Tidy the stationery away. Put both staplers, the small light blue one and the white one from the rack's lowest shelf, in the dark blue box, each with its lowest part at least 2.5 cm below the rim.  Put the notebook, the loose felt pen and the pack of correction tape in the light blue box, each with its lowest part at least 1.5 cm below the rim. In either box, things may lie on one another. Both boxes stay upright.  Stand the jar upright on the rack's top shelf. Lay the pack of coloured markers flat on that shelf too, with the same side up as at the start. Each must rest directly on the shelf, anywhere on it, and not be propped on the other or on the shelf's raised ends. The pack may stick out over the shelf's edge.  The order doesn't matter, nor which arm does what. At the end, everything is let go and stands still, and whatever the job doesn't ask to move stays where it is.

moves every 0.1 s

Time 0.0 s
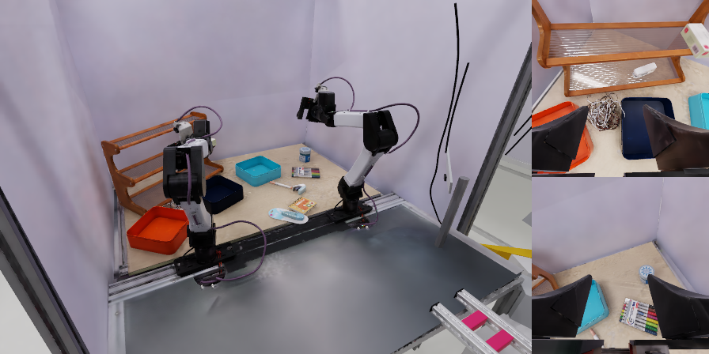C528 R552589588475504597595519524090 L418618509433535565566490574091

R500506493500494497500 L501505508495504503493
R499512487500488494500 L502509516491507505493
R498518479500481490500 L503514525485511508487
R496517474501477488500 L503512532484514510492
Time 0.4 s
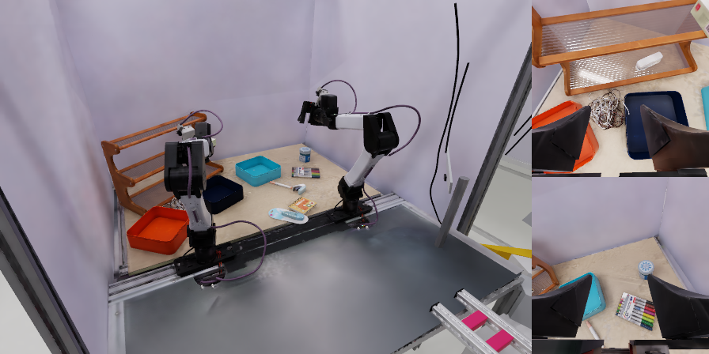C528 R553594586468508594594516531090 L418626511435543563570502571080

R492516471502473487500 L503503537486516512487
R489518469502471486500 L504496540488517512492
R489521469501470486500 L504494541489518513486
R488523468501469486500 L505496542489518512491
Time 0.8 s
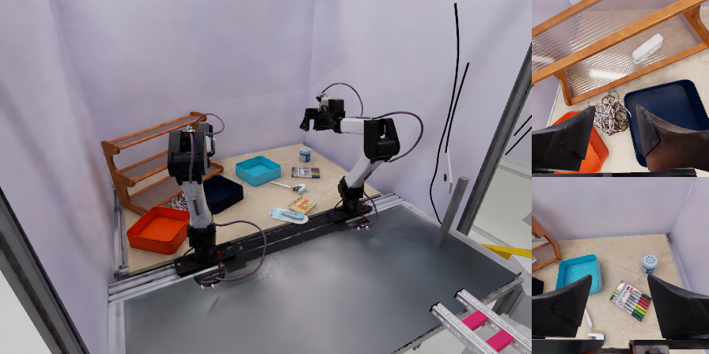C528 R553599579449513585586506551090 L419634519441550563579522557065

R489523467501469486500 L506498541488518513486
R488523466502468486500 L506498542488518512492
R489523465502468486500 L506498542487519512487
R489524464502468486500 L505499542487518512492
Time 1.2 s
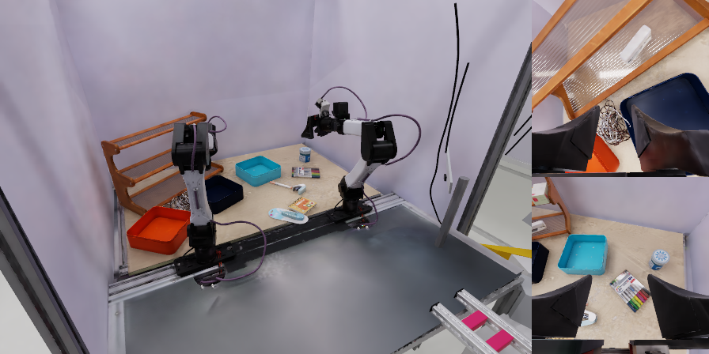C528 R551605572432520570571497570090 L420639529446556563584538539050

R490525464501468486500 L505500540486518513486
R491526463501468486500 L506504538484518513491
R492525463501469487500 L507506536483518512486
R492523464501469487500 L506507535483518512492
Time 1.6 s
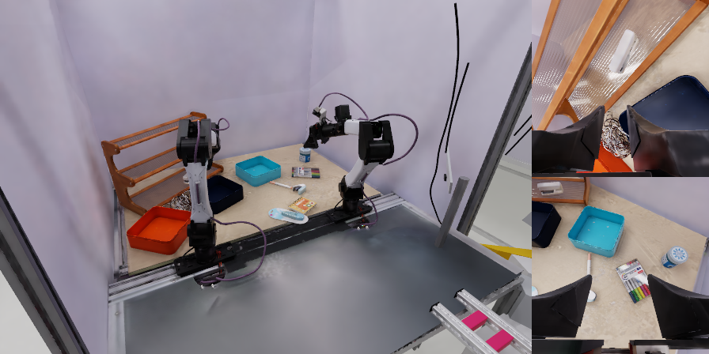C528 R549615564420532551550490586090 L421644538450561562584551517035

R493519465502469488500 L506507534483518512487
R494515466502468489500 L506507534482518512492
R495515466502469489500 L506508534482518512486
R495516464501469490500 L506508534481518512491
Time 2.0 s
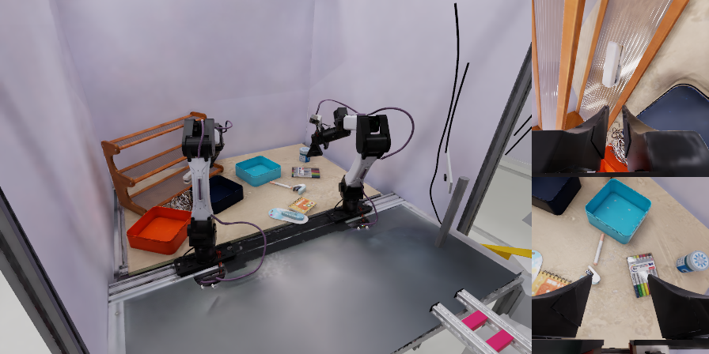C528 R548622557415544529526486596090 L422650547454567558580560494020

R494516462501469490500 L506510532481518512487
R495515462501469491500 L506510531480518512493
R494514462501469492500 L506512531481518512491
R494514462501469492500 L505513531480518512500
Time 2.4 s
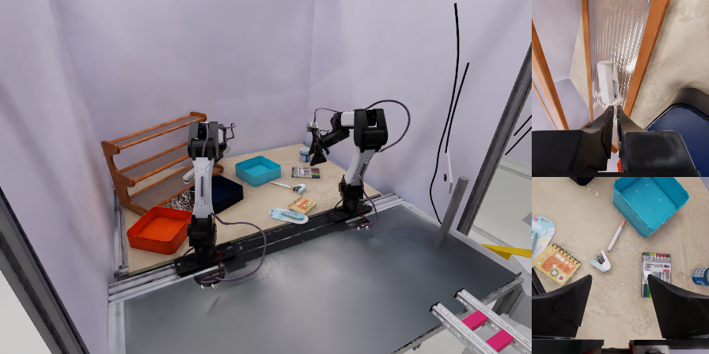C528 R547629548416554507499485599090 L423655556455573552570564470005

R495515462500470491500 L499516528485514509493
R497516464500471490500 L493519524489510506500
R499516465500471489500 L493512513494506504500
R500516466500472488500 L495503508497504502500
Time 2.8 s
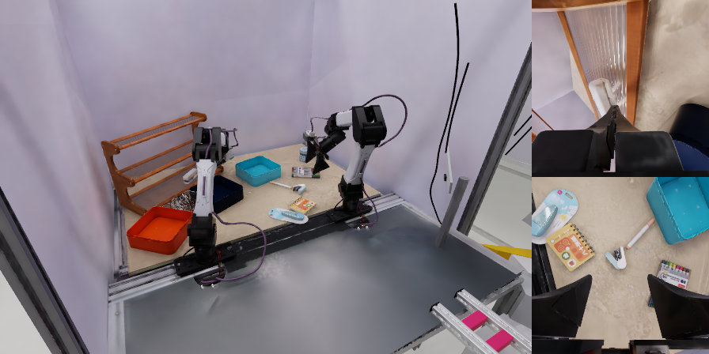C528 R545636538423562485471487595090 L422663561456577547563563455000

R501516467500472488500 L496494506
R502516467500473488500 L496490506
R503518467499473488500 L496489506
R504520466497474487500 L496490506
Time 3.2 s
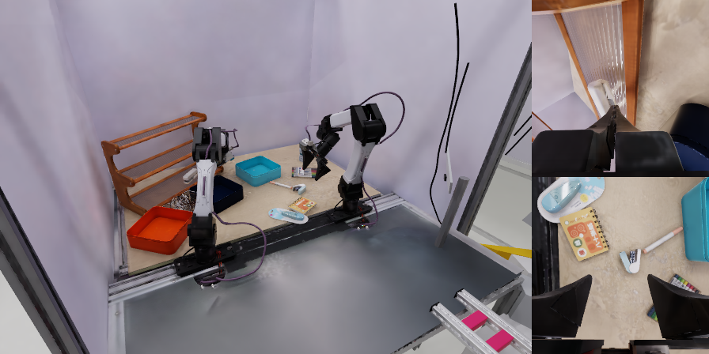C528 R544642530437571469446488584090 L422663562457577547562563454000

R505522465496475487500 L497491506
R506522465495478488500 L498495503
R507518468495482489500
R504515474495488492500 L500502499
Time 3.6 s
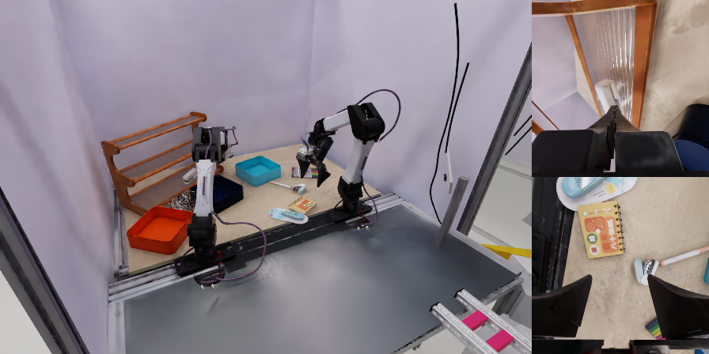C528 R543649523452577458430495571090 L421661563457576549562564455000

R502512479495492495500
R501511483495496497500
R500510485496498498500
R498508486496498498500
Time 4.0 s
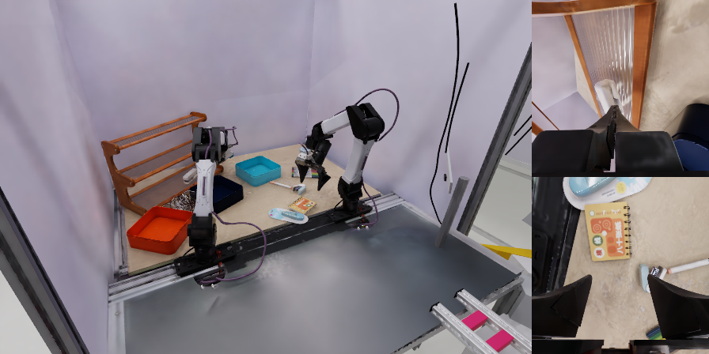C528 R543652520456578455426497567090 L421661563457576548562564455000

R498508486496499498500
R497507487496499498500
R499505488496500498500
R500503489496500498500
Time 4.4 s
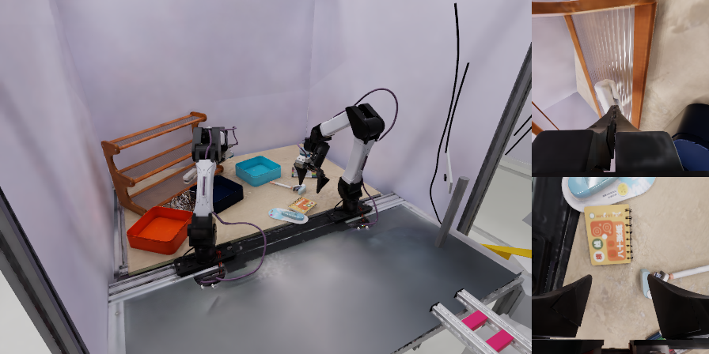C528 R542654518457578455425497566090 L421661563457576548562564455000

R501501490496500498500
R502500490496500498500
R503500490495500498500
R503500489495500499500
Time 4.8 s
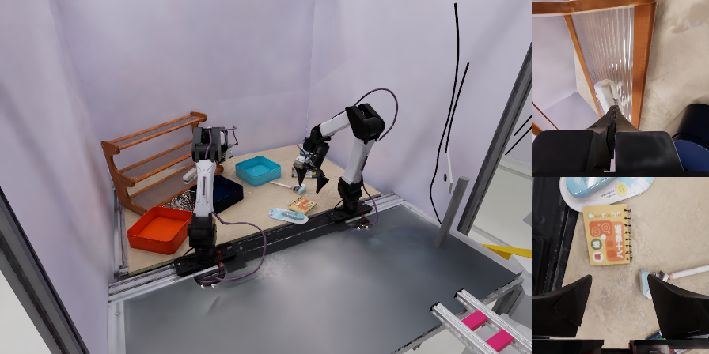C528 R542655518457579456426497567090 L421661563457576548562564455000

R503500490495499499500
R503500490495499499500
R501498492496500499500
R500498494
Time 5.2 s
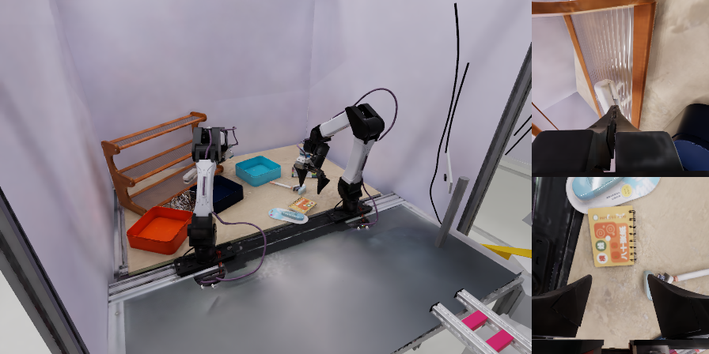C528 R542655517459578453425500566090 L421661563457576548562564454000

R500499497
R499499499
hold
R498499501
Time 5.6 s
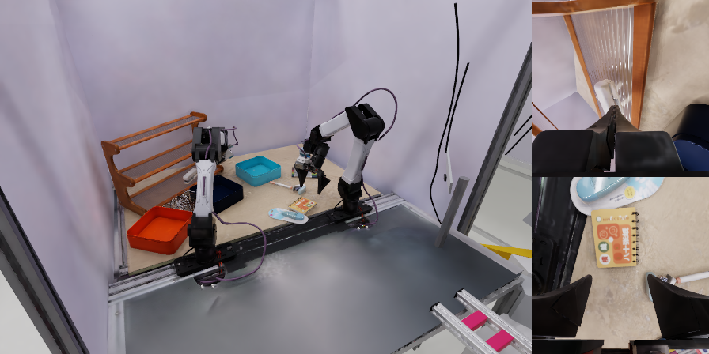C528 R543655516459578452425502566090 L421661563457576548562564454000

R498499501
R498499501
hold
hold
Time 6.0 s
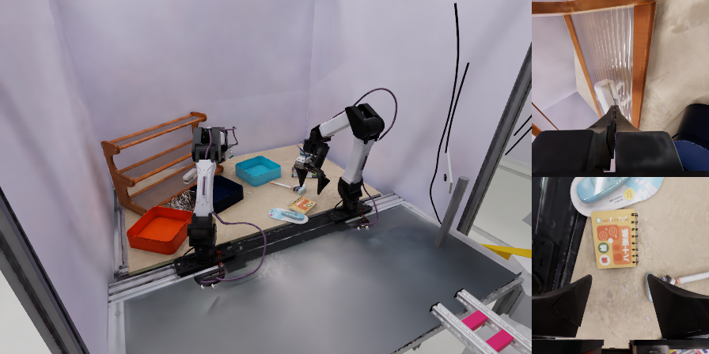C528 R542655516459577452425501566090 L421661563457576548562564455000

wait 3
L495508505
L490516511
L485521515501500501500
L482520519503500501500
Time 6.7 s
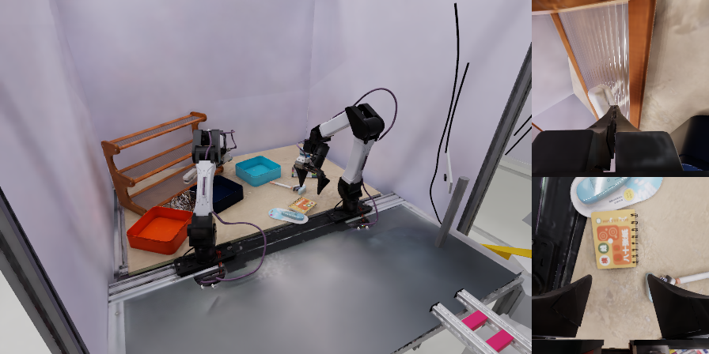C528 R542655516459577452425502567090 L418668564456578546562563453000

R493504489501497501500 L482508517507500503500
R486508477502495501500 L483495519510501505500
R483511472507494507500 L484488519513501508500
R483512475512497513500 L484491516514501510500
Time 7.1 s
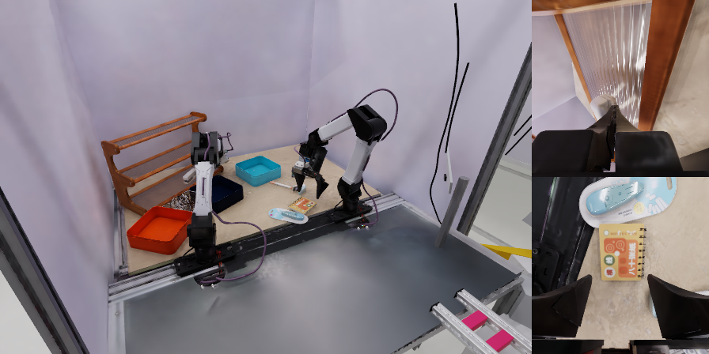C528 R540657508461577450421500562090 L413670568454573551560567456000

R484513485513501516500 L482495511513500512500
R481514492512502515500 L480491510514499513500
R479516495508501510500 L478489508515499512500
R479517497505501507500 L477489505515499512500
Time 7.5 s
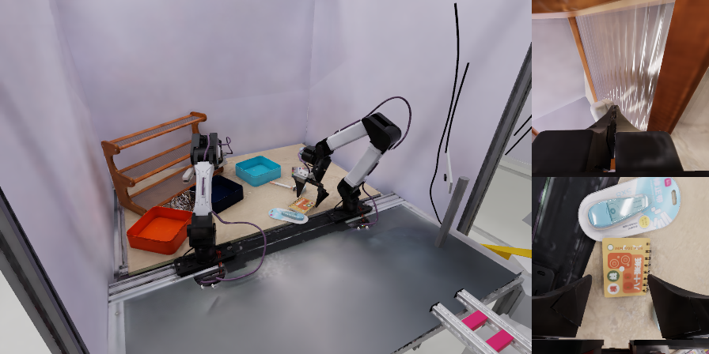C528 R539662502454577456422487561090 L409671572447562559551578463000

R481512502504502504500 L476490502514499511500
R483507507503502503500 L476490499513499510500
R486505509500502499500 L482490498510498507500
R489504509498501496500 L488490497507498505500
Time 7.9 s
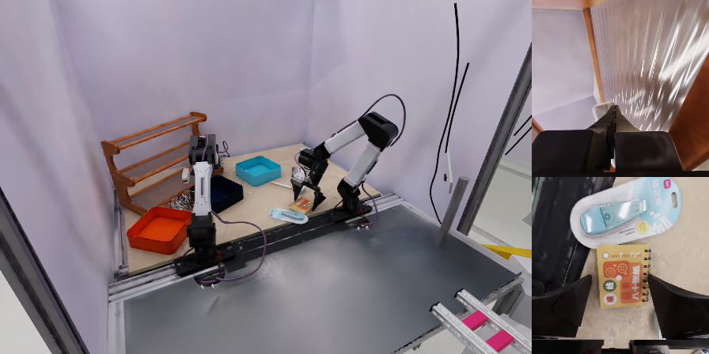C528 R536665501453577456423489562090 L403671573443551564544585471000

R489503509496500494500 L497487493504498503500
R493504507495500492500 L503485491503499502500
R495503505496499493500 L506483489503499502500
R496500504498499495500 L507482489
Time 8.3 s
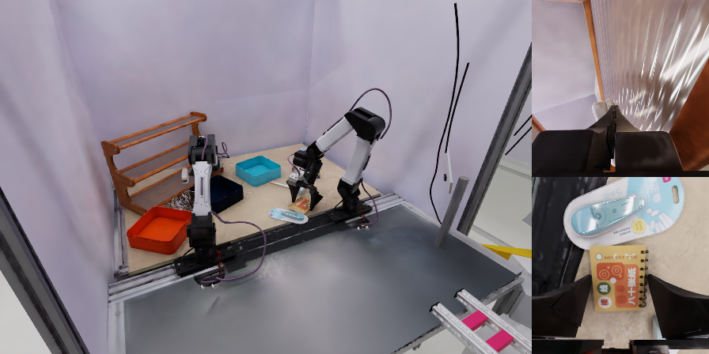C528 R534667503459577450423500563090 L402671571442550565542586472000

R497497504 L507480490503498501500
R498497503 L508479491503498501500
R498498503 L509477491504498500500
R498498503 L510476492504498500500
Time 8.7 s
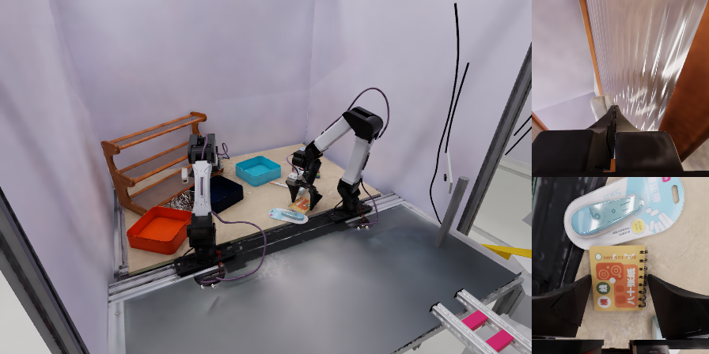C528 R533667503460577449423502563090 L403671568442550564542586470000

R498498503 L511474493505498500500
R497498503 L509474495505498500500
R498499503 L508475496505498500500
R499500503 L506476498506498500500
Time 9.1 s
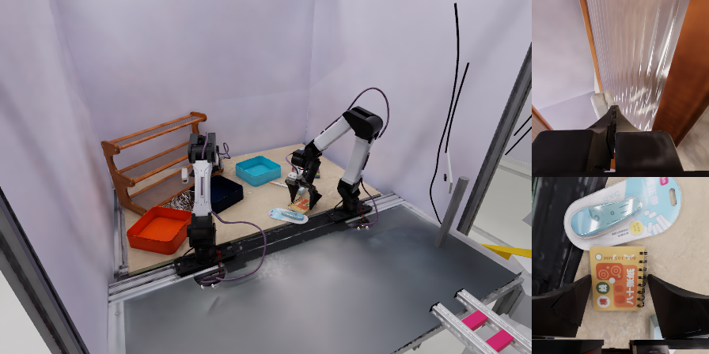C528 R533666503460577449422501563090 L404670567442551563542586470000

R500501503 L505477498506498500500
R500501502 L505478498505498500500
L505477498506498500500
L505478499506499500500
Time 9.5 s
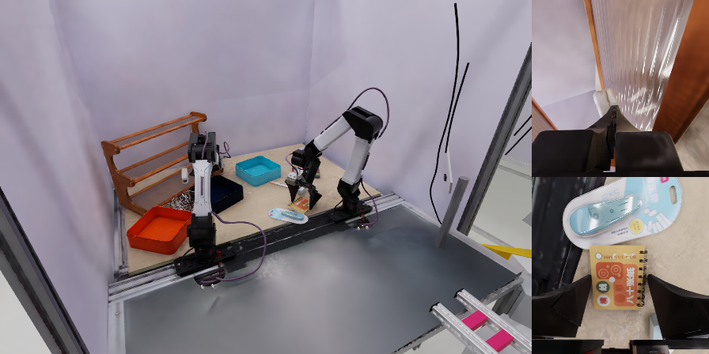C528 R533667503461577450422501563090 L405668567441550564542586472000

L504484500505499500500
L501493501
hold
L499505501
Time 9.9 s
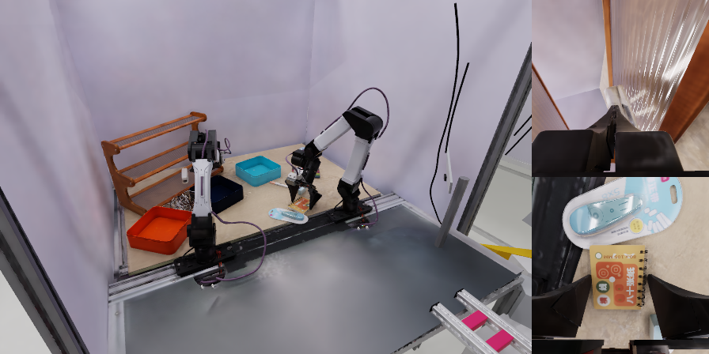C528 R533667503461578450422501562090 L406663567440547565542587475000

L499505501
L499506501
L499506500
L499506500
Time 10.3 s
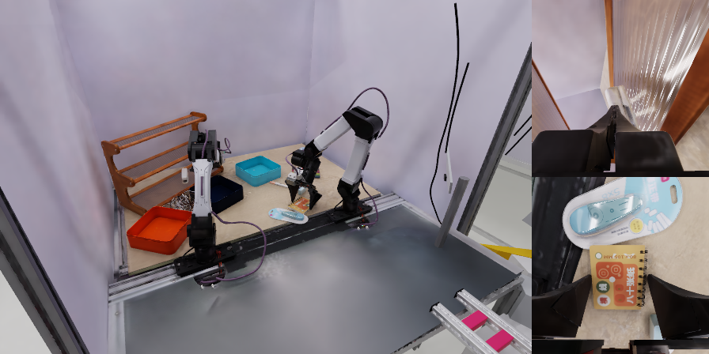C528 R533667503461578450422501563090 L405663567440546566542588476000

L499506500
L500507499
L500507499
R500500500500500500460 L500507499
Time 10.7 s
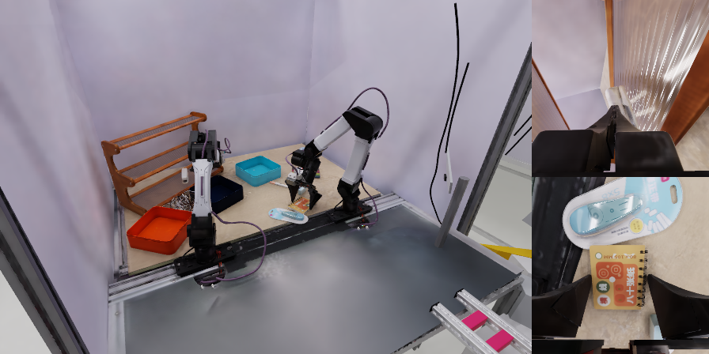C528 R533667503461578450422501563088 L405663567440546566542588476000

R500500500500500500460 L499506499
R500500500500500500460 L500505499
R500500500500500500460 L500502500
R500500500500500500460
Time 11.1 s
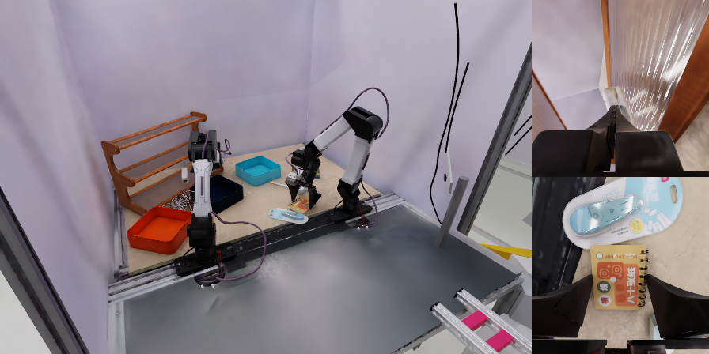C528 R533667503461578450422501563086 L405664567440547565542587476000

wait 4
R500485501
R499471502500501500490
R493462510500506500490
R490459517499512500490
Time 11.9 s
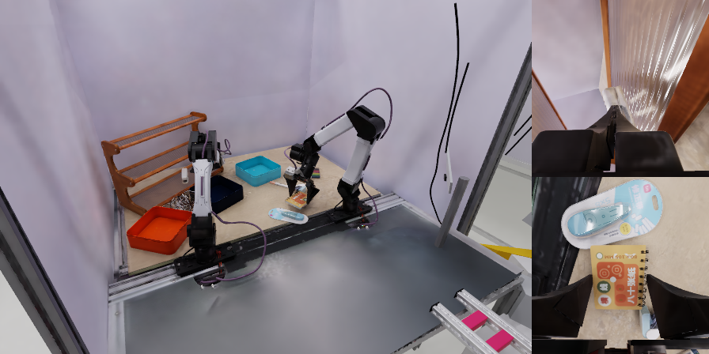C528 R529659506458578453423497564086 L405664567440547565542587476000

R493468517498514498490
R490471523496519497490 L507490492
R486471528496523497490 L515480484
R484471531497524497490 L521470476501499499514
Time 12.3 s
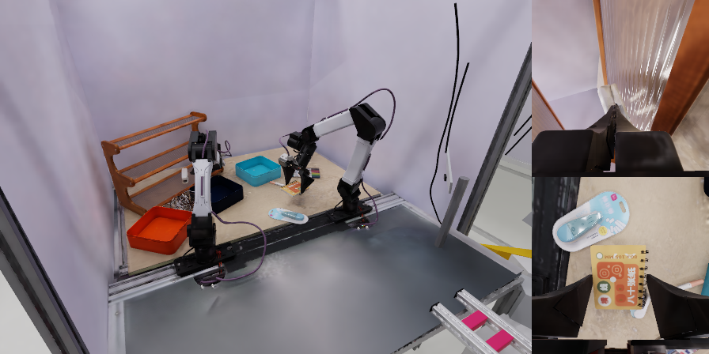C528 R524649515451577460434498575086 L407666564441549564542586472000

R484474531497524497490 L526454473504499498506
R487478528497522497490 L527440476509497498506
R486478529497523497490 L519445479515494495500
R484477533498523498490 L511460480517492493506
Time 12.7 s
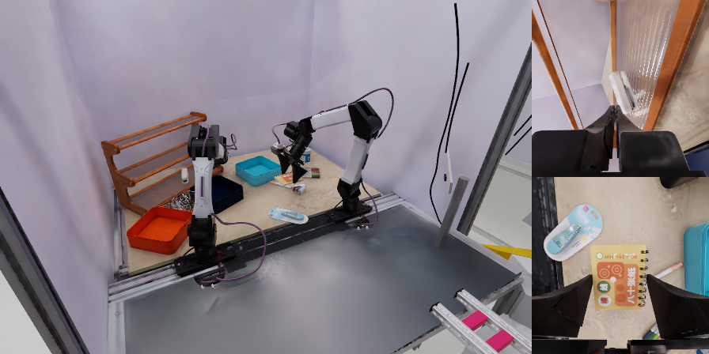C528 R518642524445577469451500587086 L415654559442547567544587478004

R485479530499521498490 L505478482515491492506
R483479533499522499490 L501487486516490491512
R482479535499523499490 L500485491520490490508
R484482533500521500490 L500481495520491491506
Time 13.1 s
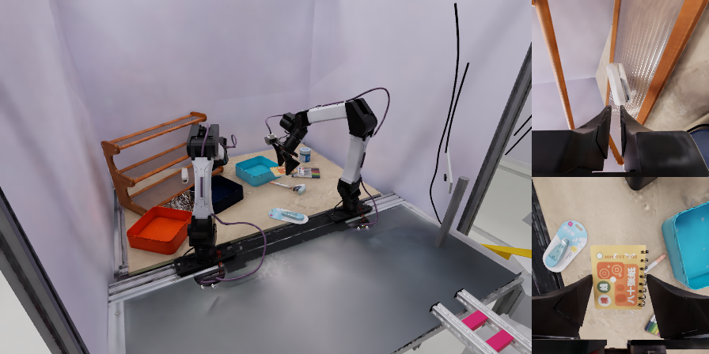C528 R513636532442578477465502594086 L415655555440546566551585487016

R482481537501522501490 L499476496523491491508
R481481539502523501490 L499473497526490490508
R482483535502520501490 L498474497523491491506
R479482540503522501490 L497475496524490491507
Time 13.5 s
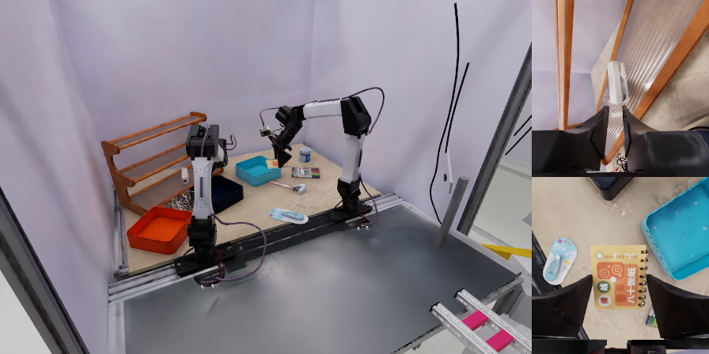C528 R507631542439579488485503599086 L416654554439540568559581505024

R479483541503524501490 L497475496525490490507
R482485537503521501490 L497477496522491491505
R480485540503522502490 L496476495524490490508
R479485541503523502490 L496475496526490490508
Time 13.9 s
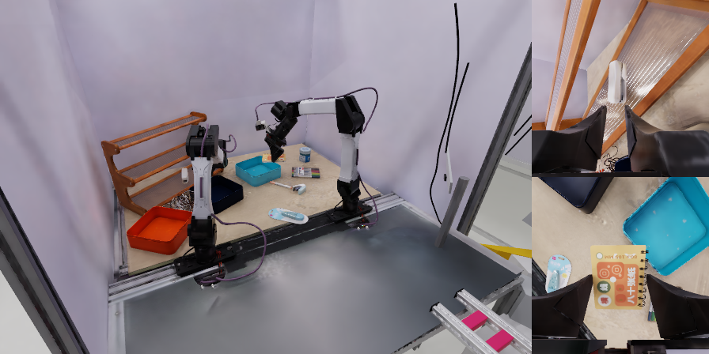C528 R502628552439580500505504600086 L416654554437535569564574520034

R481486536504520502490 L497476496523491491506
R479486539504521502490 L496476495524490491508
R478486540504523502490 L495476496526490490508
R480487535504519502490 L495476495522491491506
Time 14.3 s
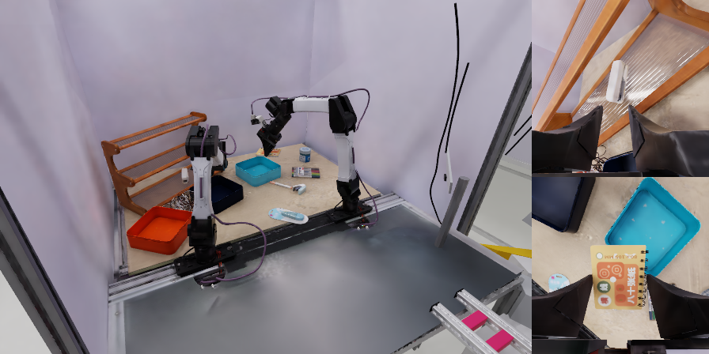C528 R496625562441580512523503597086 L416653553434530569567565536043

R479490537504521502490 L495477495524490490508
R479492538503523501490 L494475495526489489507
R482491533504519502490 L494476494522491491505
R482499534504521501490 L494477493523490491508
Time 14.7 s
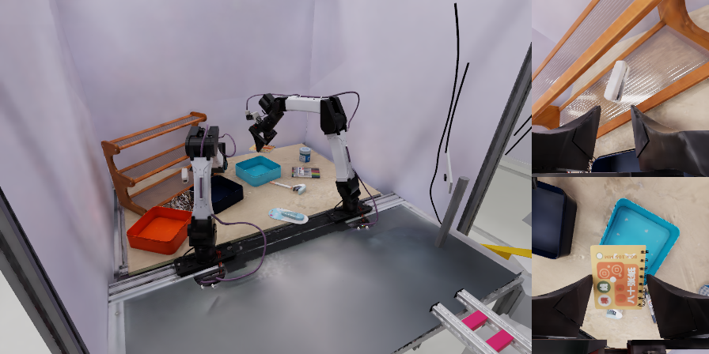C528 R490625572444580523540502592086 L416652553432525569569553549051

R484507534503522501490 L493477494524490490508
R483504532504520501490 L493478494522490492506
R484514531504517502490 L493478494522490491508
R487522527505515502490 L493478494523490491508
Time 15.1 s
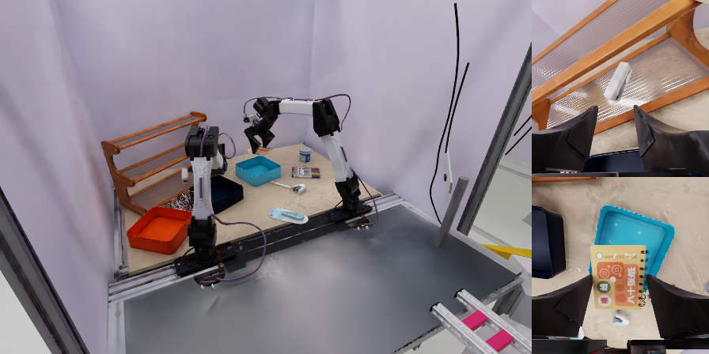C528 R487631578450581530554502584086 L415651552428521567569540561062

R488521525506513503490 L494479493522491491506
R490530521506510503490 L493480493523490491508
R493540516505507502490 L492480493523490490507
R496540513505505502490 L492480494522491491505
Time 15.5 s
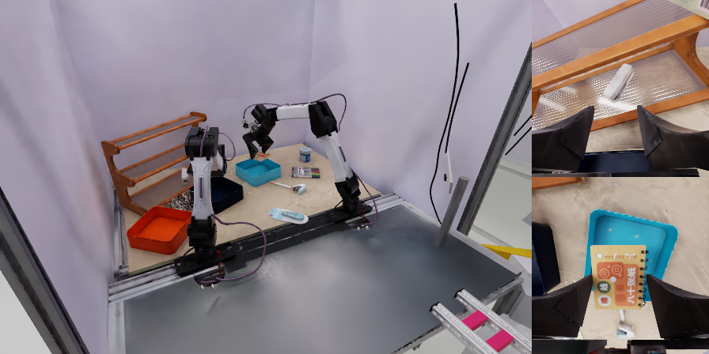C528 R486641581453582534560502580086 L414650551425517564566524571071

R495541513505503503490 L488487498518492493500
R493537513506502504490 L485493502514494495500
R493534513507502505490 L484497505511496497500
R493522513506502504490 L488499505508497498500
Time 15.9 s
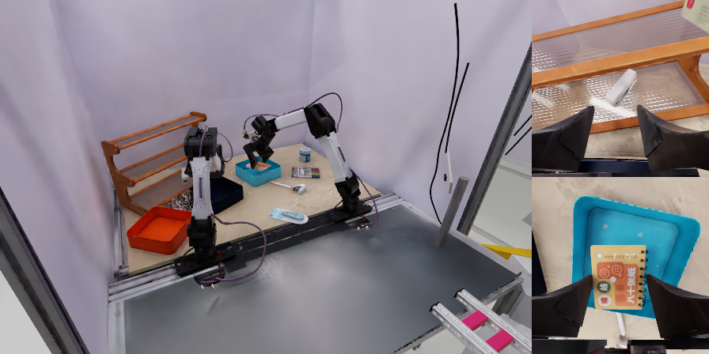C528 R486654581454582534561502579086 L411650551422514562563514576071

R494518512506502504490 L493499505505498499500
R493514512506502504490 L498494505505499499500
R495515511506502504490 L499490506506500499500
R497517509505502503490 L499489506506500499500
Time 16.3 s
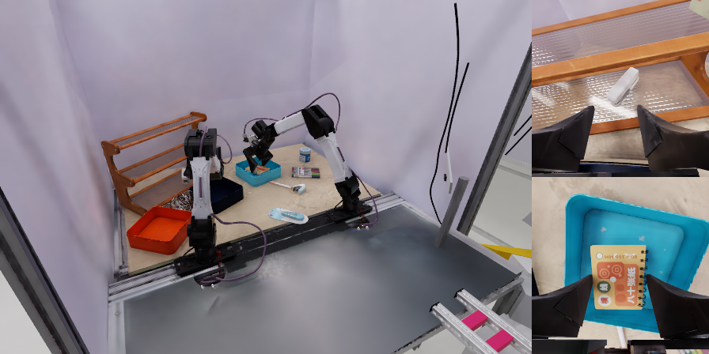C528 R485658582452581535561502579086 L410651551422514561562513577071

R498516508505502502490 L499490505505500499500
R498510508505502502490 L499491505504500500500
R498507508505502502490 L499492504503500500500
R498507508505502502490 L499494503
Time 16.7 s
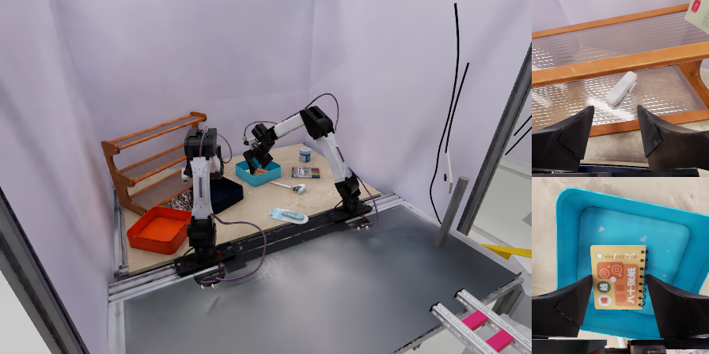C528 R485662582452580535561502579086 L410649552422512561562511577071

R499510507504502502490 L499497501
R500513506504501501490
R500512506504501501490
R500507506504501501490
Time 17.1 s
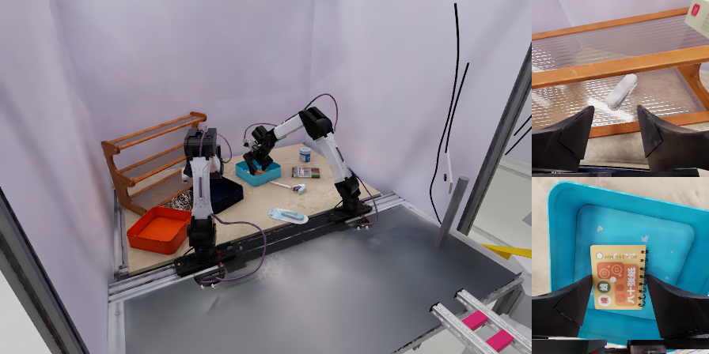C528 R485665582452580535562502579086 L409649553422512561562510578071

R499503507504501501490
R499501507504501501490
R499501507504501501490
R499501507504501501514
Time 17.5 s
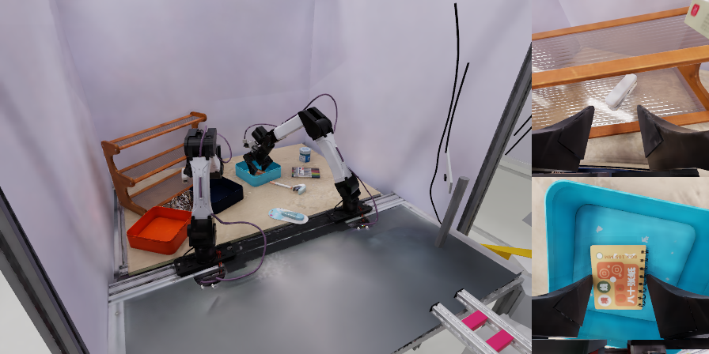C528 R485665582452580536562502579086 L409649553422512561562510578071

R500501506504501501505
R501501504503501501505
R502501502
hold
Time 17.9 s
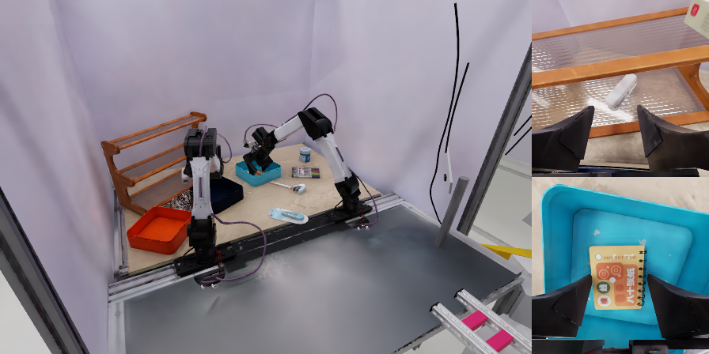C528 R485665583451578538562501578089 L409649553422512561562510577071

R501498501
R501498501
R501498500
R501498500
R501498500
R501498500
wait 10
R501484500 L494505504503497499500
R501469500 L488510508506494499505
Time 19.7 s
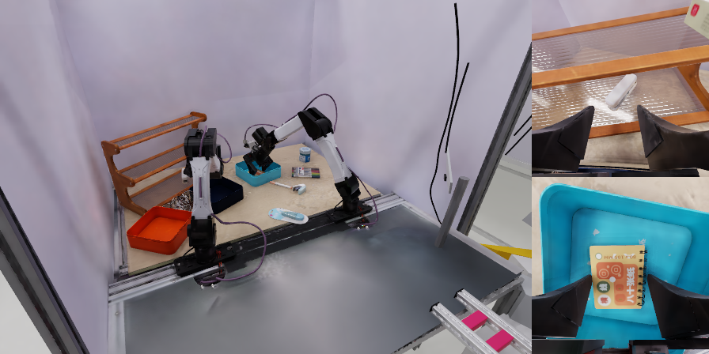C528 R485666583452579538562500578089 L409649553422511561562510578072

R505455496499499499500 L484513511507492498507
R506443494500498500500 L483517511507491498506
R509438492501498500500 L484519509507492498500
R507454493 L489512506506494499500
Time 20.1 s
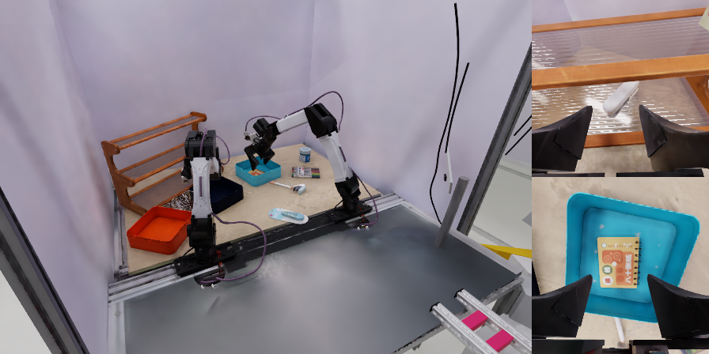C528 R488652581452580538562500579089 L405652556419510557558506581077

R514467486498497498500 L491510505506495499500
R521477480496496495500 L491510504504496499500
R529478473495495494500 L491511505504497499500
R525481476496496495500 L492512504503497499500
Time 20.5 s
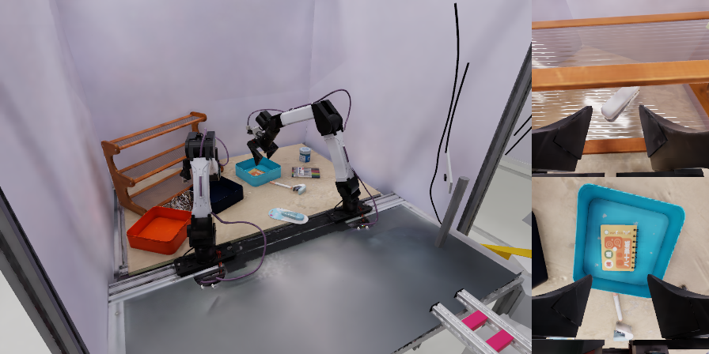C528 R493644576454581536560498580089 L403653557417509556556503583077

R529487473495495495490 L492514504502497499500
R531495471494494494490 L492514505
R537501465492493492492 L491514507
R529501471492494493500 L492514505
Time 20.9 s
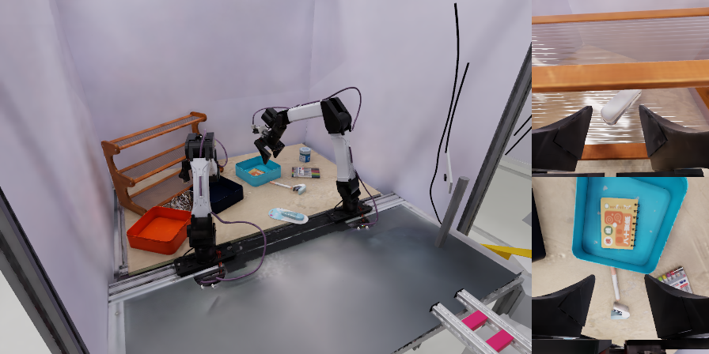C528 R502640569458585532557497582080 L401655558417509554555503584077

R527504471493494495478 L493514505
R528510471493494495478 L494514505
R534517465492494493485 L494514507
R524512474493495495500 L495512506
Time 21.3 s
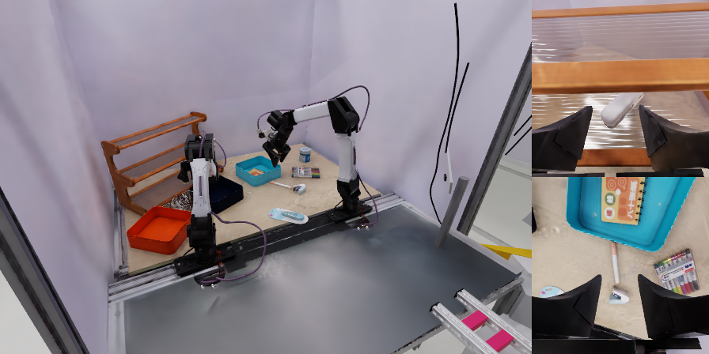C528 R511643561463589526553497585058 L399657559416509553554503584077

R520511477494495497479 L496513506
R517513480495495497479 L497512505
R519516478494495497485 L497511506
R516514481495496498500 L496512505
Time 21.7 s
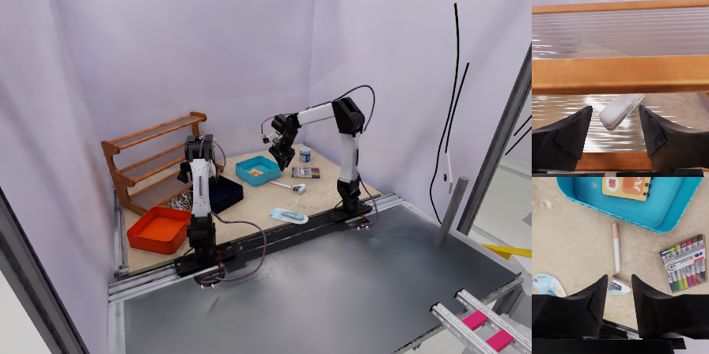C528 R517646555466591522550498587038 L398659559416509553554503584077

R510510485496496499500 L496511505
R504510491497497500500 L497510504
R498511495497498501500 L498509504
R495513497497498501500 L499508503
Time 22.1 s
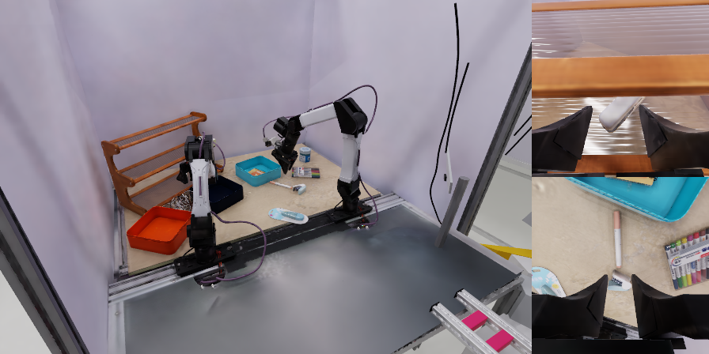C528 R520648553467592520549498587038 L397659559416509553554503584077

R493514498497498502500 L499508503
R492515499498498502500 L499509503
R493517500497499501500 L499508502
R493517499497499501500 L500506501
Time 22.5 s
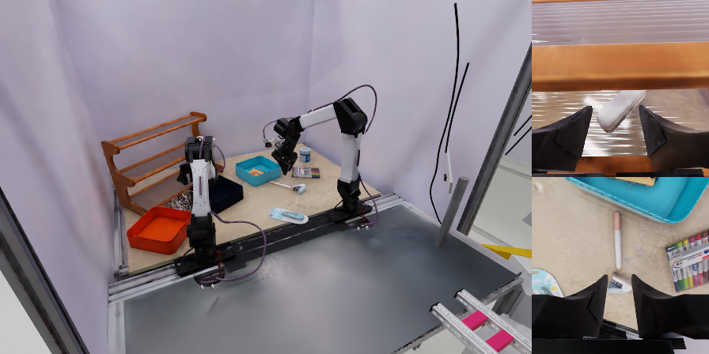C528 R520650553467592521548498587038 L397662560416509553554502584077

R493515500497499501500
R494514499497499500500 L500497501
R495512498497499500500 L500498501
R496512498496499500500
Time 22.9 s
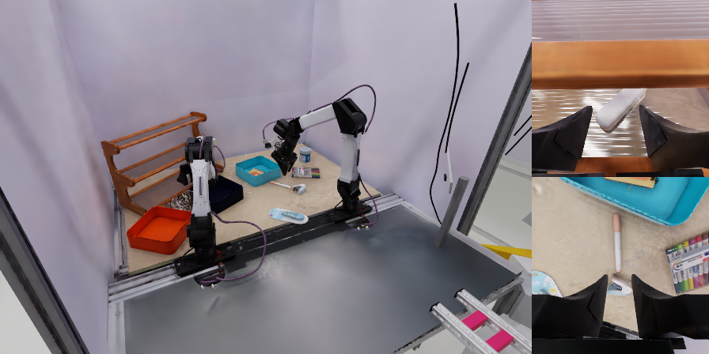C528 R519651554466592521548498587038 L397661560416508553554501584077

R496512498496499500500
R496511498496499500500
R496510498497499500500
R497505498
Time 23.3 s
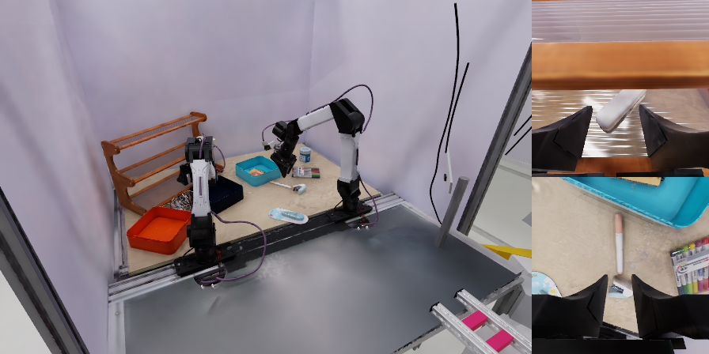C528 R519653553467593518548500588038 L397661560416508553554501584077

R498501499
hold
hold
hold
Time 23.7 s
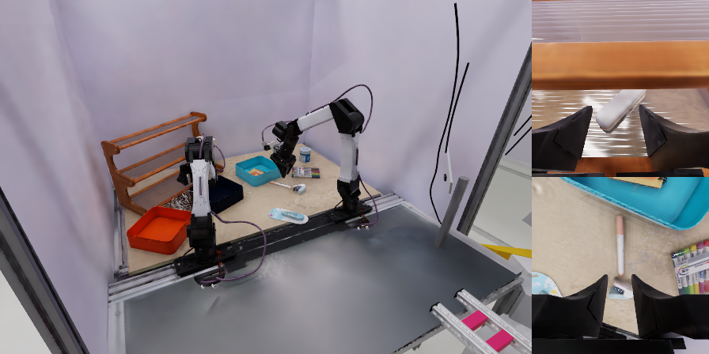C528 R518654553466592518548500588038 L397661560416508553554501584077

hold
R493509505 L500500500500500500460
R486518509 L500500500500500500460
R486519509 L500500500500501500460
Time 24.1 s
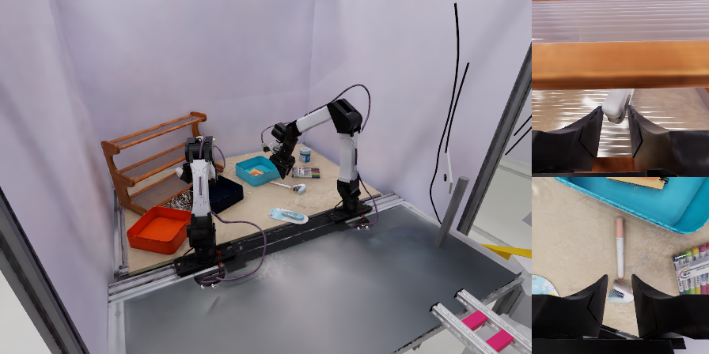C528 R517657554467593517548501588038 L397661561416508554554501584038

R484519510 L500500499500500501460
R482513510 L500500499500500501465
R481512510503499503500 L500500499499500501467
R482512509502499502500 L500500499500500501467
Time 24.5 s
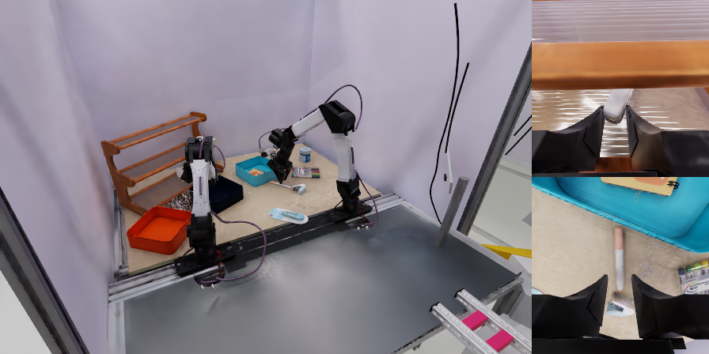C528 R515664556468593516547501588038 L397661561416508554555501584034

R486505508502500502500 L500500499500500500467
R488503506502500502500
R488501506503500503500
R488503505502500503500
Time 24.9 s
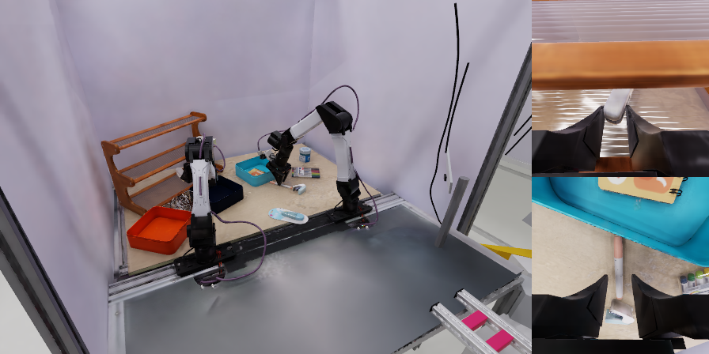C528 R513667557467593517547501588038 L397661561416508554555501584034

R490506504
R492508502
R493508501
R494506500
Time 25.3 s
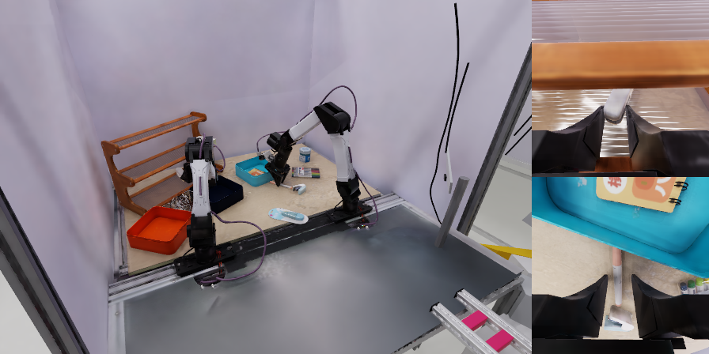C528 R512669558466592517547501588038 L397661561416508554555501584034

R495504499
R496502498
R497502497
R497502497
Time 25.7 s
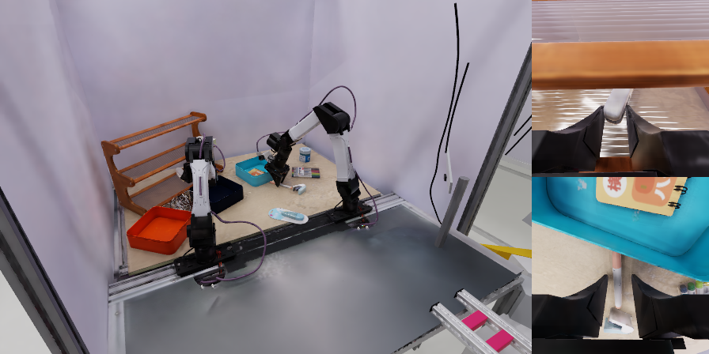C528 R511669558465592518547501588038 L397661561417508554555501584034

R498502497
R499501498
hold
hold
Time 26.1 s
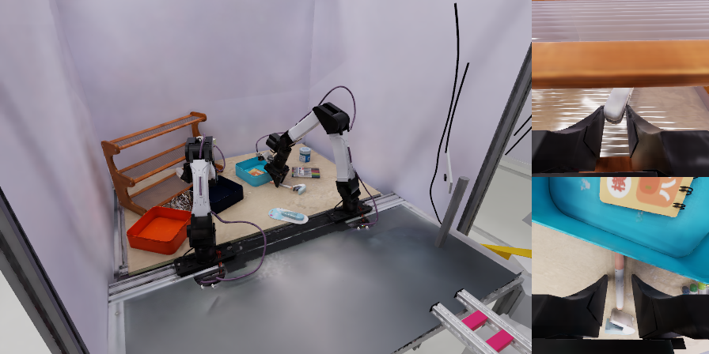C528 R511669558466592517547501588038 L397661561417508554555500584034

hold
R500500500500500500462
R500500500500500500462
R500500500500500500475
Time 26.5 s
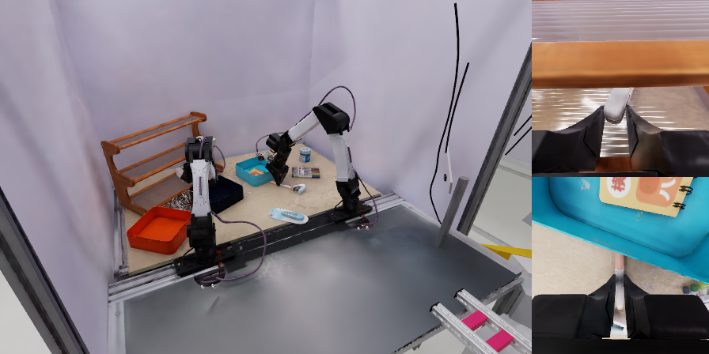C528 R511669558466592517547501588012 L397661561417508554555500584034

R500500500500500500489
R500500500500500499489
R500500500500500500489
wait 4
R503489495 L502498498498500498490
R505478489 L504496496497500496490
R506464487 L507495495495500494490
R507450487 L509495494494500492490
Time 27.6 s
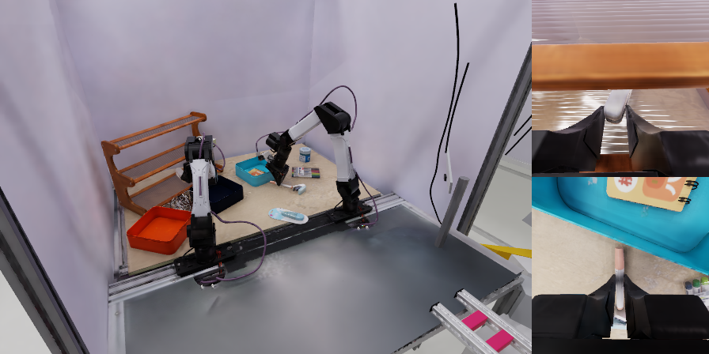C528 R511667555466593516546502589012 L398661560417511554554501584034

R506445492 L510495494494500492490
R497444504502502501490 L512496494494500490490
R489446513502503501490 L513497494494500489490
R485451517502503501490 L513498495494500489490
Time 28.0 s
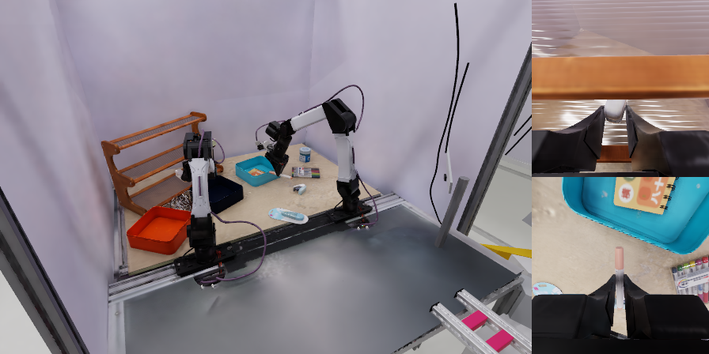C528 R509652556464591518547501588012 L399660557417520552553501585033

R483459521502504500490 L513499496494501490490
R483471523500505498490 L514500497494501491490
R482477526500506497490 L514501498494501491490
R488482521500505498490 L512500500495501493490
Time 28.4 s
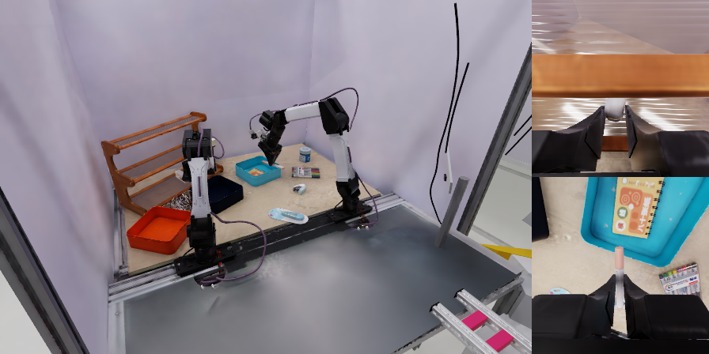C528 R500643564462590520550502587012 L400661556419528551553500585032

R488481523501506499490 L513501500494501493490
R486480526501506499490 L513501499494501493490
R480477534502507499490 L514502498494501493490
R486481529502507499490 L513501498494502494490
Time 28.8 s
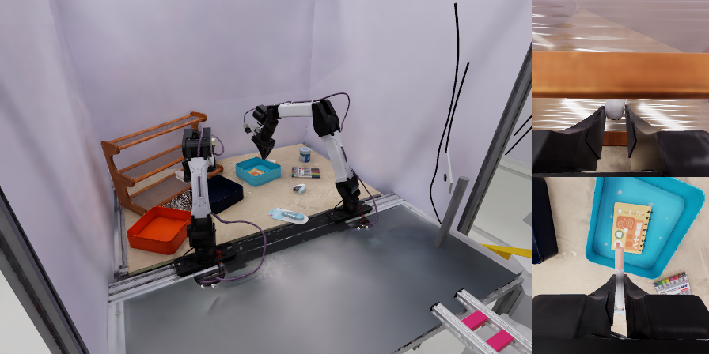C528 R492639571461589522552502585012 L402662555420534549552499585031

R489486527502507499490 L511500499495502496490
R489488527501508498490 L510499500496502497490
R481486535502508499490 L509498501497502498490
R487489529502507499490 L509498501497502498490
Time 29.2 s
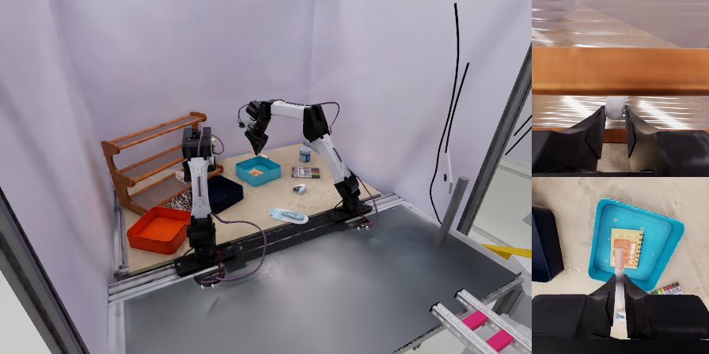C528 R483636580459588525556502583012 L402662555421536549552499585031

R496506522501506498490 L509498501497502498490
R503520516500506496490 L508498501497502498490
R501521518501506498490 L507498501
R500530518502505499490 L505498502499501499527
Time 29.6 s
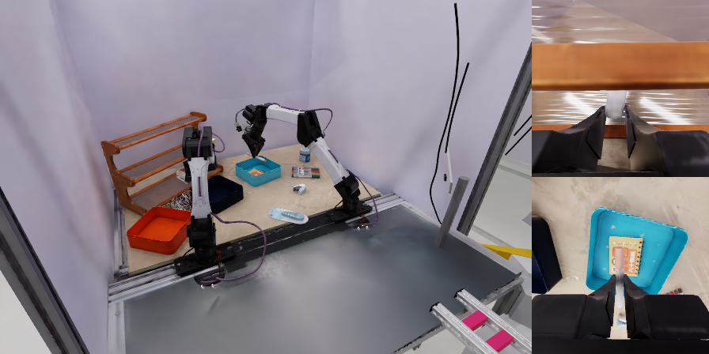C528 R481643582463590523558503581012 L404662554422539549554501584030

R501530517504504501490 L503498502500500500527
R502529516505504502490 L501498502501500500526
R501511516506503503490 L498496503503499501500
R497496519509503506490 L496494504504499501500
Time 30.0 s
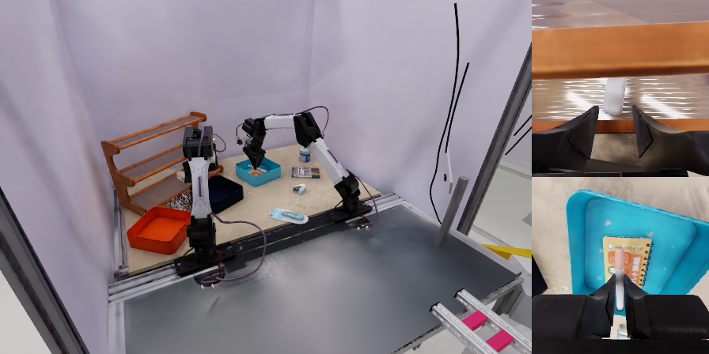C528 R482658581467592520559504581012 L406663554423541549555503584056

R495491521509503506490 L495494503504498501500
R500496517508503505490 L496495503504498501500
R501494515507503504490 L496495503503499501500
R502494515507503504490 L496496502
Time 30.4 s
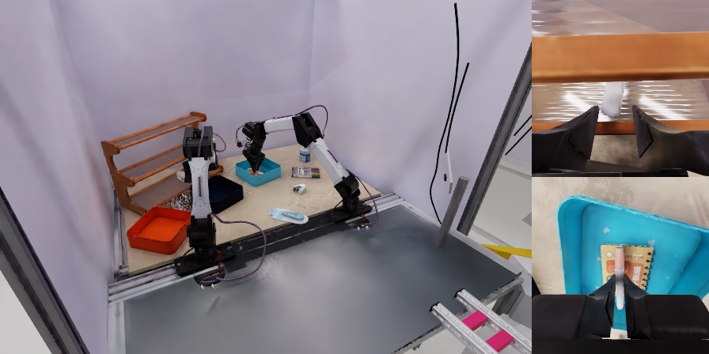C528 R481664582466592521559503581012 L406662555423539550555501584056

R501486516507503504490 L497498500
R500484516507503504490
R501484516507503504490
R502487515506503503490 L499501498
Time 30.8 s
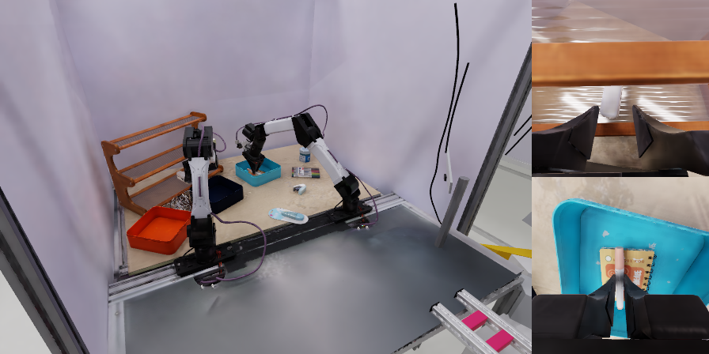C528 R481665583464591522559503581012 L406662556423538551555500584056

R503489514506503502490 L499501498
R503487514506503502490 L499501498
R503487514506503502490 L499501498
R503487514506503502490 L499502498
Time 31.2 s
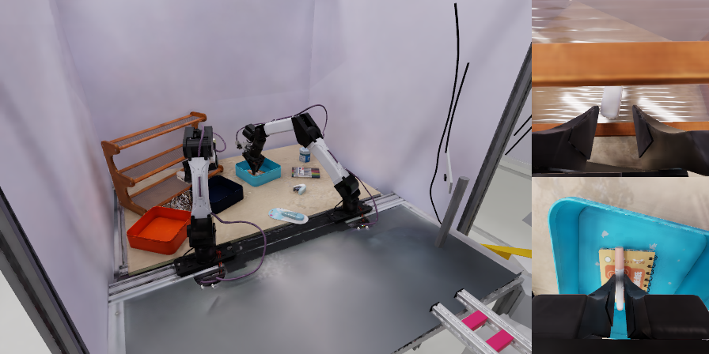C528 R481666583465591522559503581012 L406662556423538550554500584056

R503486514506503502490 L500502499
R503486514506503502490 L500502499
R503486513505502502522 L500502499
R503487511505502502522 L500502499
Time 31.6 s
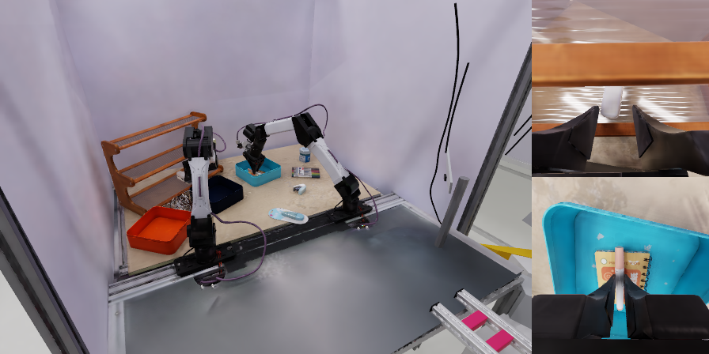C528 R481666585464590526561501579022 L405661555422538550554500584056

R502488507503501502520
R500489501
R497493498 L500502499
R498498497
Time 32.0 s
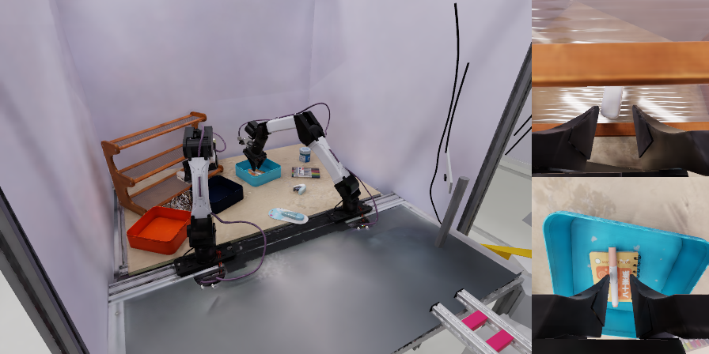C528 R483662587463588529562500578032 L405661555422538550554500584056

R499501497
R499502497
R499502497
R499502497
R499502497
R499502497
R499502497
R499502498
R499502498
R499501498
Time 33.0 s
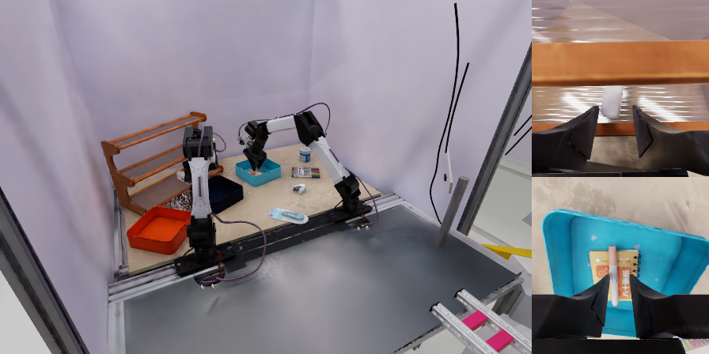C528 R483662587464589529562500578032 L405662555422538550554501584056

R498501499
R498501499
hold
R499502500
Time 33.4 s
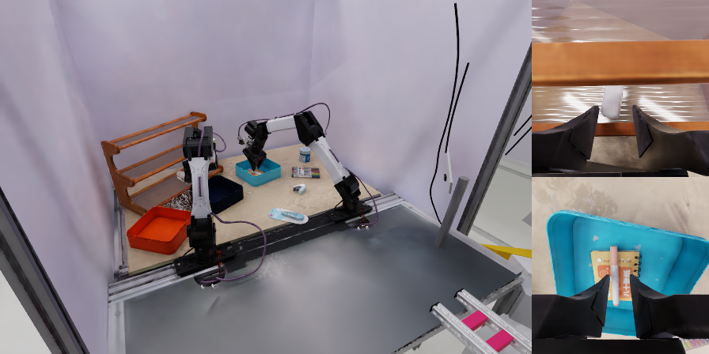C528 R482661587463588529562500579032 L405662555422538550554501584056

R500503500
R500503500
R501504500
R501504500
R501490500 L496499501502500503500
R501476500 L493498503504501506500
R503463496 L491497504506501508500
R506457491 L489500502506501508500
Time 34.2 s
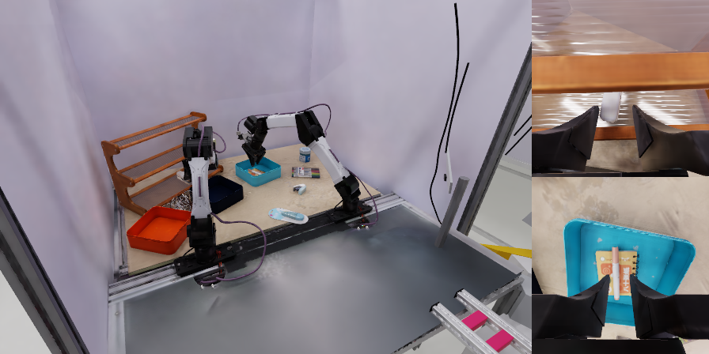C528 R481654588462588529562500579032 L404659557422533553556500583056

R511460486499499498500 L489504501505501508500
R518467473499498499500 L490507500504500508500
R521467465501497502500 L491508501504500507500
R524470458503497503500 L492509500504500507500
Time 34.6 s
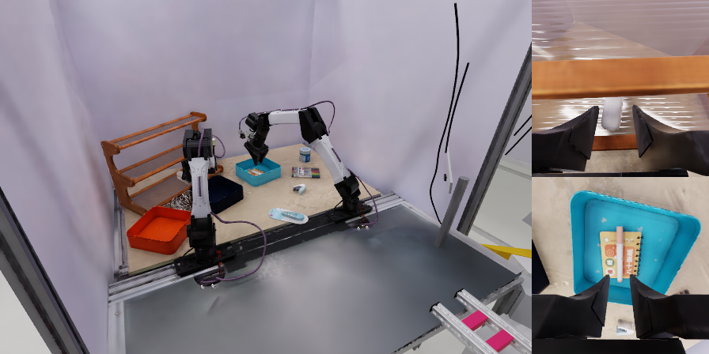C528 R487650579466591525560501580032 L402660558420526554556501583056

R520475459505497505507 L492508500504500507500
R515484463506497507507 L491508499505500506500
R516492464505498507505 L492508500505500506500
R510495478504499506500 L494507499504500505500
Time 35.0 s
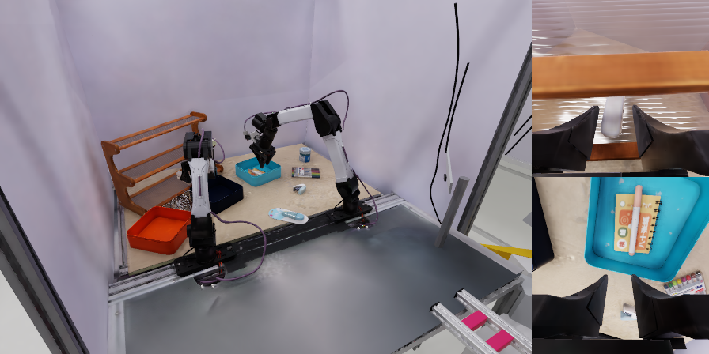C528 R494647565463590524556501583039 L400661559419519555556501583056

R509493479505500507500 L496506498502500503500
R509492477505500507500 L498505497
R517496465504499506500 L499505497
R512493474504500506500 L499506496
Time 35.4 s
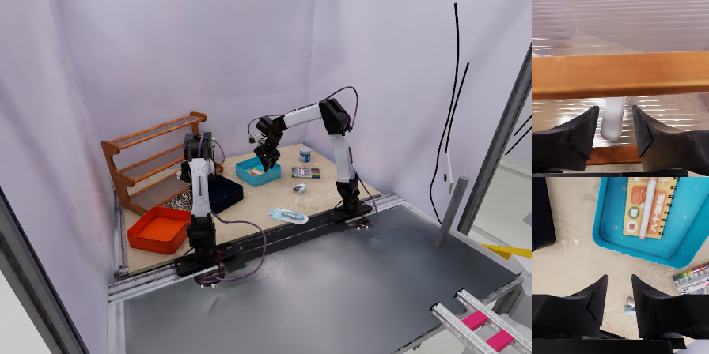C528 R499647555460589524553501585039 L399660559419517556557501582056

R511492476505501507506 L499507496
R512495476504501506506 L499507496
R519500467504501505500 L499506498
R514498475503501504500 L500504499
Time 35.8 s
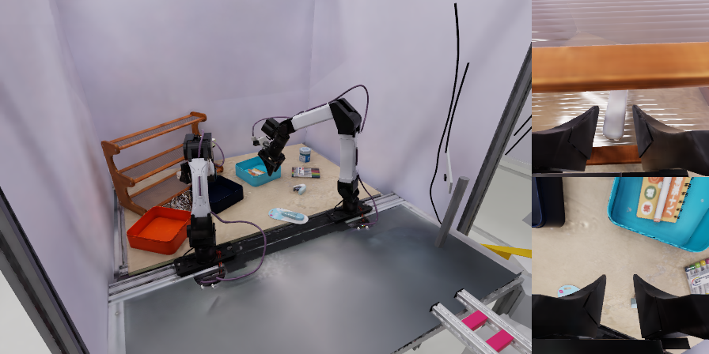C528 R503646545457587523550502587044 L399662558418517555556501583056

R514497476504502505500 L500502500
R515498476504503505500
R522503467504502504500
R517501476503502503500
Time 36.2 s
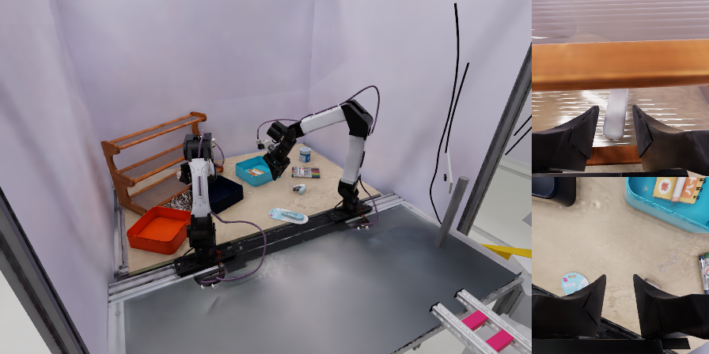C528 R508646534454586523547502588044 L399662558418517555556501583056

R516499478504503504506
R517501477503504504506
R524507467503503503500
R519504476503503503500
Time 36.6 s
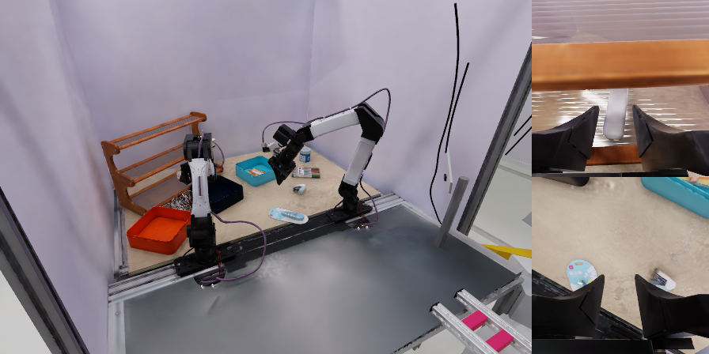C528 R513646524450584523544502590049 L399662558418517555556501583056

R518503478503504503500
R520505477503504502500
R526509468502503501500
R521507477502504501500
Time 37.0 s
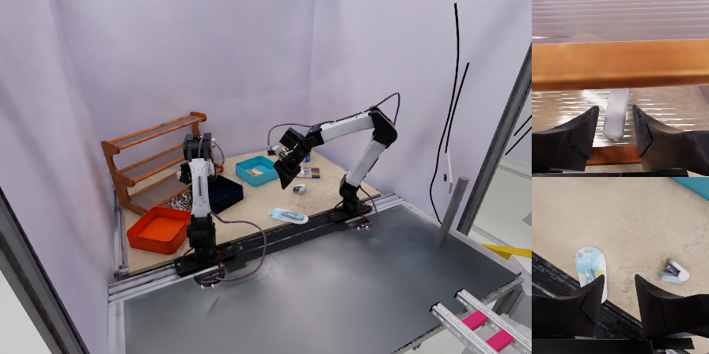C528 R517645514446581522540502591049 L399662558418517555556501583056

R523507478502505500506
R525510477502506499506
R531514468502504498500
R526512479502505498500
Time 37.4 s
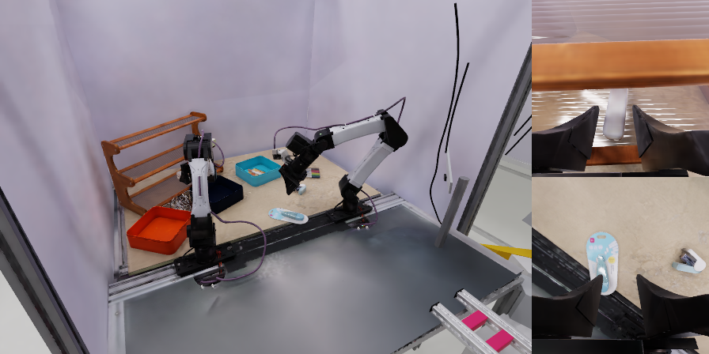C528 R522644503443580520536503593054 L399662558418517555556501583056

R526511481503507499500
R527512481503508499500
R531514472504506499500
R526512484503507499500
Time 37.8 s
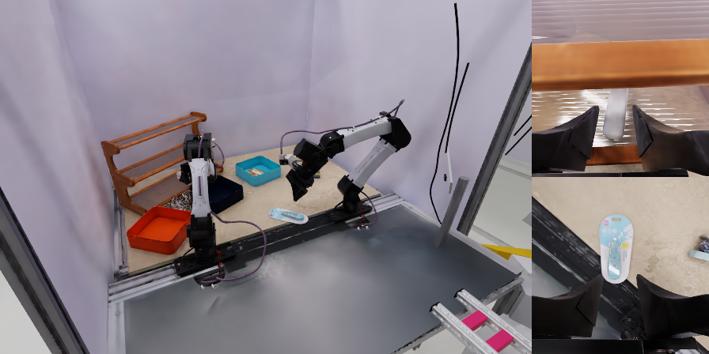C528 R527645492441579517532503595054 L399662558419517555556501583056

R523513490504509499505
R520514494504510499505
R520514491505508499500
R518513492505508500500
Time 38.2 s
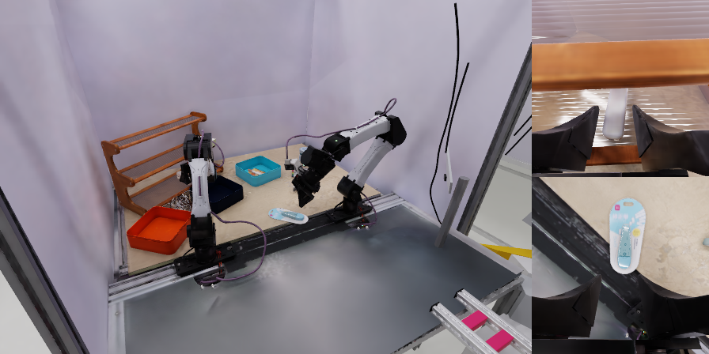C528 R532646484441579517532503595059 L399662558419517556556501583056

R515512500505509500500
R509515507505509500500
R504516514505509500500
R501518517506508500500
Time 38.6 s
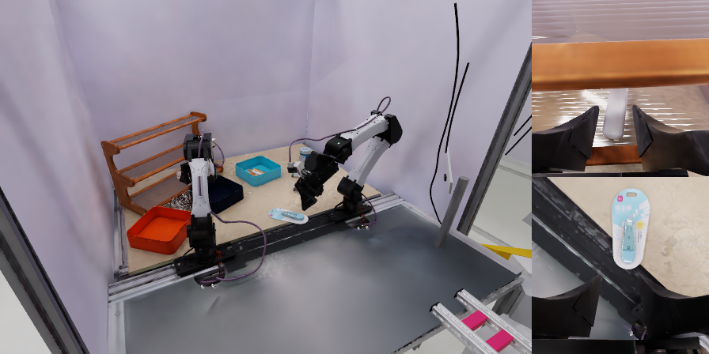C528 R534648482442579519534503594059 L399662558419517556556501583056

R498517515505507500500
R495515514505506502500
R493514513504506502500
R494512512504505503500
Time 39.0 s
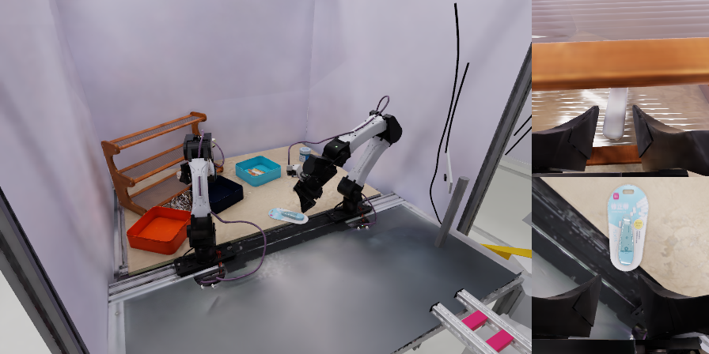C528 R533651483443580520536502593059 L399662558419517556556501583056

R495509511504504502500
R497508511504503502500
R499507511504503501500
R500507511504503501500
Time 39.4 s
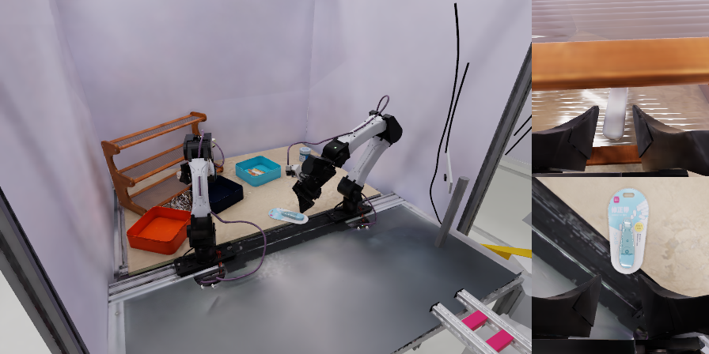C528 R532651483442579521536502593059 L399662558419517556556501583056

R501507511504503501500
R501506510504503501500
R499502507503503501500
R498499504502502502500
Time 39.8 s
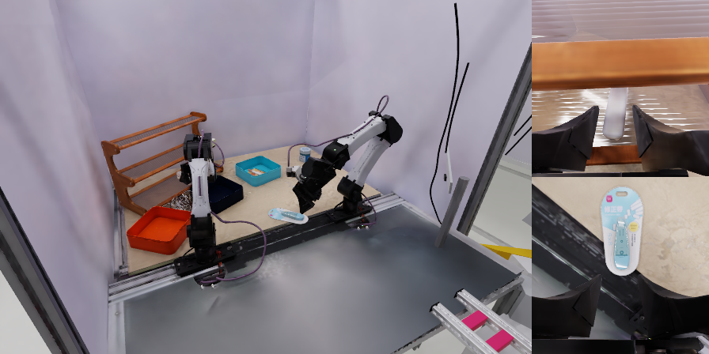C528 R533653485443578524538499593059 L399662558419517556556501583056

R498499502
hold
hold
hold
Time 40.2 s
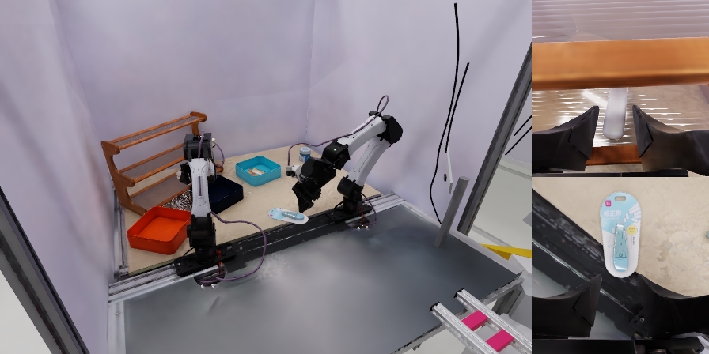C528 R532653486442577525539499592059 L399662558419517556556501583056

hold
R492508504 L500500500501500500460
R483515509500499499500 L500500500501500500460
R483514508 L500500500501500500460
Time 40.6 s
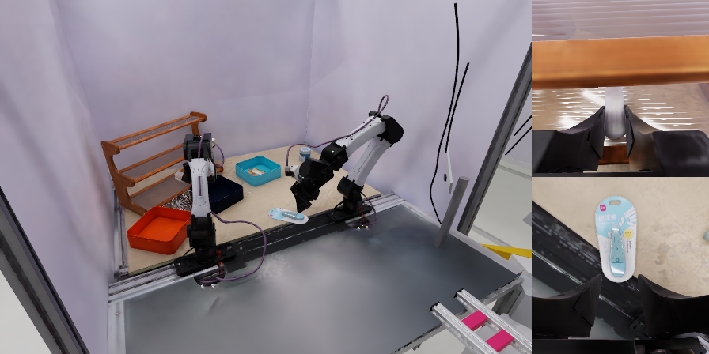C528 R531655489444577529543497590059 L399662558419517556557501582028

R482515502498495500500 L500499500501499500474
R482514496497493501500 L500499500501499500473
R481514496496494502500 L500499500501499500473
R483514497497495501500 L500499500
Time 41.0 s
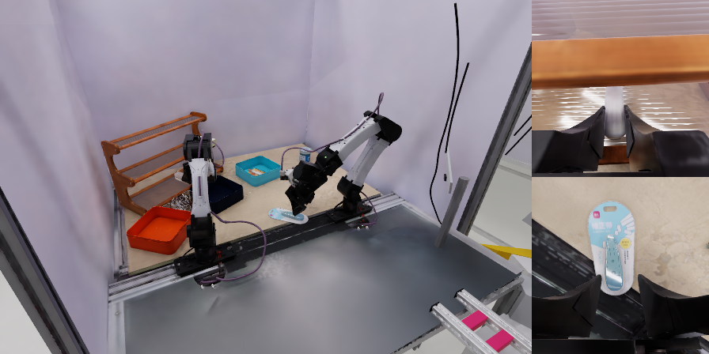C528 R527661492444578529542496591059 L399662558419517556557501582028

R485511494497494501500 L500499500
R488508493496494502500 L500499500
R490508493496495502500
R493508493497496501500
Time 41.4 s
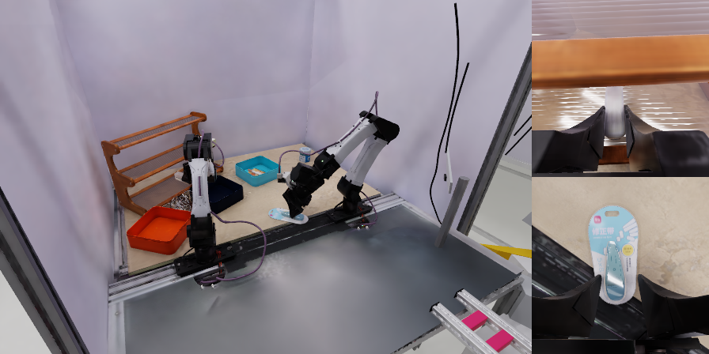C528 R525664492443577528541497591059 L399662558419517556557501582028

R493509493497496500500
R493509493497496500500
R495506494497496500500
R496504494497496501500
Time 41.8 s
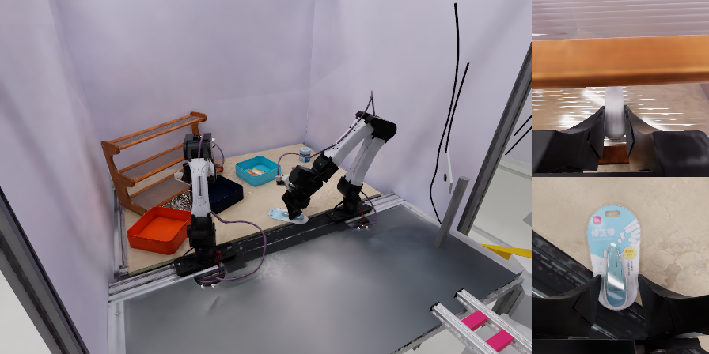C528 R524666492443577528540496591059 L399662558418517555556501583028

R496501493497496501500
R497501493497496500500
R498500493497496500500
R498500493497496499500 L500499502
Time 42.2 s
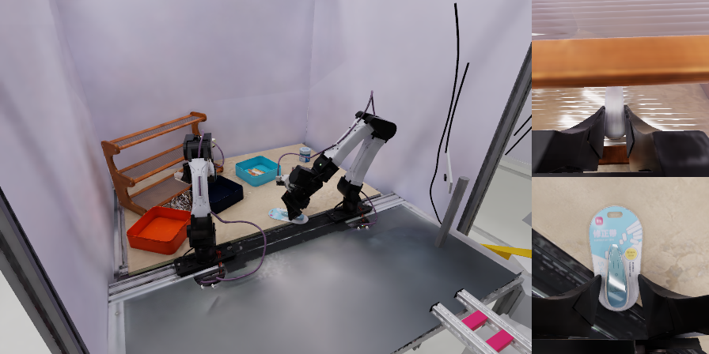C528 R523666492442577527539497592059 L399662557418517555556501583028

R498500494498497500500 L500499501
R499500496
R498499498
R499499499 L501499502
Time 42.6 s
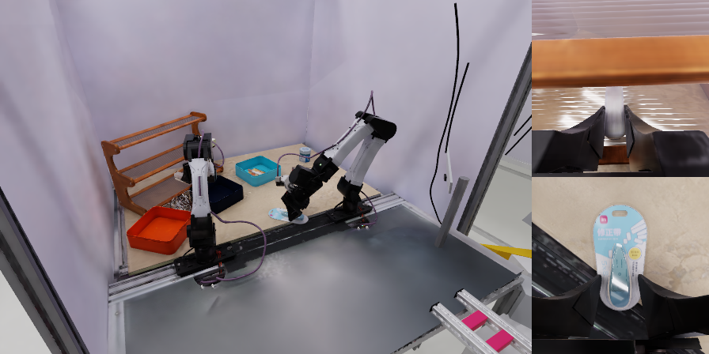C528 R523666491442578524537499593059 L399662557418517555556501583028

L501499502
hold
hold
hold
R500500501500501500460
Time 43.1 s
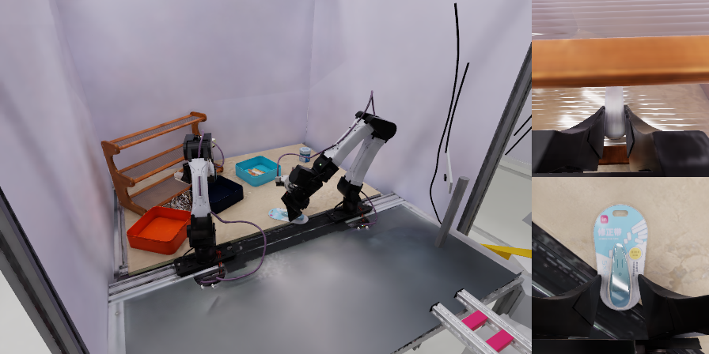C528 R523666491442578524537499593054 L399662557418517555556501583028

R500499501500501500460
R500500501500501500460
R500500500500500500467
R500500500500500500467
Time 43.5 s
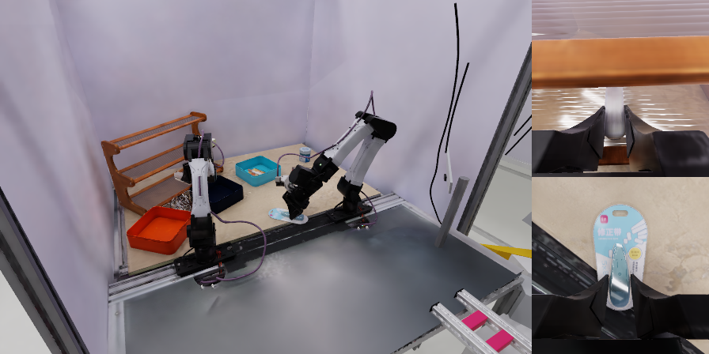C528 R523666491442578524537499593034 L398662558418517555556501583028

R500500500500500500467
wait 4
R499486501 L502496499
R499472502 L504492498
R495465514500499500490 L505489496
R489462525500497501490 L507486495
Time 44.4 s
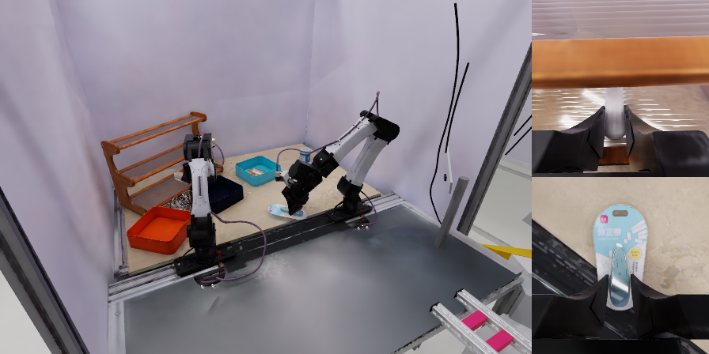C528 R521660493441577525539500592034 L398662558418517555555501583028

R490469534500496499490 L508482494
R491478535501492496490 L511476492
R489479533500489497490 L513470490
R485479532500487498490 L513464488
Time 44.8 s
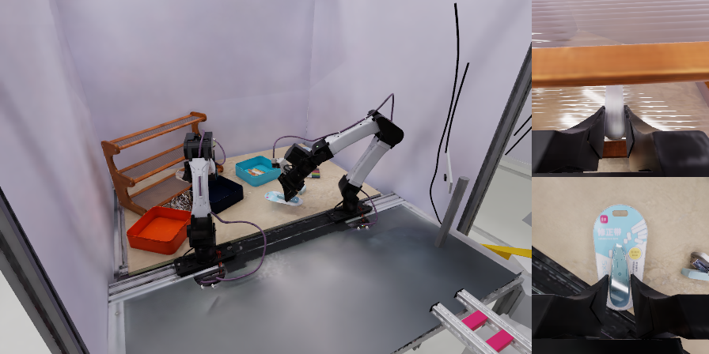C528 R518653507442577526541500591034 L401659557418518555556502583028

R487484521500488499490 L510469488
R486484520500487499490 L515468485500501500490
R485483522499487500490 L521468481498503499490
R481479531499488500490 L528465477496504498490
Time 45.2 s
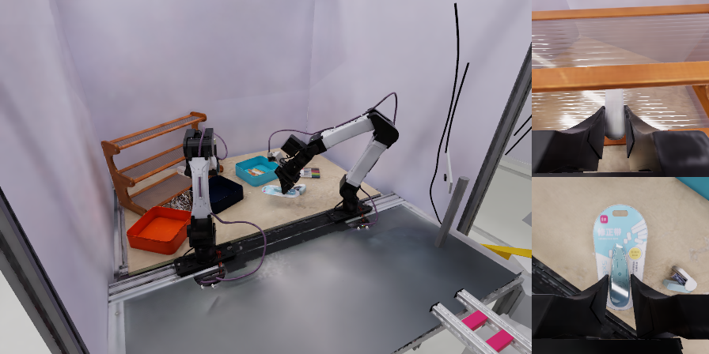C528 R515650516443579523536499593034 L405652555420518556558502582028

R484481525500491501490 L524467481498503498490
R483481522500489501490 L527472480498504497490
R484481522499488501490 L531483475495506496490
R482479531499489501490 L537492470492507495490
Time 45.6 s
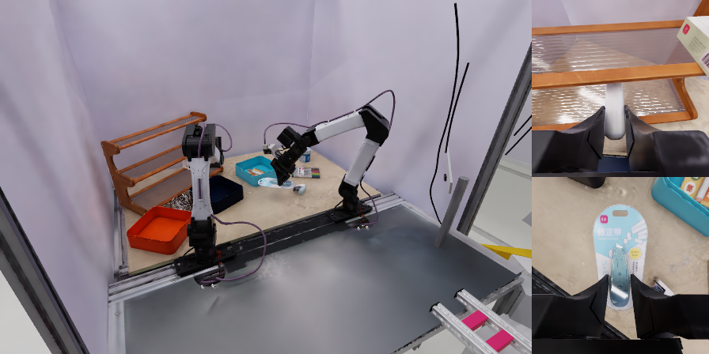C528 R511646526442579520532499595034 L414643552423521560562500579028

R485481526499491502490 L531494474493507496490
R485482522499490502490 L533490476494507495490
R485482522499489501490 L533491475494508495490
R482479530499490501490 L538492471492509494490
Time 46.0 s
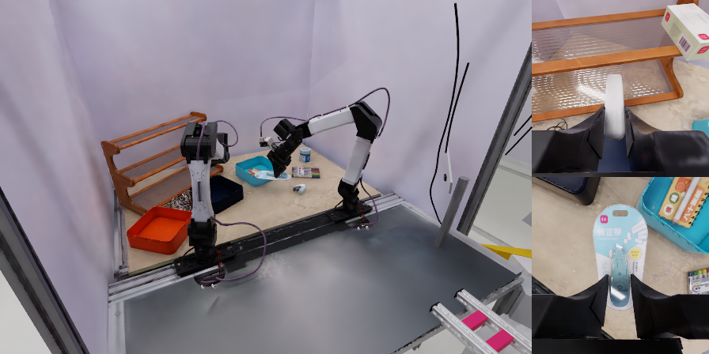C528 R506641536441579518528499596034 L424640547428527564567501574028

R485482525499492502490 L533494475493508495490
R485482523499491502490 L533496475493508495490
R486483522498490501490 L533501473493508494490
R482480529498490501490 L538503470492510494490
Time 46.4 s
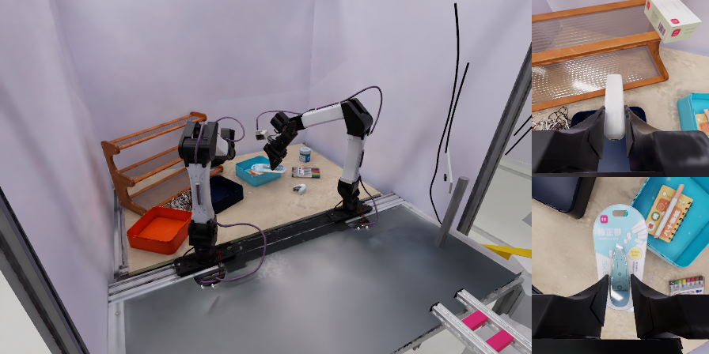C528 R502637547441579516524498597034 L435637543435533569573500568028

R486482524498491502490 L532502474493508495490
R488483523498491501490 L523510478494506496490
R487483522498490501490 L514520481495504497490
R483480528498490501490 L512528482495504498490
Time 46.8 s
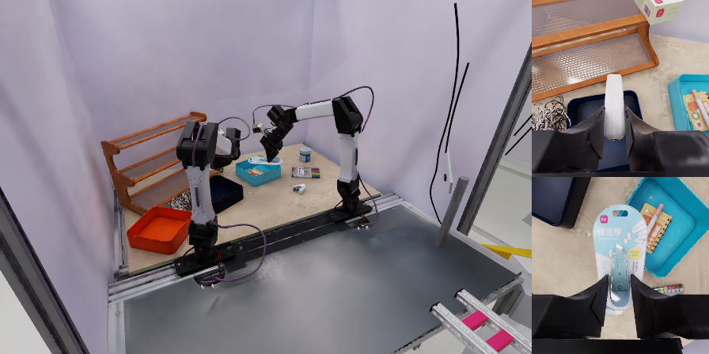C528 R498633557440579514521498598034 L442638538441538571577500564028

R486483521498491502490 L511525484496503498490
R489484521497492501490 L510521489498503498490
R489485521496491501490 L507519493
R484482528497491501490 L506524493
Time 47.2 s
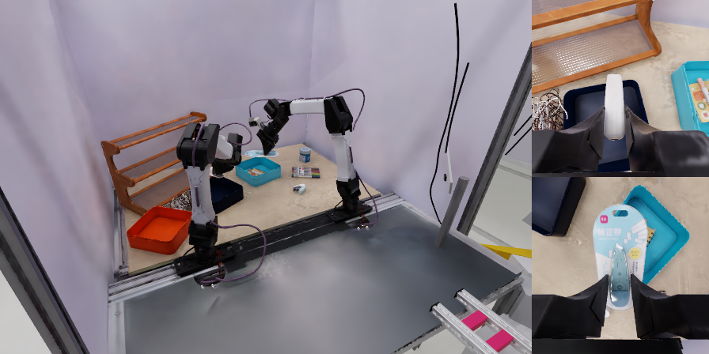C528 R493629568439579512517498599034 L444644536443541571578501562028

R488486520497492502490 L505523494
R491497518496492501490 L505527495
R491506517496491500490 L504530496
R487508522496491501490 L503531496
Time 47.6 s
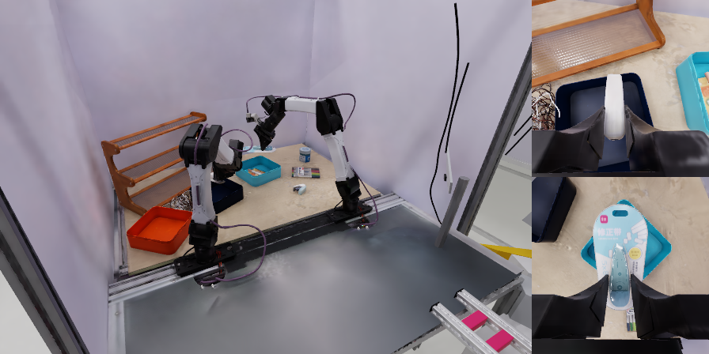C528 R489628578439579510513498599034 L445652535443542571578501562028

R489522516497493501490 L503532496
R494532506496494501490 L503529497
R495531498497494502490 L503522498
R493535498498495504490 L503518498
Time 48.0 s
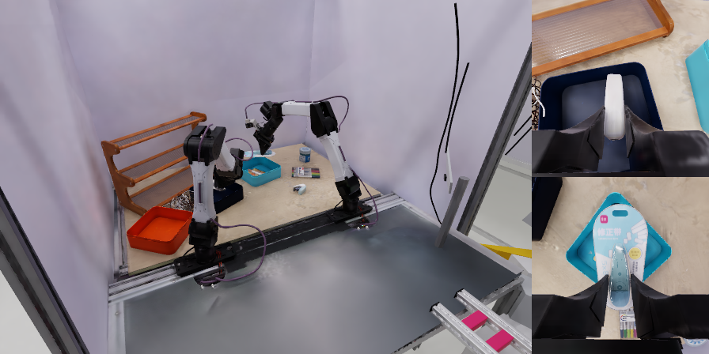C528 R489638582441581507511500599034 L445660535443543570578502562028

R491538498499495505490 L502514497
R492539498499496505490 L502511497
R490524499500496505490 L502509496
R489518501501496506490 L502507495
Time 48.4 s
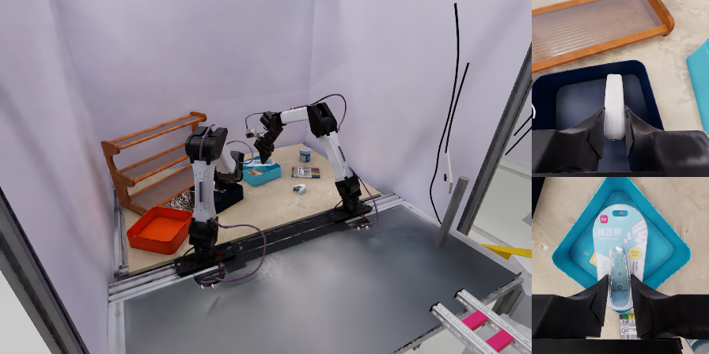C528 R490649582442581505510501599034 L445662536443541571578500562028

R489514501501496506490 L502506494
R492517499500497505490 L501505493
R493517497499497504490 L501506492
R493515496499497504490 L501506492
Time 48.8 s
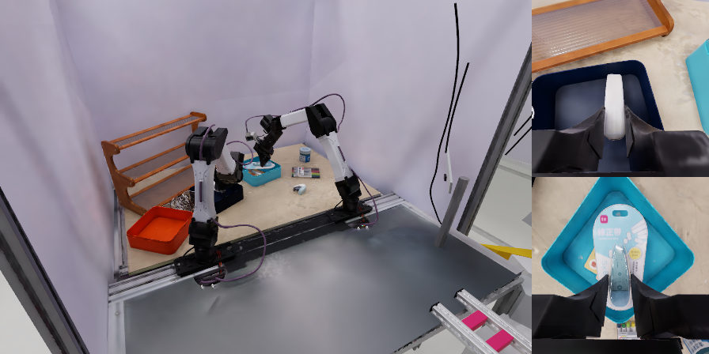C528 R489654583441580506510500600034 L445663535443541571578500562028

R493511496499497504490 L501505493
R494509496499497504490 L502501497
R494509496498497504490 L501498500
R495511496498497503490 L501498501
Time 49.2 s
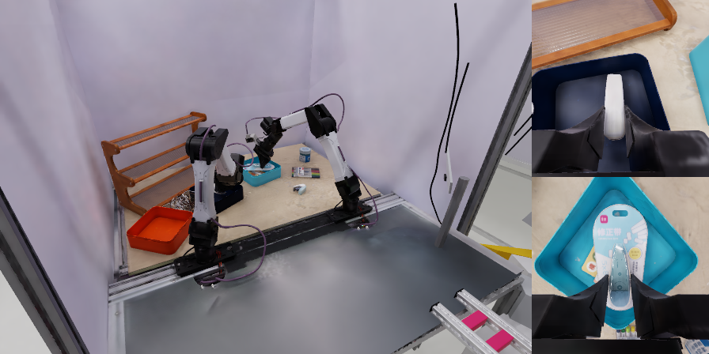C528 R489656583440580507510499599034 L446664534444542571579501562028

R495513495498497503490 L500498500
R495511494498497503490
R495508494498497503490 L500498500500500500522
R495504495498497503490 L500498500500500500522
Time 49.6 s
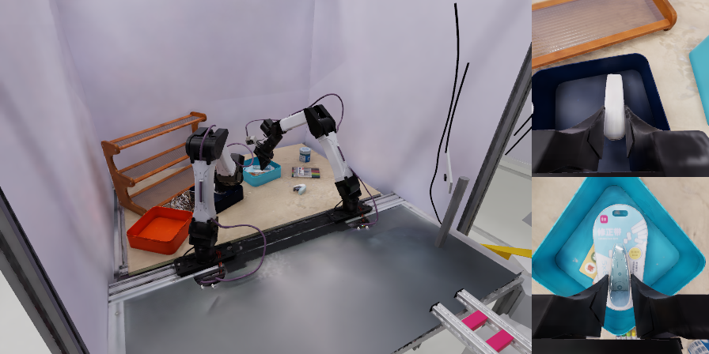C528 R489658583440580507510499600034 L446664534444542571579501562037

R495503495498497503490 L500498500500500500521
R496503495498497503490
R496503495498497503490
R496503495498497503490
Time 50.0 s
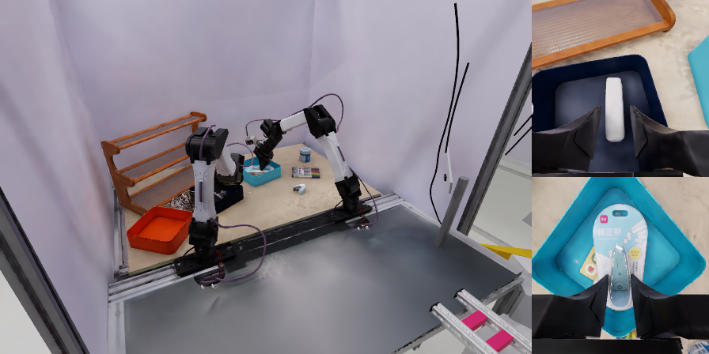C528 R488658582439579506509499600034 L446664534444541572579500562049

R497502495498498502490
R498501497
hold
R500499500500500500522
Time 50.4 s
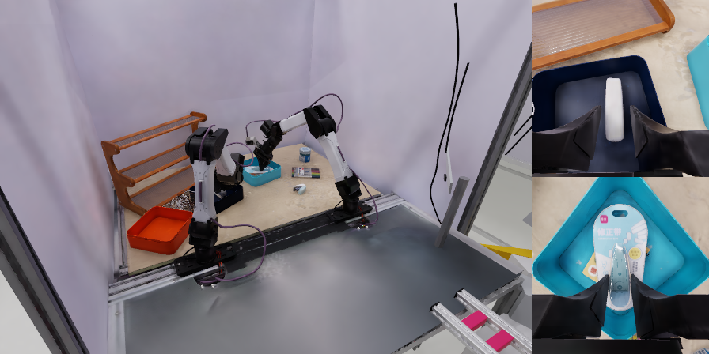C528 R487659581438578504507501600034 L446664534444541572579500562049

R500500500500500500522
R501500500500500500521
hold
hold
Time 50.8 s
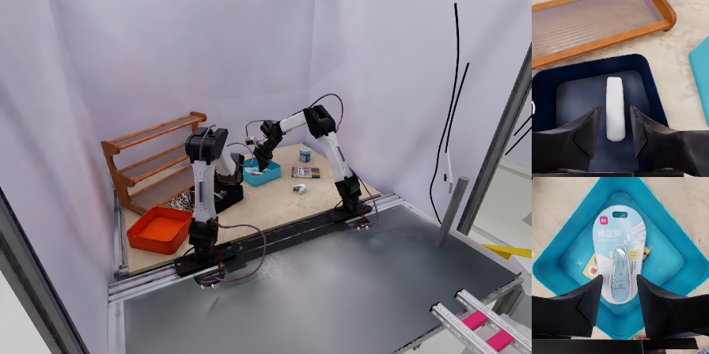C528 R487659581437578504507501600054 L446664534444542571579501562049

hold
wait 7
R500486500 L500485501
R500472500 L500470501
R513461508500502500500 L510456502499505500500
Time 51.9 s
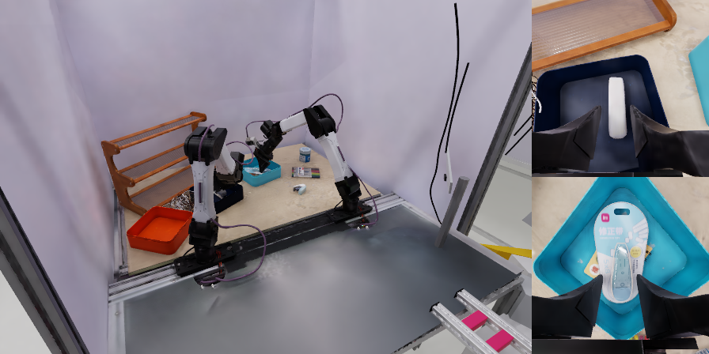C528 R488659581438579502507502600054 L446660533444542571579501562049

R524449518501504501500 L521448504497510500500
R535452525502506501500 L529466502493514501500
R542456527502507502500 L532489499489517502500
R541461524503506502500 L531509496485517503500
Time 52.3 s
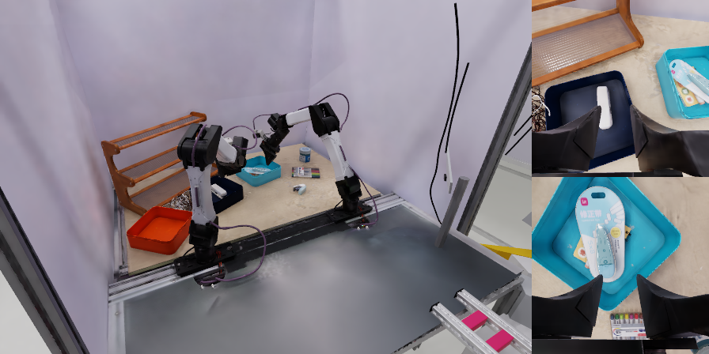C528 R499652589439579507515503599054 L455646536453542578585498552049

R538466521503504503500 L531516495484518504506
R536468521503504503500 L533511499486518504506
R536468521502503503500 L534508501488519503505
R536469522503504503500 L534509501488519503500
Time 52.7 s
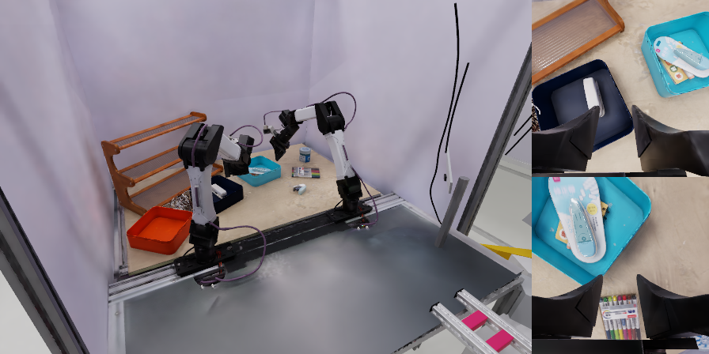C528 R512649596440579510521503598054 L465647534465549580592504538054

R537468523503504503500 L533511501488519503500
R536470522503504503500 L533513501488519504500
R523472514503502503500 L524513501490514503500
R523474515503502503510 L524513501490514503500
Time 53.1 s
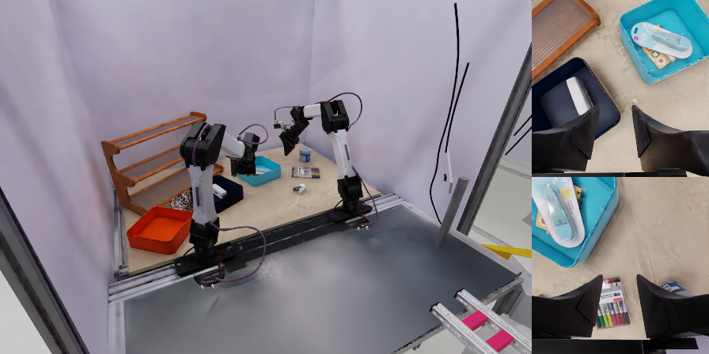C528 R524646604440578515527502596056 L474648534477555580597507523054

R526478515502502502510 L526511501490515503500
R531478519502503502507 L531510502490517503500
R537480524502504502509 L535510501490519503506
R540487524500505502508 L535512501489519503506
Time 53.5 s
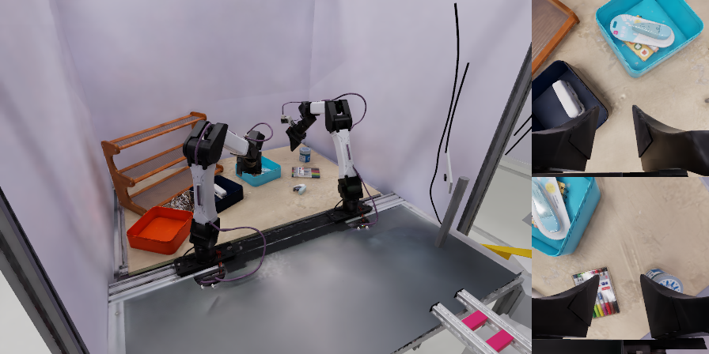C528 R534640611439577521532499595068 L483648534488560579599508509057

R539495522498505501506 L534512500489519504505
R537498519497504501510 L534512501489519504500
R536498518497504501510 L534512500489519503500
R536495519498504502507 L534512499489519503500
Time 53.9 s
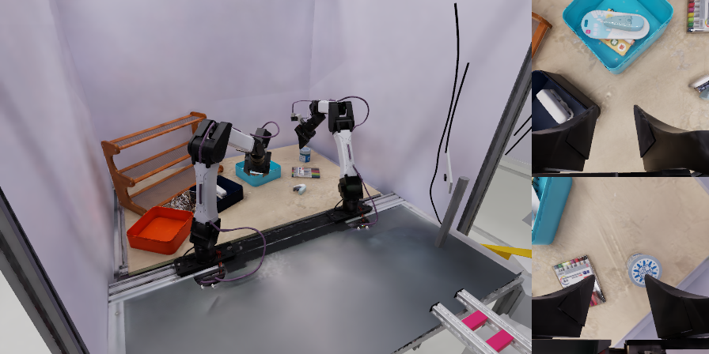C528 R547640619441577525538499592080 L493648534499565576599509493060

R524495511498502502500 L524512499491515503500
R523496512498502502509 L526513498491516503505
R525498513498503502509 L529513498490517503505
R524498516498503502506 L531512500490518503500
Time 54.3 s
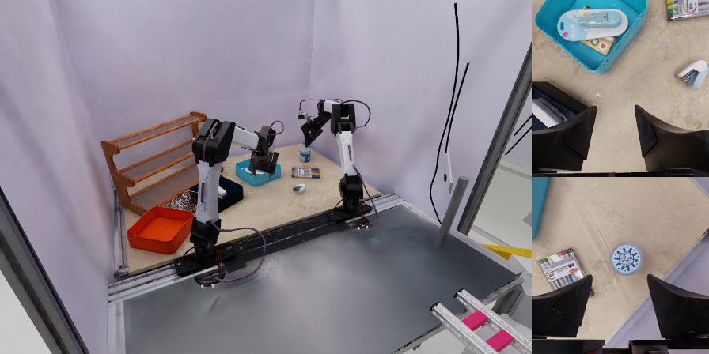C528 R556640626441576528542499591089 L501649533509570571598509480064

R512508512498502502500 L539512500489521503500
R501516507497501501500 L543513498488524503500
R492514500 L547513497486526503505
R489508500 L549514495486528504505
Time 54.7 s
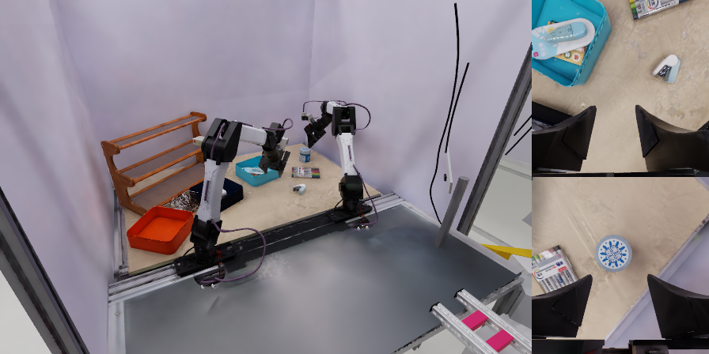C528 R561643629442576529545500590089 L514648534521575562592507460067

R491504500 L549516494485528504505
R493502500 L546517492485528504500
R493502500 L532518491487522504500
R493501500 L527519490487520504500
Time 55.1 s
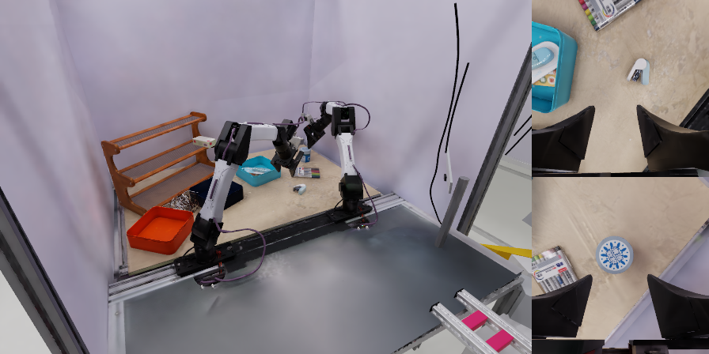C528 R560644629442576528544501590089 L527649534532581549581503441070

R494500500 L522519490488518504500
R495499500 L524516494489517503500
R497497501 L521518492491515503500
R498496501 L515522492492512503500
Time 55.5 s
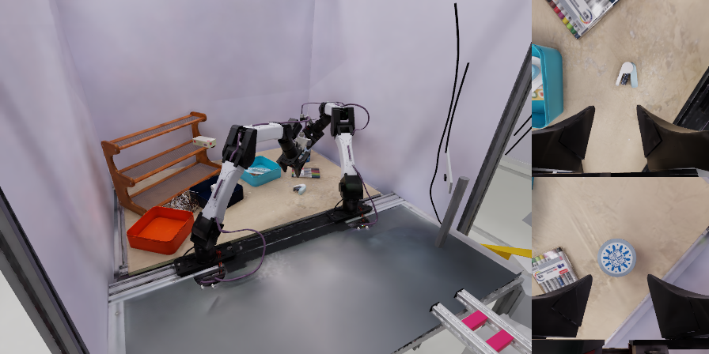C528 R559645629441576527543501590089 L534649534537584540573501432070

R500496501 L509524493493509502500
R500498500 L507523497494506502500
R500498500 L506522500496505501500
L507520501497504501500
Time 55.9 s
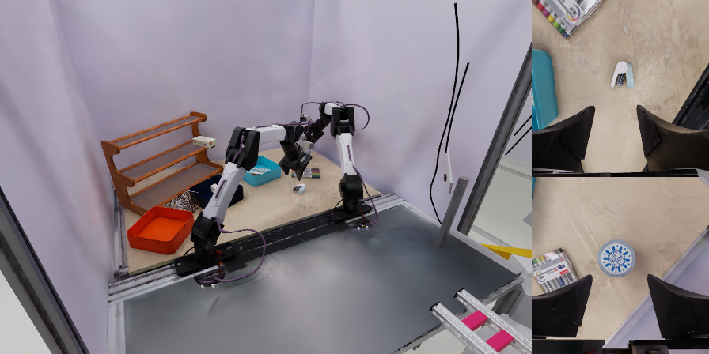C528 R558645629441576527544502590089 L535653533537586536571499430070

L507520501497505500500
L508520502497505500500
L508517502498504500500
L506515501498504500500
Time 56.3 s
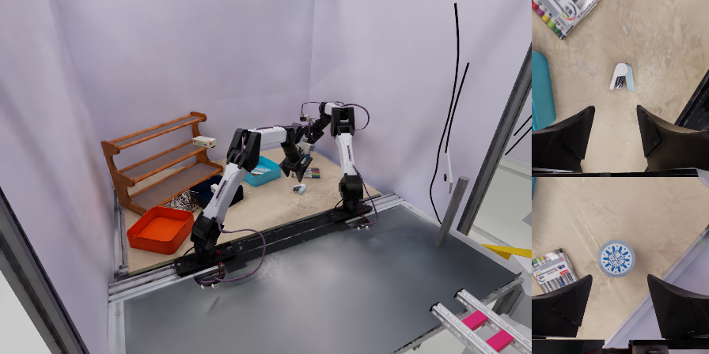C528 R558645629441576527544502590089 L536655534537586535571499429070

L505512499498504500500
L505511500498504500500
L504511500498504500500
L504511500498504500500
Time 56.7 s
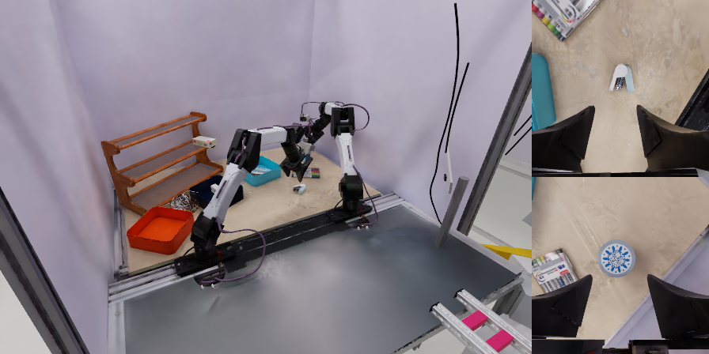C528 R558645629441576527544502590089 L537655534537586535570499428070

L503512498498503500500
L502509498
L501504499
hold
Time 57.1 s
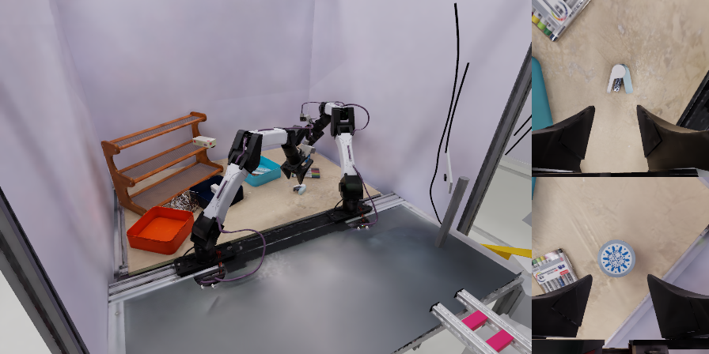C528 R558645629441576527544502590089 L537658533538587532568498427070

hold
hold
hold
R494509501 L508510505500501500500
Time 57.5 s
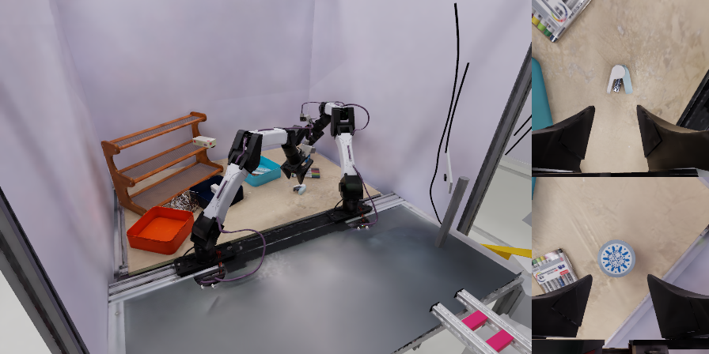C528 R558645629441576527544502590089 L538658533538586533568498427070

R488519502 L516518510
R488519502 L516518509
R486525501 L516519509500502501500
R488523503 L512514505
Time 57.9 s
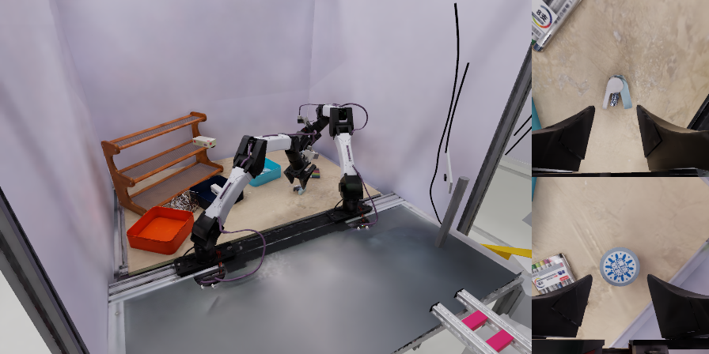C528 R555648629440575527543502590089 L542666536538587531567497426070

R491524505 L512507509
R493525504 L510507508501501499500
R496522503 L505505504
R497525502 L502505502
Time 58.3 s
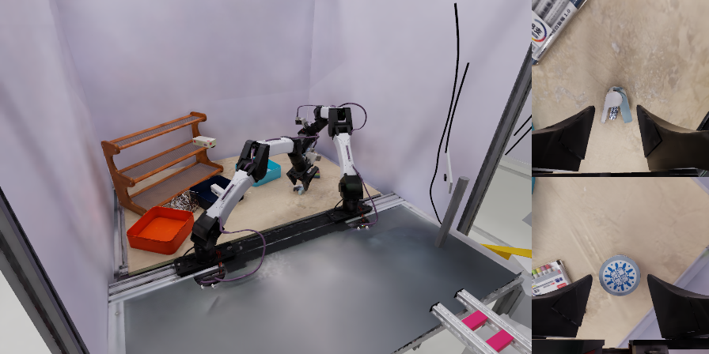C528 R552650630439574529543500590089 L545669538539587531566497425070

R498526501 L502503501
R497527501498501498500 L502503502
R497528500497501498500 L503505502
R497528500497501498500 L503508503
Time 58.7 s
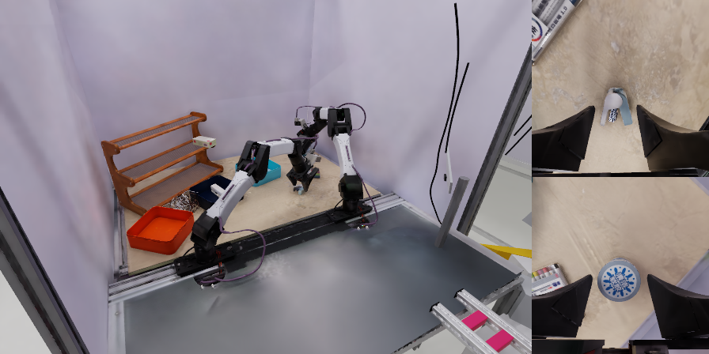C528 R551652631439574529543500590089 L545671538539587531566497425070

R497528500497501498500 L504509503
R499525500497501498500 L503507503
R500522499498501498500 L503504502
R502520498498501498500 L502501502
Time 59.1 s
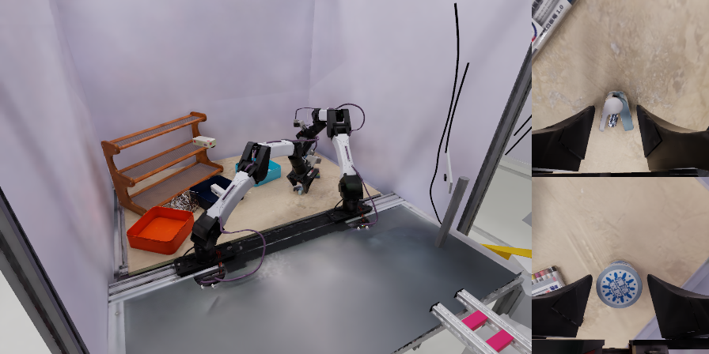C528 R550654632439574529543500590089 L545673538539587531566497425070

R502519498498501497500 L502500501
R502517498497501497500 L502500501
R502516498498501497500 L502500501
R502515498498501498500
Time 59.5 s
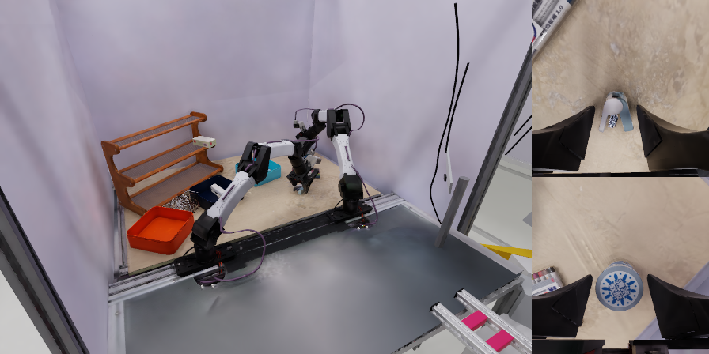C528 R549656631439574528543501591089 L546673538539587531566497425070

R503513499498501498500
R503507500 L501498502
R502503501 L501496502
R501498501 L501497502
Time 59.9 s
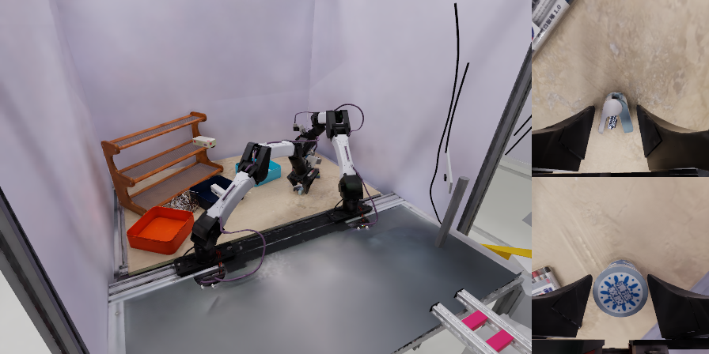C528 R550660631441576527543502590089 L546673538539587531566497425070

R500496502 L500498501
R500495501 L500498501
R500496501
R500496501
R500496501
R499496501
R500496501
R500496501
R500496501501500500460 L500499500500500500460
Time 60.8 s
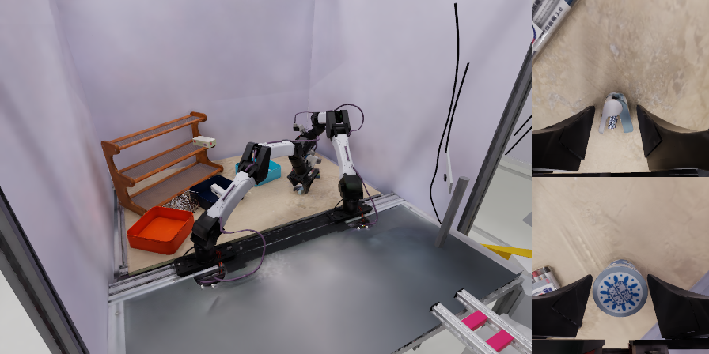C528 R550660631441576527543502590084 L546673539539587531566497425065

R500496501501500500460 L500499500500500500460
R500496501501500500460 L500499500500500500460
R500496501501500500460 L499501500500500501466
R500496501501500500460 L499501500499500501468
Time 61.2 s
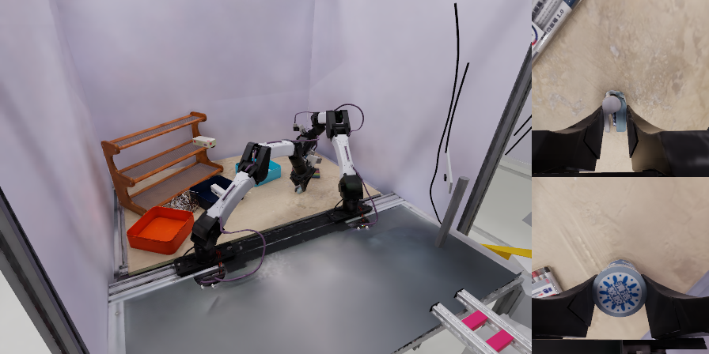C528 R550660631441576527543502590066 L546673539540586532566497425033

R500496501501500500460 L499501499499500501468
R500496501 L498501498499500501468
R500496501 L497503497
R500497501 L497502497
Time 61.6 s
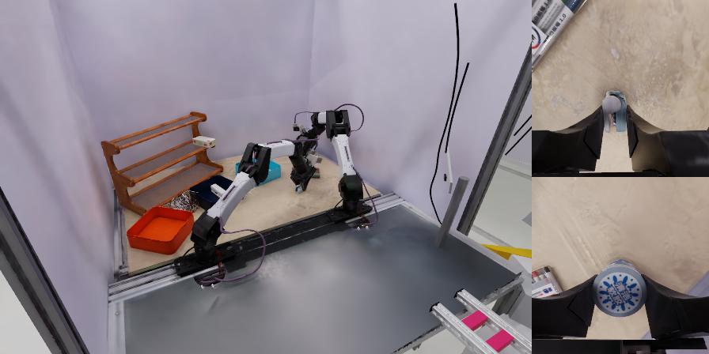C528 R550660631441576527543502590066 L547672539540586532566498425033

R500497501 L497502497
R499497501 L498502498
R500497501 L499502498
R499497501 L498502499
R500497501 L499502499
R500497501
R500497501
R499497501
R499497501
R500497501
R500497501
R500497500 L498486499
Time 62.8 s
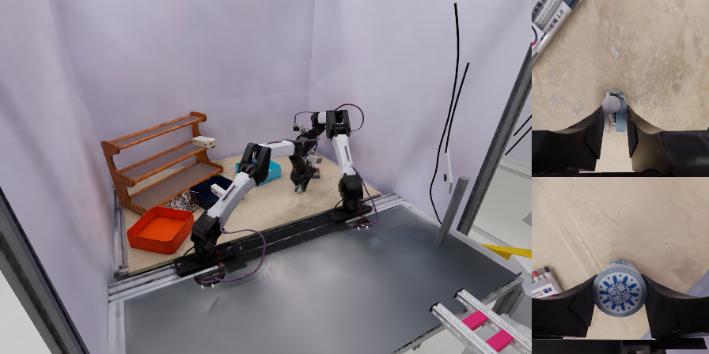C528 R550660631441576527543502590066 L546673539539587531566497425033

R500497501 L497472499
R500497500 L484466495
R500497500 L473462494501499499490
R499497500 L462466492
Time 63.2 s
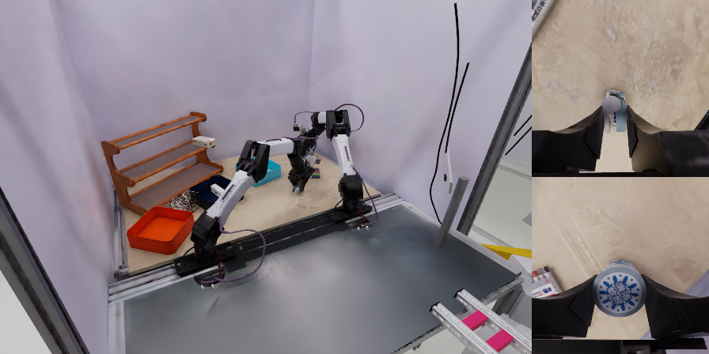C528 R550659631441576527544501590066 L541672533534590525565496424033

R499498500 L474462501505498496490
R499489499 L477453513509497492490
R498482499 L477456513510497492490
R498474498 L468463504508498494490
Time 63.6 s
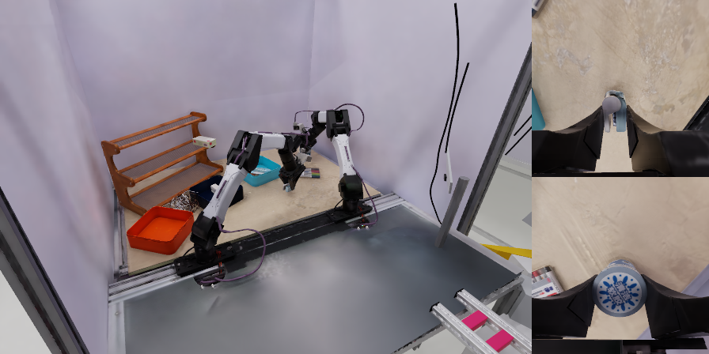C528 R550657632441576528544500590066 L530666530533591526567496426033

R498475497 L474467505507499494490
R492477484498502501490 L474465508508499494490
R486481471497503500490 L473464508508499493490
R480484460496504500490 L467466503507499494490
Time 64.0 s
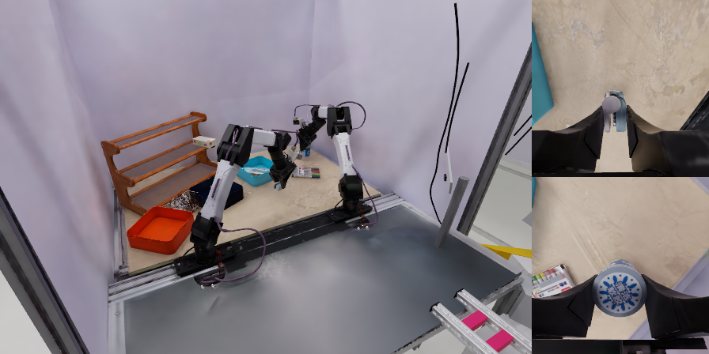C528 R548648627442576529545500589066 L519662527533590527569496427033

R482489469497503500490 L473468504507499494490
R481492474499504501490 L473466506507499494490
R484498475499505501490 L473467505507499494490
R484503467498507500490 L467469500506500495490
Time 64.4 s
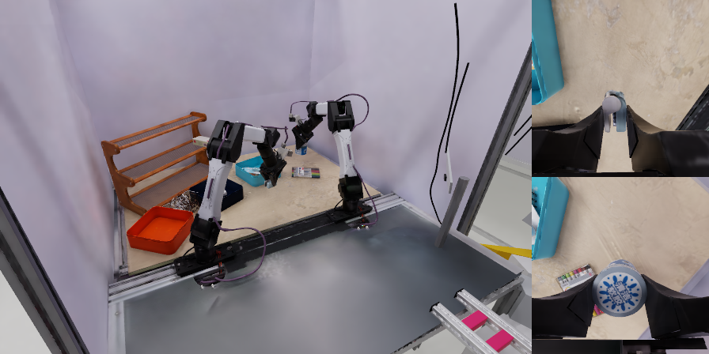C528 R542642617442576530547500588066 L508658525534590528570496429033

R485502472498505500490 L471472501506499496490
R482497475500505500490 L470471502506499496490
R482495476501506500490 L470471501506500496490
R482499469499507500490 L465473497505500496490
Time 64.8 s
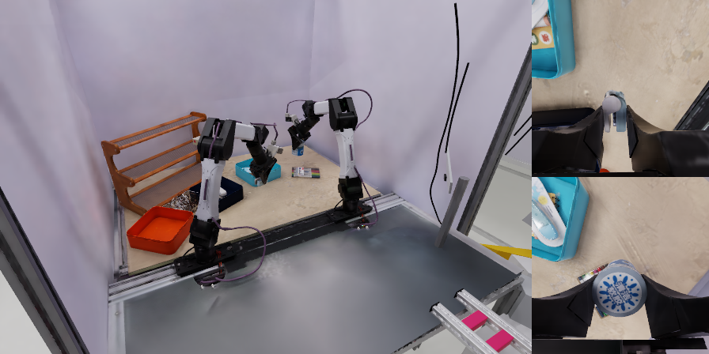C528 R536638607443575532550500587066 L498653523534589530571497430033

R485502473498506500490 L470475499505500496490
R483502474499506500490 L468474498504500497490
R484504474499507499490 L468475495504500497490
R482507468499508499490 L463476491502500497490
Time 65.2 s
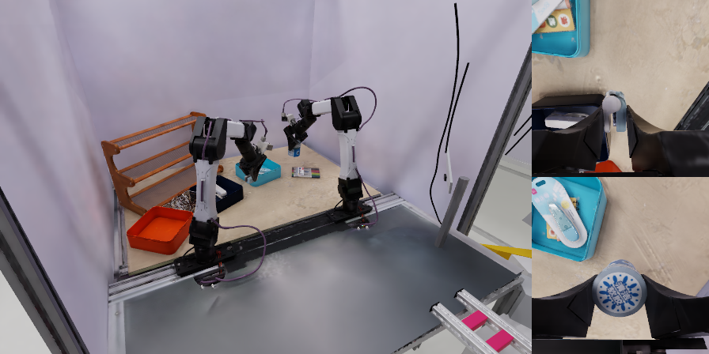C528 R530635596444575534552500585066 L487649522534588533573497431033

R485507474498507499490 L468479492502500497490
R484506475499507500490 L468477493502500497490
R484508476499508499490 L468478492502501497490
R482512470499509499490 L463479489
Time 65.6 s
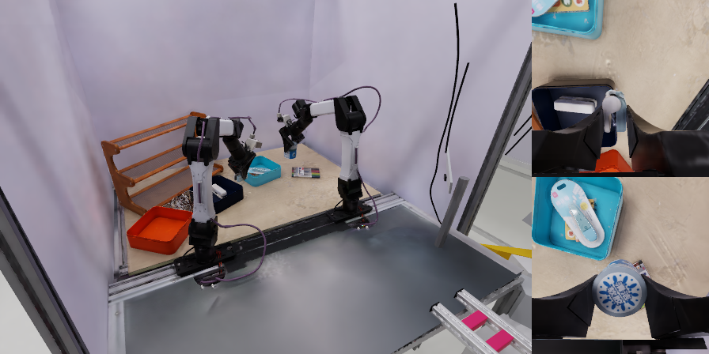C528 R525633586445575537556500583066 L476645519534588534574497433033

R484512474499507499490 L468481490501500498490
R484512475499508499490 L468480490
R485512477500509499490 L469481488502501498490
R482515472500509498490 L464481487
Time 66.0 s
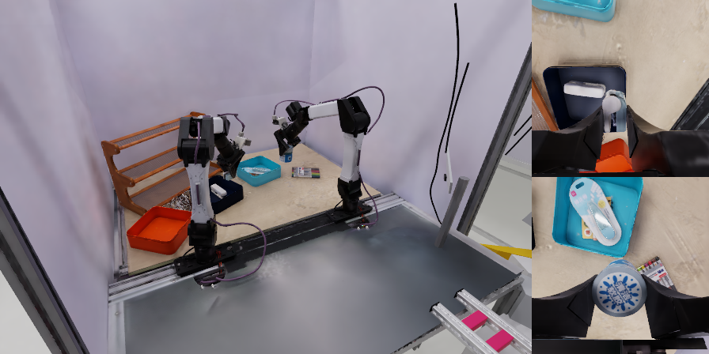C528 R519633575446575538558500581066 L465642517533588535575497434033

R484515476499508498490 L469483489
R484516477499508499490 L471490490501501498490
R485517478500510499490 L474498490501501497490
R483520473500510498490 L471504490501501497490
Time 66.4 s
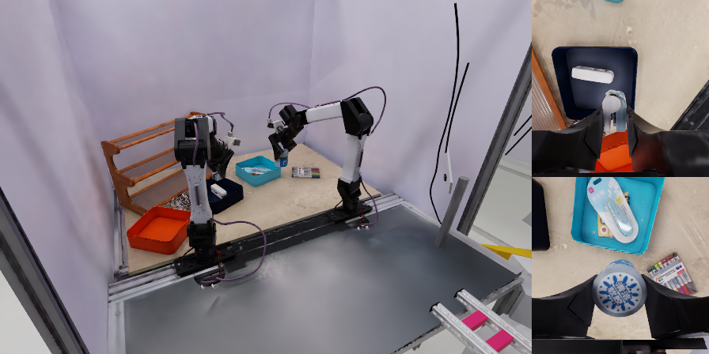C528 R513634564448576539561501579066 L454641513533588535576497436033

R485518477500509498490 L475502492501501497490
R484517479500509499490 L483508496503501498490
R485518480501511499490 L493514500504502498490
R483520474501511498490 L497523500504502497490
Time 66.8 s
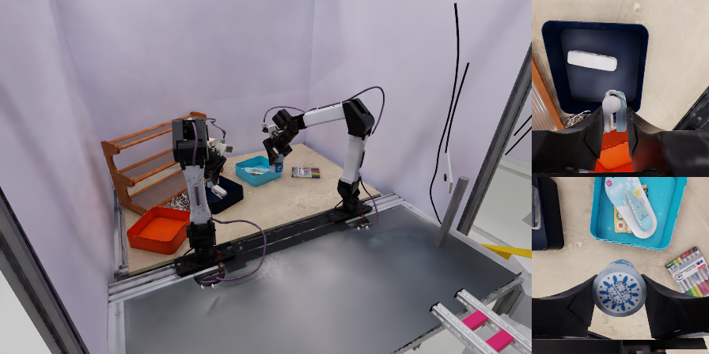C528 R507636553449576541563501577066 L448648509533589532577494436033

R485519478501509498490 L497516506505502497490
R489530486501509498490 L497519512507501498490
R494540495502510498490 L497523515507501498490
R496547498502509498490 L499530514506501498490
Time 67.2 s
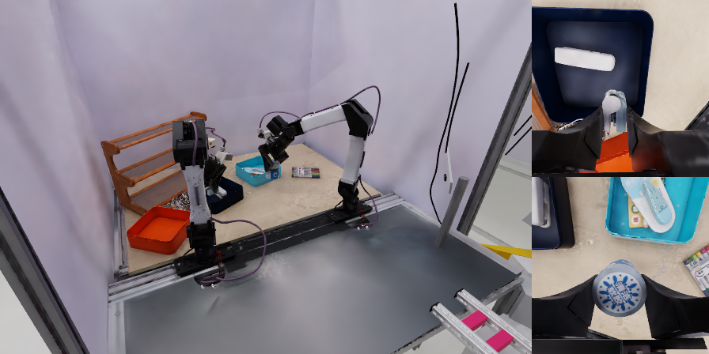C528 R503640545450576542566502575066 L447656507534588533576495435033

R496548500502507497490 L499529514505500498490
R496545506502506498490 L499525515505500498490
R498541510502505498490 L499518516506500498490
R499538510502504498490 L499513515506500498490
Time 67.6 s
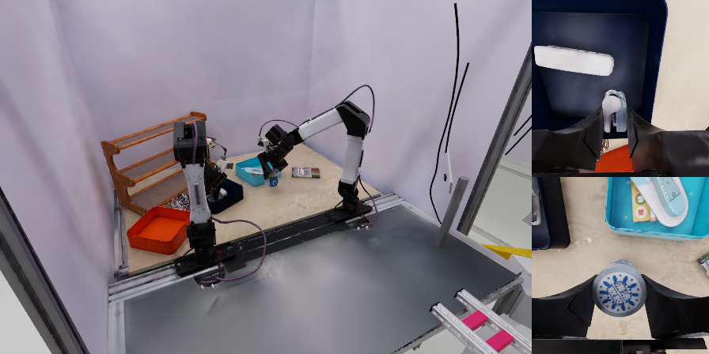C528 R502648544451575543568502573066 L447665508534588533576495435033

R500534509502504497490 L499510514505500498490
R500529508502504497490 L499507512504500498490
R502528508501503496490 L499506511503500497490
R503529507501503496490 L500506510503500497490
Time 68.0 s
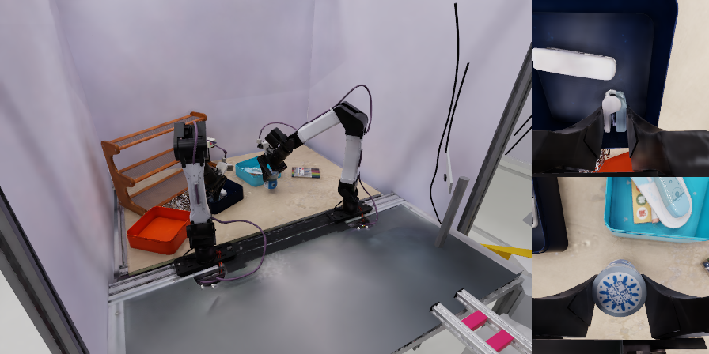C528 R501651544450574544568503573066 L447668509533588534576497435033

R504531506501503495490 L500507509503500497490
R505534505501503495490 L500508508502500497490
R506532505501503495490 L500507508502500497490
R505528505501503495490 L500504509502500497490
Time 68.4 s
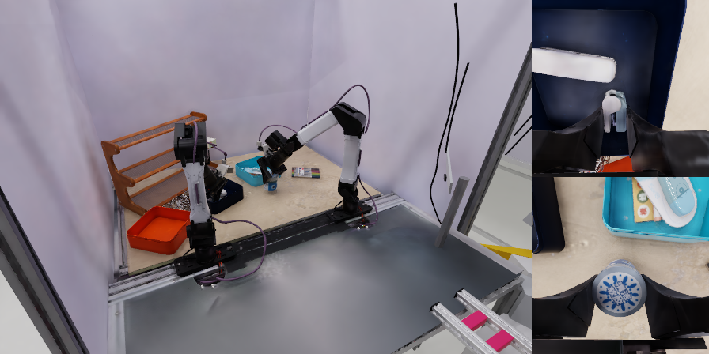C528 R501654545450574544568503573066 L447671509534588534576497435033

R505524505501503495490 L500502508503499497490
R504522506501503495490 L500500508502500497490
R505522505501503495490 L500499508502500497490
R505522505500503495490 L500498508502499497522
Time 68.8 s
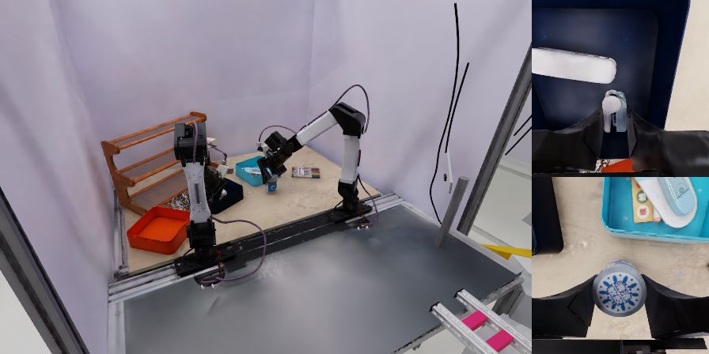C528 R501655545451574545569502573066 L447672509534587535576497435033

R505521504500502495490 L500498508502499498522
R505514502500502497490 L499497508502499498521
R503506502 L499497507
R501500502 L499497506
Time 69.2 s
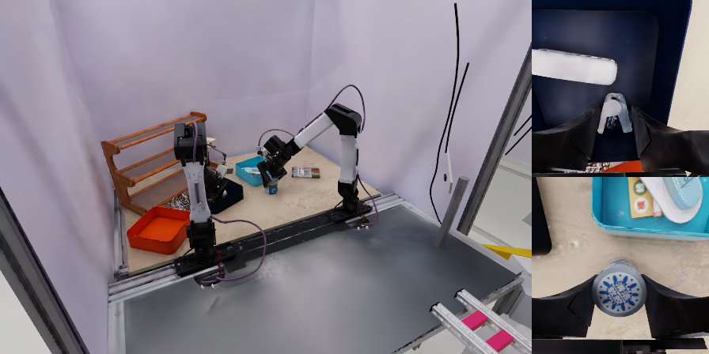C528 R502660546454576546570500571066 L447672509535587535576496435054

L499496506
R502501500 L500495505
R502501500499500499524 L500497503
R502501500499500499524
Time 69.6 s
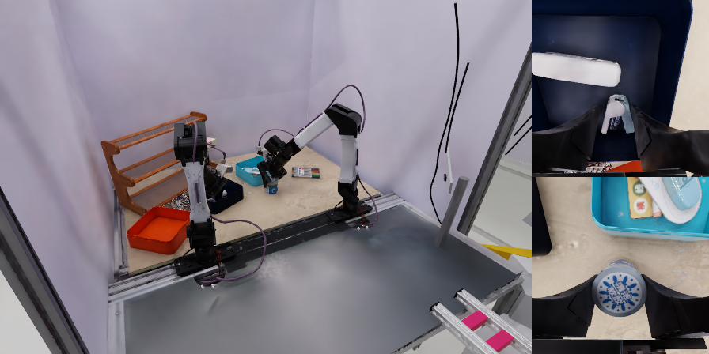C528 R502660546454575546570499571066 L447671511535586536576496435054

R502501500499500499524
R502501499
R502501499
R501501498
R501501498
R501501498
R502501499
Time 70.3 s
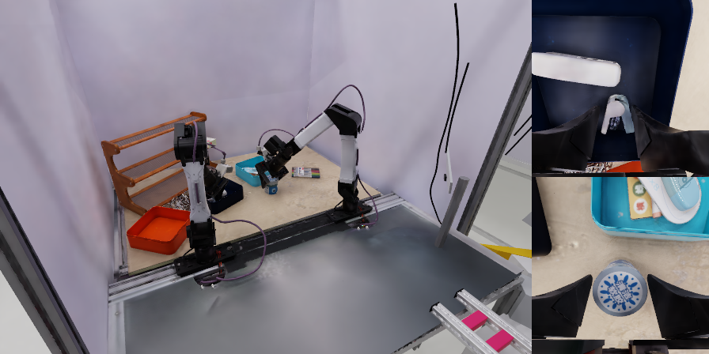C528 R502660546454575546570499571089 L447671511535586537576496435054

R501501499
hold
hold
hold
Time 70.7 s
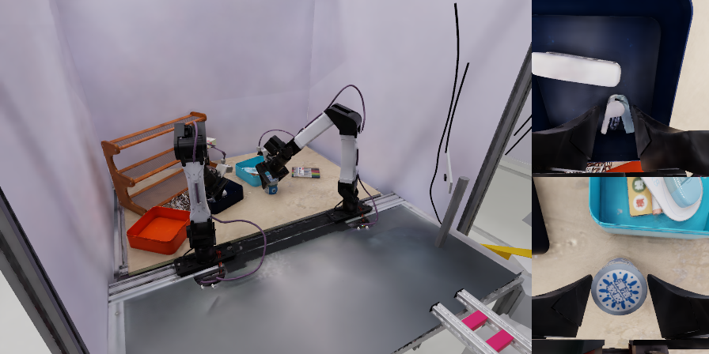C528 R503660546455576546570499571089 L447671511535586537576496435054

R498499500
R498499500
R498498500
R498498500
R498499500
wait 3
R503487497 L500487500
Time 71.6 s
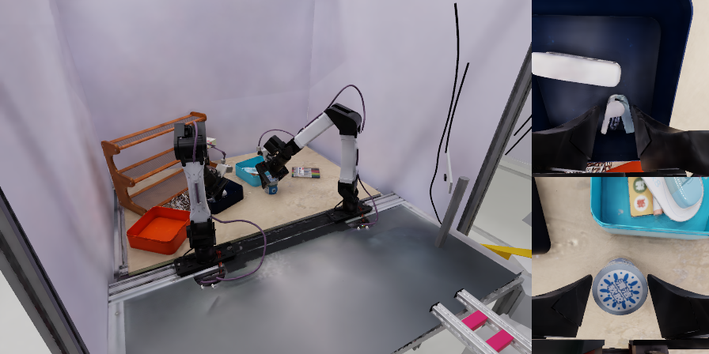C528 R502660546454576545570499571089 L447671511535586536576496435054

R506475493 L500474500
R513455488 L504454501502500499500
R518437485502501502500 L508438501503499498500
R525441489504505502500 L522446501506497495500
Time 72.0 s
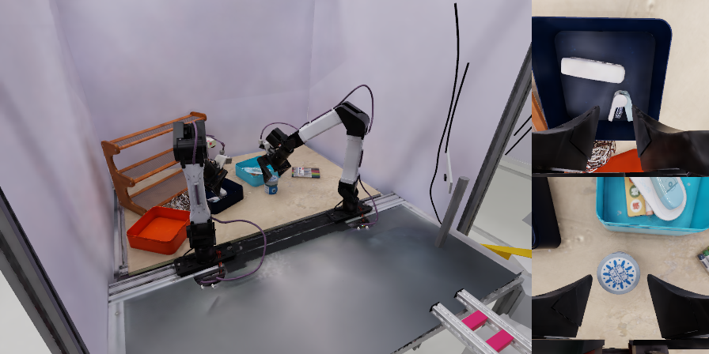C528 R505648544453575546570501571089 L447658514534584542577500436054

R533455494505510501500 L536462499508496492500
R537478499504512498500 L541482496506497491500
R540497507504515496500 L545495498507496489500
R542508514505518497500 L545500504509494488500
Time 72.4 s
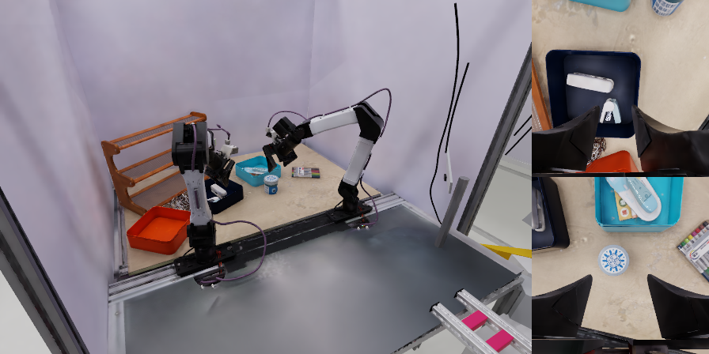C528 R512637543454571553576501565089 L458650514538578549579501438054

R540514515505517497500 L540501507510494489500
R541517519506519498500 L542497511513493488506
R536514522509520501500 L541494516516492488506
R530511521509518502500 L536495515515492490505
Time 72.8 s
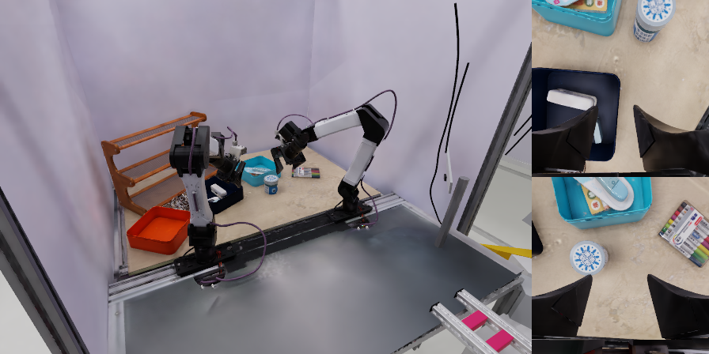C528 R523642547465571561585496552089 L472651515544569558581498441059

R531510523510519503495 L537496516517492490509
R530508525511519504495 L538495519518490490509
R528507523511518504500 L533496517517491491506
R530508524511519503500 L535495519518490490512
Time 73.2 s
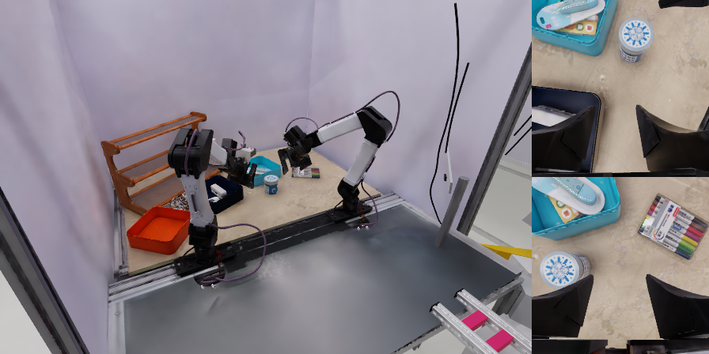C528 R532645553475567570592495538085 L484651517546558567583498445069

R530508525512519504500 L535495521519489489512
R529507523511518503500 L531498519517490490509
R532509524511519503500 L534502519516490490511
R531507524511519504500 L533501521517490490511
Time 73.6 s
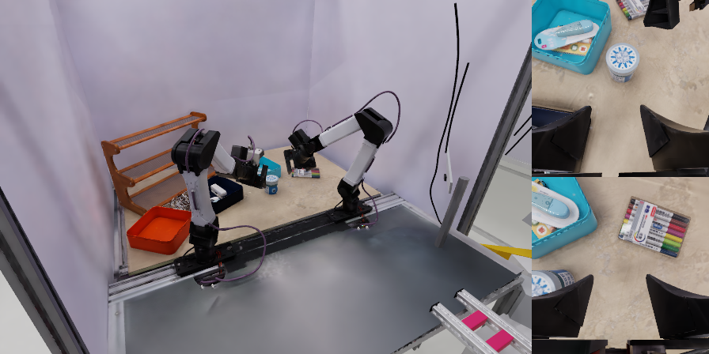C528 R540648558484561577597495524085 L496652521547545576586498449085

R529507522511518503500 L530499521517490491508
R530509520510518502500 L521501520513492493500
R527509518509516502500 L509499521510493495500
R526509516509515502500 L503498521508494496500
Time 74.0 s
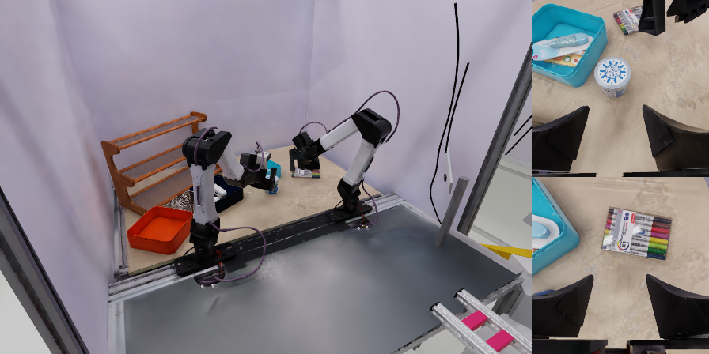C528 R547650563494556583600497509085 L503656525546536581588498452089

R525509514508514501500 L503497519506495497500
R519506510507511500500 L503495517506496498500
R515507507506509500500 L503490515506497498500
R515508505505508500500 L502490512506497498500
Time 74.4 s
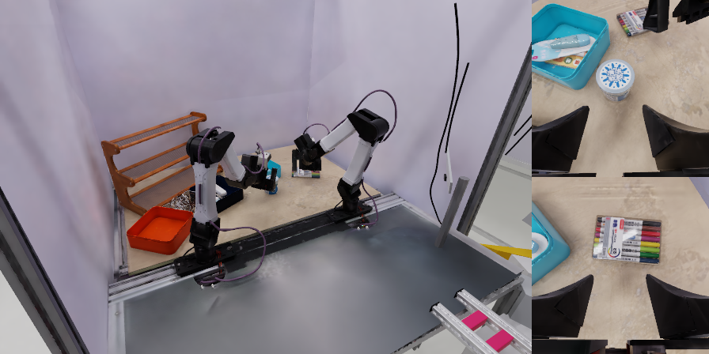C528 R550652566500552585600498501085 L504657528544535582588498453089

R516510504504508500500 L502491509505498498500
R516511503504507499500 L502493508504498498500
R515510503504507499500 L501494508504498499500
R514510502504506499500 L501494508504498499500
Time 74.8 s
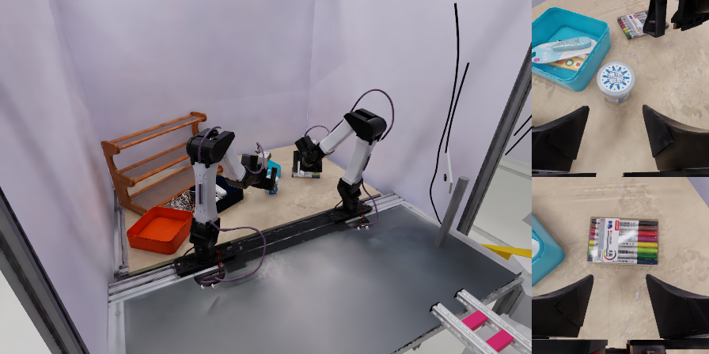C528 R552654567502551586600499498085 L504656529544534583589498454089

R513508501503506499500 L501495507503498499500
R512505500503505499500 L501496504503499499500
R511504499503505499500 L501496502
R511504498502504498500
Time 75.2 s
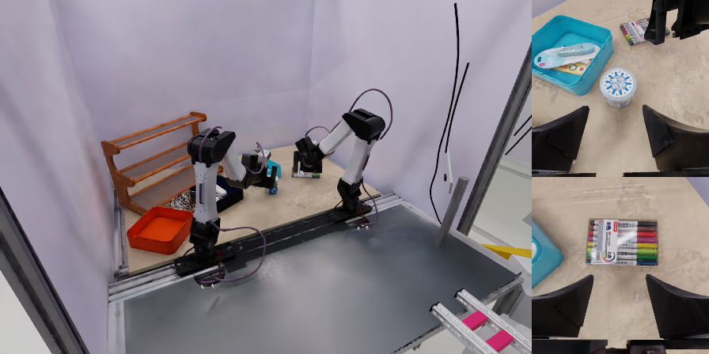C528 R552655568503550587600500497085 L504654530543530585589498455089

R511504498502504498500
R511505497501504498500 L501502498
R510504497501503498500 L500503498
R506502499501503499500 L500503499
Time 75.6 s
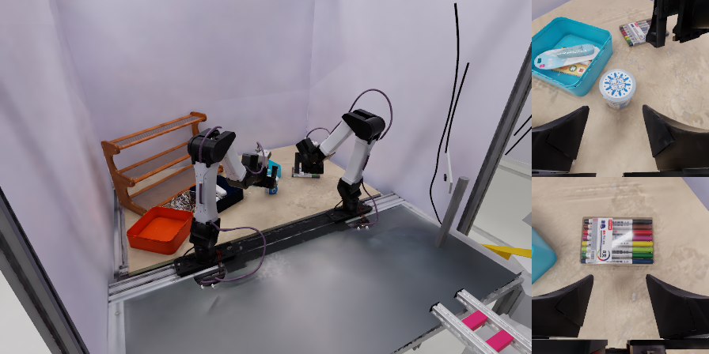C528 R555656567506550587600498494085 L504654530543530585589499455089

R503500500 L499503499
L499503499
L499502499
L499502499
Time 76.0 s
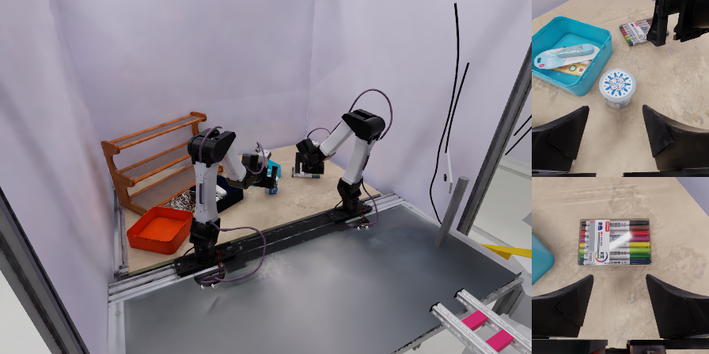C528 R556655567508548587600498492085 L504654530543530585589499455089

L499502499
R500512500 L505506509
R501524500 L511511520
R501529502 L516514530
R501525506 L519512535
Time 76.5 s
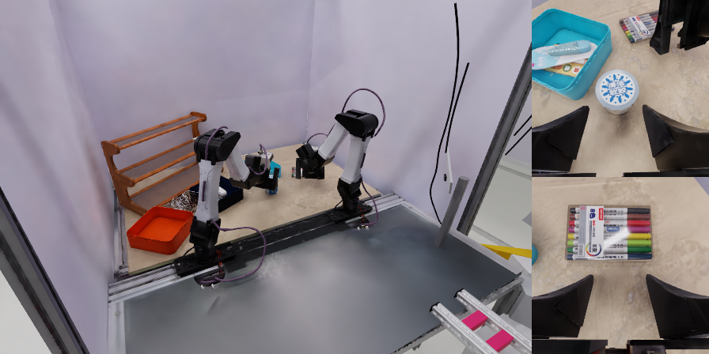C528 R557664566510551586600495492085 L507660536543533584589498455089

R497509514503499503500 L518507533
R494500519504499504500 L516504530
R496499519502495502500 L511500519
R496499521500492501500 L507496510
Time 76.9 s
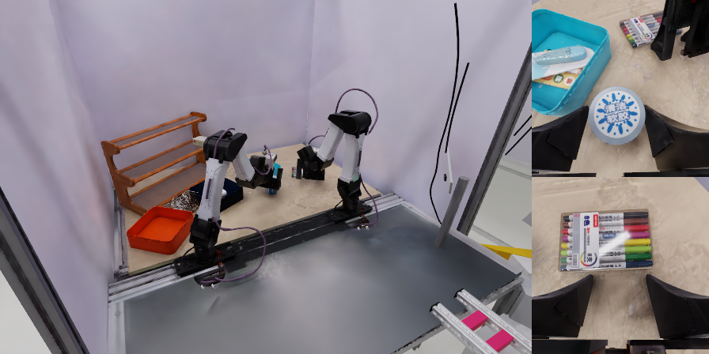C528 R559665571511548587599498488085 L510664543543533584589498455089

R496499526499486500500 L504493504
R496500530499481499500 L503491504
R494500534499477499500 L503492504
R491500534499473500500 L504492504
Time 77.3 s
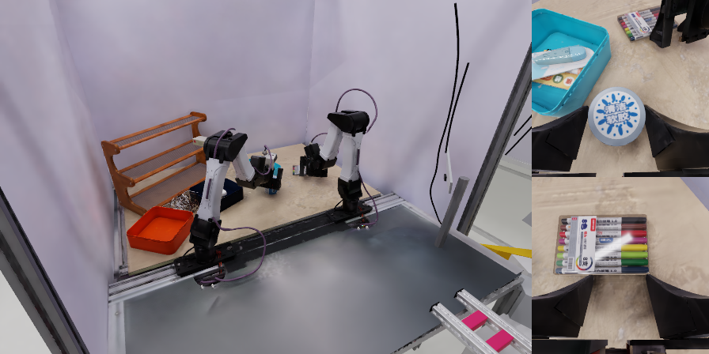C528 R563665579504547588600499496085 L511664544543533584589498455089

R488501534498471500500 L503492504
R485501533498469499500 L502494502
R482501532500468500500 L501497501
R480501531501467500500
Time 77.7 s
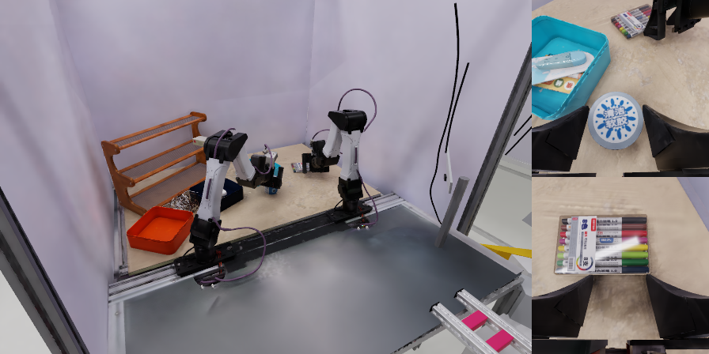C528 R564665591489547588599498514085 L512663544543531585589498455089

R479501530502467501500
R478501530502467501500
R476501529503467501500
R475501527503468502500
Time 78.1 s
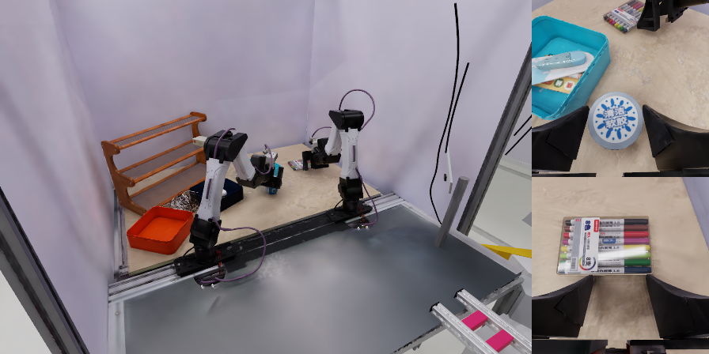C528 R562665602469543585594498535085 L512663544543531585589499455089

R472501525503474502500
R470502523503480502500
R468502522503487503500
R468502522503491503500
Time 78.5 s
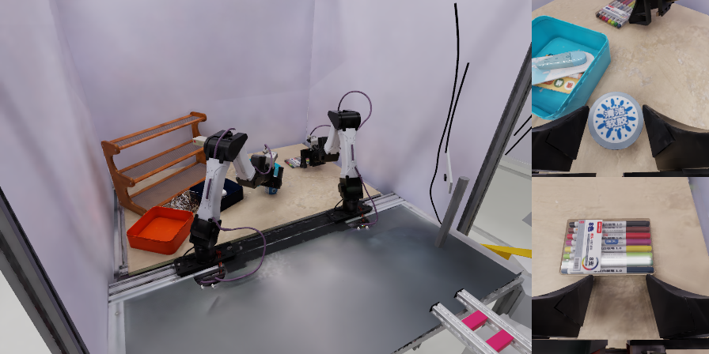C528 R558665611459538583589498545085 L511663544543531585589499455089

R467501523503494503500
R468501524503496503500
R471502525503498503500
R474502526503500503500
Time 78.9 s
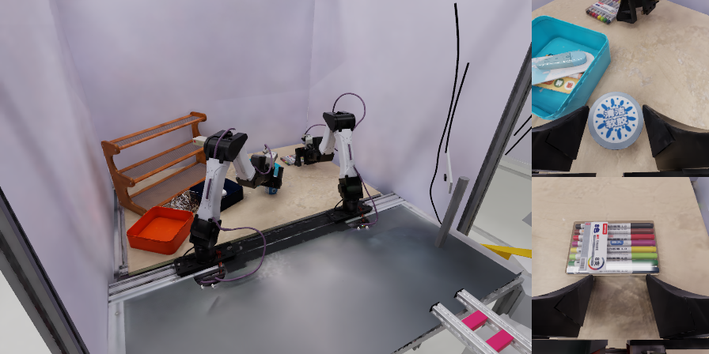C528 R550665618457533584588498547084 L511663544543531585589499455089

R476502526503501503500
R476502525503501503500
R477502525502501502500
R478502524502501502500
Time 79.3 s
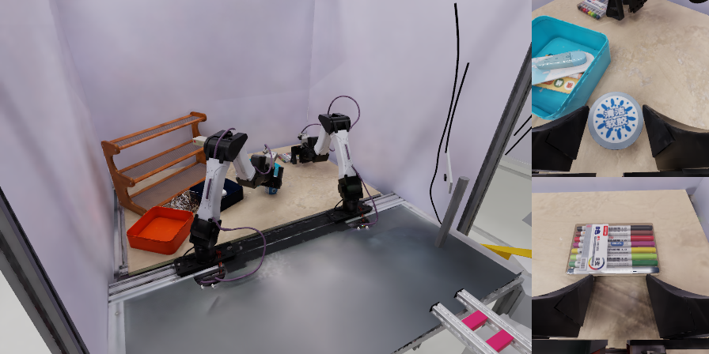C528 R546664626459528587590498543084 L511663544543531585589499455089

R478502524502501502500
R479502524502501502500
R479503523502500502500
R479503523502500502500
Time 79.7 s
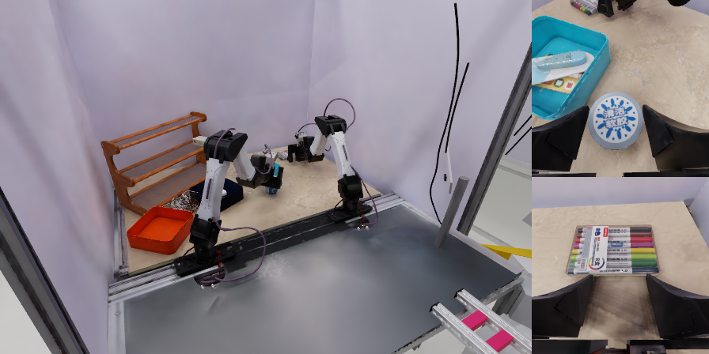C528 R542664634462523589592498540084 L511663544543531585589499455089

R480503522502500502500
R480503521502500501500
R480503519501500501500
R481503518
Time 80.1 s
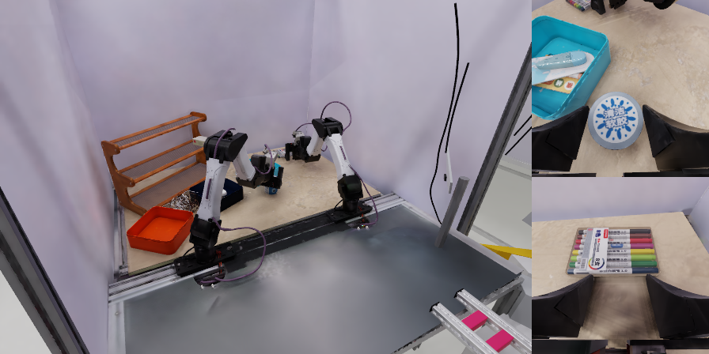C528 R539664640464519591593498537084 L511663544543531585589499455089

R481503518499500500500
R482503517
R482503516
R483504515497499500500
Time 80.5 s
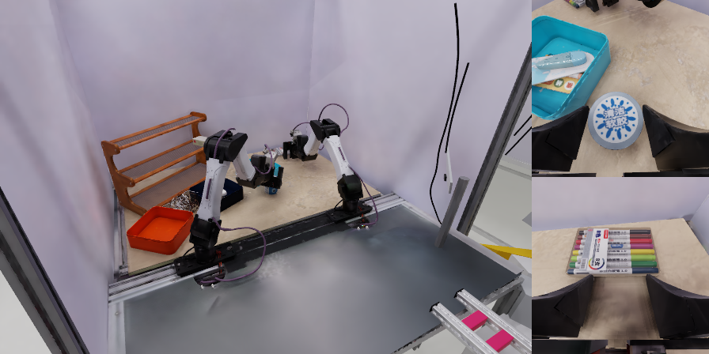C528 R537664646466518592594498534084 L511663544543531585589499455089

R483503514
R483504513497499500500
R483504512
R483504511498498499500
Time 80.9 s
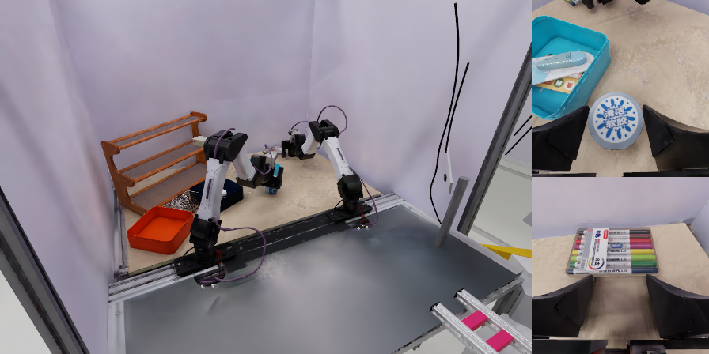C528 R535664651469518593595498532084 L512663544543531585589499455089

R484504510498498499500
R484504509498498499500
R485504507497498499500
R486504504497497500500
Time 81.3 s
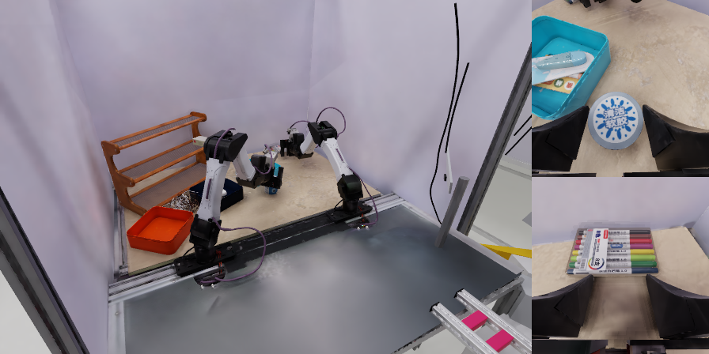C528 R534664654470518594595498531084 L512663544543531585589499455089

R487504501497497500500
R488504501498497500500
R489504502498497500500
R489503503498496500500
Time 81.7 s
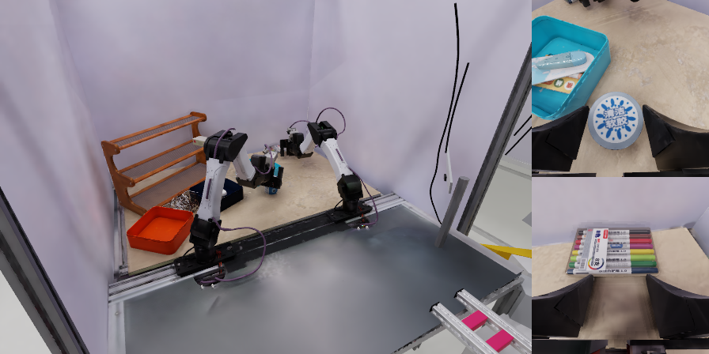C528 R534664655471518594595498530084 L512663544543531585589499455089

R490503504497496500500
R490503504497496499500
R490503506498496500500
R490503505498496500500
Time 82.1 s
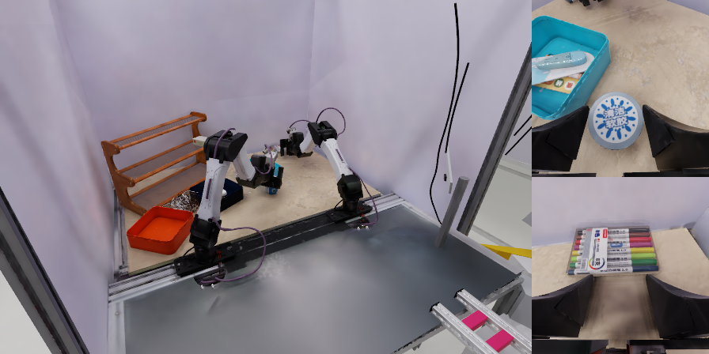C528 R534664655471519594595498530084 L512663544543531585589499455089

R490503504499496500500
R488503502499496500500
R487503501499495500500
R487503501499495500500
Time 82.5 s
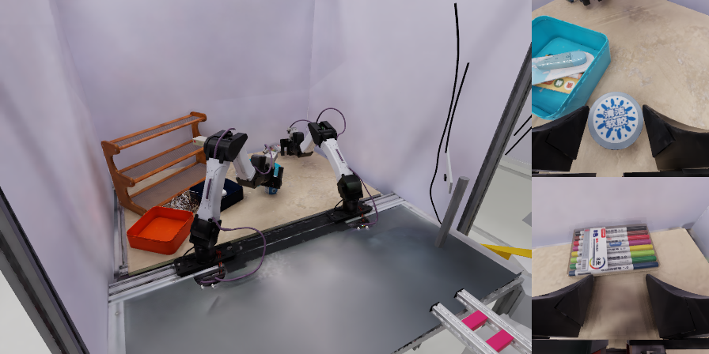C528 R535664656471519594595498530084 L512663544543531585589499455089

R487503501499495500500
R488503501499496500500
R487503500499496500500
R487503499499496500500
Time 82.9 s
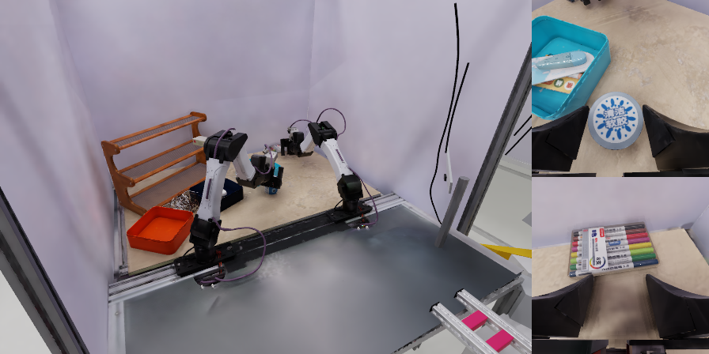C528 R535664657471519594596498530084 L512663544543531585589499455089

R487503499499496500500
R487503499499496500500
R487503499499496500500
R487503499499496500500
R492501502498496504500 L500500500500500500460
R496499505497495507500 L500500500500500500460
R496499504497495507500 L500500500500500500460
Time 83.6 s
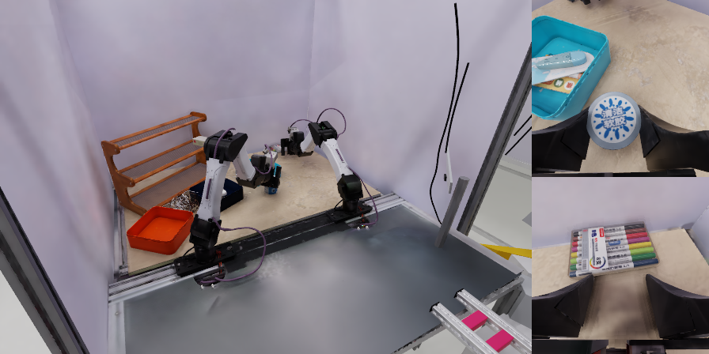C528 R535664657470520593595498531084 L512663544543531585589499455067

R494497504496496512500 L499500500500500500460
R492496503494497516500 L499500500500500500460
R492495504493498520500 L499500500500500500460
R491494504492499522500
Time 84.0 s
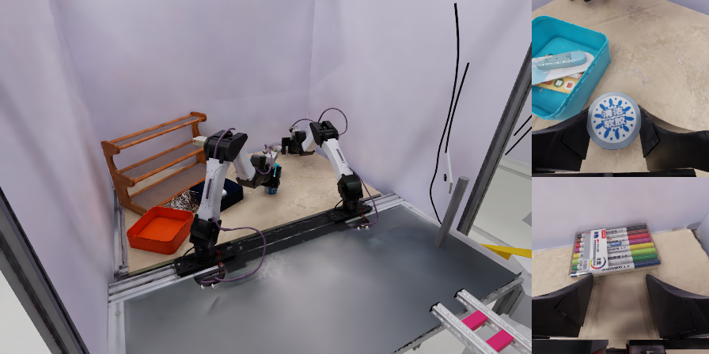C528 R535663658465520592594506534084 L512663544543531585589499455067

R492494504491500523500
R492494504491502522500
R492495503491502519500
R492497503493503515500
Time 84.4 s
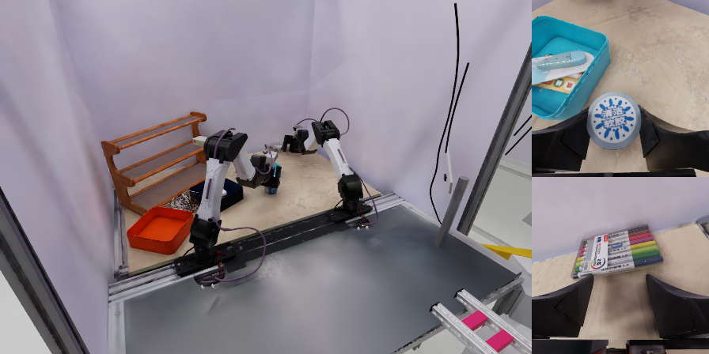C528 R536662659461519590591521535084 L512663544543531585589499455067

R492498503494502511500
R492499503495501508500
R492500503495500507500
R492500503496499507500
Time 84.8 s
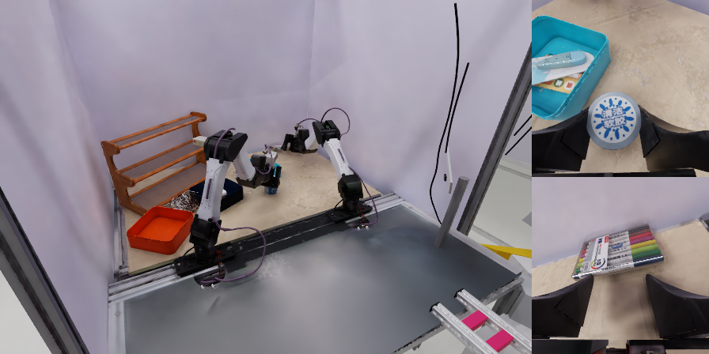C528 R536662659460520589590526535084 L512663544543531585589499455067

R491500503497498506500
R491501504497497506500
R491501504498496505500
R491501504498495504500
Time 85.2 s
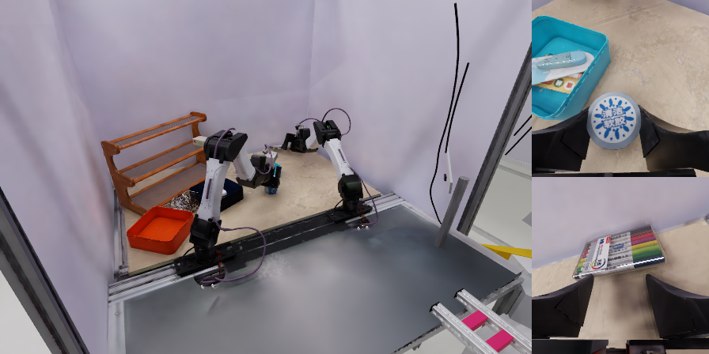C528 R536662660456520588588530537084 L512663544543531585589499455067

R491502504499495503500
R491502504499495503500
R491502503499495503500
R491502503498496503500
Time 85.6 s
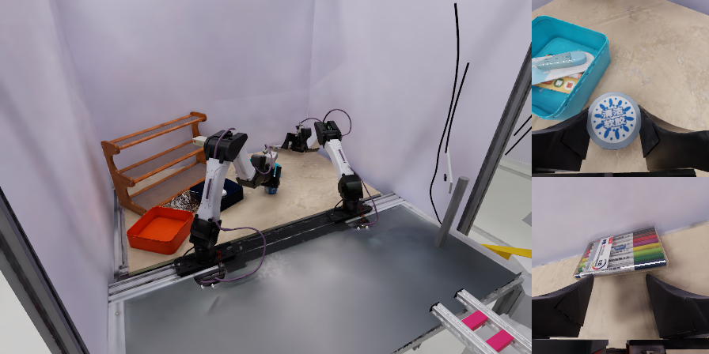C528 R536662660451519585585532542084 L512663544543531585589499455067

R491502503498496502500
R491502503498496502500
R491502503498495502500
R491502503498495502500
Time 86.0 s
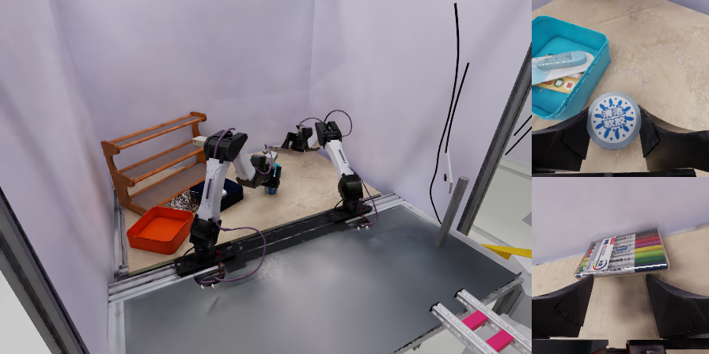C528 R536661661447520582582534545084 L512663544543531585589499455067

R491502503498495502500
R491502503498496503500
R491502502498497502500
R492502502
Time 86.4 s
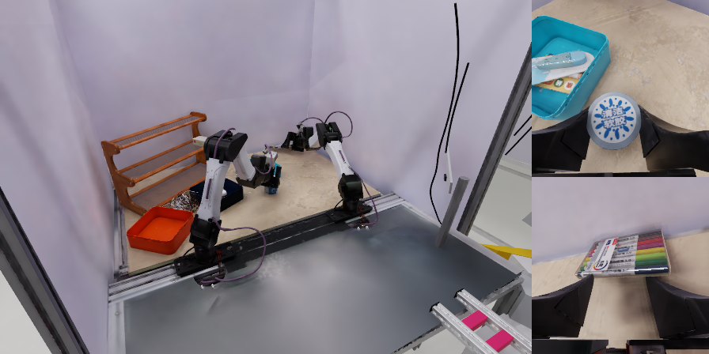C528 R535661662442519579579537549084 L512663544543531585589499455067

R492503501
R492503501
R493503501
R493503501
R492503501
R493503501
R492503501
R492503501
R493503501
R493503501
R493503501
R497502502496497503500 L500485500
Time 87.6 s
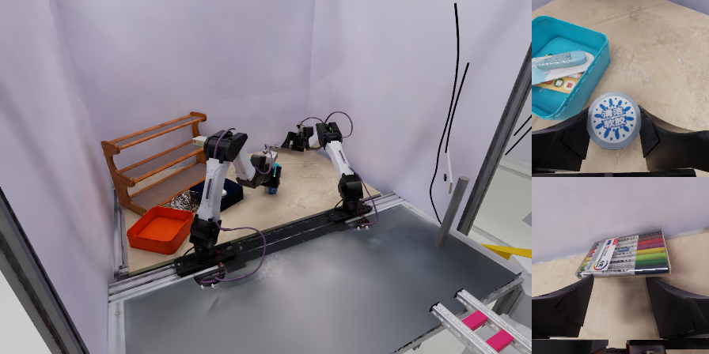C528 R535661662442520579579537549084 L512663544543531585589499455067

R501500503492493506500 L500470500
R500500503492494506500 L500470500
R501500502491494507500 L493461502502498499490
R499500498490494507500 L485459504503495499490
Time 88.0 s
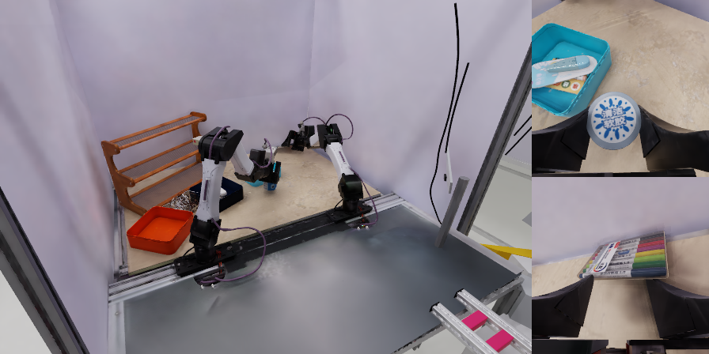C528 R535661664437520575574545550084 L510655542543533584589499455067

R501500498489494508500 L478458504501493499490
R500501497490495506500 L481465505502494499490
R500501496489495506500 L474467505502492499490
R500501496488496507500 L470472504501490499490
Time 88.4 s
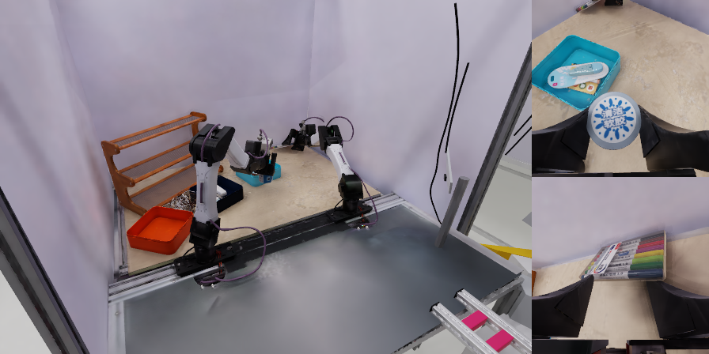C528 R536661666435522573571553547084 L504645542539532587591499460067

R500500497487496509500 L464472502500489499490
R500501496488496508500 L468475502501490499490
R500501496488497508492 L466475501501489499490
R500502496487498508492 L466478500500489499490
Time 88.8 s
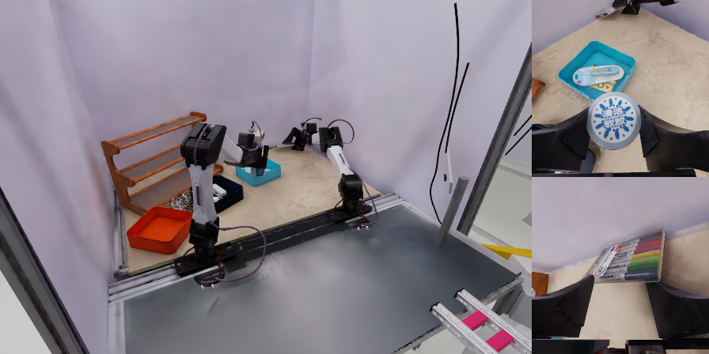C528 R537661667434524571567561542080 L495636542530531590595499468067

R501502497486499509493 L462479498499488500490
R500501496488499508500 L467482499499490500490
R500501496487500509492 L466479500500489499490
R501502497487500510493 L466478500500489499490
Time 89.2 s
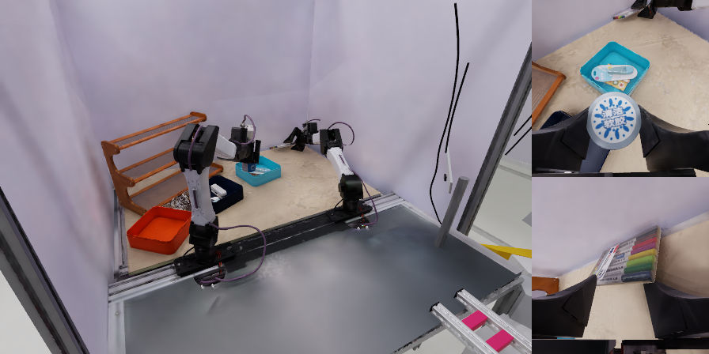C528 R538662668435526571563570533072 L484630541521532592597500478067

R502502499486501512495 L462475500500488499490
R501501498488501510500 L467476502501490499490
R501502497487501510492 L467471503502490499490
R502503497486502510492 L467466505503490499490
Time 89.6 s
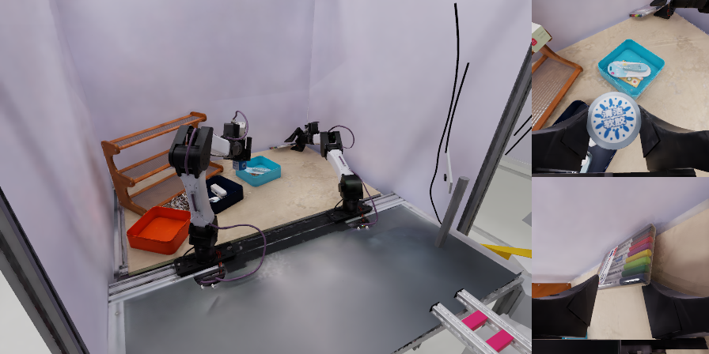C528 R539663669435526571558578523065 L474627539512534593599500487067

R502504499486503511494 L463462505503488499490
R502502498488502510500 L468462507504490498490
R502503498488503510492 L467461506504489498490
R503504498487503511492 L466463505504489499490
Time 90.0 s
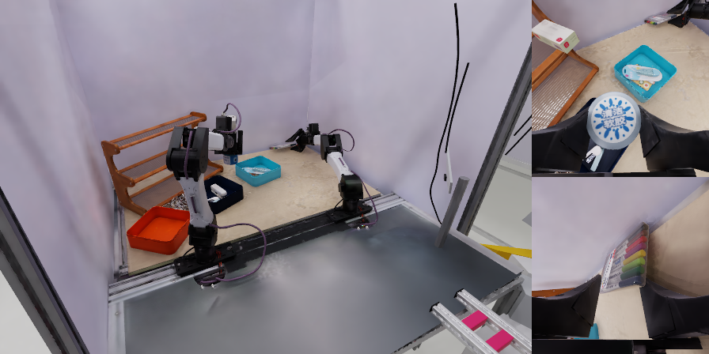C528 R540664670436528572551585512057 L463620539503534594600500497067

R503504499487504512494 L461464504503488499490
R502502499489503510500 L467467504503490499490
R503503499489503510493 L466465504504489499490
R503504499488503511493 L465465503504489499490
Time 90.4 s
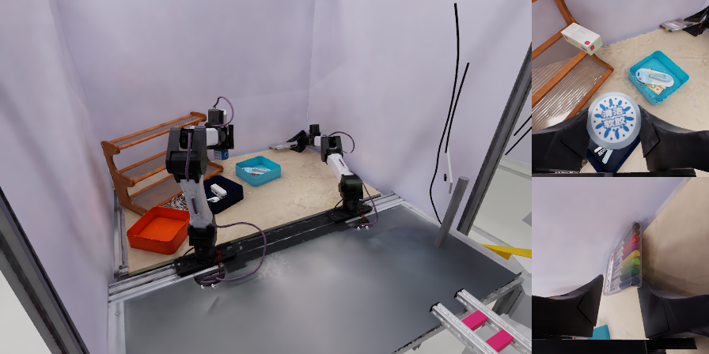C528 R541666670437528573542591502050 L453614539494534594600500507067

R504505499488504512494 L460463503504488499490
R503503499489503510500 L465466503504489499490
R502504498490502509495 L464465503504489500490
R502504498491502508495 L465465502504489500490
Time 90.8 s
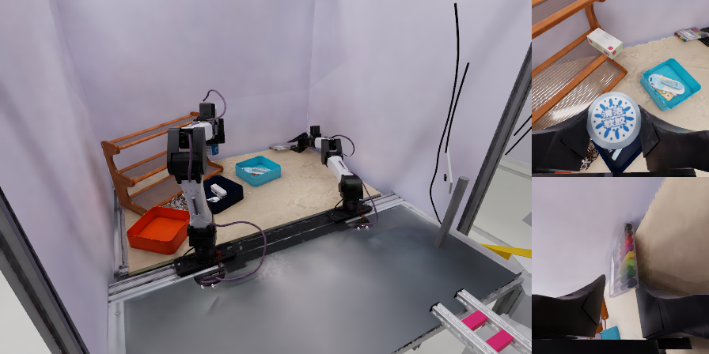C528 R542667671438528573533594492044 L442607538484534593599500517067

R503504498491502508500 L459464502504488500490
R502503497493502506500 L464467503504489500490
R501502497495501504460 L463469503504489500490
R501502497497500502460 L463472503503489499490
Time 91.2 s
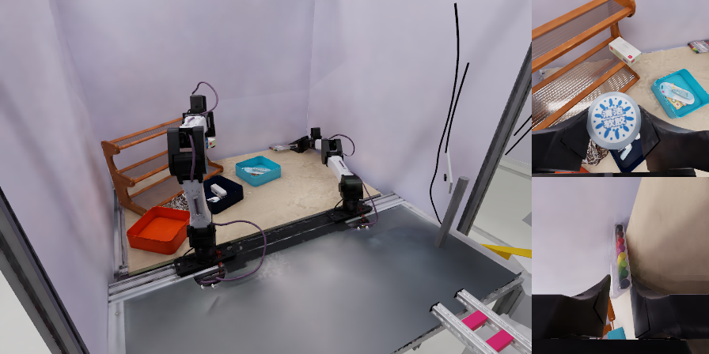C528 R543670671439529574526595485025 L431600537474533591596500527067

R500496498498499501471 L458472503502488499490
R502496498500498498480 L463476505502490499490
R501497498501498496481 L463478506502490500490
R501500497501498496482 L463482506501490499490
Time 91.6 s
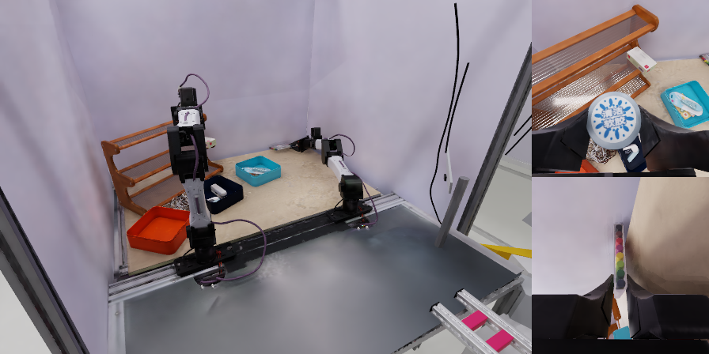C528 R543669671438528573523596483018 L419593535465532588593500537067

R500501497501497496483 L456480505500488499490
R501501497501498496490 L462481506501489500490
R500502497501498497490 L462479505502489500490
R500505497 L461480504501489500490
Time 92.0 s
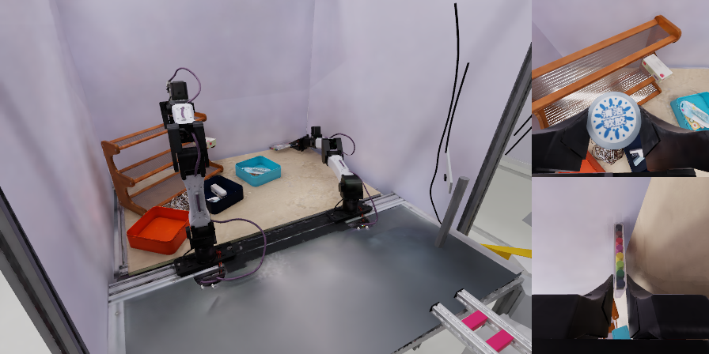C528 R543667671438528573526596485017 L408588535456532584589500546067

R500507498 L455478504501488500490
R500509498 L459481504502489500490
R499510498 L459484505501489500490
R500510498 L459486507501489499490
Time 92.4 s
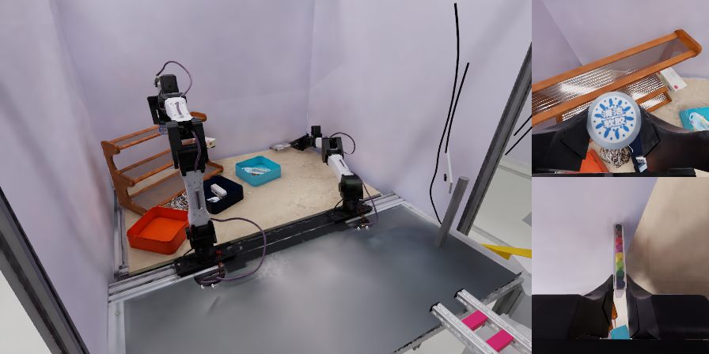C528 R543666671438528573527595487017 L397583534448532579584500555067

R500509498 L453483510501488499490
R500509498 L460487509502490500490
R500509498 L464496515501493500490
R500509498497500500490 L470503520501495500490
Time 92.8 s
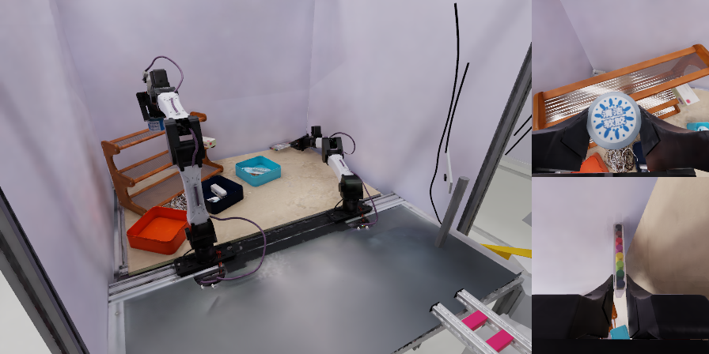C528 R543666671438527573526596487017 L386580535441532574579500562067

R500508499497500500490 L471504525501497500490
R500508498497500500490 L472505525502497500490
R500508499497500500490 L479501519502498500490
R500509499 L483497517503499501490
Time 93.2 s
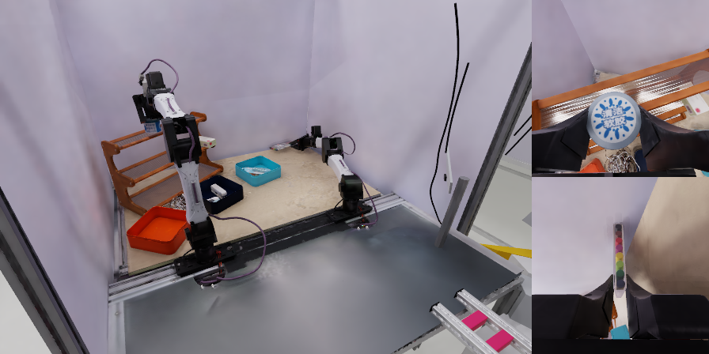C528 R543666671438527573526596487016 L379584540440535572577500564067

R500508499 L486494516504499501490
R500508499 L486495517504499502490
R501508499 L485497517504499501490
R501507499 L485499517503500501490
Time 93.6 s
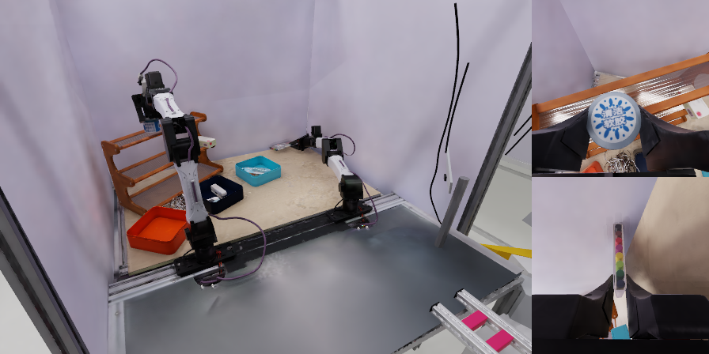C528 R543666671437527573526596487016 L377584542440535572577500564067

R501507499 L485498517504500501490
R500507499 L486496516504500502490
R500507499 L488495515504500502490
R500507499 L490493514504500502490
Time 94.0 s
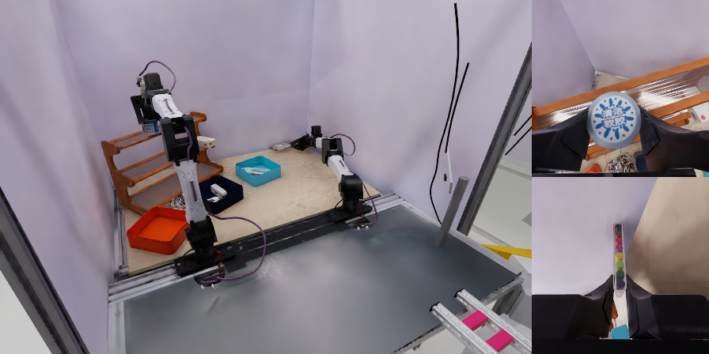C528 R543666671437527573526596486016 L375586544439535571576501565067

R501507499 L491492513505500502490
R500506499 L492492511504500502490
R500505499 L492493511504500502490
R500505499 L492493511504500502490
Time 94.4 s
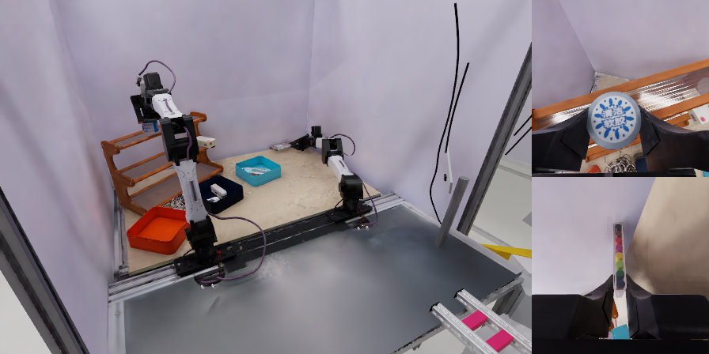C528 R543667671437527573526596486016 L375585545439534572576500565067

R501505499 L493494509504500502490
R500505499 L495495507503500501490
R500505499 L497495504
R500504499 L499494502
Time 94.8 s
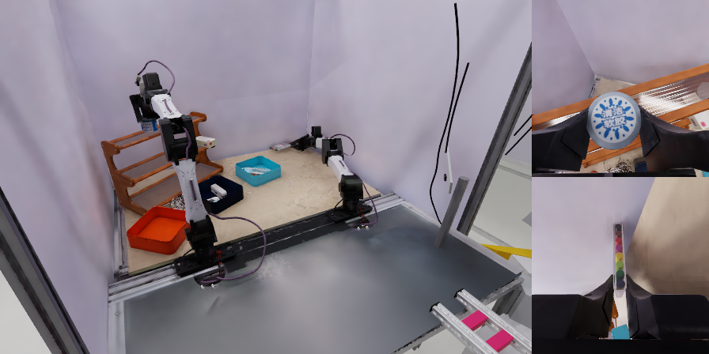C528 R543667671437527573525596486016 L373585547439533572576500565067

R501504499 L500496501
R501505499
R500505499
R500504499
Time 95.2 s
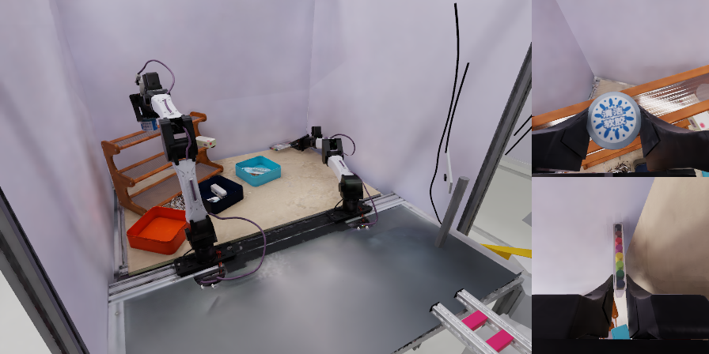C528 R543667671437527573525596486016 L373584547439532572576499565067

R500504499
R501504499
R500493491 L495507505
R500481482 L490514510
R498464477 L490518510
R495451477502499497483 L492520508
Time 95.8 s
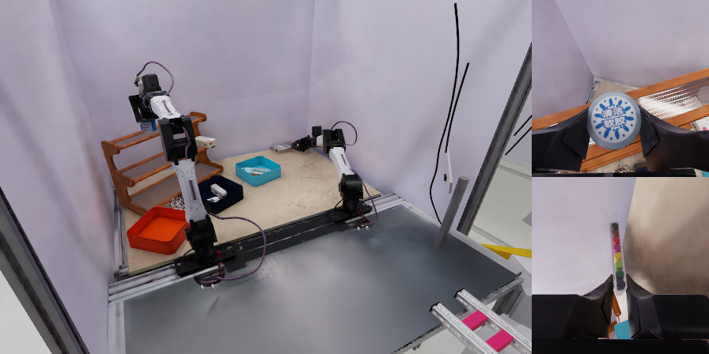C528 R544667665439532572525595480018 L371586549439531573576499565067

R492443481505498498483 L497518505
R488434483507498500483 L499515502
R483424484509498501490 L500515500
R483427491510499502490 L501512499
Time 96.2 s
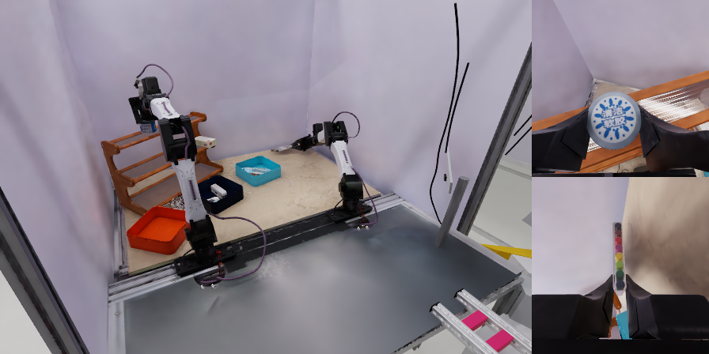C528 R544664657439538570528592475016 L370587550438530573576499565067

R483431498511499502490 L501510499
R481419498513499504490 L501511498
R483420501513499504490 L502511498
R483421501514499504490 L502510498
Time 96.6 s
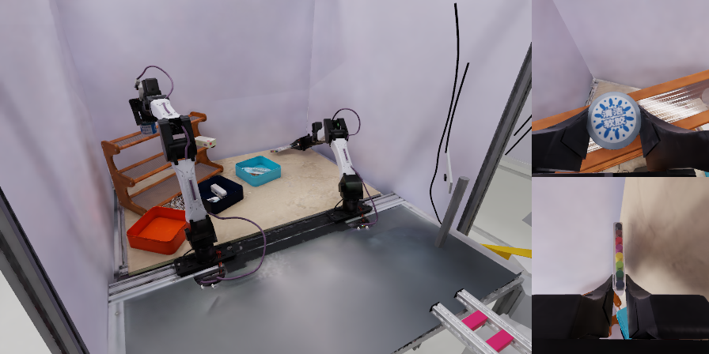C528 R543663654440541568530591472016 L370589550439531573576499565067

R484423506515500505490 L502504497
R486424508516500506490 L502503497
R487424509516500506490 L502503497
R487424509516500506490 L502503497
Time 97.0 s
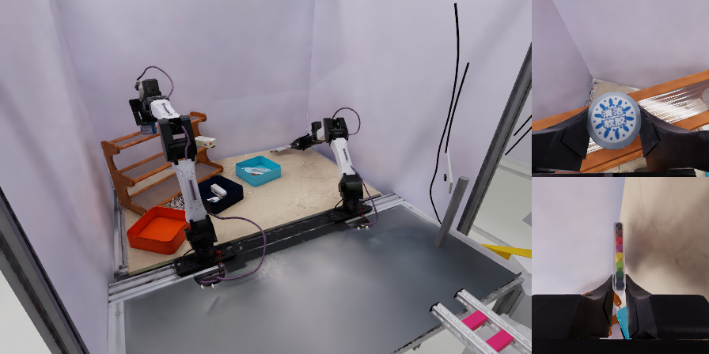C528 R542662653440542568531591472015 L370589551438530573576499565067

R487425510516500506490 L502503497
R490427510516500506490 L502503497
R496429511516500506490 L502502497
R494427503515501506490 L501502498
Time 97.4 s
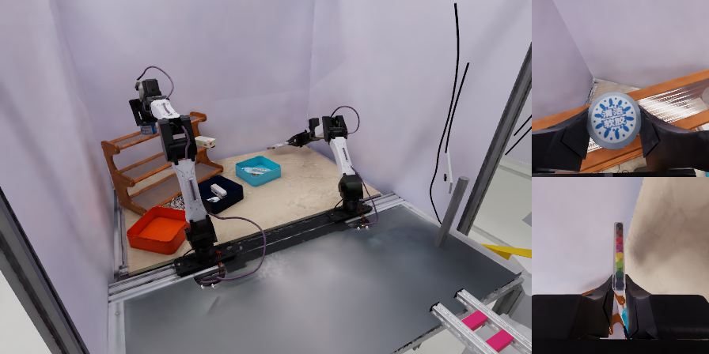C528 R538654653439539569530592475015 L370590550439530573576499565067

R489431493514501506490 L501502498
R481441483512501506490 L501502499
R481463485509500504490
R475477483507500504490
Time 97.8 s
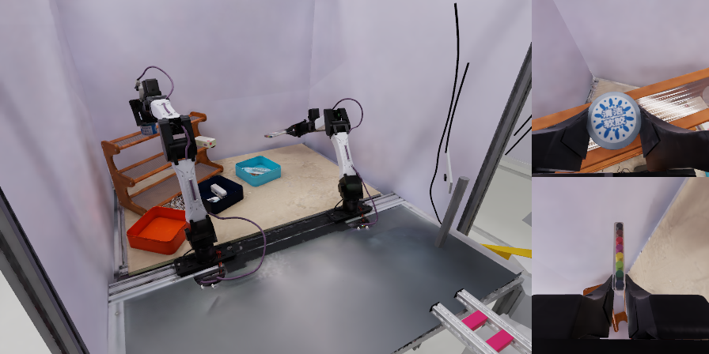C528 R533636648437530572526595483015 L370590550439531573576499565067

R474485482506501504490
R474487477505502505490
R479482484506502504490
R477472485509501505490 L500500500500500501524
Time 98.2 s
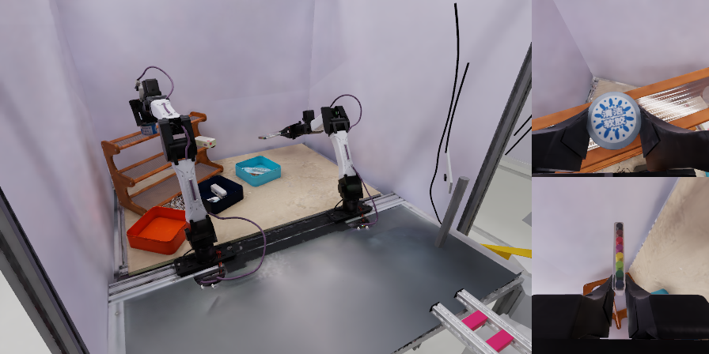C528 R525636640436530571524595481015 L370590550439532573576499565067

R477468485511502505490 L500500500500500501524
R475470479510502506490 L500500501500500500523
R478476484508502505490
R476476483508502505490
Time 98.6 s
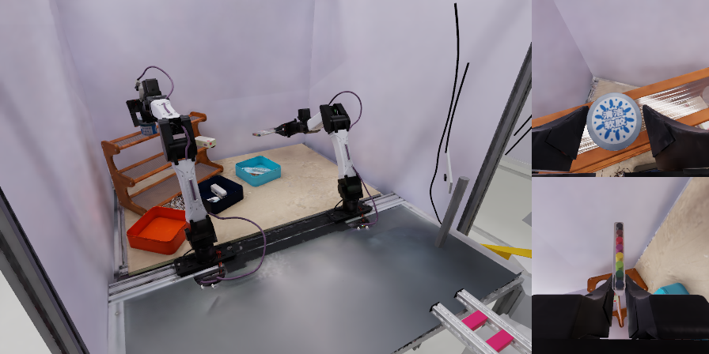C528 R517629632435525571521597485015 L371590550439531573576499565089

R477476483508503506490
R476476479508503506490
R480478485508502505490
R477475484508502506490
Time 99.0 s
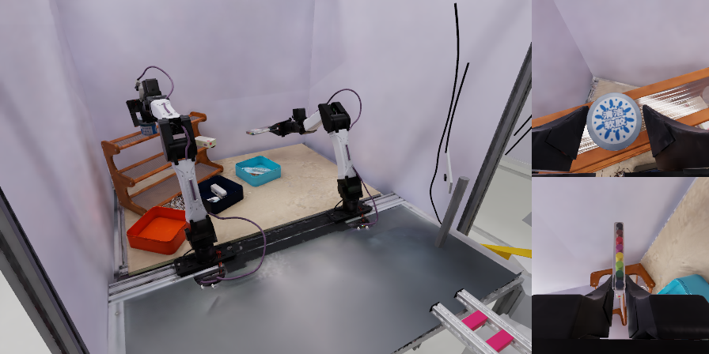C528 R509625624434522572518598487015 L371590550439531573576499565089

R477474484508503506490
R476476479508504506490
R479478484507503505490
R478476483508503506490 L504499495
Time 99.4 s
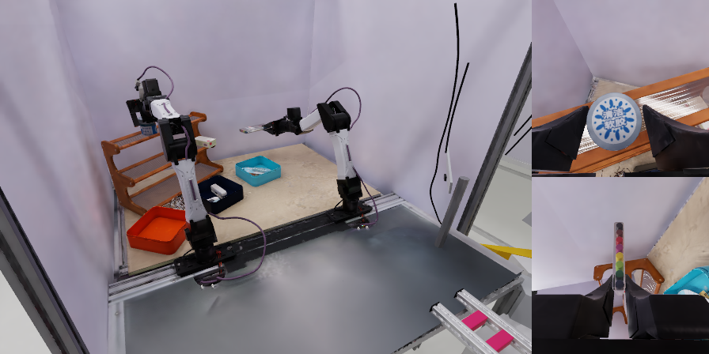C528 R500620616433518572515598490015 L371590550439531573576499565089

R479476484508503506490 L509498489
R477476481507504507490 L513497484
R480479484507503506490 L512495484
R479477483507503507490 L514491483
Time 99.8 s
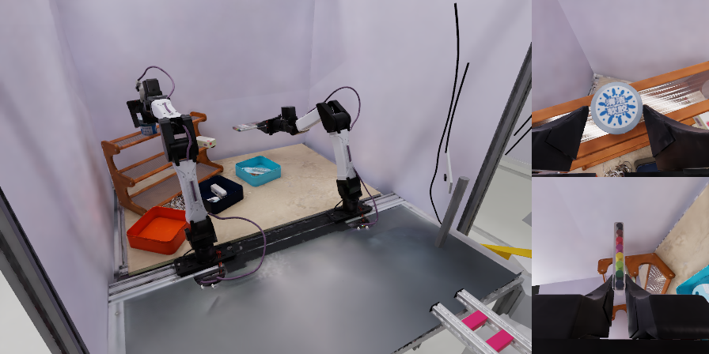C528 R493615609432514572512599492015 L373589545439532572576499565089

R479476483507504507490 L516493483
R477476481507504507490 L519498481
R480479484506503506490 L516498486
R479477483507503507490 L515496484502501501500
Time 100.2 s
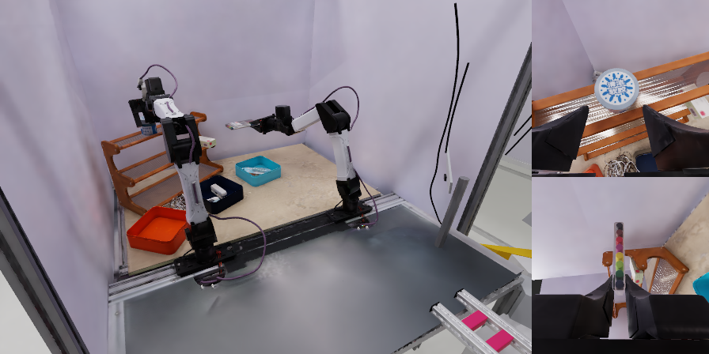C528 R485610601432510572509599495015 L378587540440532573577499564089

R480477484506504507490 L514495481502503501500
R477476481506505507490 L515497477502504501500
R480478484506504507490 L512494483502504501500
R479476483506504507490 L512492482503508502500
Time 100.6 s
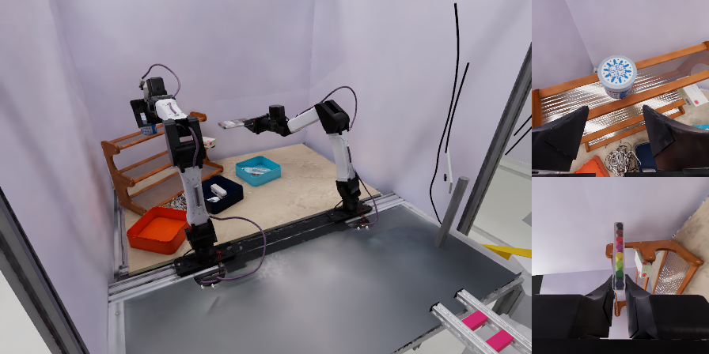C528 R477607593432508573507600496015 L383585533441531575578498562089

R479473485507504508490 L511493479503511502500
R476469482507505509490 L512498473502514502500
R479468486507504509490 L510497479503512502500
R477463485508504510490 L512493481504514503500
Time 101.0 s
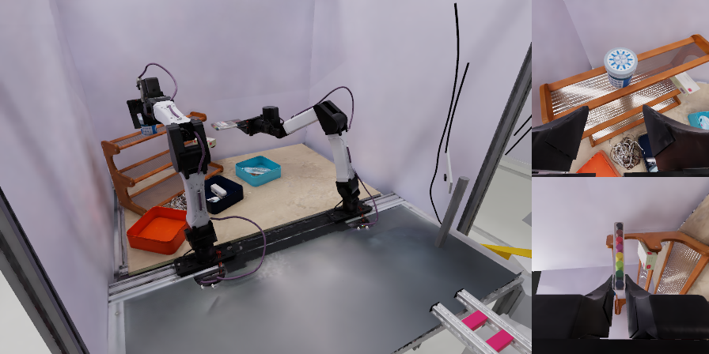C528 R469605585432506573506600497015 L386582524448528581583497555089

R477459486508504511490 L514494483504516502500
R474458484508505511490 L514498479503518502500
R478465486507504510490 L512499484502515502500
R476469485506503510490 L515499483502516502500
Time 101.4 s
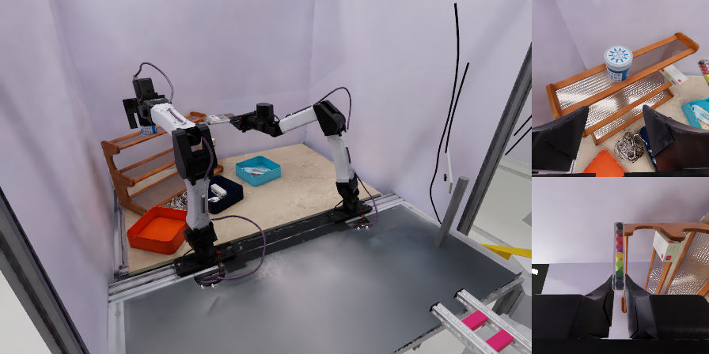C528 R462597577432499573501600502015 L389578516457524587589496545089

R475475487506504509490 L516499483502517502500
R471474485506505509490 L516502478501518501500
R473480488505504507490 L513504482500515500500
R466490491504503506490 L517504481500517500500
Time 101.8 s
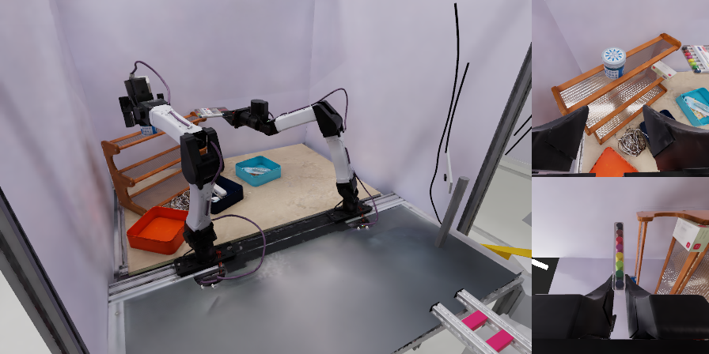C528 R455588569432492573494600505015 L392574508467518592594498534089

R462497497504504504490 L520507480500519499500
R456499499504504504490 L519509474499520499500
R451507504503504503490 L520508475499520499500
R450514510503503501490 L521507478500520498500
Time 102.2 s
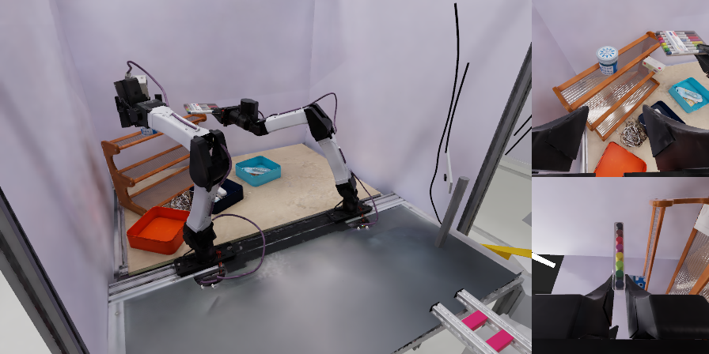C528 R443583566433486573487599508015 L396572499478516596598499522089

R455519517502503500490 L520508484500518498500
R460527524501503497490 L516510491499514497500
R464530524501503496490 L512511498499510497500
R468528523501503496490 L508512501498507496500
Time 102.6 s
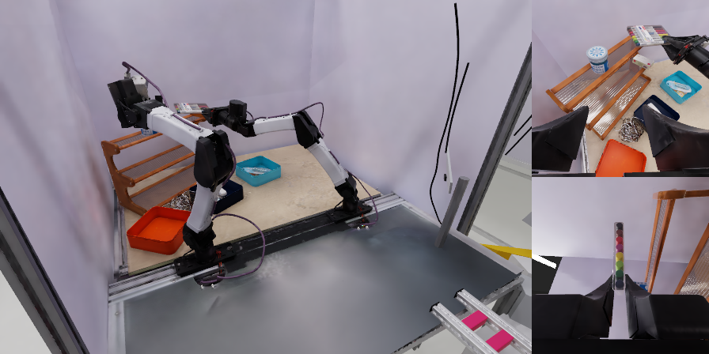C528 R431585570434484574486599508015 L400571495488514598599500512089

R472527522501503497490 L504511501498505496500
R481527519501503496490 L502511501498503496500
R483526518501502496490 L501511501498503497500
R486526517501502496490 L499510501498502497500
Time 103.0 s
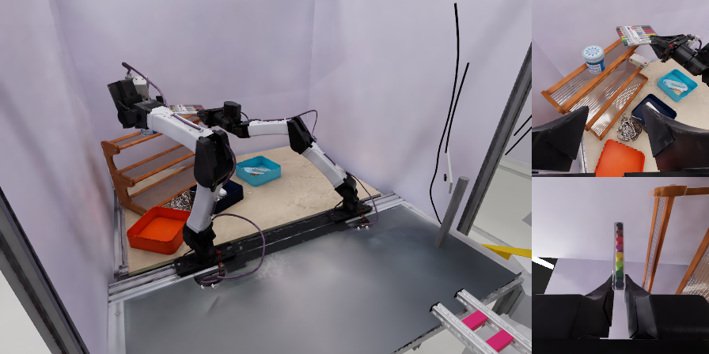C528 R426587573434485574487599508015 L401572495491514599600499509089

R486522518501502497490 L498509501498501497500
R487524517501502497490 L497508501499500497500
R487526516501502497490 L498506501
R487527516501502497490 L499503500
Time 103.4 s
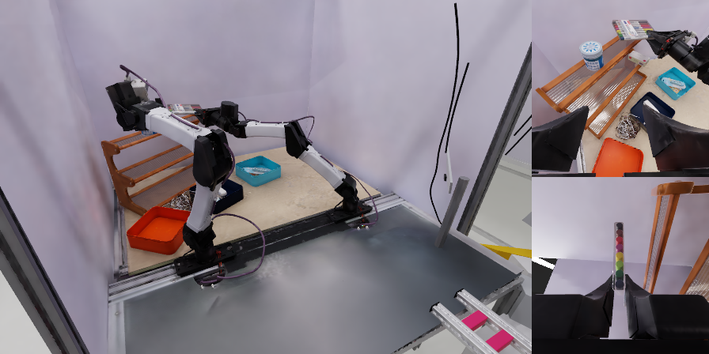C528 R423587574434484574486599508015 L401574496492516598600496508089

R487527516501502497490
R489526515501502496490 L500497500
R492525514501502496490 L500497500
R495525513501502496490 L500497500
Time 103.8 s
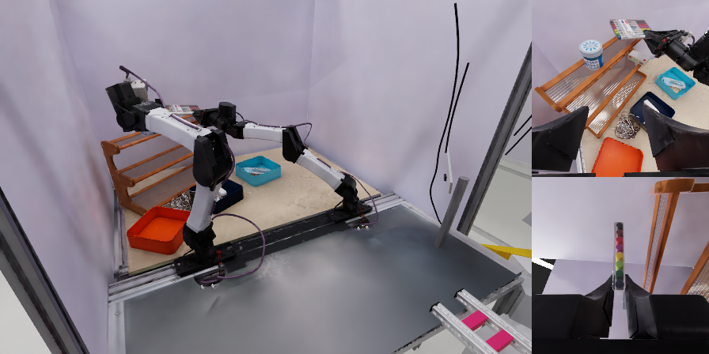C528 R421588575434485574486599508015 L401575496492517598600496508089

R496523512501502497490 L500497500
R497522512501502497490 L500497500
R497522512501502497490 L500497500
R497521511501502497490 L501498500
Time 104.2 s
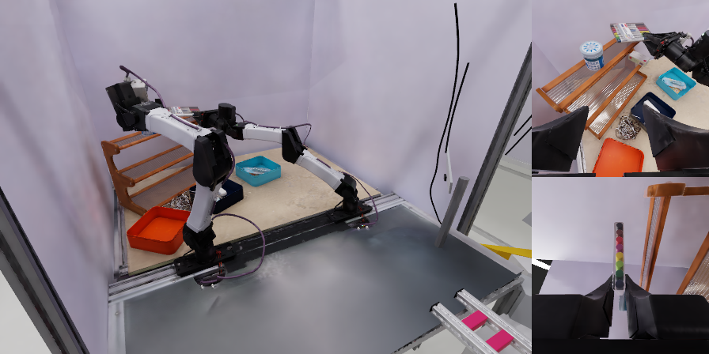C528 R420591577435486574489599508015 L400574496492516598600497508089

R498514508
R499504503
R501492499
R502486498501500504490
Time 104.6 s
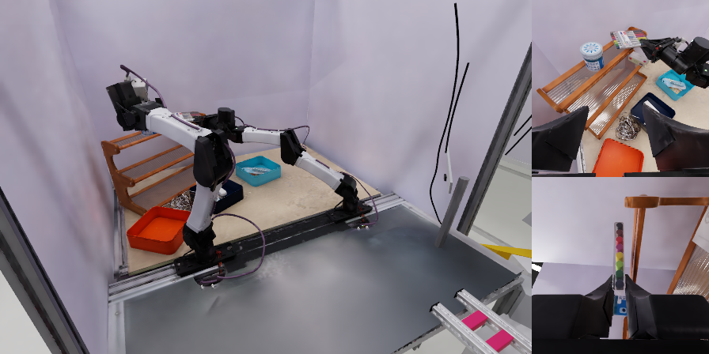C528 R420596579435488575492599509015 L401574496492515598600497508089

R502488498501500503490
R502492498
R501495499
R501496499
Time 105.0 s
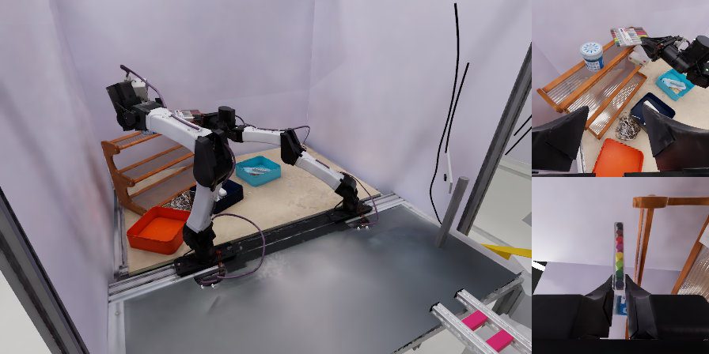C528 R420594579435486575490599509015 L401574496492515598600497508089

R501497499
R501498499
R500498499
hold
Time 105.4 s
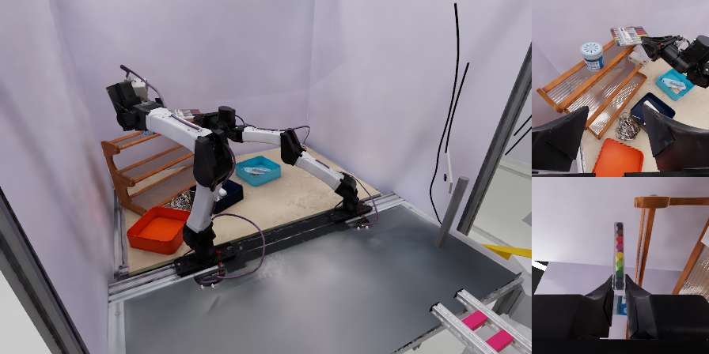C528 R420594579436486575489599510015 L401574496492516598600497508089

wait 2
R500504499
R499508500
R499508500
R500504500
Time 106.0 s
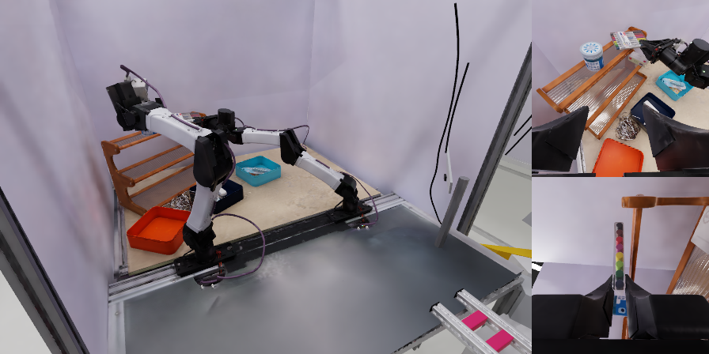C528 R420598579435488575491599509015 L401574496492516598600497508089

R501500499
R501502499
R501503499
R501498499
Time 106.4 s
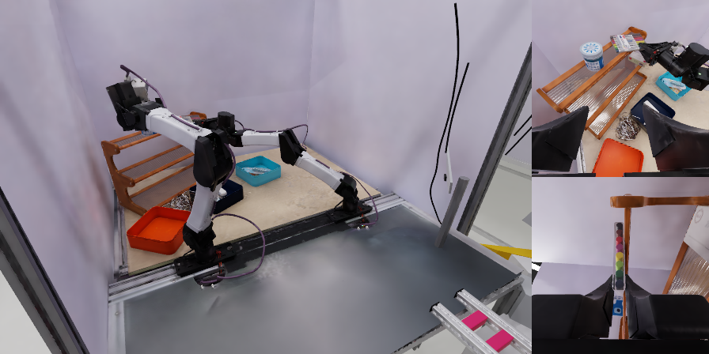C528 R419601579435487575491599509015 L401574496492516598600497508089

R501497499
R501497499
R501497499
R501497499
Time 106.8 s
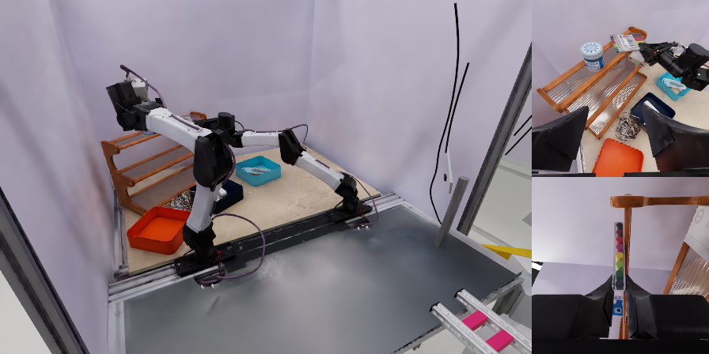C528 R419601579435487575490599509015 L401574496492516598600497509089

R501497499
R501497499500500501540
R502497499500500501540
R501497499500500500540
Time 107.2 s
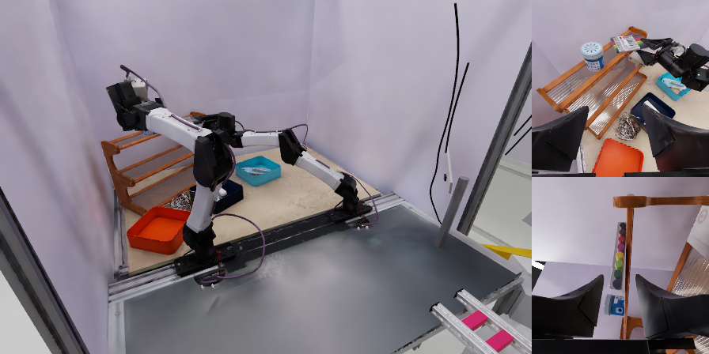C528 R420600579436485575489599510053 L401574496492516598600497509089

R501500499500500499538
R500502500499500499535
R499504500499500498523
R499506500
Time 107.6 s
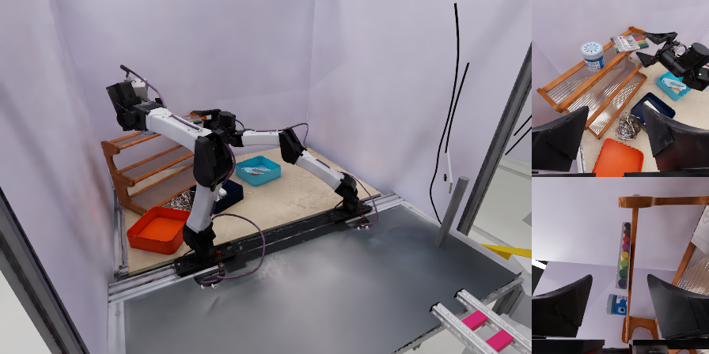C528 R420599579436484575488599510089 L401574496492516598600497509089

R499506500
R498506500
R498506500
R499505500
R499503500
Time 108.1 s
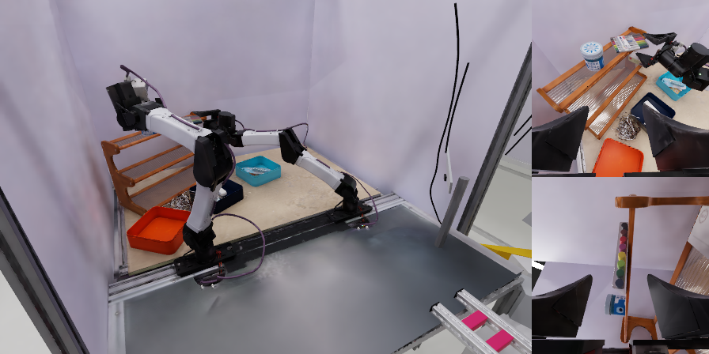C528 R420600579436486575489599510089 L401574496492516598600497509089

R499502500
hold
hold
hold
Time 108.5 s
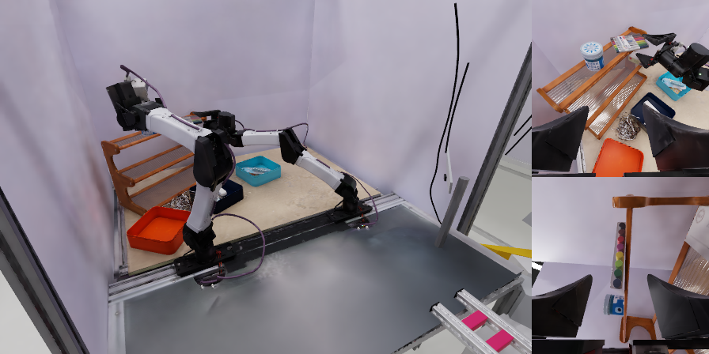C528 R420601579435487575490599509089 L401574496492516598600497509089

hold
R506497507500506502500
R512496514499511503500
R519495520499517505500
R523493523499519506500
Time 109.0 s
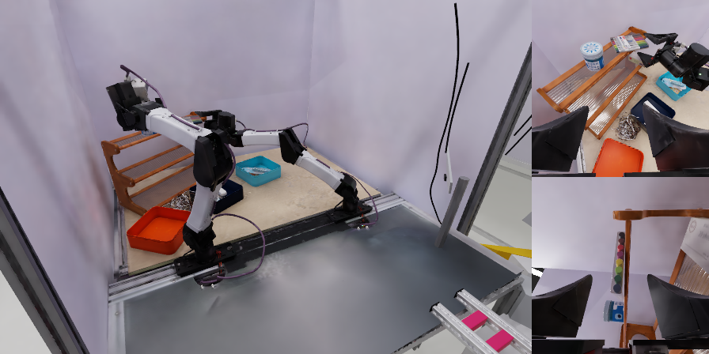C528 R423601582443487581490599509089 L401574496492516598600497509089

R526492523499521506500
R528492523499521507500
R530493522498522507500
R531494521498522507500
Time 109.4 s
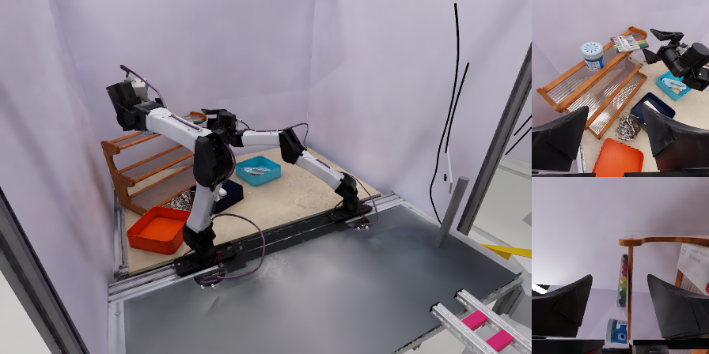C528 R430600587460487591488599509089 L401574496492516598600497509089

R524494515499517506500
R516494509500511505500
R510492503501506504500
R507491500501503503500
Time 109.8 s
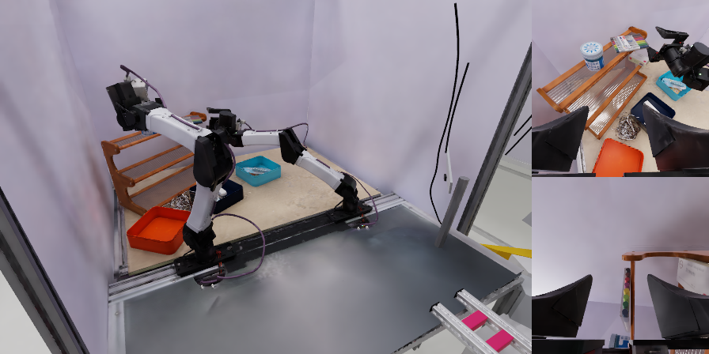C528 R435599590471487595486599510089 L401574496492516598600497509089

R507488497
R509486495
R512483492
R515480489
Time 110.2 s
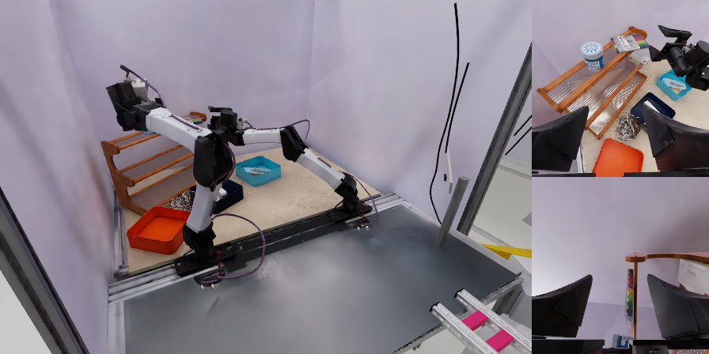C528 R437597589472487595487599510089 L401574496492516598600497509089

R517481487
R516485487
R511491489
R509495490
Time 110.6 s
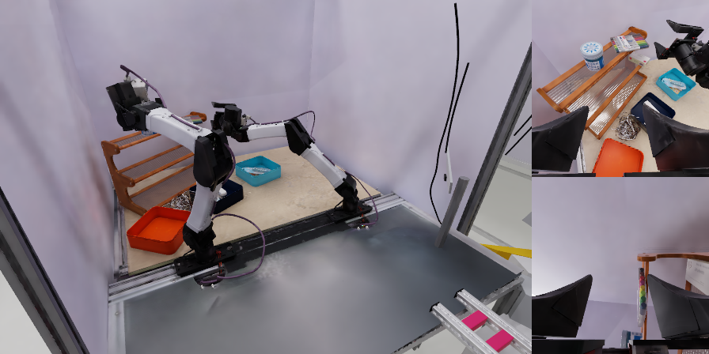C528 R442591586473486595485598510089 L401574496492516598600497509089

R508499491
R508502491
R508499492
R509496491
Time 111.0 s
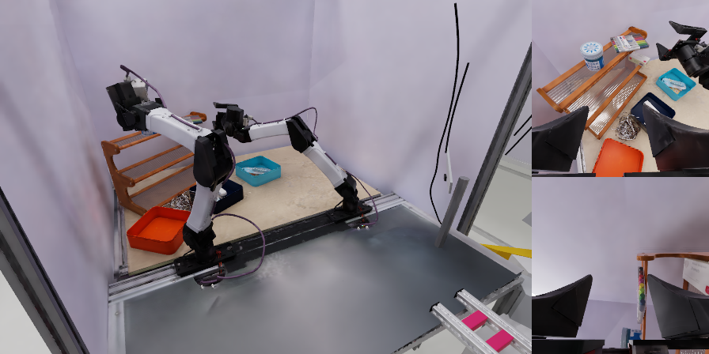C528 R444592585472486595485598510089 L401574496492516598600497509089

R509496491
R508498492
R505498493
R502501495
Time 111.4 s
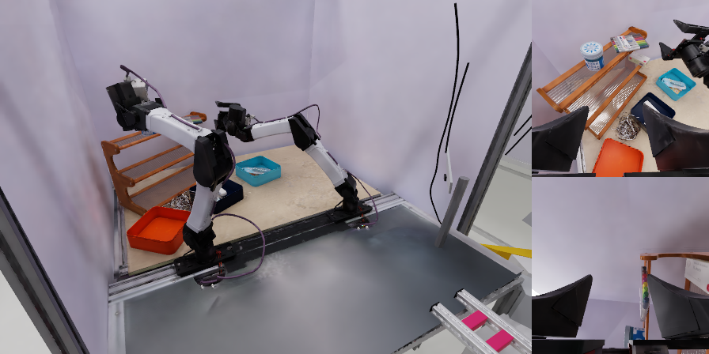C528 R447590583473485595484598511089 L401574496492516598600497509089

R500503496
R500505496
R500505496
R500504496
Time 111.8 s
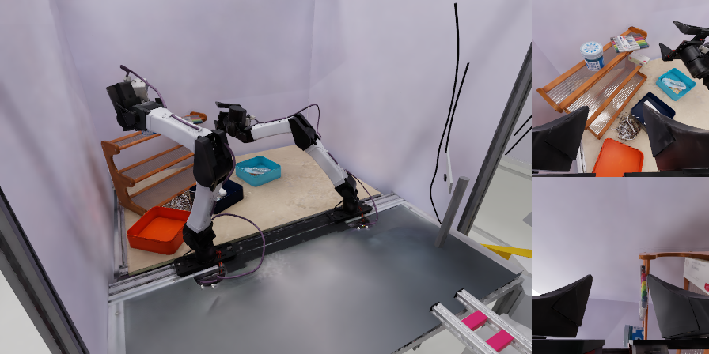C528 R447591583472486595485598510089 L401574496492516598600497509089

R500500497
R500497499
R501496500
R501498501
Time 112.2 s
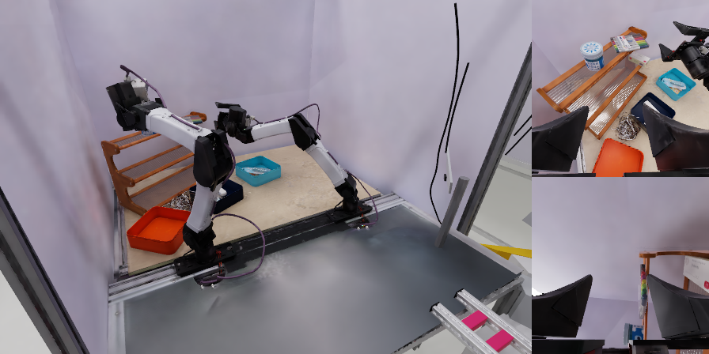C528 R447591582472485595484598511089 L401574496492516598600497509089

hold
hold
hold
hold
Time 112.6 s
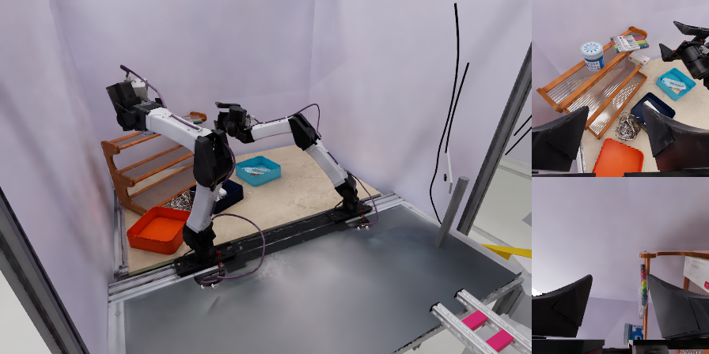C528 R447591582472485595485598511089 L401574496492516598600497509089

hold
hold
hold
hold
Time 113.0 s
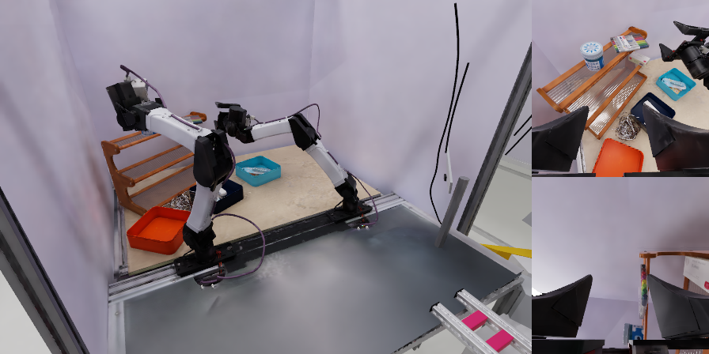C528 R447591582472485595485598511089 L401574496492516598600497509089

hold
hold
hold
hold
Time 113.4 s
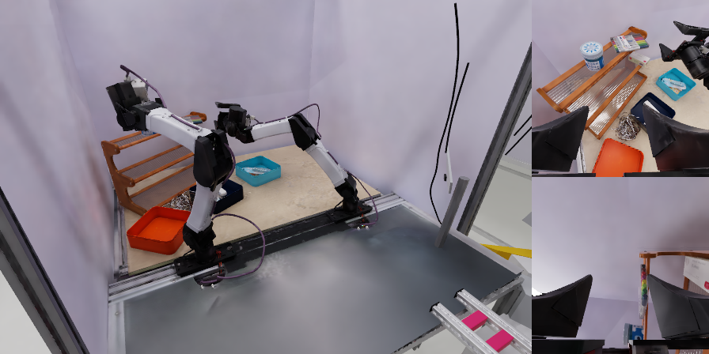C528 R447591582472485595485598511089 L401574496492516598600497509089

hold
hold
hold
hold
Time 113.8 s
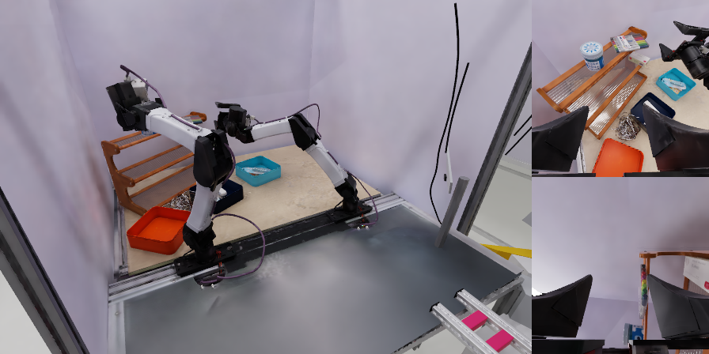C528 R447591582472485595485598511089 L401574496492516598600497509089

done
